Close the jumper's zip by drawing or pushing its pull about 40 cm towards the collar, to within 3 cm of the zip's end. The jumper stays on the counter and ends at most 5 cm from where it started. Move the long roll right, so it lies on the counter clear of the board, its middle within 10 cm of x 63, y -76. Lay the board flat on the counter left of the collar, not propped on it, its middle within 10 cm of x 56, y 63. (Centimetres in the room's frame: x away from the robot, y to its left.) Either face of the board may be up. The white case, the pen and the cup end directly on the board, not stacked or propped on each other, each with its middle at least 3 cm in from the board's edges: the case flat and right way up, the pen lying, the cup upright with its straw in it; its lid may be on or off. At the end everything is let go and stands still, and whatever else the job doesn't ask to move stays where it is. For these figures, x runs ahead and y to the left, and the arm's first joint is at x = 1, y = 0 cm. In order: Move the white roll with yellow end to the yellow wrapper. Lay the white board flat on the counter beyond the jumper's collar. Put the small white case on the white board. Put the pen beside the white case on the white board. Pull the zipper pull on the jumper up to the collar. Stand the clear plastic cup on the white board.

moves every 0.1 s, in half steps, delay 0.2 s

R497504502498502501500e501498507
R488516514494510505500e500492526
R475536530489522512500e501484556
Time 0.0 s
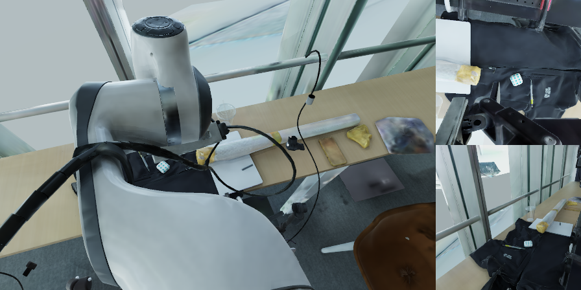C558 R469633323488599501410490457087e511556208

R462560551482538517500e498478591
R449586574475554517500e490472628
R444614590468568515500e475474661
R446640602463582511500e455482687
R456666612461592503500e432494703
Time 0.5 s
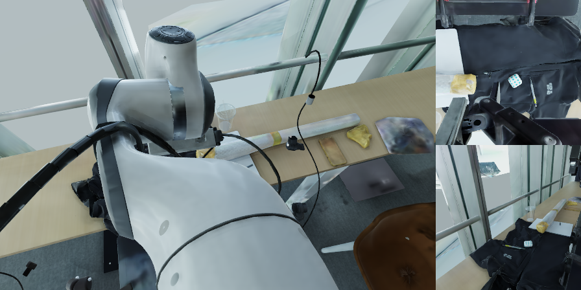C558 R464644329479598494404478480087e510554221

R474690618463602492500e407512707
R495706619465606479500e385532702
R518712616471610470500e368552690
R544706613480608462500e357570670
R570690613492606455500e343584643
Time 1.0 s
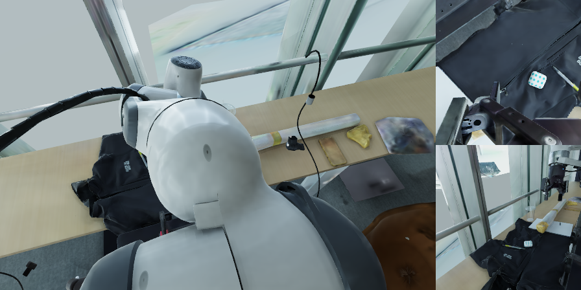C558 R461678345476596486411484543087e497555251

R588666617504600448500e336594615
R593634613514588448500e342600588
R590598607520576451500e357598565
R580566597523562458500e378590543
R563540583524548466500e404574528
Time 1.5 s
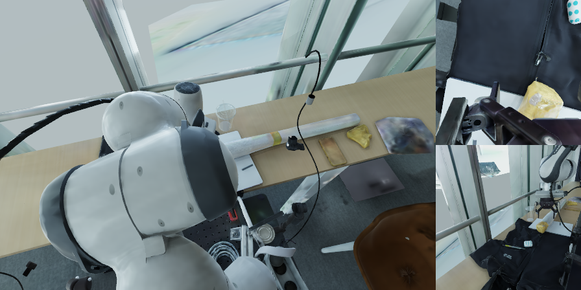C558 R476709361498600494451504587087e474568272

R543520563520532477500e431554516
R521508542513520487500e458534508
R508500527508512494500
R502496519506508498500
R500494516504504499500
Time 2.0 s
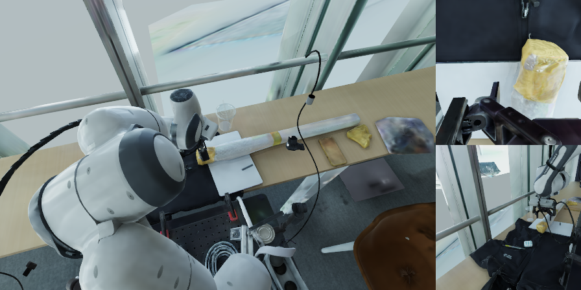C558 R485715370513599502469502595087e461578276

R497494512
R497496510
R497498510
R499500506
hold
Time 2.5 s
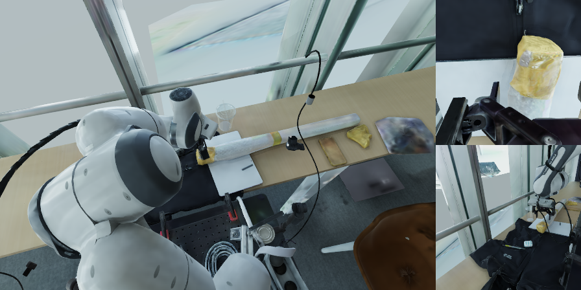C558 R485714372513599503470501595087e460578277

hold
hold
hold
R500528503
R501558507
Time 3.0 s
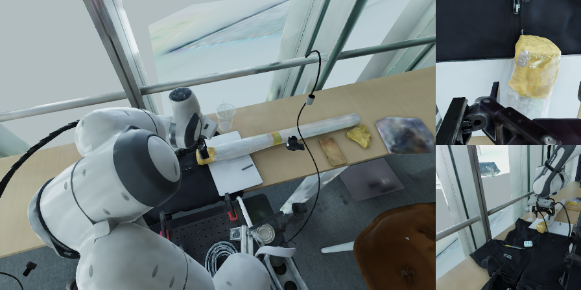C558 R485714372514599504471500596087e459580277

R503580510
R507590512
R511588514
R508564514
R507554512
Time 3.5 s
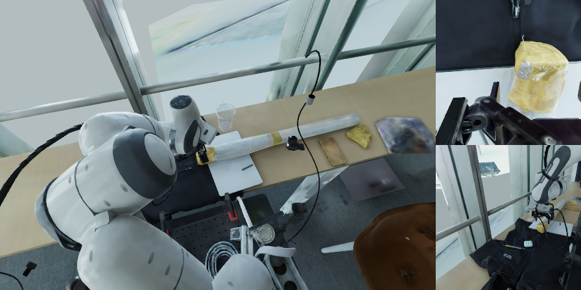C558 R485725373515599504473500596087e457585281

R502544512498496504500
R500536510499496506500
R499524508499496506500
R498514507499494506500
R497506505499494506500
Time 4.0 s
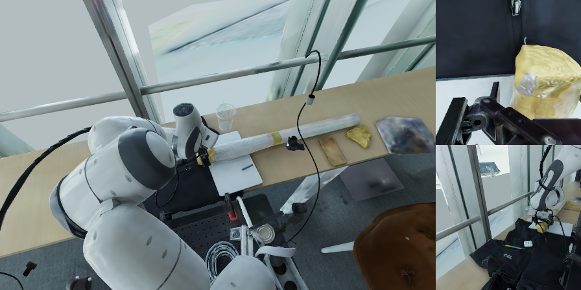C558 R487733373516599504473500596087e456591286

R495504504499494506500
R495504504499496506460
R495504504499496506460
R497502502498496504460
R498498501500498503460
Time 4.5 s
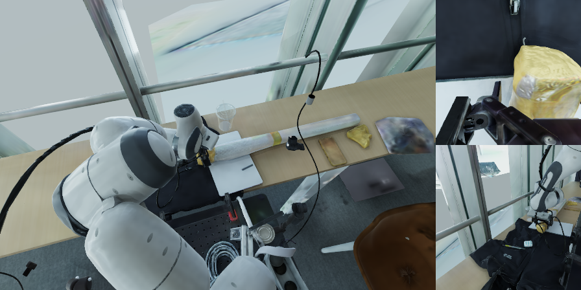C558 R487734374515599504472500596075e456592286

R499498496498498501460
R499498496498498501460
R499488496498498501460
R499476496498498501460
R499466496
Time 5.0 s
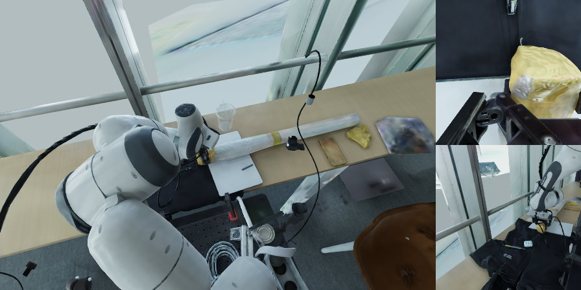C558 R486734375514599504472500596063e457592287

R499456496
R498456494
R499458493
R498462491
R500464490
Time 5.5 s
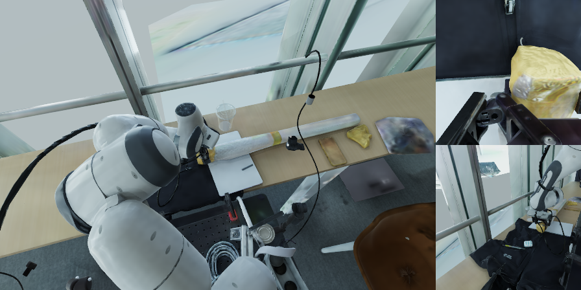C558 R486733375514599505472499596063e457592287

R500466490
R500466490
R500468490
R498476491
R497486492
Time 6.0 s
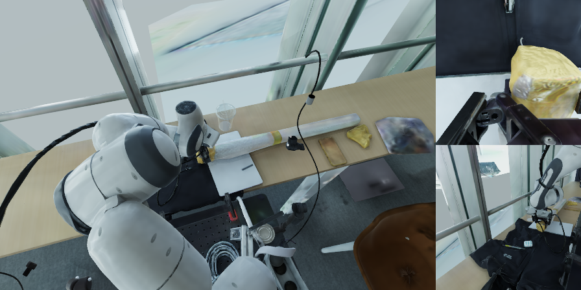C558 R487731375513599504472500596063e458590286

R496496495
R494504499
R494506502
R495506504
R495504504
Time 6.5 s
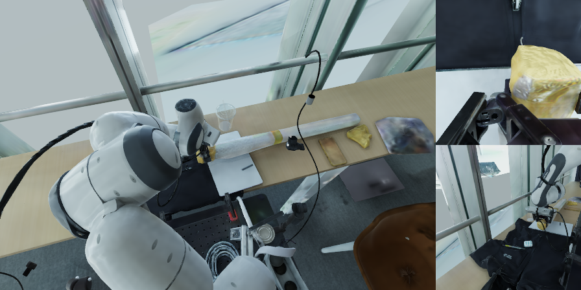C558 R487728374513599504471501596063e459587285

R525504516
R552504527
R566504532
R589506541
R607508548
R600510545
R603514549500504500490
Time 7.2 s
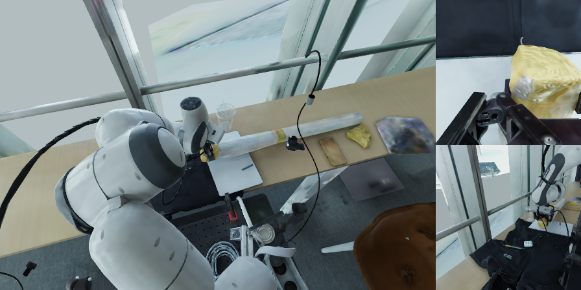C558 R494727376513599504470500596063e461588287

R603516549
R589518544
R595520545
R599520547
R592520544
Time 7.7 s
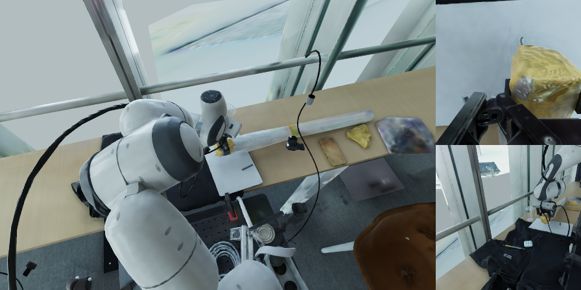C558 R509726382513599504471500596063e468590293

R596520546
R600522548
R592522544
R596522546
R600522548
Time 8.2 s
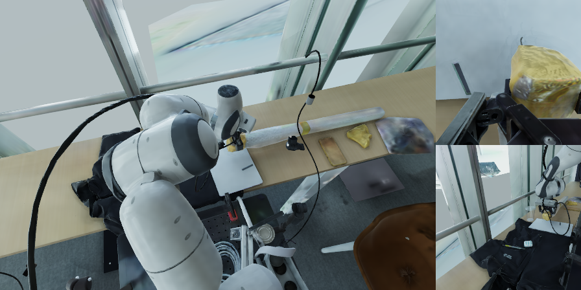C558 R523726388513599504472500596063e475593298

R592522544
R596526546
R601528547
R591530543
R595536545
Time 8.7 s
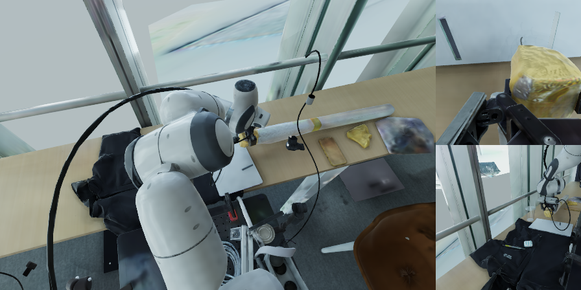C558 R536726393513599504472500596063e481597303

R599540547
R589540544
R595546545
R597550545
R588550543
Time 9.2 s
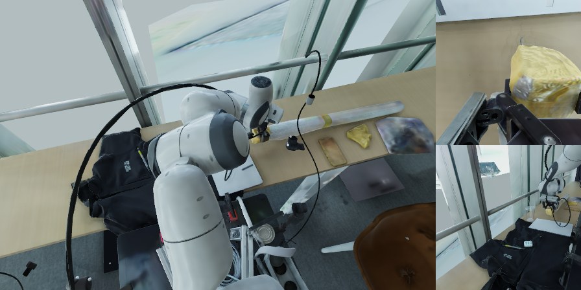C558 R550727399513599504473500596063e489604307

R581558538
R572566532
R552558523
R537550517
R522538511
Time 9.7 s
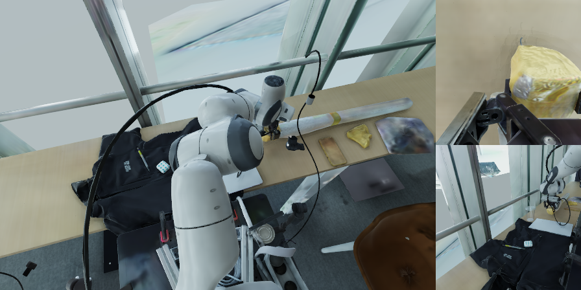C558 R564732404514599504473500596063e498613311

R515530509
R512526508500500503525
R512524508501500502525
R512522508501500502525
R508520504501500502518
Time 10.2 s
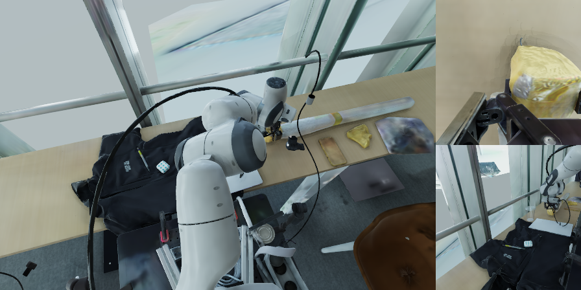C558 R565735405514599503473501596069e500617312

R501524494500502503510
R495524491
R492516493
R492508496
R494500499
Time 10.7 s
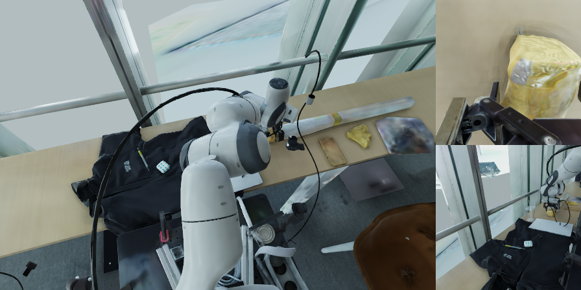C558 R567737406514599504472500596088e502619313

R497496500
R497494500
R499494498
R499496498
R500496497
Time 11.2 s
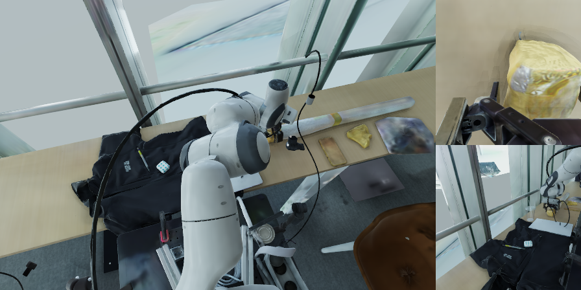C558 R566738406513599504473500596088e502618312

R493448495
R487400493
R454378478498498504500
R423376454495498509500
R405424435491496515500
R401472421488494514500
R407510416488492514500
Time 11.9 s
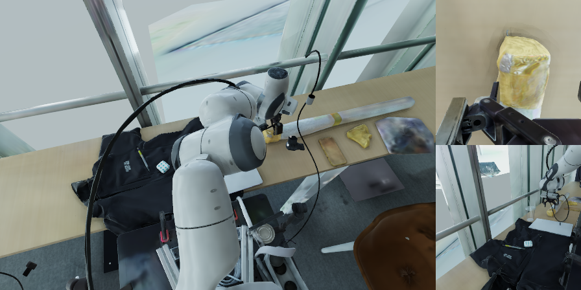C558 R559721407511599506472497596088e497609310

R433522428490492510500
R439536439493492511500
R440544448496494511500
R438548455499494511500
R451538465501494507500
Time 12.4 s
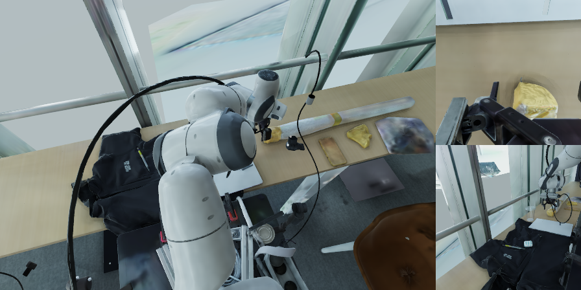C558 R546724398504600500470501595088e491602307

R470538475501496504500
R485538484
R495540491
R502542493
R506542498
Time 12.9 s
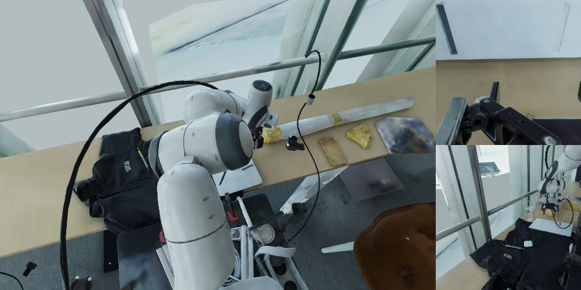C558 R538733393500600498468502595088e490602307

R509538498
R508534501
R510530503
R509530505
R509530508
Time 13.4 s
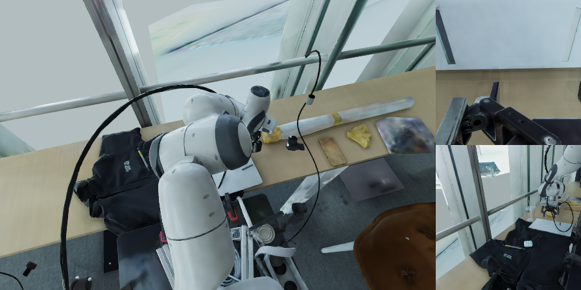C558 R537738391500600498468502595088e490605308

R509526508
R510520510
R510514510
R510512510
R509510511
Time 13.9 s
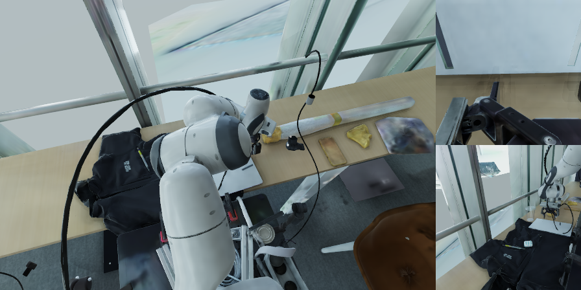C558 R537741391500600498468502595088e490606309

R509510508
R507508505
R502504503
hold
hold
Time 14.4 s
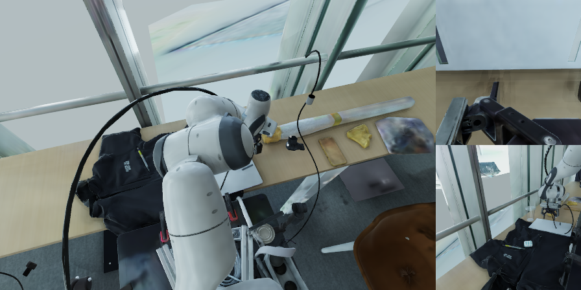C558 R539742392500600499468501595088e491607309

hold
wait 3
R495500497
R492506496
R485510494
R482514494500498500500
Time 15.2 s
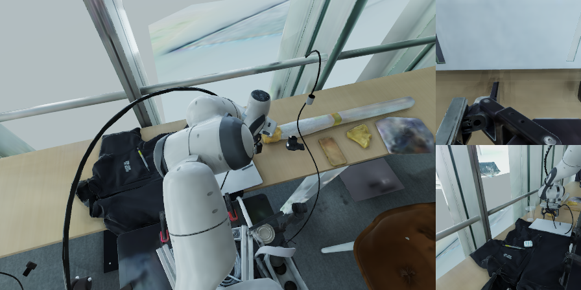C558 R538742393500600500467500594088e491608309

R476514489500496500500
R469514487500492497500
R465512485500490497500
R458512480499490498500
R452512475497490500500
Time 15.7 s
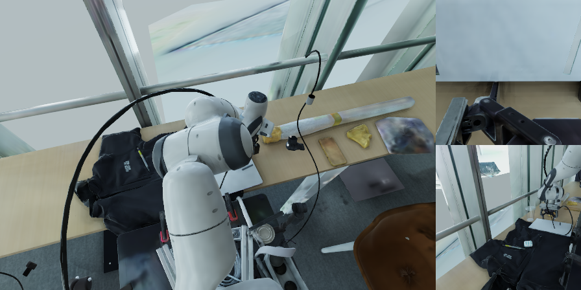C558 R535744393500600500465499594088e490608309

R444514471497490500500
R438514467496490501500
R434514463497488502500
R430516461495488504500
R428514458495488504500
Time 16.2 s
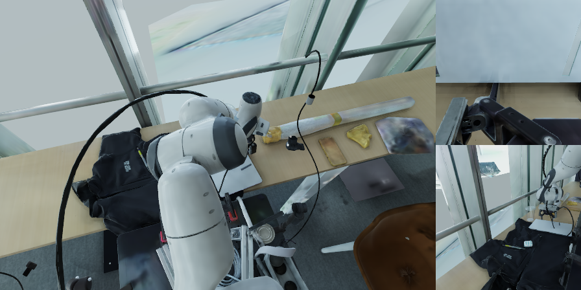C558 R532744393502600502460499591088e488607308

R421510456494488505500e470474485
R413508452494486505500
R419508452494488505500e468472482
R423510451492490503500
R442508456492496503500
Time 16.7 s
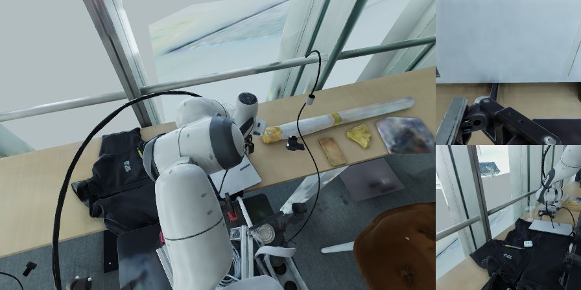C558 R526744393502600503454498589088e486606308

R463510463494500502500
R496494475495502504500
R520480489495502504500
R517442476495502504500
R513406462495502504500
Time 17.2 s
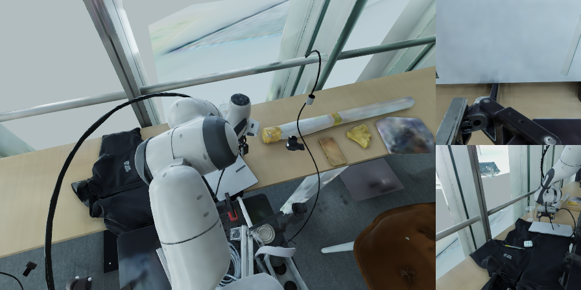C558 R522744392502600502452499587088e483603306

R494376441494500505500
R474362419491498505500
R455364395491498505500
R457404404491500505500
R452414392491500505500
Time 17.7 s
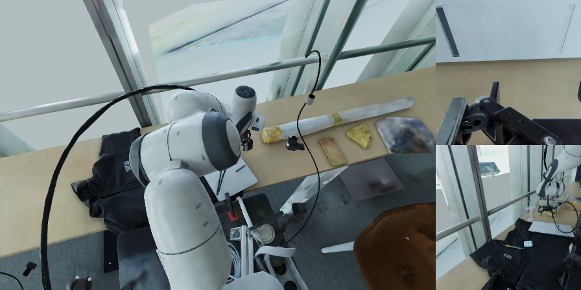C558 R524727389502600504452497588088e483594301

R455416385491502502500
R454406378490504500500
R461422400493504501500
R470450424494504502500
R484478444495504504500
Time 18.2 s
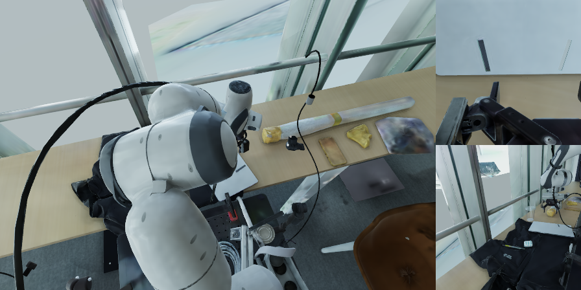C558 R517713377501600502451499587088e480579289

R498496458496504501500
R500500500500500500500
R500500500
hold
R502500496
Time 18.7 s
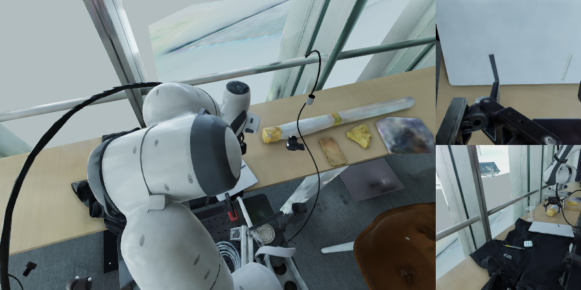C558 R514711373499600502451498587088e480574284

R503500495
R503500495
R503500495
R501500494
R501498494
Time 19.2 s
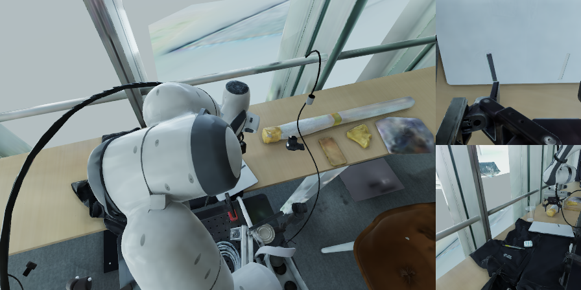C558 R514711374499600502451498587088e480574284

R499498496
R499498496
R499498496
R499498496
R499498496
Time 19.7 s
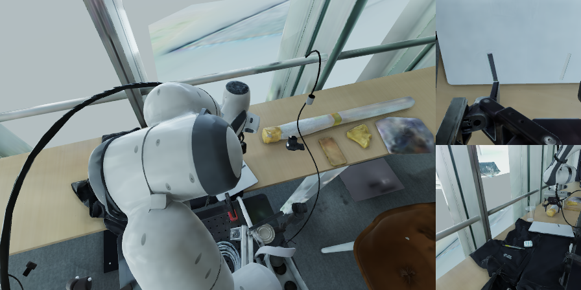C558 R514711373500600502450498587088e481574284

R500498497
hold
hold
hold
hold
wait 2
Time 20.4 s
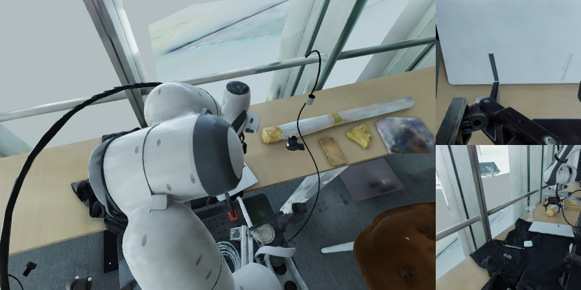C558 R514711373499600502450498587088e481574284

hold
R499502498497500500500e498502501
R494506492496498498500e498502501
R486512483492492496500e497504502
R478520472485486494500e495504504
R472528461481480492500e492506503
R467534449476476489500e491508505
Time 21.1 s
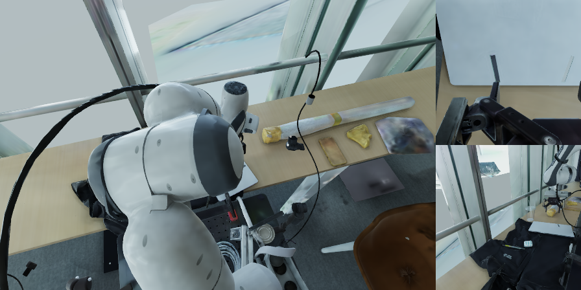C558 R513712371502600499448501585088e481574284

R466538438470472485500e489510506
R467540429466468483500e486512508
R471540426464464480500e485514510
R479540422463460476500e483516511
R486540422464458470500e483518514
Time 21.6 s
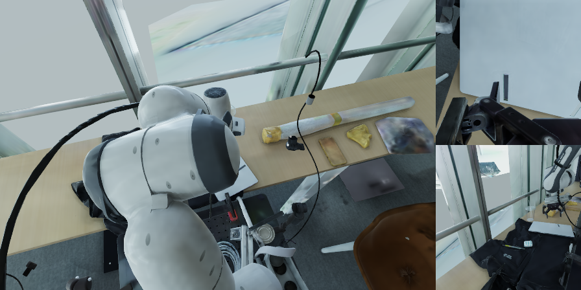C558 R506718363512599487434517573088e479574284

R493538424464456467500e481520515
R499534429466454463500e478524515
R507528438468450459500e477524516
R513524449471448457500e477526516
R514518460475448456500e477526516
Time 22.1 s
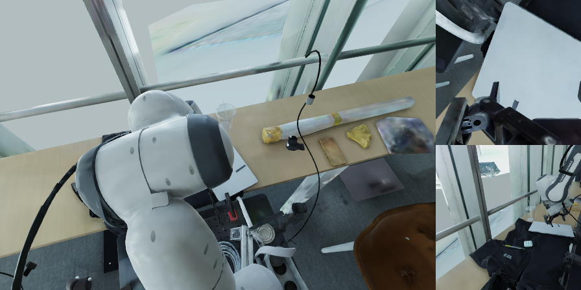C558 R501723350536590476421543545088e477575285

R516514475478446456500e477526516
R513510487484446457500e477526516
R510506500488446459500e477526516
R503502510493446459500e477526513
R498500520497448461500e477524513
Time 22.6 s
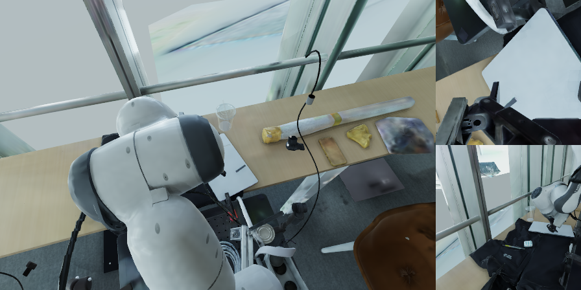C558 R500724345564576488425565509088e474577285

R491498527500448464500e480524513
R485498532502452468500e480524513
R481498533505454471500e480524513
R478500533506458472500e482524512
R478502530507464477500e483524514
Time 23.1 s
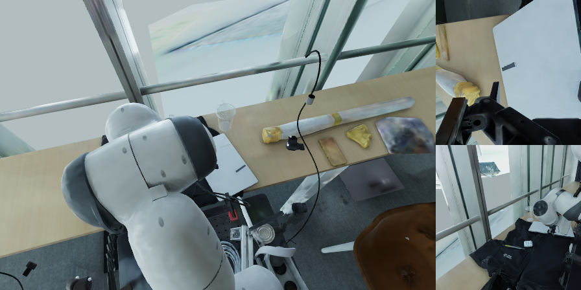C558 R493722352576561520441579484088e472579285

R480504526507470479500e483524514
R486504521505476481500e486522514
R494506515505482483500e487520513
R503508508502490486500e489520512
R516510500500496487500e490518513
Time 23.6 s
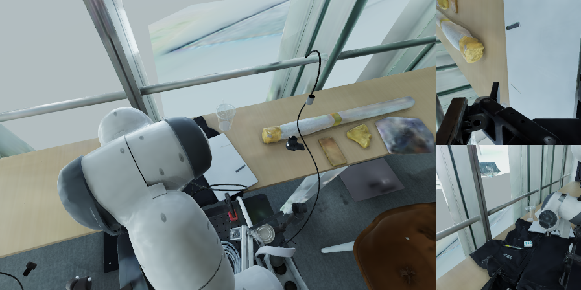C558 R485721359573554541451584476088e470580286

R522512495498500488500
R525512493498502488500
R525512493498504488500
R525512493498504488500
R521514494498504491500
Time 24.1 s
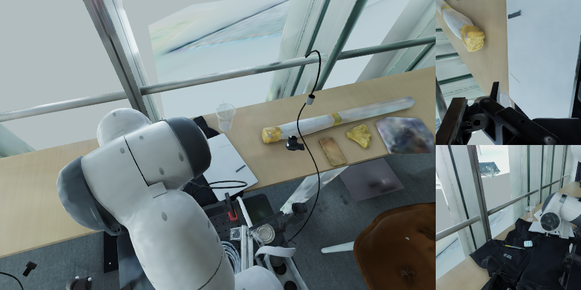C558 R484720359573553544453585476088e470580286

R512512496498502494500
R506506501
R499500506
R498498507
R498498504
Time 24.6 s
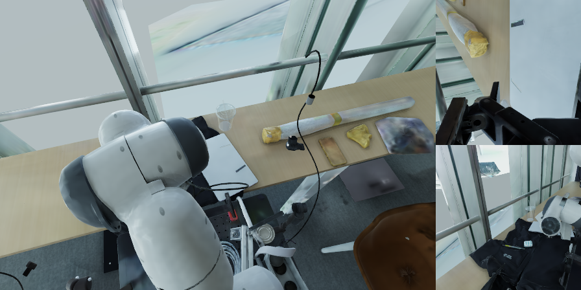C558 R487722358575550543457587475088e469582287

hold
hold
hold
hold
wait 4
R499504498
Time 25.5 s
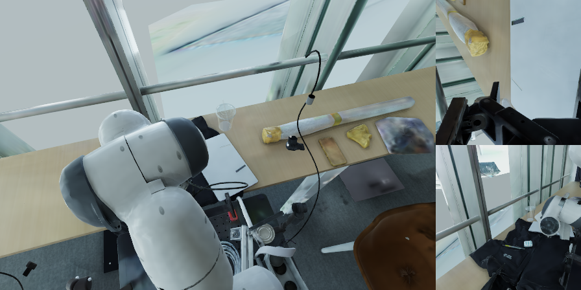C558 R486722359575550543456587476088e469583287

R499510498
R499514498
R498520501
R497522502
R495522504
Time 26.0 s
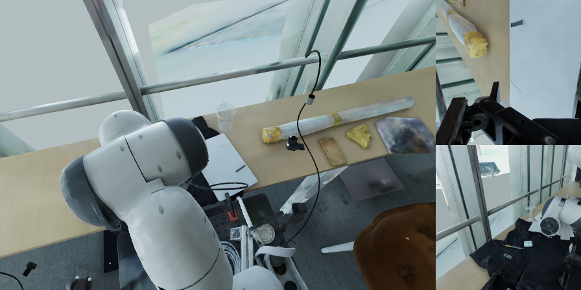C558 R487723358576550542457587475088e469583288

R495522504
R495522504
R495520507
R495518507
R495514507
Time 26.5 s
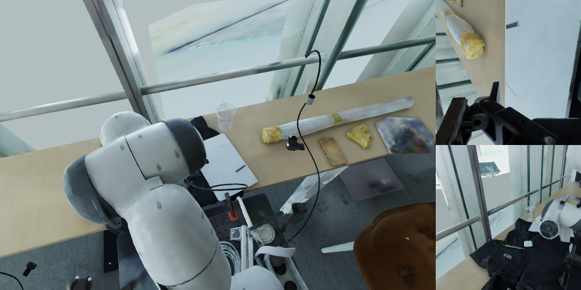C558 R487727358576550541458587474088e468585289

R497510505
R497508505
R498506507505500503500
R498506507505500503500
R502506509505500503500
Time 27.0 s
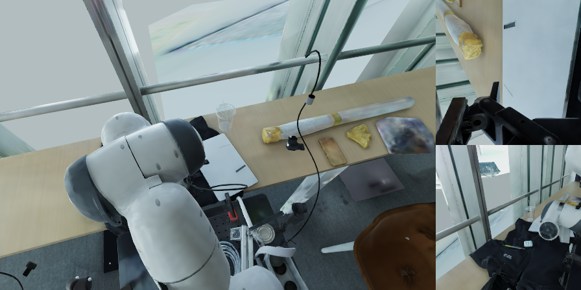C558 R487728358577550541458587474088e467587290

R503506510505500503500
R507506512504500505500
R508508514504500505500
R507508512504498505500
R507510512504498505500
R507512515504498505500
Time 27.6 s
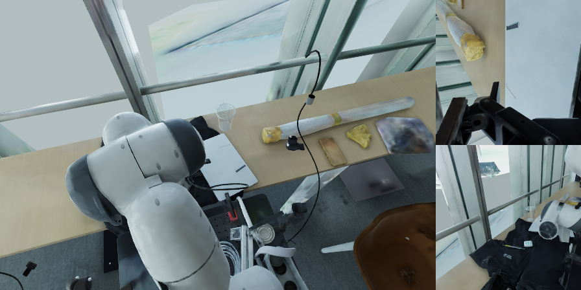C558 R489727359577549541458587475088e467587290

R504512515502496506500
R504512515503496508500
R500512513503496508500
R498512514505496506500
R497514512504496505500
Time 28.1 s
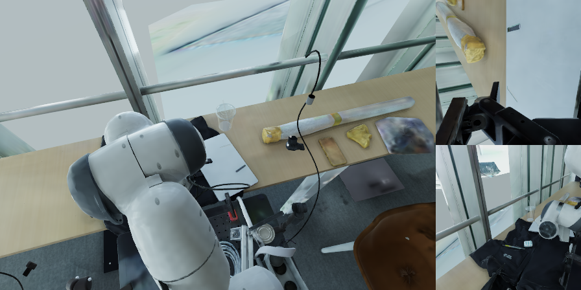C558 R491728359578549540458587475088e468587291

R497514512504496505500
R496516511504496505500
R496514511505496506500
R494514512505496506500
R494514512505496506500
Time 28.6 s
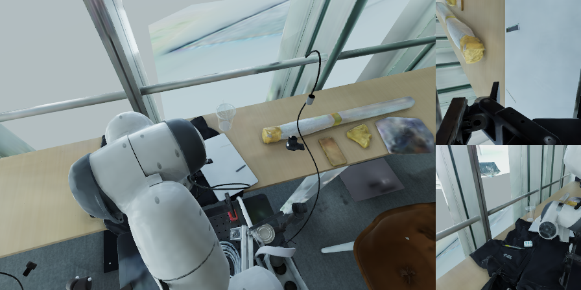C558 R491729359578549540458587475088e468588291

R494514512505496506500
R494514512505496506500
R494514512505496506500
R495514509502496506500
R500500500500500500500
R500500500
hold
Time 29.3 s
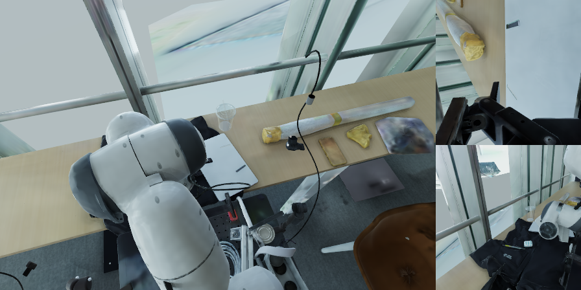C558 R491729361577549542458587476088e468588291

hold
R502498499
R503496500
R508496504
R513496507
R519496508
R524498511
R522498508
R518498506
R514498504
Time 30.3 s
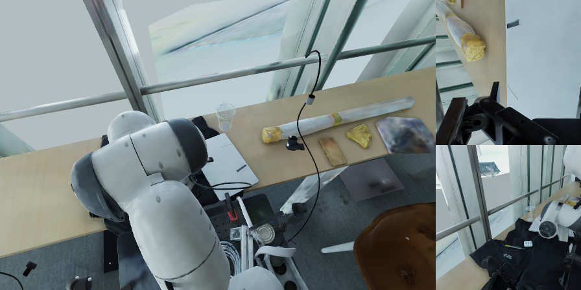C558 R492728362577548541457587477088e468588292

R510498503
R510498503499498498460
R508498501499498498460
R508496501499498498460
R513494500500500497460
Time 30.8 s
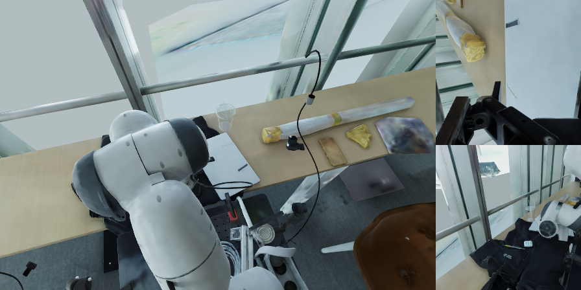C558 R493729362577549541457587476080e469588292

R512490498500500497460
R502488499500500497460
R493488498500498500460
R490488497500498500462
R490488497500498500471
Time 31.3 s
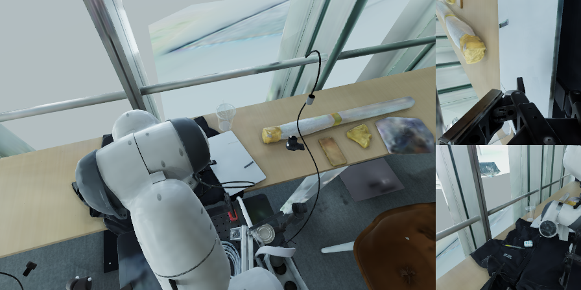C558 R495730363577549541458587476028e469589293

R492488496500498500481
R478486502500502503490
R465484507499504506490
R455482511496508508490
R449480513496510511490
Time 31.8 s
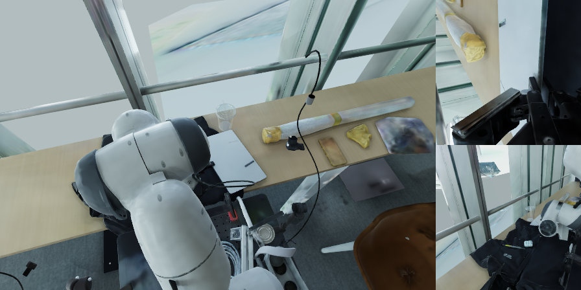C558 R494729363577549541457587476010e469588292

R458440511491514520490
R468402508487516531490
R479368506483516539491
R490346503481514546491
R495338494481514546492
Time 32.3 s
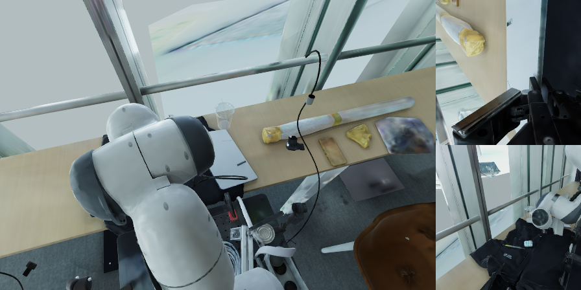C558 R486717367573559534447581475008e474579286

R494338487481512546493
R495386484488508533493
R495434484493504521493
R495480484496502511493
R492506486496504508493
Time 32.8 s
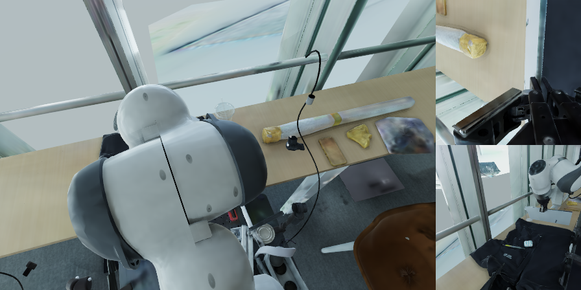C558 R486690368560576524429565471007e487564272

R491514495498504507493
R491508502498504507493
R495504507499502506493
R498502507
R498500507
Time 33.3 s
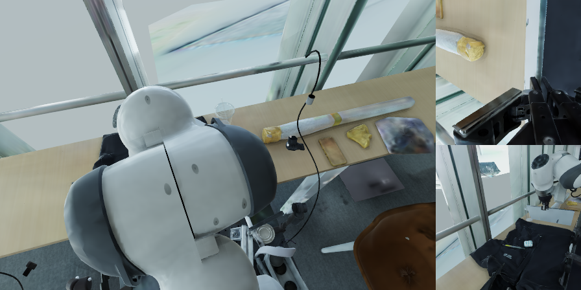C558 R485691365558578522427562471007e488562269

R498500507
R497498505
R497500505
hold
hold
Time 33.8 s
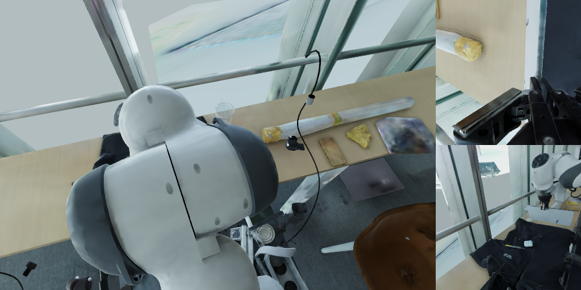C558 R485690366557579522426561471007e489562270

hold
hold
hold
hold
hold
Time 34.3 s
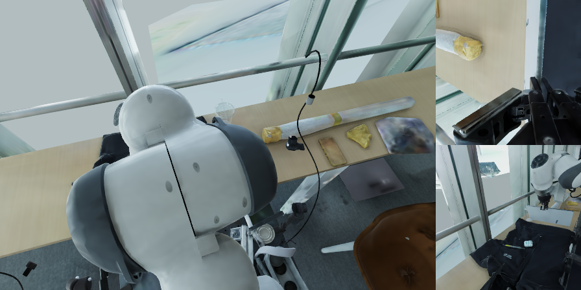C558 R484691366557579522426561471007e489562270

hold
R468478495494502515493
R433458492488502530493
R403440490485502542493
R390424490486500550493
R390418488487500551493
R394418485487500551493
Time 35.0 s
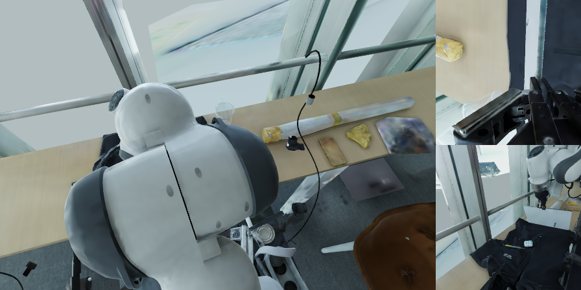C558 R474688365546588515418548469007e489561268

R402430486488500546493
R409440485488500543493
R423450487489502534493
R426456485488502533493
R424458481488504533493
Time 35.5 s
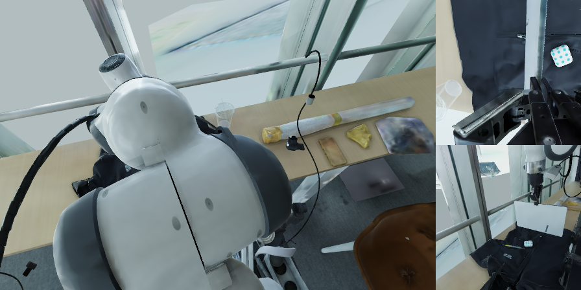C558 R453675364515599506407516466007e490558262

R423458480488504533493
R419460478488504530493
R417462476488504530493
R413464475487504531493
R438474480490502523493
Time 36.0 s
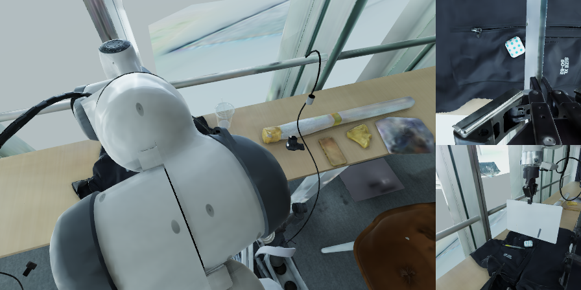C558 R435668361492600498406491467007e490558262

R437478481490502523493
R431484481490504523493
R417484479487504526493
R431488484491504520493
R428492486491504520493
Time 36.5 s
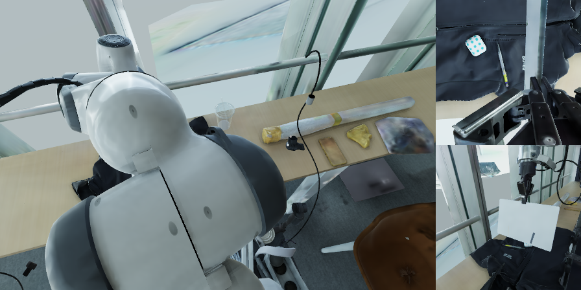C558 R422664357477597493409476467007e489558262

R422494486490504523493
R409494483490506526493
R426496490492506522493
R421500491493506521493
R415502493493506521493
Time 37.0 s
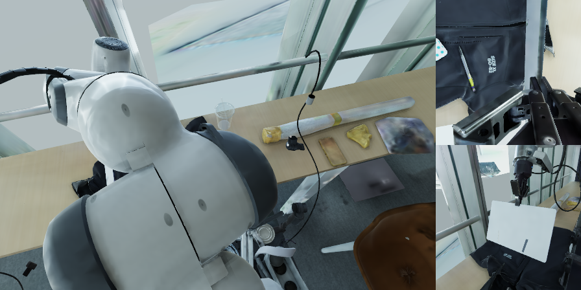C558 R406662352462591486414460470007e488559263

R404504489493506523493
R421504494495506519493
R418510494495506519493
R415514493494508518493
R406518491495508519493
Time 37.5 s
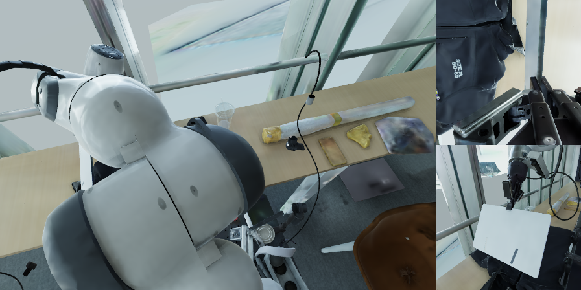C558 R394662348452586483419449472007e485561266

R421516494495508517493
R419522495496506514493
R417526495496506514493
R408530494494508515493
R422526496494508512493
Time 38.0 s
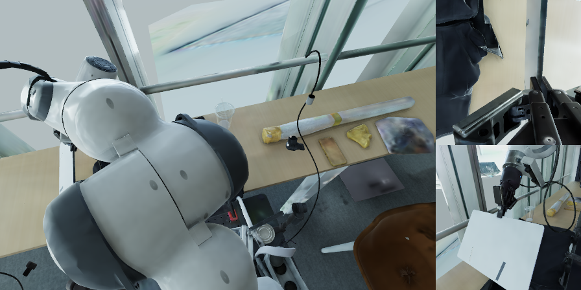C558 R380665345443580480424440474007e482564270

R422534496496508511493
R419538495497506510493
R411544494497506510493
R425538496496506508493
R424544494498508507493
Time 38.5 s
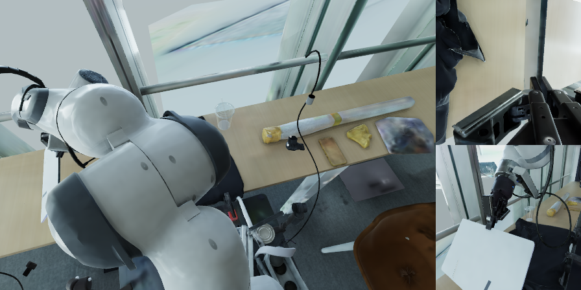C558 R365671341438575479429434476007e477569276

R422550496497508505493
R415556493498508504493
R429546495498506504493
R427550495497508502493
R425554496497508502493
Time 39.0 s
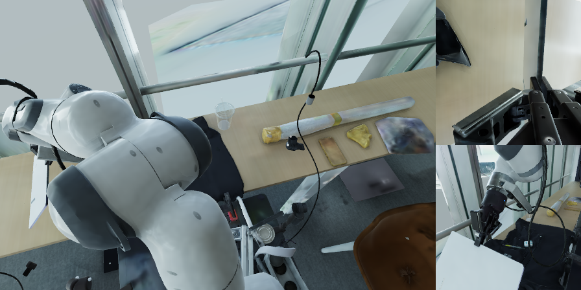C558 R352679338435573478431432476007e471576281

R418558494497508502493
R429550495498508501493
R427554495498508501493
R424558494497508500493
R418562491497508500493
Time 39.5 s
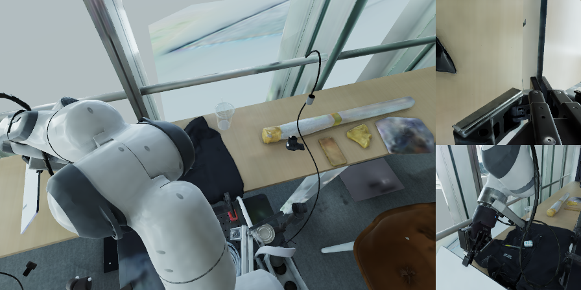C558 R341687335434571478433430476007e464584286

R431554494497508500493
R437566494498508501493
R442576498497508502493
R449574500498506504493
R460586501496506508493
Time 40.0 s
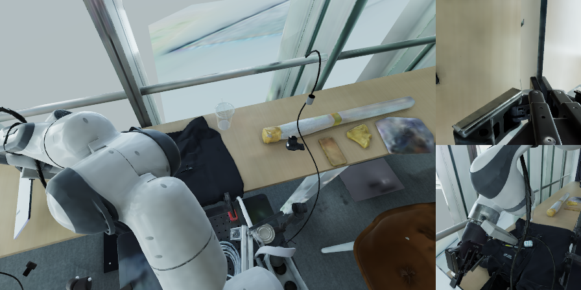C558 R331695333432570477434428477007e458593289

R470594504497504512493
R480602503495504517493
R485606507492506519493
R489602506494506518493
R491606502494506512493
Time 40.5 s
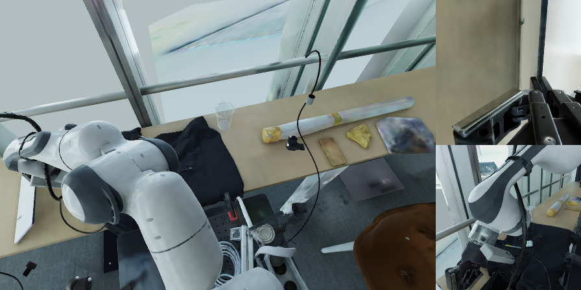C558 R326709332428565476439424479007e455606294

R492600496497506505493
R493598491
R493596488
R493594485
R495580484501504494491
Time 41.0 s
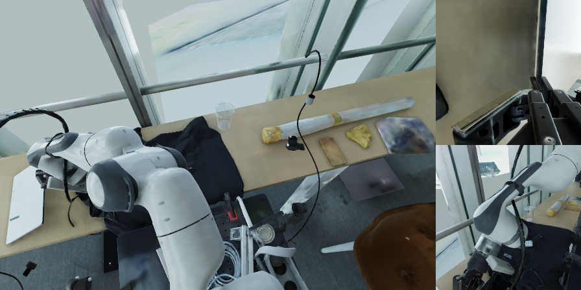C558 R325721335422557475446418482008e457619300

R496566483501504494491
R496554483501502494521
R495546481501502492521
R495542481501502492520
R495538481501502492512
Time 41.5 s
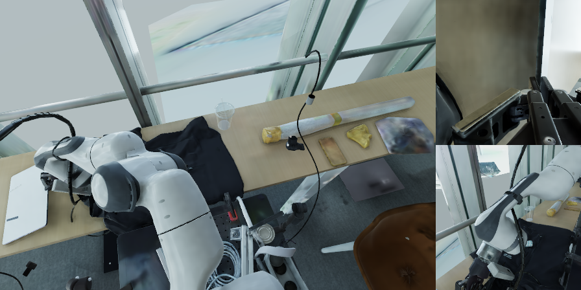C558 R325727335421556475447417483013e457625300

R500524484502500493500
R508512491501500494500
R517502496
R523496497
R529456498
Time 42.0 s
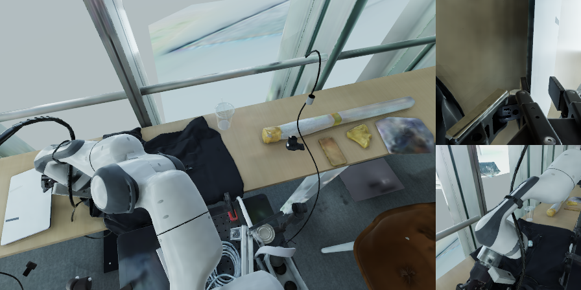C558 R325730334421557476446418483030e456626300

R532416495
R538382493503498490540
R547364488500498484540
R566366486502498473537
R580376485503498465528
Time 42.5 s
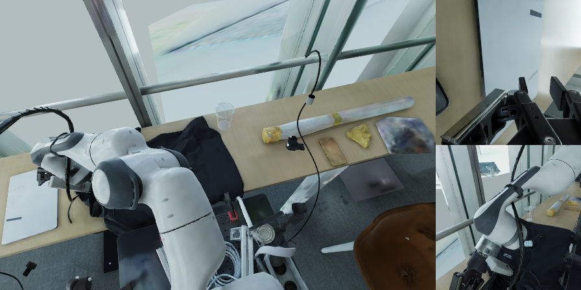C558 R325715339420556478447417482041e459617300

R595388488504498456520
R604394496504498451511
R589434493503500459500
R570472485501502469500
R555506479498502478500
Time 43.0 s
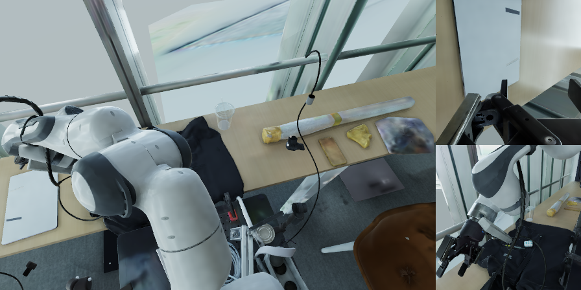C558 R332689342430568480436427477070e463596294

R544530478496502483500
R536534481496502485500
R533528484496502485500
R524516486497502490500
R515502490498500494500
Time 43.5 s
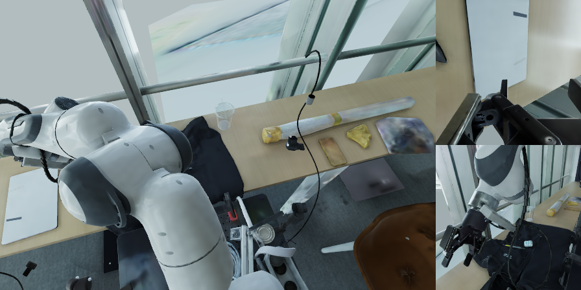C558 R337689340434573481431431478070e464589290

R508494494
R505494496
hold
hold
R498504501
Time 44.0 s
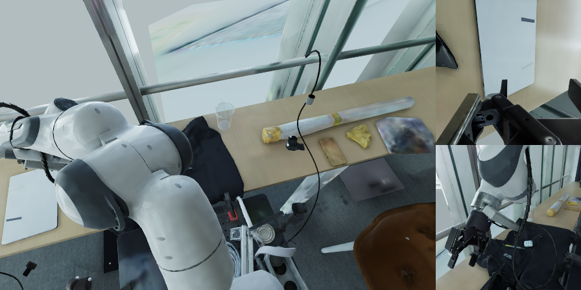C558 R339689339436574480429433478070e464588289

R497504502
R497502502
R497502502
R497502502
R497502502
R497502502
R497502502
R497502502
R497502502
R495502504
R495500504
R495498504
R495498504
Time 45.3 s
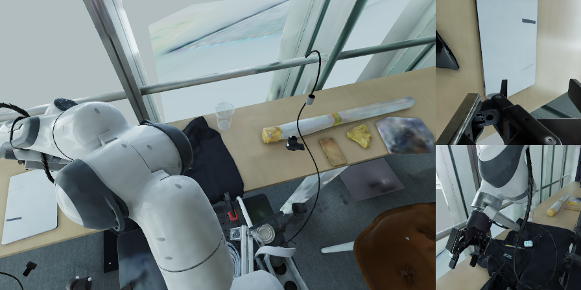C558 R340690339437575480429433479070e464588289

R497498502
hold
hold
hold
hold
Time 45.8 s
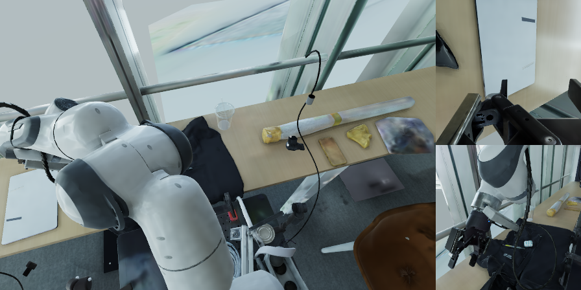C558 R339690339436574480429433478070e464588289

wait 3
R517510512505500496500e506498501
R565536543517500492500e521492507
R637570582533498484500e543484512
R719604617551494474500e569474516
R688586588543496476500e559472509
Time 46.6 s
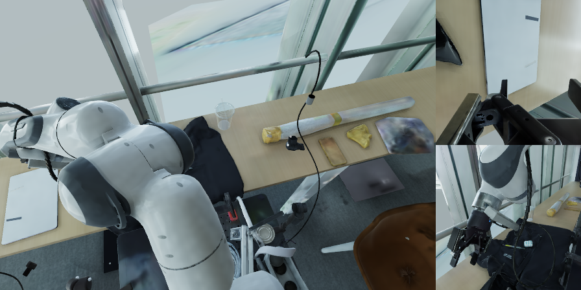C558 R345693344438576483428436474070e467588291

R735588583549490471500e572462504
R777580571558482464500e585450494
R721554543548484470500e566450486
R756550526548480467500e578444479
R771540504551472464500e583438472
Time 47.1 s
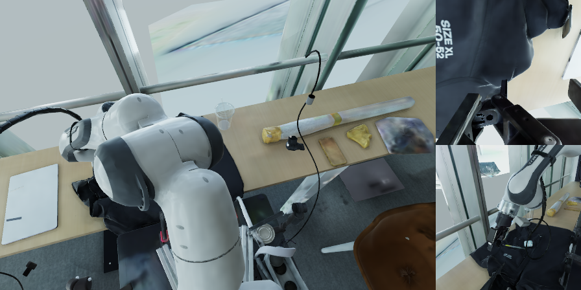C558 R387713365452587505422460452070e479587295

R711522493540478470500e562444469
R718516472538476470500e565444466
R701506457536474474500e561446461
R684498448534474475500e554448459
R645492448526480482500e541454462
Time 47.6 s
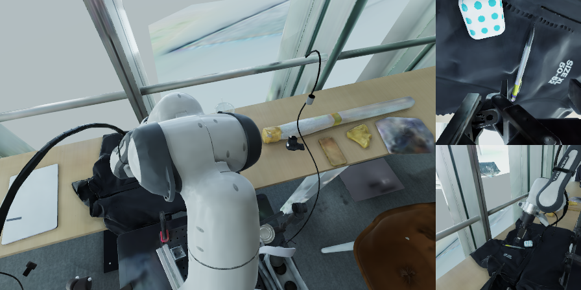C558 R426722367464591520427486433070e493582295

R590484462517488486500e519462467
R547476475511494491500
R523474487509498495500
R515474493508500497500
R515476496508500497500
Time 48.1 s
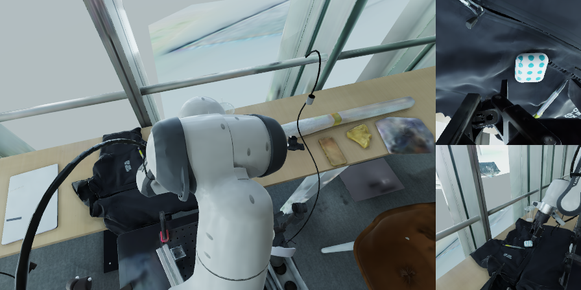C558 R442725361469592524433497426070e500579293

R515478496506502498500
R513482494506502498500
R512488496
R508494497
hold
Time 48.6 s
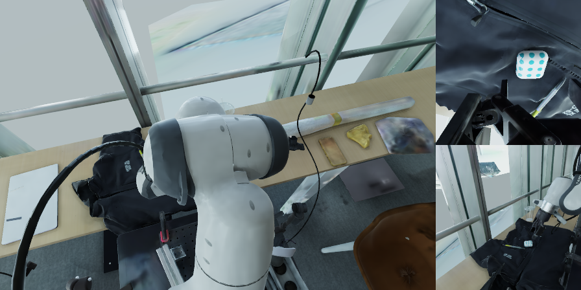C558 R443722361469591527433499426070e499577291

hold
R497502502
R497502502
R497502502
R497502502
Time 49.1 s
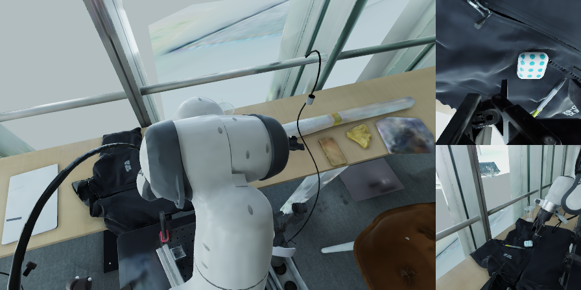C558 R444721360470591528433500426070e499576290

R497502502
R497502502
R497502502
R498502504
R498502504
R498502504
R498502504
R498504501
R498504501
R498504501
R498504501
R491526505500504500500
R483546511500508500500
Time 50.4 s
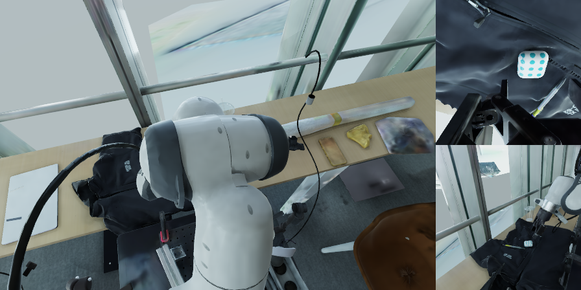C558 R444721360470591528432500426070e498577291

R477564516500512500500
R471574518500516500500
R475566520500514500500
R482554519500510500500
R489540522501506502500
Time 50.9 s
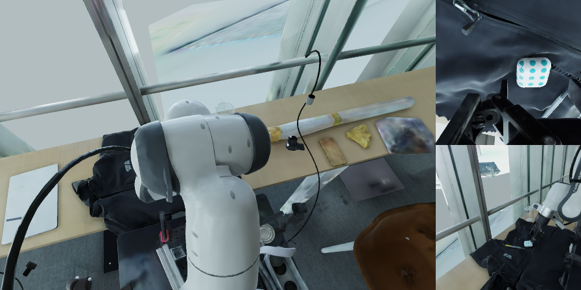C558 R440730361472592529429500430070e493582295

R496532521
R501520517
R502512512
R501506507
R501500504
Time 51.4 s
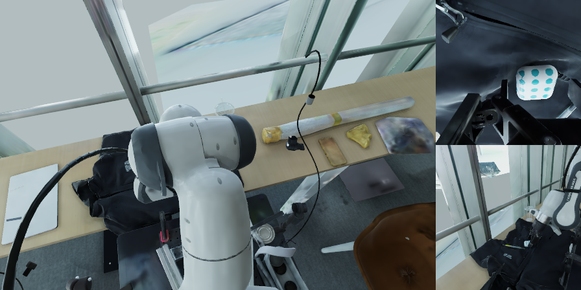C558 R439736364472591529427499431070e489588299

R501500502502502499460
R503500500500500497460
R502500499500500497460
R502498499499498498460
R503498500500498500460
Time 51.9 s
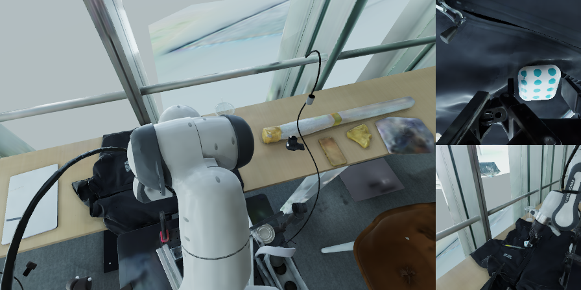C558 R438737364472591530426500432048e488589300

R504498499500498500460
R504498499500500500460
R504498499500500500460
R504498499
R504498499
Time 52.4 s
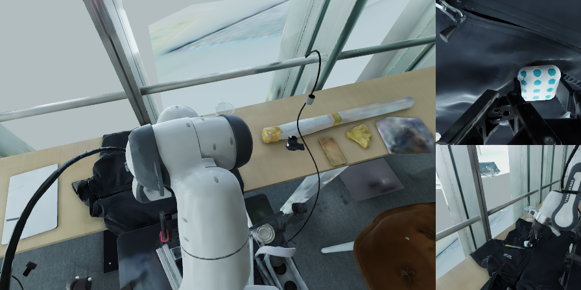C558 R438737364473591530427500432045e488589299

R504498499
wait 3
R498498497
R496498495
R493470495
R493442495
R481396492
R473362486
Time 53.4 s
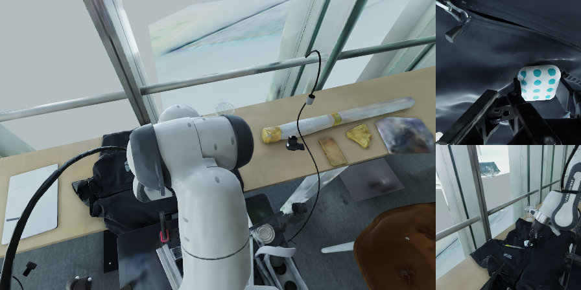C558 R439735365472591531427501432045e488586298

R479384481
R490420477493502498490
R501462476493504498490
R505490481492506499490
R503502485493506501490
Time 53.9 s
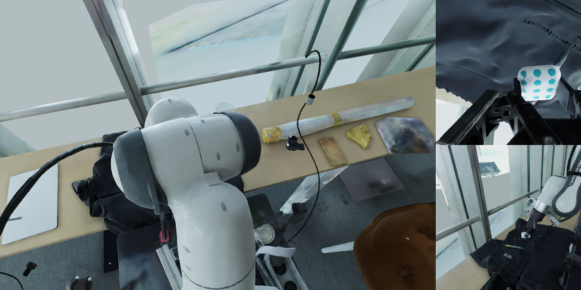C558 R435718366472590532428502430045e489577290

R500502490493504501490
R498498494
R498496497
R498494501
R498494501
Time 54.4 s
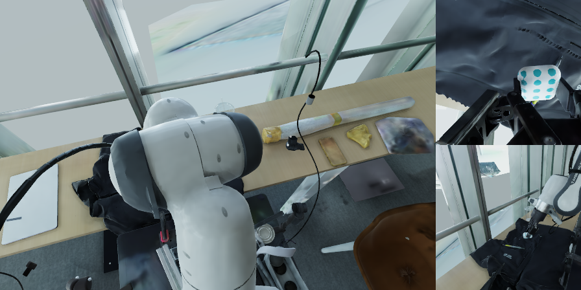C558 R435719363472591530427500432045e489575288

R500496503
hold
hold
hold
hold
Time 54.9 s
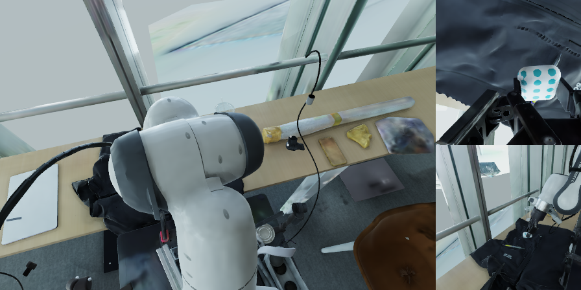C558 R435718363472592529427500432045e489574287

R471490492500496500490
R445480485500492500490
R420470480500488500490
R432472485502490499490
R428470483502490499490
R428470483502490499490
R423468484502488499490
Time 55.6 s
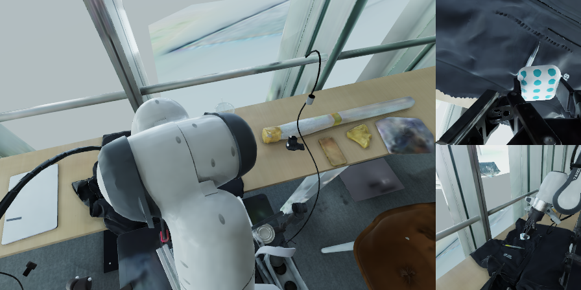C558 R426714360470591527431499428045e486573285

R441474491502492499490
R438474490502492499490
R433472490502490499490
R422470486502488499490
R438476490502492499490
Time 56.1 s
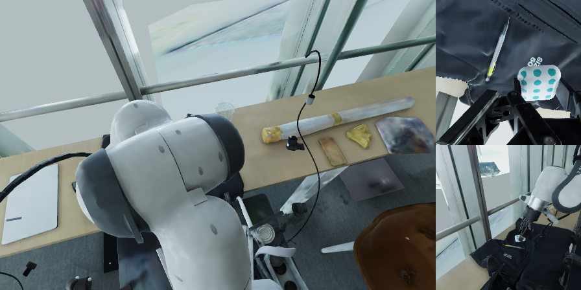C558 R413709356468591525437499423045e482571281

R436476490502492499490
R432474488500490497490
R420470487500488497490
R435476493502490499490
R431480491502490499490
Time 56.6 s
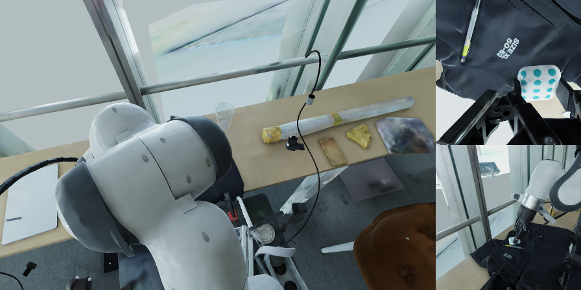C558 R398703352466591522443499418045e478570278

R428484491502490499490
R418484486503488498490
R433490492503490498490
R427498492503490498490
R421504491503488498490
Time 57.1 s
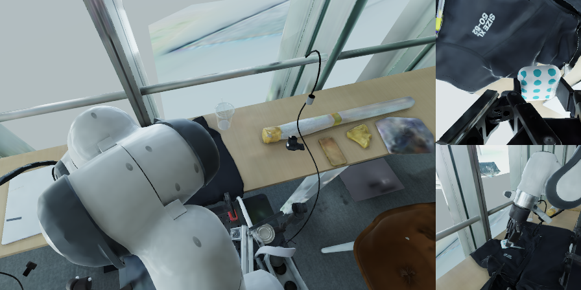C558 R386698348464591520448498415045e474570275

R408508491503486498490
R425514496502490499490
R421522497502490499490
R415530496502490499490
R404534495503488498490
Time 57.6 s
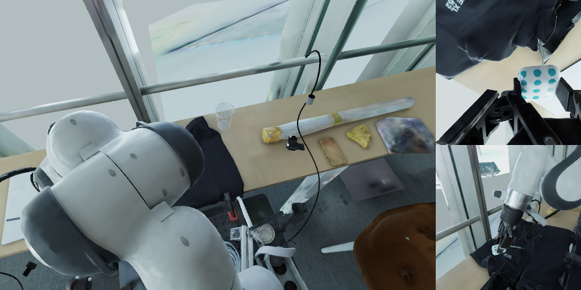C558 R372695343463591517455498411045e469572274

R419532498503490498490
R416538498504490499490
R413544497504490499490
R405548494504490499490
R422544498503492498490
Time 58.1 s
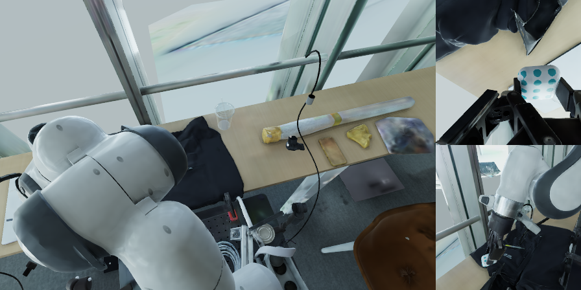C558 R359697340462591515460498408045e463577276

R418548496503490498490
R413550497503490498490
R403552493504490499490
R419548498504492499490
R417552495506490498490
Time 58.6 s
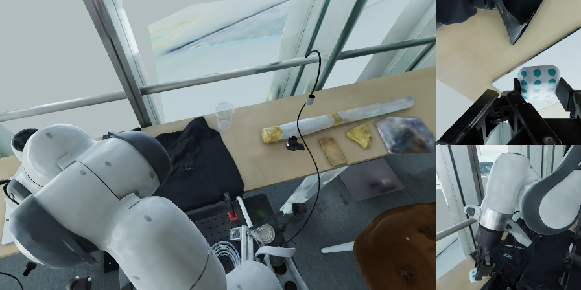C558 R346702336461591512466497406045e455584278

R414554495506490498490
R404556492506490498490
R419550495506492498490
R419562495506492498490
R418572496506492498490
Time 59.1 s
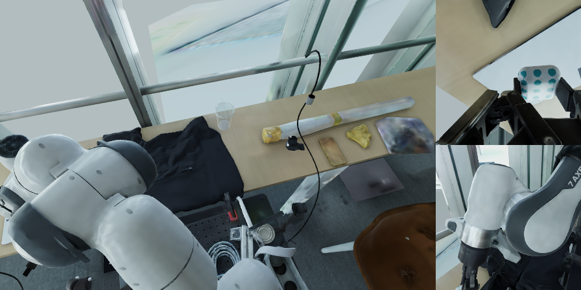C558 R333706332461591509471497404045e448593278

R413580493506490498490
R429570498507492499490
R438584499507494499490
R446598502507496499490
R448610503507496499490
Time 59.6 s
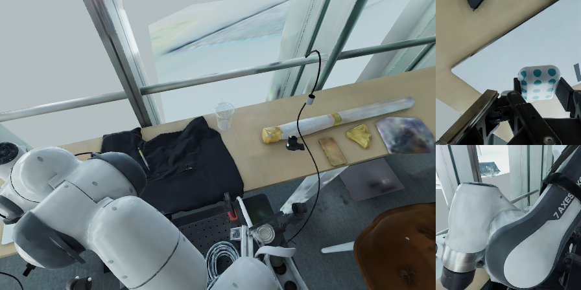C558 R322714330460591507474497403045e441604279

R456594502509496498490
R460594501509496498490
R464594500509496498490
R471584502509496498490
R478574502509496498490
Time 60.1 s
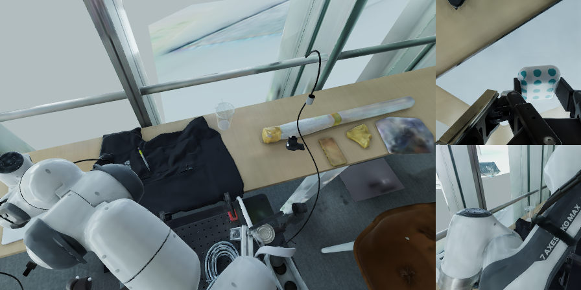C558 R317728329460592507475496403045e437616279

R481556502509496498490
R483540501509496498490
R486530498509496498490
R488526497509496498490
R491526495509496498517
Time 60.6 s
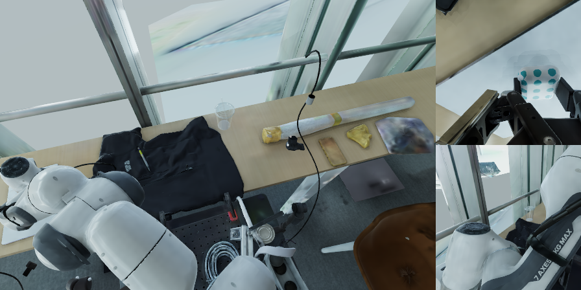C558 R315734330460591507474496403045e435624279

R492528496508496497517
R493526495506496498517
R493518498504498499511
R496510501
R498502504
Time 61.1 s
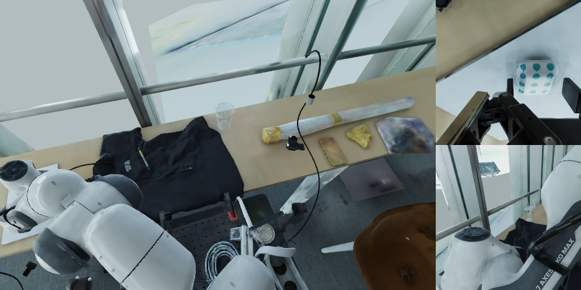C558 R314737329461592509476499403062e434626278

R501496504
R502496503
R503496500
hold
hold
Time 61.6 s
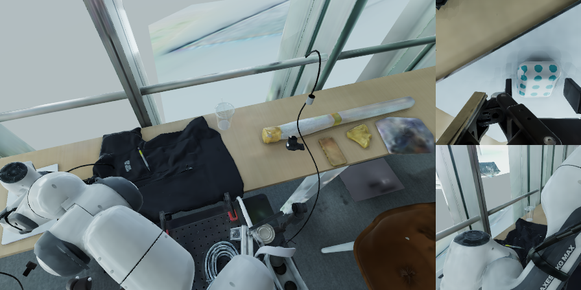C558 R314737330461592510476500403062e434626277

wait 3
R504458499
R507416499
R514380502
R524360498
R547360504496500495508
R567370508495498494508
R585384517494498492506
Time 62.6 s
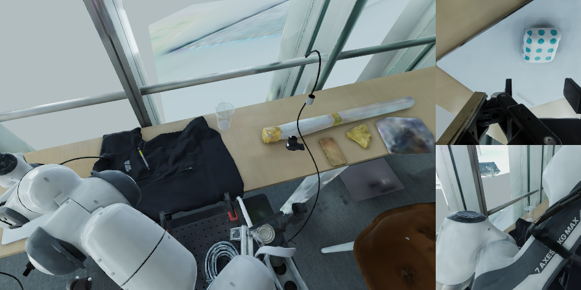C558 R313719333458590512475502403064e436616278

R597396522494498492500
R602402526495496494500
R602402526495494494500
R579432506493492495500
R552460489493492495500
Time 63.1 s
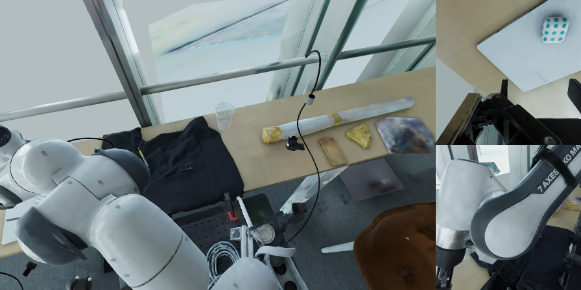C558 R324700342459590513473502404070e444600280

R529484472495492497500
R513500469493494498500
R508502471494494499500
R507498479494494499500
R504494486
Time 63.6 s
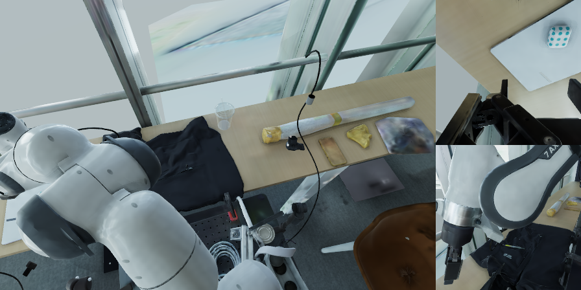C558 R331694344461591512474502404070e451592281

R505492493
R505494496
R504498499
hold
hold
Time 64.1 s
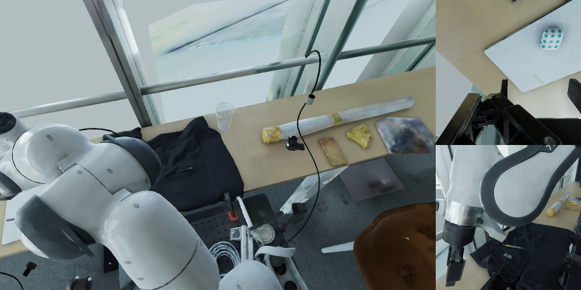C558 R332693342460591510476500403070e451590280

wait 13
R501502507502502499500e498502501
R515506519502506499500e504500505
R534512537503514498500e512498511
R560520559506522495500e521496517
R585530578509528493500e530494522
R607534589511534494500e540490527
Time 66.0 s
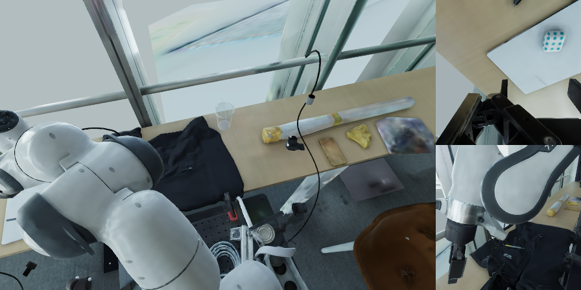C558 R335694345462592511472500404070e453590282

R620536593512538496500e548486528
R634536590513540497500e555480528
R644534582513542500500e561476525
R652532568511542501500e567472523
R659530552510542503500e572466519
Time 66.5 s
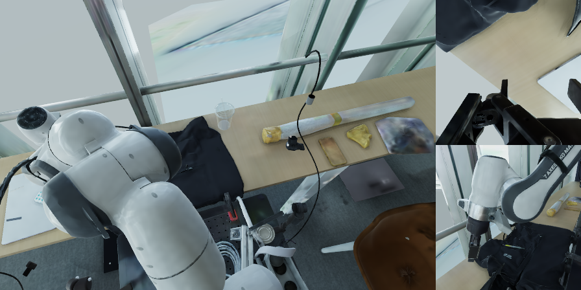C558 R358703364472593524451507413070e461590288

R660528536507542505500e574464515
R657528518505540509500e576464511
R651528500502536512500e575464507
R644528482500532513500e572464504
R634526470497530512500e568466499
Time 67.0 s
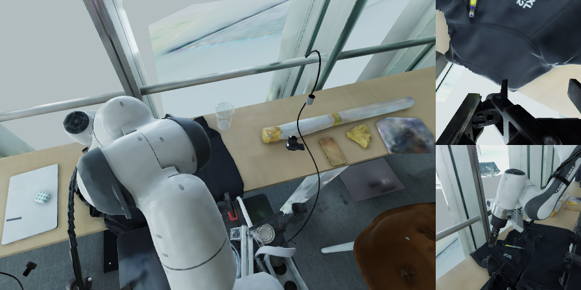C558 R385711376479592534431511428070e472588293

R623522458494528512500e563466496
R607518451493524513500e558468492
R591512448493520513500e551470490
R576508447494518512500e542472489
R555502451493514511500e534476488
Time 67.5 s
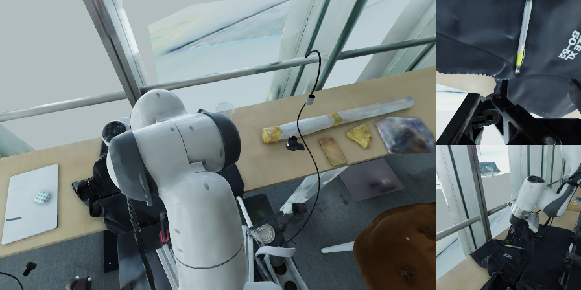C558 R412719374481591536418505443070e484585296

R536496459495510509500e523478487
R515490468498504507500e513482487
R503486475
R498486478
R497486480
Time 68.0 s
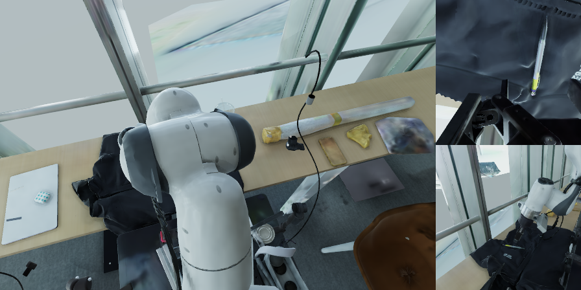C558 R420721370481592535414502449070e488583296

R499486480
R499488480
R500488484
R503492490
R502494496
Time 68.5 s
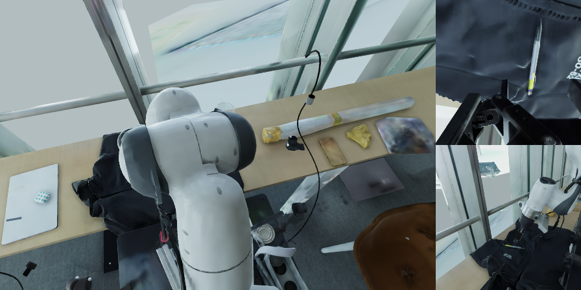C558 R420720368480591535414501448070e488583295

R503498500
hold
hold
hold
hold
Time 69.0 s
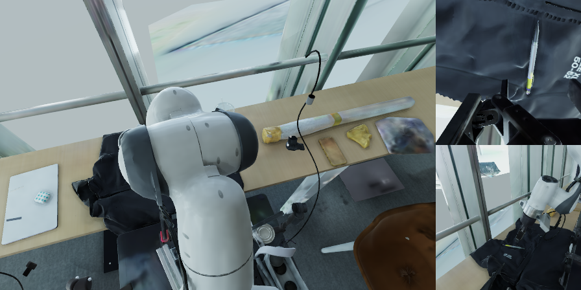C558 R420719368479591535414500449070e489582294

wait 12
R492524509500502500465
R487544516500504500465
R479564522500506500468
R473576527498506501478
R472568525498506501487
R476556524
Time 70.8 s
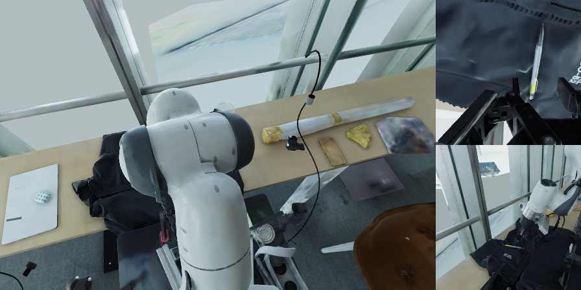C558 R420725369480592535414500450038e487586297

R482542522
R483534521
R487520516
R489512512
R491506507
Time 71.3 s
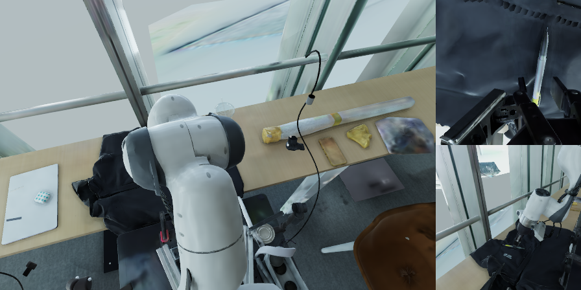C558 R417733372480592534413499451034e485593301

R492502506
R494500505503502500465
R495500504503502500465
R496500501502502499469
R496500501502502499478
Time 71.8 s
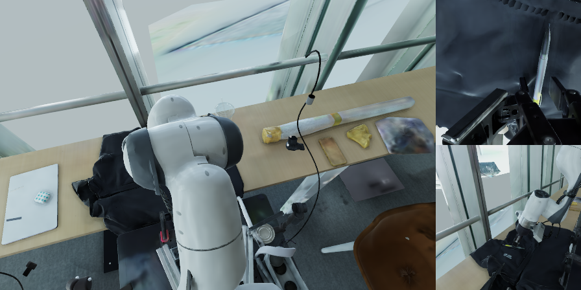C558 R417734373480592535413500451022e484595302

R497500500500500500487
R501500502500500500492
R500474500500500500492
R499446498500500500492
R486400496
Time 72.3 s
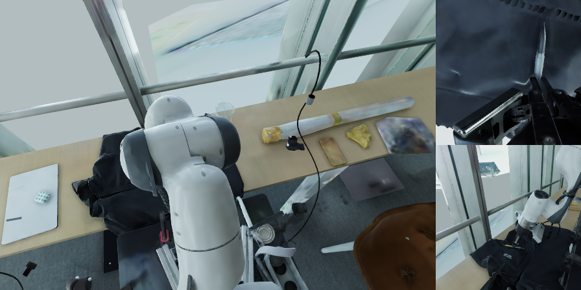C558 R416734373480591535413500451008e483594302

R477360487
R492382481
R513420474498498491492
R528464470497498490492
R532490472495498491492
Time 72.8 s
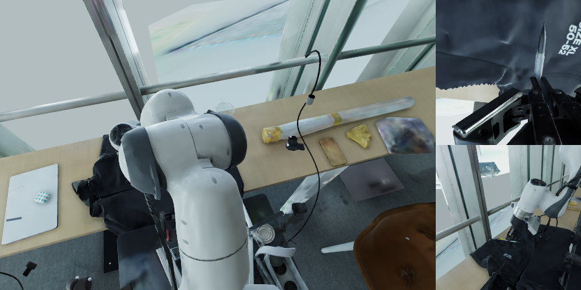C558 R409717376477590537412498452007e486588298

R527498476494498492492
R523496481495498494492
R517490486
R513488490
R506490495
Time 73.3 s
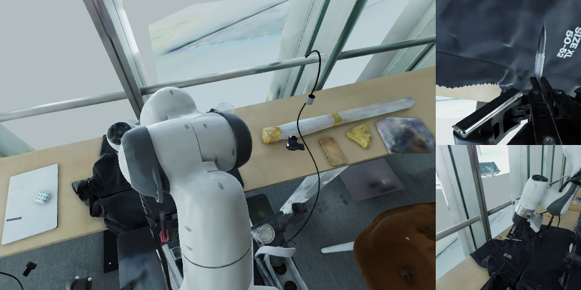C558 R412717373479591535413499451007e487584296

R500494497
hold
hold
R498504504
R498504504
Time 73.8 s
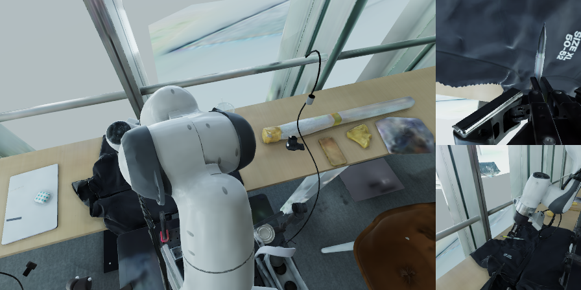C558 R413715372480592535413500451007e488582295

R498504504
R498504504
R498504504
R498504504
R498504504
R498504504
R498504504
R498504504
R497504502
R497502502
R497502502
R497500502
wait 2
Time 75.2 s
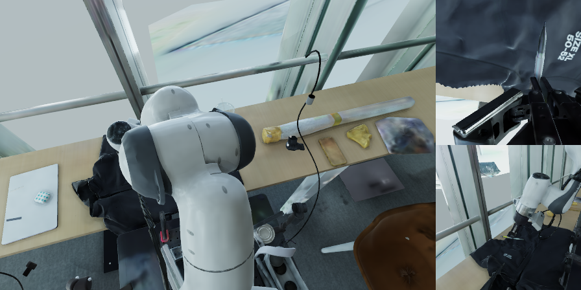C558 R413716372480592535413500451007e488583295

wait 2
R473486486500492500492
R451472470500484500492
R429460459500476500492
R444464465500480500492
R449460464500480497492
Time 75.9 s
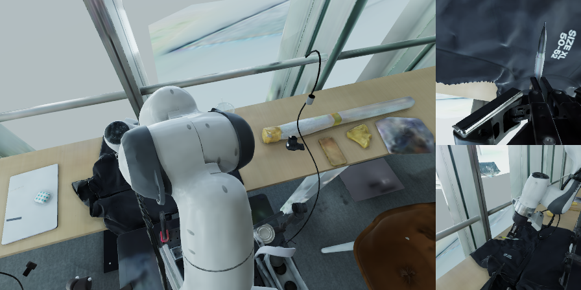C558 R407714370477591534416499446007e488583295

R453456463502478496492
R446450458501476494492
R464458467501482494492
R463458463501482494492
R459458461501480494492
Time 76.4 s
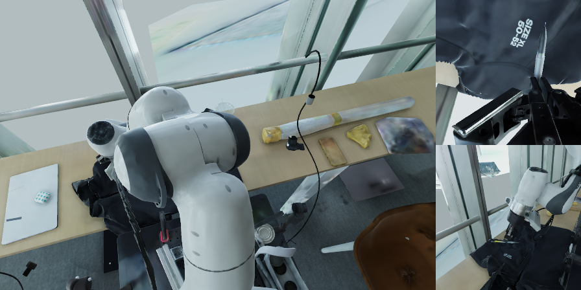C558 R393708363471591530425498434007e487582294

R449456456501476494492
R464464465501482494492
R459468464501482494492
R453472461501480494492
R441474455501478494492
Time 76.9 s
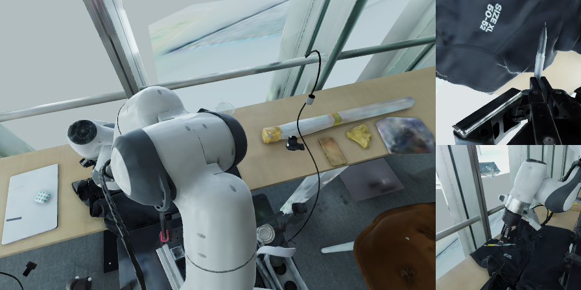C558 R383702356468591527434498425007e486581293

R454480465499482496492
R446490464500482497492
R438498460500482497492
R424502453499480496492
R439504462499484496492
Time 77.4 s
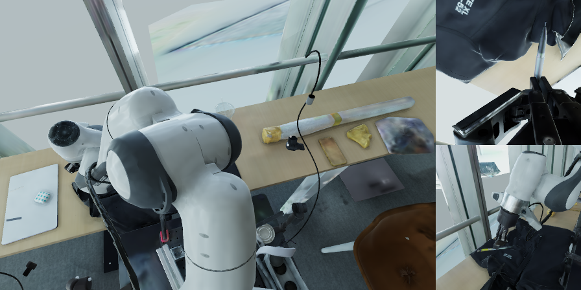C558 R374698350465591524443500418007e484581292

R436508464498486497492
R433512464499486498492
R426518459499484498492
R440516466500488497492
R437520466500488497492
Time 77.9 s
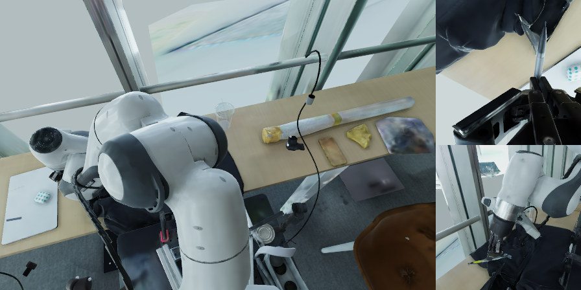C558 R360699341463591519452499412007e478585294

R433522467502488496492
R426528465502486496492
R442524475502488496492
R439526475505488496492
R436528474505488496492
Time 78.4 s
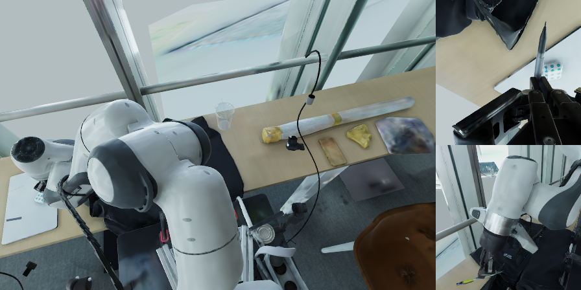C558 R349703333462591515458498409007e472591295

R427530469506486498492
R441524478505490496492
R437526476505490496492
R433528477506488498492
R424530471506486498492
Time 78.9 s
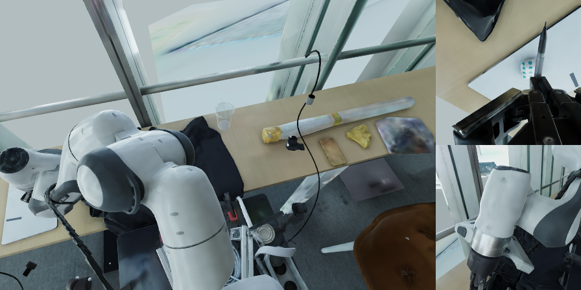C558 R336708325461591512465497406007e463598295

R440526479506490498492
R438536480506490498492
R437544481506490498492
R431552478506490498492
R445542485506492498492
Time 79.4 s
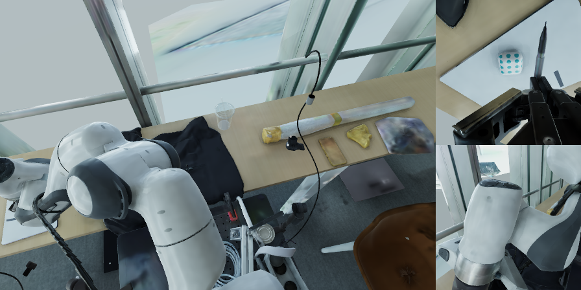C558 R325713318460591509472498404007e455607294

R453554492506494498492
R460566501506496498492
R461580506506498498492
R469566507
R471566505
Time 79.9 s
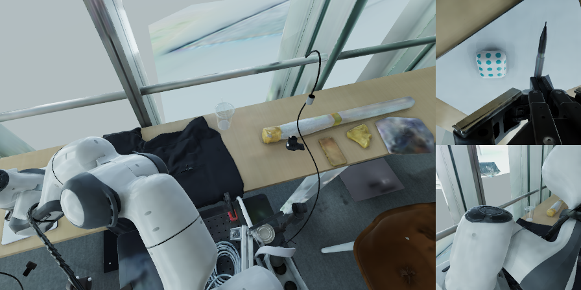C558 R317724314460591508475498403007e448617292

R472564507
R477554510
R480544511
R483526511
R486508511504498502492
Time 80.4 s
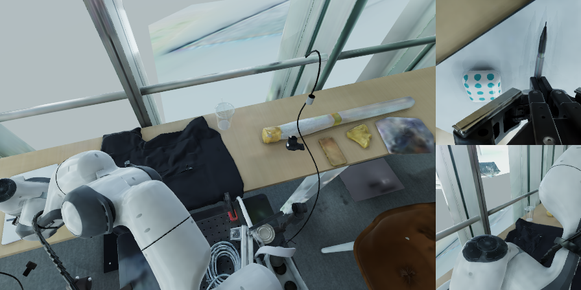C558 R315737313462592508475498403007e444627290

R490502510
R492502506
R494502505503498500519
R494502502503498500519
R496502501503498500518
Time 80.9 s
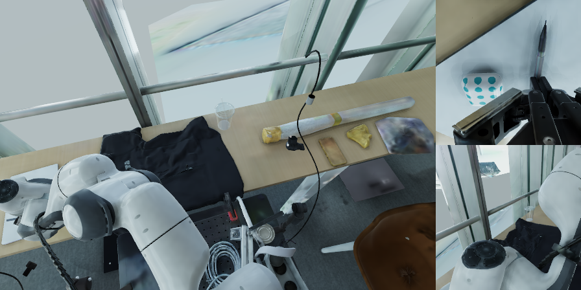C558 R314737314461592509475499403008e443630289

R496500501503500500509
R496498501
R497496502
hold
hold
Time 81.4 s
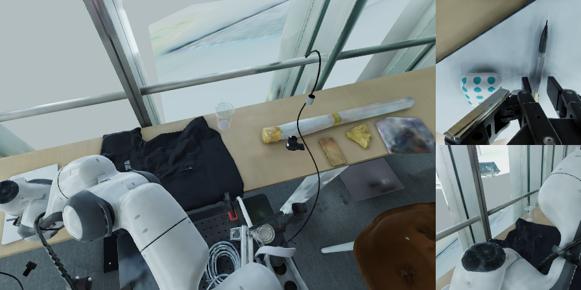C558 R313738314461591509476500403026e442631289

hold
hold
hold
hold
hold
R504456499
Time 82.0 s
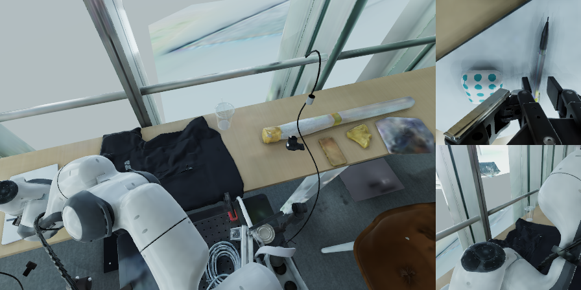C558 R313738314461591510476500403026e442630289

R507414499
R518374503500498497540
R535350505499494493540
R572356517500490484540
R602372526498482478532
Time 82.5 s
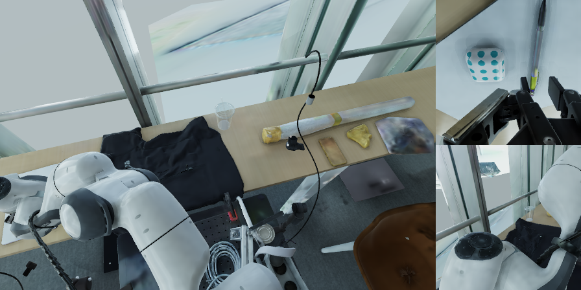C558 R310725316459590511475500403038e445624290

R627394531498476471523
R640410534496472470514
R644418533495470468506
R642420530495468468500
R639418527496468470500
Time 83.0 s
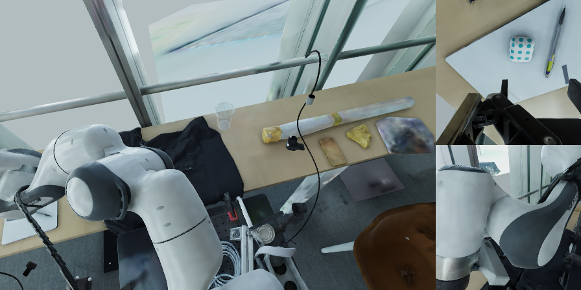C558 R326705327470595509484504401070e456608295

R634416526496468470500
R600438507495474478500
R567462490496482485500
R537482476495486494500
R525494470493490495500
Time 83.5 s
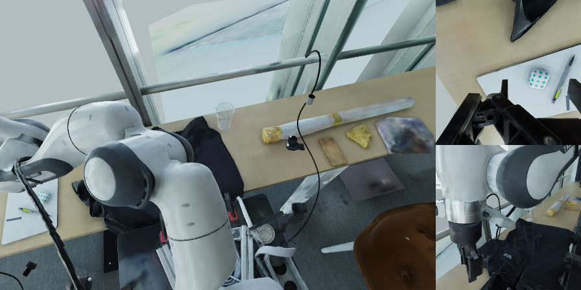C558 R344693336483598507496506400070e465599297

R520494471495490497500
R520492477495492497500
R518490483496494498500
R514488492
R510492497
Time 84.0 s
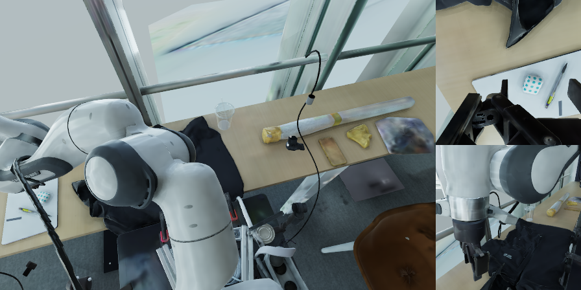C558 R346693333485599504500504400070e467596296

R504496499
hold
R497502500
R496502501
R496502501
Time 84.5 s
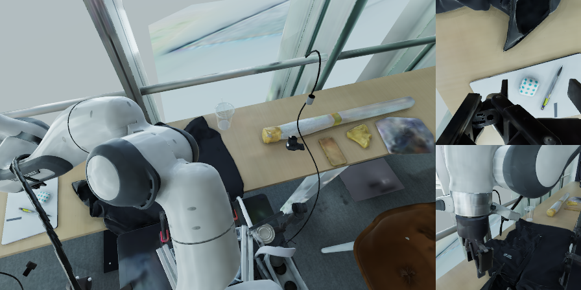C558 R348691333485599504502504400070e469594296

R494502502
R494502502
R494502502
R494502502
R494502502
R494502502
R494502502
R494502502
R494502502
R496502501
R496502501
R494502499
R496502498
R502504503500498500500e500500500
R522512515500494497500e508494501
R553524534502490496500e522486503
R591538553502482493500e538476503
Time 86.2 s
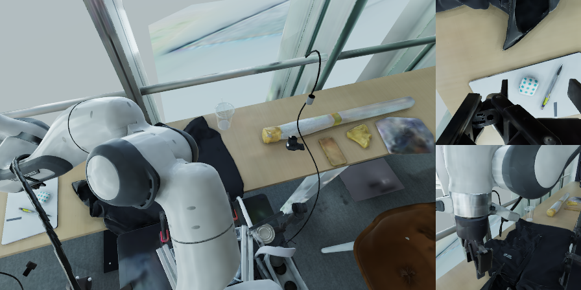C558 R348692333485599503502504400070e469595297

R630548570504478492500e557464504
R670554582504474492500e574450500
R708556585504472489500e586436493
R740556583504472489500e594424484
R765552573503472488500e596418472
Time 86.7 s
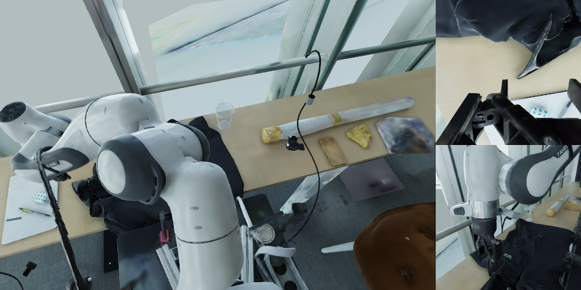C558 R368703347490599501514503401070e476593298

R699530541504480492500e570428469
R707526529504482492500e570428462
R723524519502482493500e568426456
R756526516501482492500e573422450
R700514507501488494500e556436455
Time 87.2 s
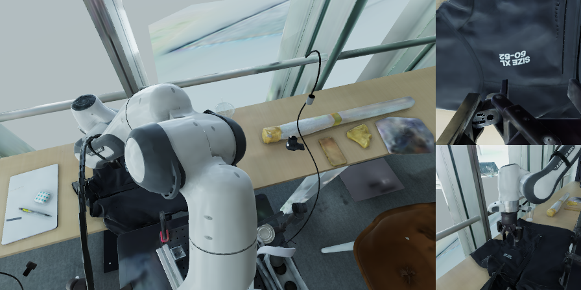C558 R403713360495600500525501403070e488587298

R701510496502490496500e557438452
R694506483502492496500e550438447
R701504476502492496500e548438444
R692500472503494498500e545442444
R660496470e538448449
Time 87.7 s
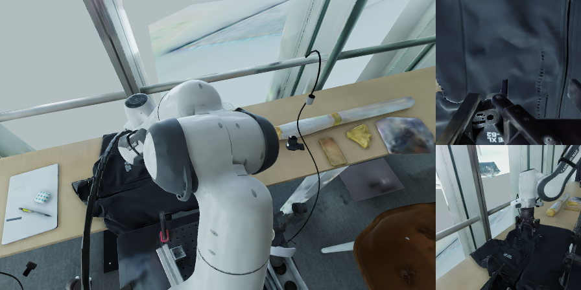C558 R441719365499600499532499405070e499580294

R610490468e525458457
R562488469e511466466
R529486472
R514486476
R512488480
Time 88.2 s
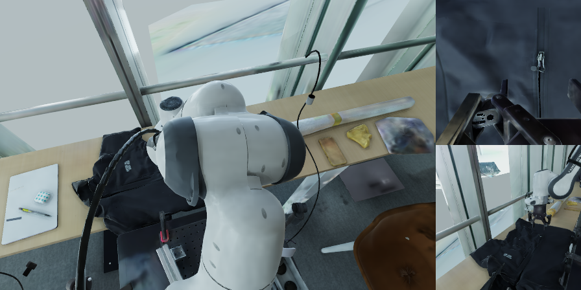C558 R464721364500600499533499406070e505575290

R512488483
R513490484
R511492488
R509496493
R506500498
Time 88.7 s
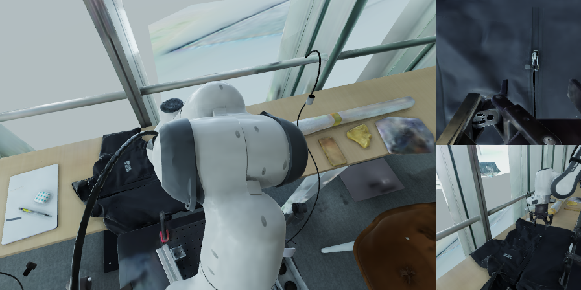C558 R465719362500600500534500406070e504573287

hold
R498504504
R495504504
R495504504
R495504504
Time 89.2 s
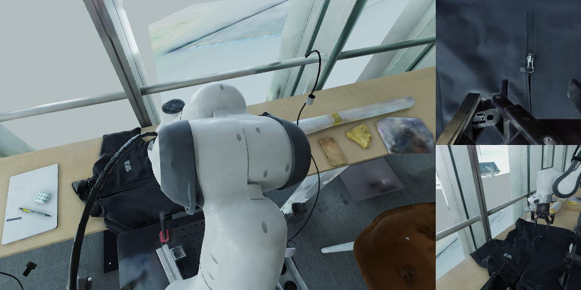C558 R466719361500600500534500406070e504572286

R495504504
R495504504
R495504504
R495504504
R495504504
R495502504
R495502504
R497502502
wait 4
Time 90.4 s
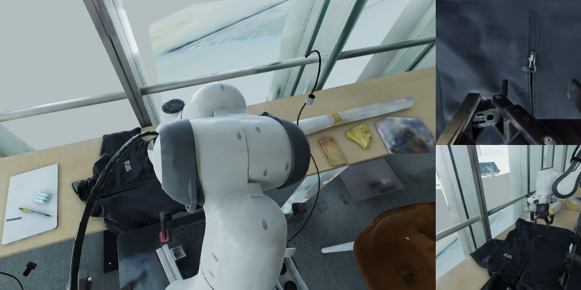C558 R466719361500600500534500406070e505573287

hold
R501526502499500498484
R501554502499500498484
R502572503499500498488
R503580508
R502574509
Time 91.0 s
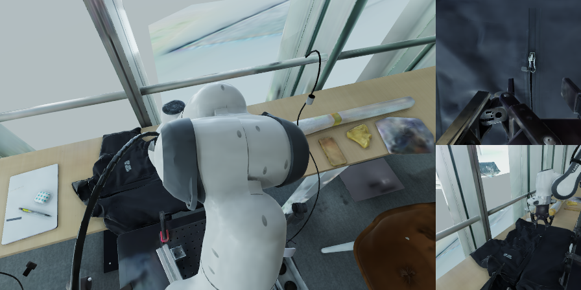C558 R465723361499600499535499406053e505575289

R502562512
R502540512
R503522510
R505508509505502496500
R506502508505502496500
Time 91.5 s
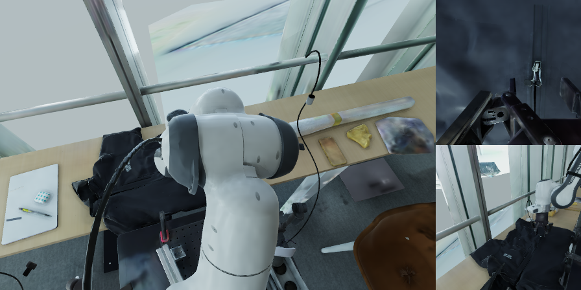C558 R465734361498600498535499406054e505582295

R505500506505502496460
R507500505503502495460
R505500503502500496460
R503500500502500496460
R503498500502500499467
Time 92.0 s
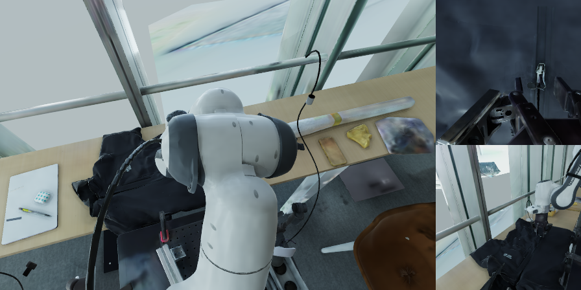C558 R465734362499600499534499406037e504582296

R502498499502500499476
R480498491500500500477
R458498482500500500477
R436500474
R424502469
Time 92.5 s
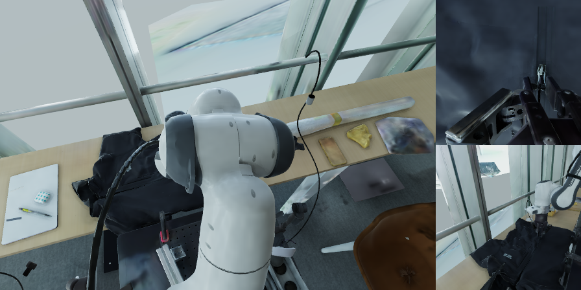C558 R464734362500600500534500406023e502582296

R414502463
R410502461
R419502462
R416504462
R414504463
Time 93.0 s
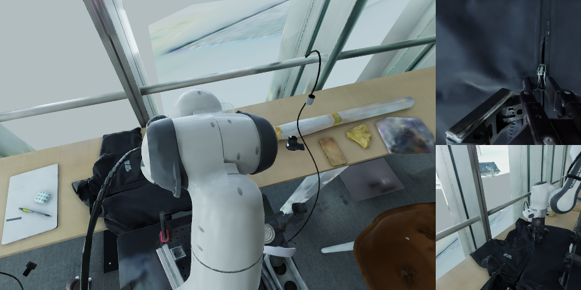C558 R451734357500600500534500406022e496582296

R421504466
R417504466
R412504470
R418504474
R415506473
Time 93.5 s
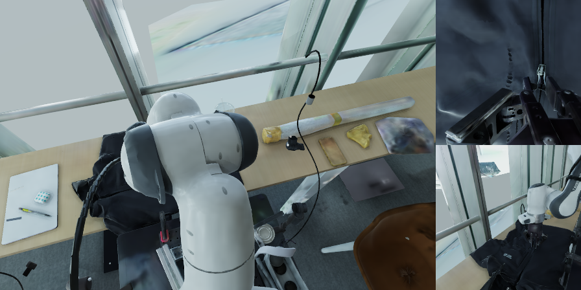C558 R434734350500600500534500406022e488583295

R411506471
R418506474
R415504473
R411502471
R418502474
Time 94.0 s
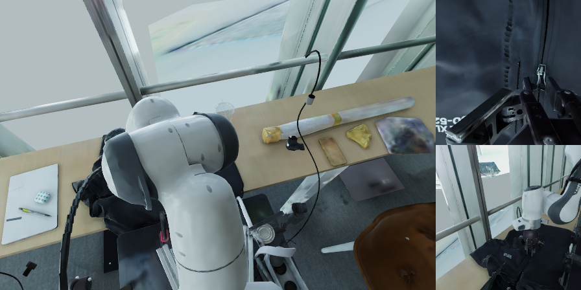C558 R419734344499600501534501406022e480584294

R412500470
R408500468
R415500471
R411496469
R407492467
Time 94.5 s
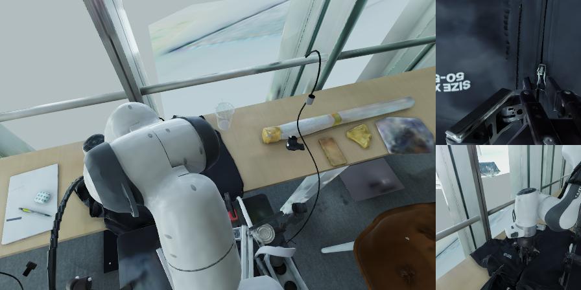C558 R404734339500600501534501406022e473586292

R422492473
R418488471
R414484469
R432488475
R433484474
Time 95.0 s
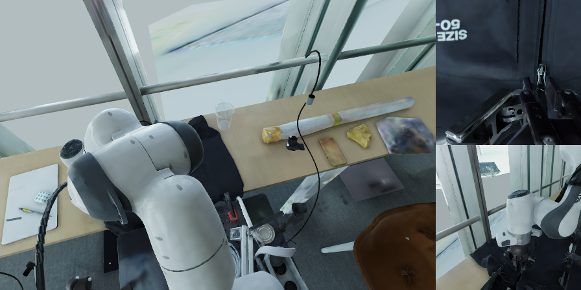C558 R390732334500600502534502406023e467588291

R433480474494500499490
R434478476494500499490
R436476474494500499490
R440476476493500498490
R444476478493500498490
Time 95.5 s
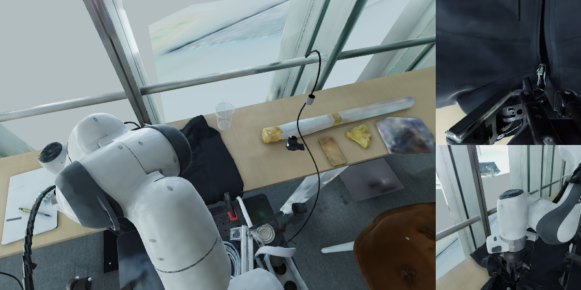C558 R380729331500600503534503406023e462589289

R459482484493500498490
R476488489493500498490
R487494493493500498490
R493498495493500498490
R496498495493500498521
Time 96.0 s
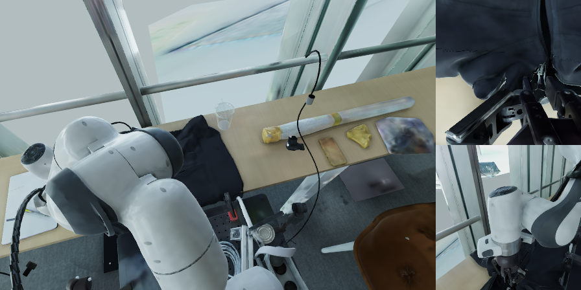C558 R373726328500600503534503406023e460590287

R496498495493500498521
R496496495494500499521
R498498494494498499514
R511460491494498499505
R519418492
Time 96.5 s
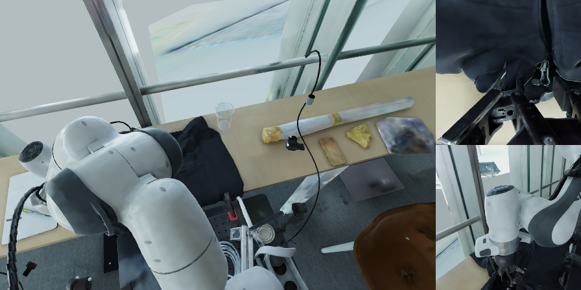C558 R372725328500600502534501406044e460589287

R532378498498500501540
R547350501502500499540
R565340502503498498540
R578344499503498498532
R584350497503498498523
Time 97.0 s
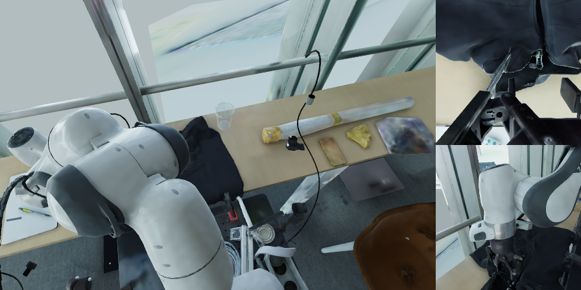C558 R371710329499600498534499406060e464584285

R588356499503500498514
R575402494505500496506
R557444491505500496500
R541482488
R530502486
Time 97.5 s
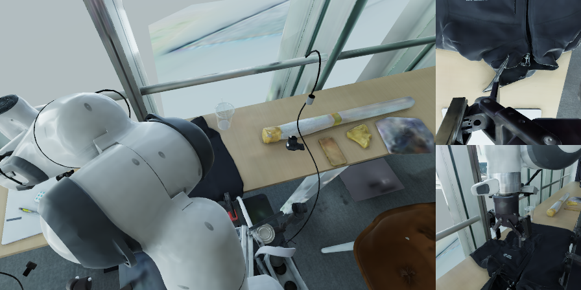C558 R380684332498600499534499406088e474570276

R525506490
R523502494
R519498498
R513494500
R504494499
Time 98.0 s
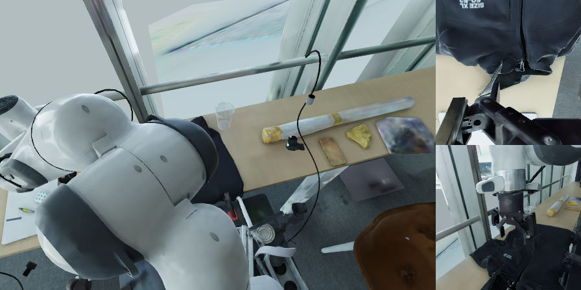C558 R384684330501600499534498406088e476567273

R498496501
R496500501
R494502502
R496504501
R497502502
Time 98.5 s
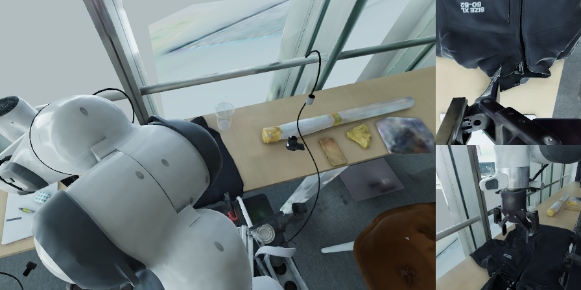C558 R385683330500600500534500406088e477566272

R497502502
R497502502
R496502501
R496502501
R496502501
R496502501
R496502501
R496502501
R496502501
R496502501
R496502501
R497500502
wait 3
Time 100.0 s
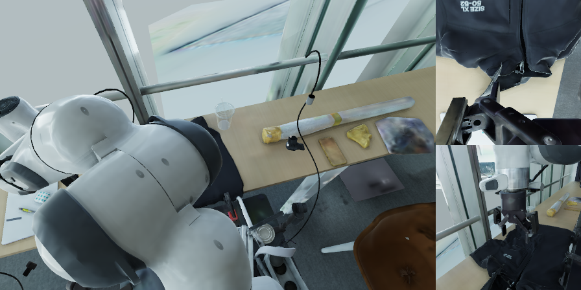C558 R385683330500600500534500406088e477567272

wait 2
R509508508500500497500e498504504
R529528533504502492500e494512515
R563558573509504483500e488526533
R606594617515504470500e479542550
R647628652520506458500e468562566
R684652673524506447500e457580578
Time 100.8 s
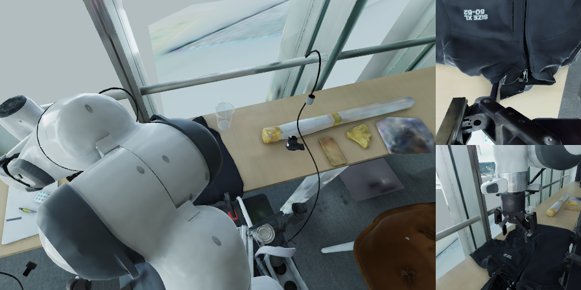C558 R389687335503600502534500406088e476568274

R635614628519504459500e462564558
R657614633523502451500e457574555
R691604650529498441500e452582551
R652570620527498450500e459562535
R684568632531494442500e456574538
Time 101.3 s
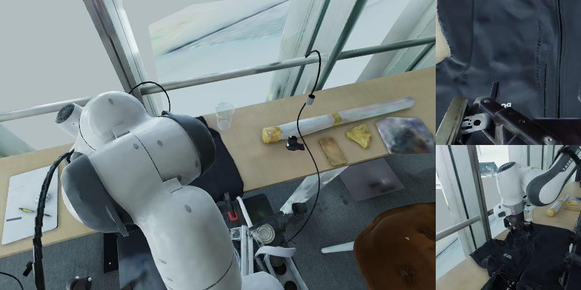C558 R425713364533593514534502406088e471581287

R708550646535490431500e451584534
R739528665540482419500e444594532
R673512623531488439500e456574522
R654488620531484439500e457574519
R636460622533478438500e456570512
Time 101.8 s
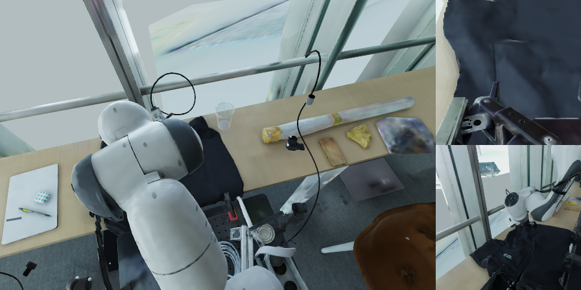C558 R465726388564571531542502409088e465594294

R631438626534476437500e457566506
R607434609530478445500e461560503
R570444582524484460500e470546501
R531456552520490474500e478528497
R507466531516494485500
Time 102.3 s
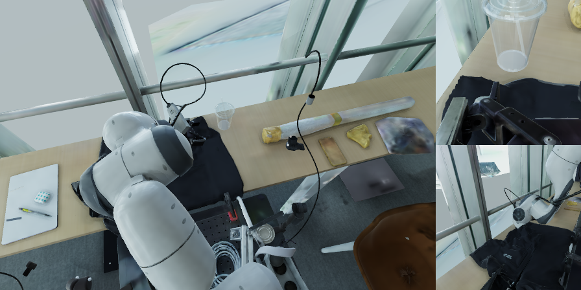C558 R489721406577543548554498416088e460604297

R498472520513496490500
R498472514512496493500
R503474513511498494500
R504474512511498494500
R503480508508500497500
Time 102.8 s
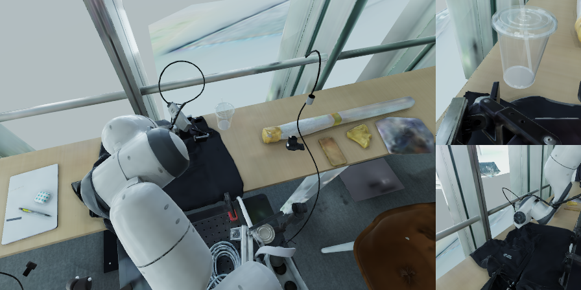C558 R490719409577538551556498417088e458607297

R501488504
R500494503
hold
hold
hold
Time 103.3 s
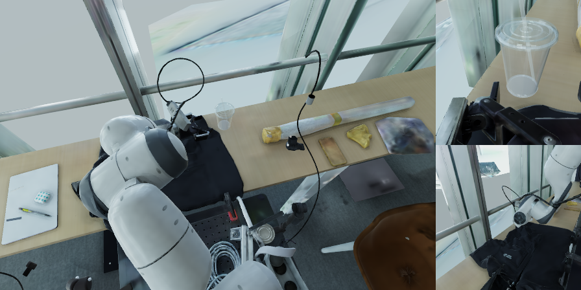C558 R490716410578534553556500417088e458607296

hold
R517516505500484500500
R533530512500468500500
R547548514498456501500
R557560508495452504500
R558560512492456503500
R558556518492458503500
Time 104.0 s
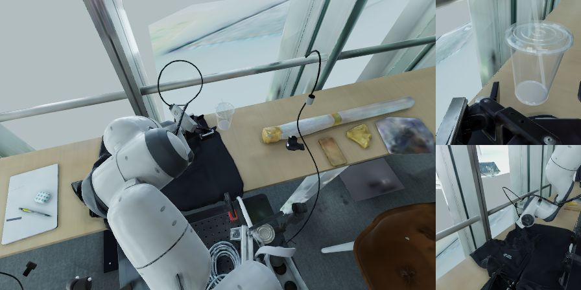C558 R494719414569531565569500427088e458608297

R549544533494472505500
R548536544494484505500
R544528555492494506500
R542524566493498508500
R530522550495498507500
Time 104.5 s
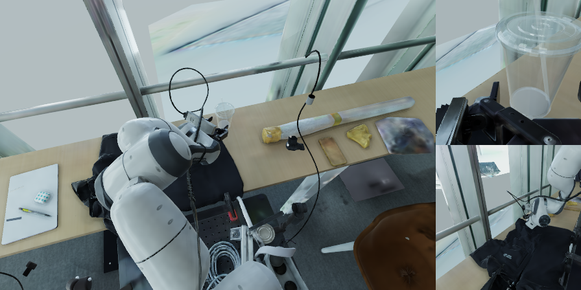C558 R505725421554531578583499444088e461613300

R518522532492498503500
R504522515491498502500
R497520505491498502500
R497518502490498503500
R500516500490498503500
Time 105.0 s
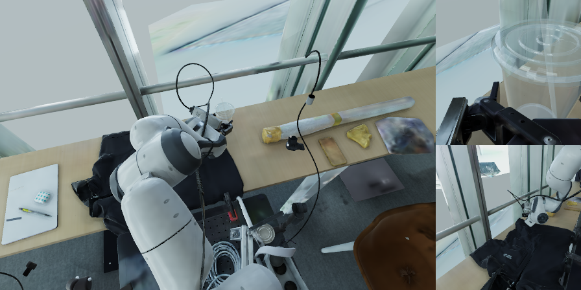C558 R509726427554530579583501444088e465617304

R504512499492500503460
R507508499496500501460
R506504501498502501460
R502504499498500501460
R499480498498500501460
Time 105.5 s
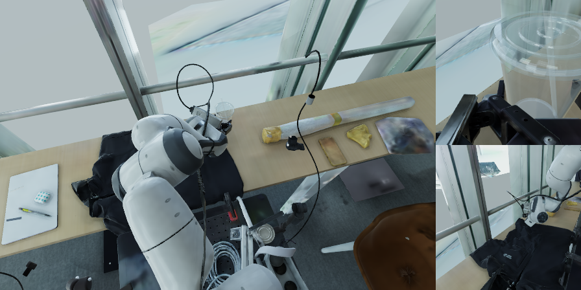C558 R509727427552534578583500444075e466618304

R498456497498500501460
R494436492
R490416487
R466406463
R440404438
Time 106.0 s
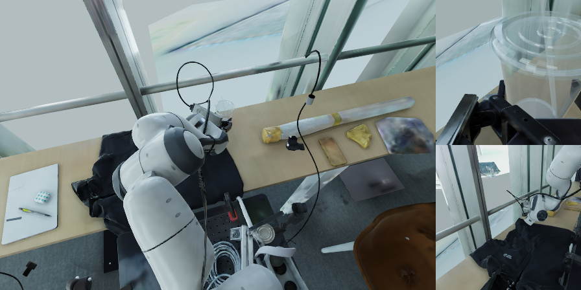C558 R509724429552534578584499445074e466616304

R434420427
R443438425
R465452433502506499490
R485462443503508498490
R497466451505508496490
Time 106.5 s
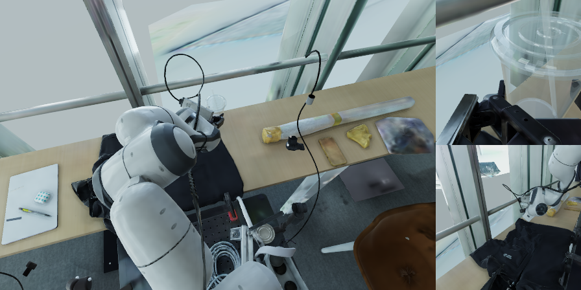C558 R497712424549536579585500447074e462604298

R499466457505508496490
R497466461505508496490
R496464463505506496490
R494464464505506496490
R498466466505506496490
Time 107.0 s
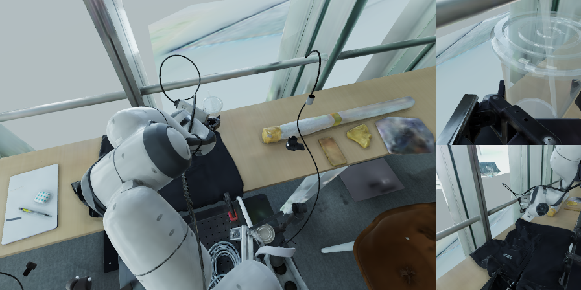C558 R494711420550537579584500446074e460601295

R502470470505506496490
R506472472505506496490
R508474475505506496490
R508474475505506496490
R508474475505506496490
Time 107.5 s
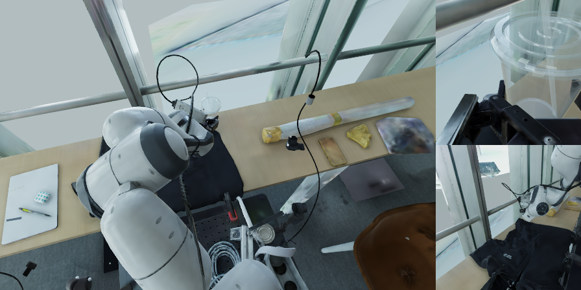C558 R493710419550537579585500447074e460599294

R507478477503506498490
R505486481
R504494489
R505498496
R504502502
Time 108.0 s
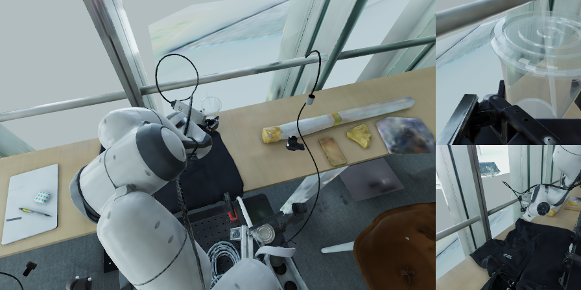C558 R493706416552534578583500444074e459596292

R501502504
R499502506
R499504506
R499504506
R499504506
R499504506
R499504506
R499504506
R499504506
R499504506
R499504506
R500504503
R500504503
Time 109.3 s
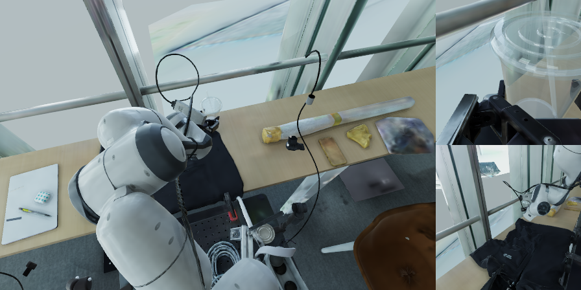C558 R494706416553534578583500444074e459596291

R500504503
R498504501
hold
hold
hold
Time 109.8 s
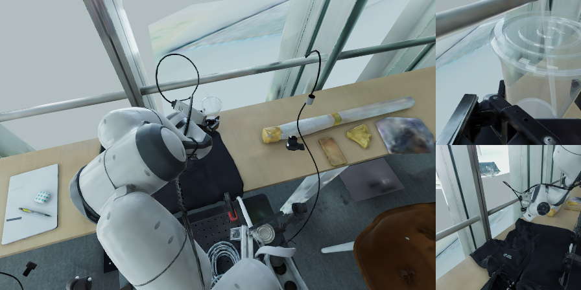C558 R494706416553534578583500444074e459596291

hold
R475496482498490501490
R450492466498482501490
R426486449500474500490
R438482447500478503490
R433476438501476504490
R435468434502474503490
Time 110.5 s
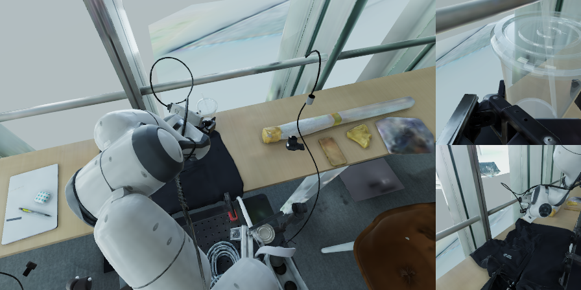C558 R488707414547534581587498451074e458595290

R430464428502472503490
R446466438502478503490
R440466438504478502490
R435468437504478502490
R425470435505474503490
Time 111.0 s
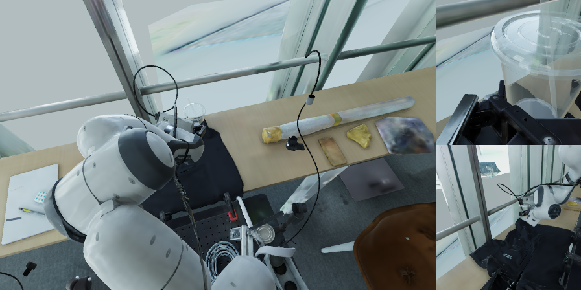C558 R474705406533535587594498465074e455589283

R439472443504480505490
R436474446504480505490
R432474447504478505490
R420474444504476505490
R436476451504480505490
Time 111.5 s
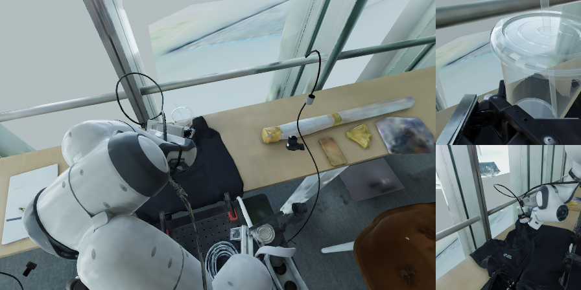C558 R461704399522535591597498477074e454585278

R431476452504480505490
R427478453504480505490
R417478451502478503490
R435480457502482503490
R434480458502480503490
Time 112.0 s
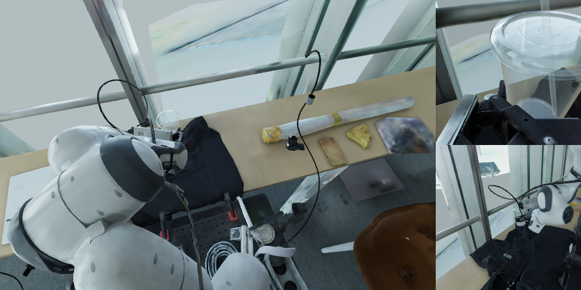C558 R447703393511535593599498489074e453582274

R429482459502480503490
R419482457502478503490
R436482461502482503490
R430482464504482502490
R426482465504480502490
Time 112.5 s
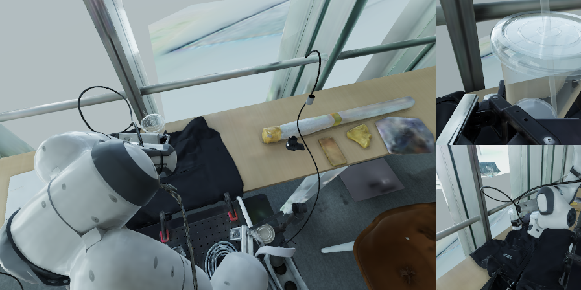C558 R433702388501536593600499499074e452581271

R413484465503478500490
R431484471503482500490
R426484472503482500490
R422486473503480500490
R409486470503478500490
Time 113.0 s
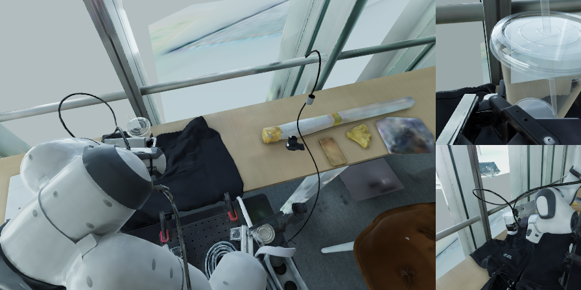C558 R419702384493535593600500508074e450581268

R429488475502482499490
R426492475502482499490
R420496474502482499490
R409500473502480499490
R427504476500482497490
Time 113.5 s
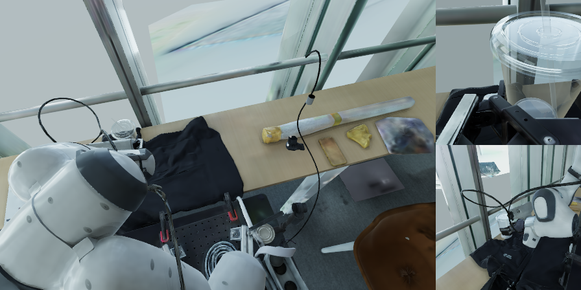C558 R405700380485534593599501516074e449581267

R424508476500482497490
R420510477499480498490
R408510474498478497490
R424510479498482497490
R420510477498482497490
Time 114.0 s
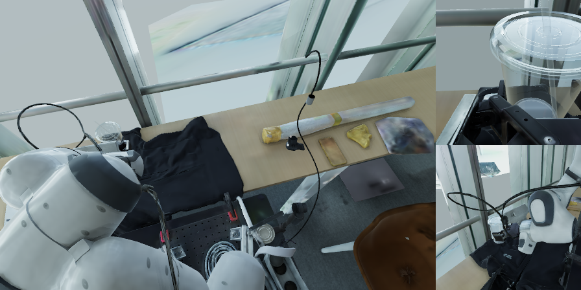C558 R391699377476533591597501525074e447583266

R416512475498480497490
R406512472498478497490
R424512476499482496490
R422512476499480496490
R416514475499480496490
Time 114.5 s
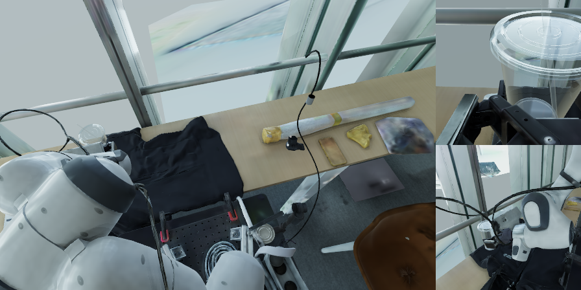C558 R378699374469533589595501532074e444585265

R404512472498478497490
R423512477499482498490
R419514475500480497490
R415514473499480496490
R404516469499478496490
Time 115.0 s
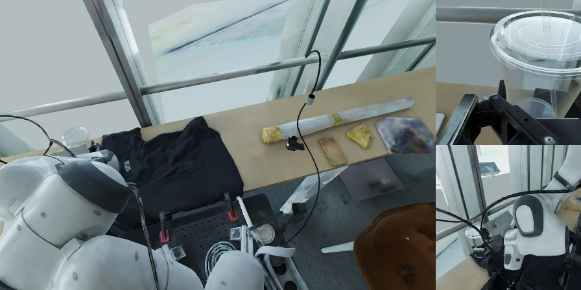C558 R362699371461533586591501540074e441590265

R422514476499480496490
R419516475499480496490
R415518473499480496490
R404518469499478496490
R422518473499480496490
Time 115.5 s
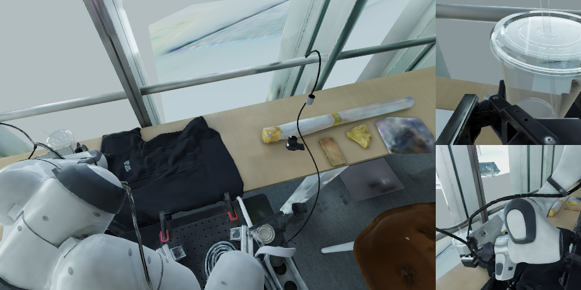C558 R348699367454533583588501548074e438594266

R421528471499480496490
R418536471499480496490
R407540467499478496490
R425536470499480496490
R428546471499482496490
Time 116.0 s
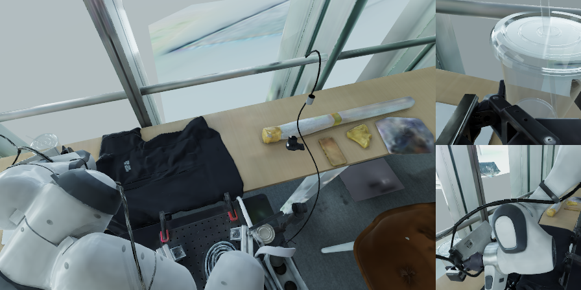C558 R336700364448533579584501555074e435600266

R428556468499482496490
R422564463499480496490
R437556469499482498490
R435562467499482498490
R436568464500482497490
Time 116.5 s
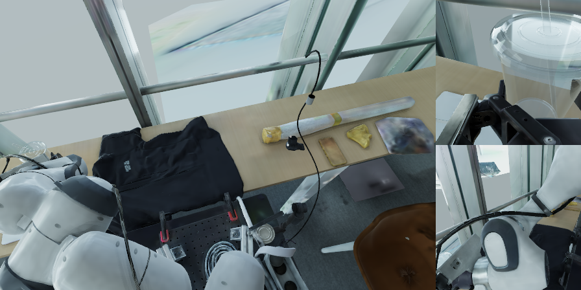C558 R323707359442533574579501561074e432610267

R429576459499482496490
R441564465499484496490
R445566467500484497490
R449568469499486498490
R462564474499488498490
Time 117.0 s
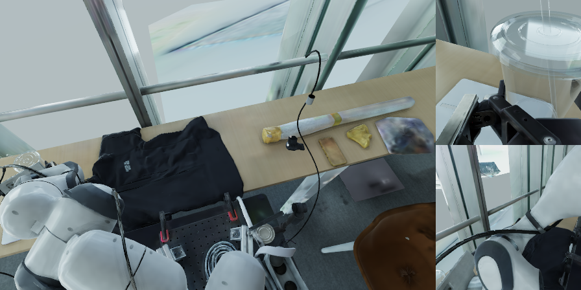C558 R313717353437533570574500567074e429623269

R471558480499490496490
R482544484499492496490
R486528486499492496490
R488518484498494497490
R488514482498494497490
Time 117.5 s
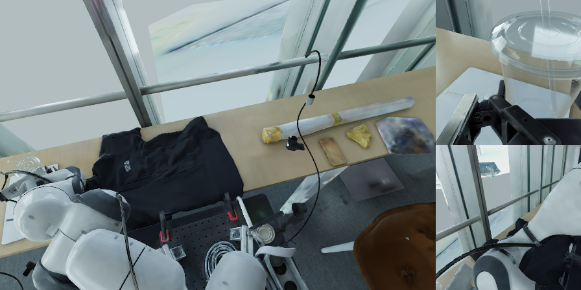C558 R309724353435533568573500569074e429633270

R489514480498494497514
R493516478499494496513
R493516482500494497513
R497512487500496497508
R516500472
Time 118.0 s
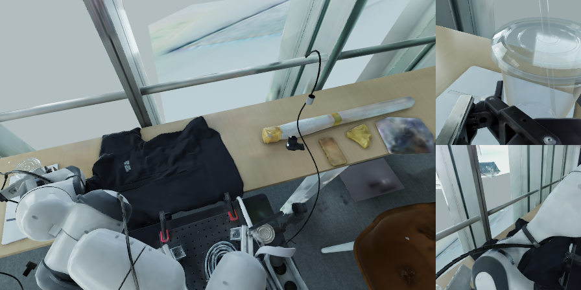C558 R309725352434534567572500570084e429634270

R535490454
R557480439
R573464431
R585428453
R595396475
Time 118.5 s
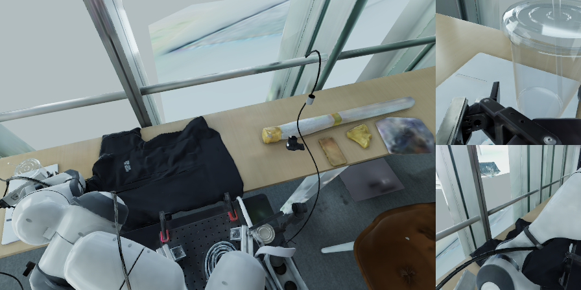C558 R310728346433535565570499572087e428630268

R601368501
R586388508498506504500
R586384511498506504500
R568420502e527400473
R556448496e520428474
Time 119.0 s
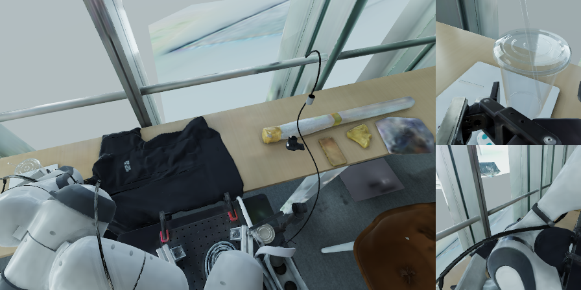C558 R320712344433535566570498572087e430610264

R542472492
R533484487
R527486489
R525484493
R522484495
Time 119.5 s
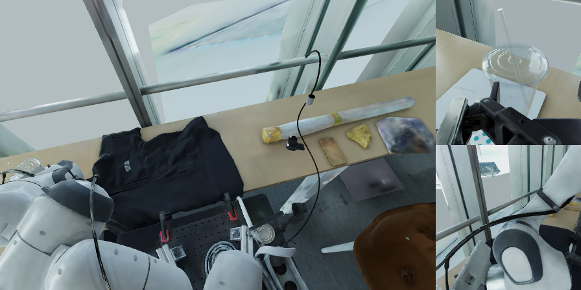C558 R324708344434536566570499571087e432602262

R522492495
R520504497
R516512498
R507512499
R500508500
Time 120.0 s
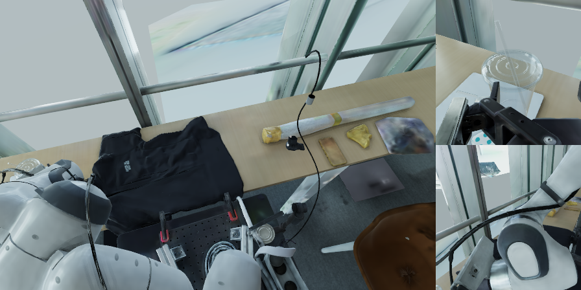C558 R327705344434535566571500571087e433599260

R496504501
R493502501
R494502502
R494502502
R494502502
R494502502
R494502502
R496502501
R497504502
R498506501
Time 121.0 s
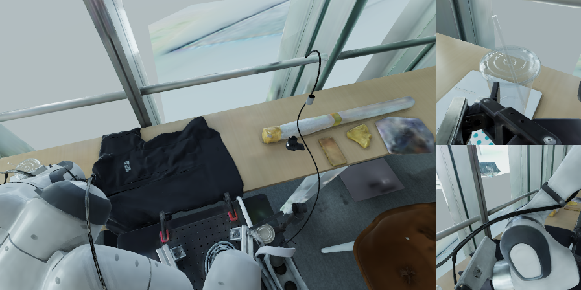C558 R327705344434534567571500570087e433599260

R498506501
R498506501
R498504501
hold
hold
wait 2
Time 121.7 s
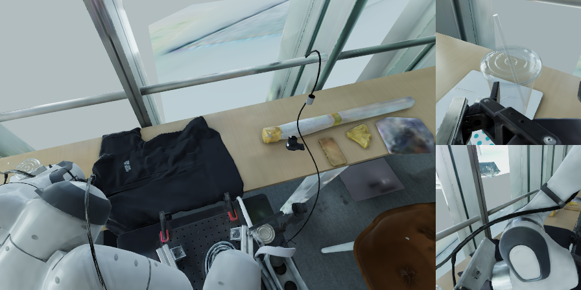C558 R327706344434534566571500571087e433600260

hold
hold
hold
hold
hold
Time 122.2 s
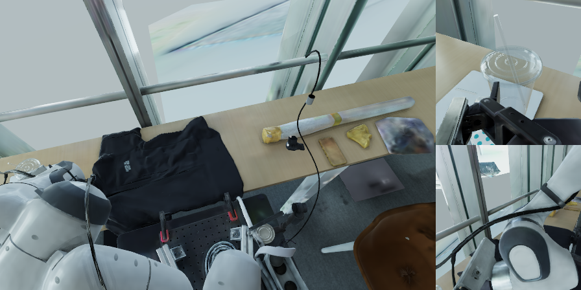C558 R326706344434534566571500571087e433600260

hold
hold
hold
hold
hold
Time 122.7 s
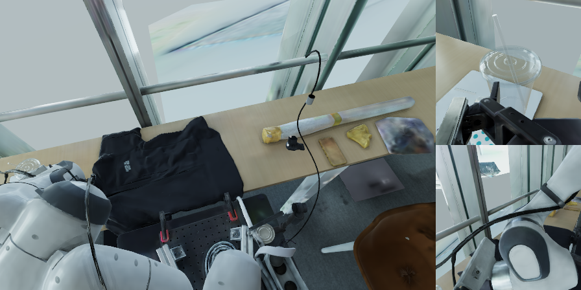C558 R327706344434534567571500571087e433600261

done
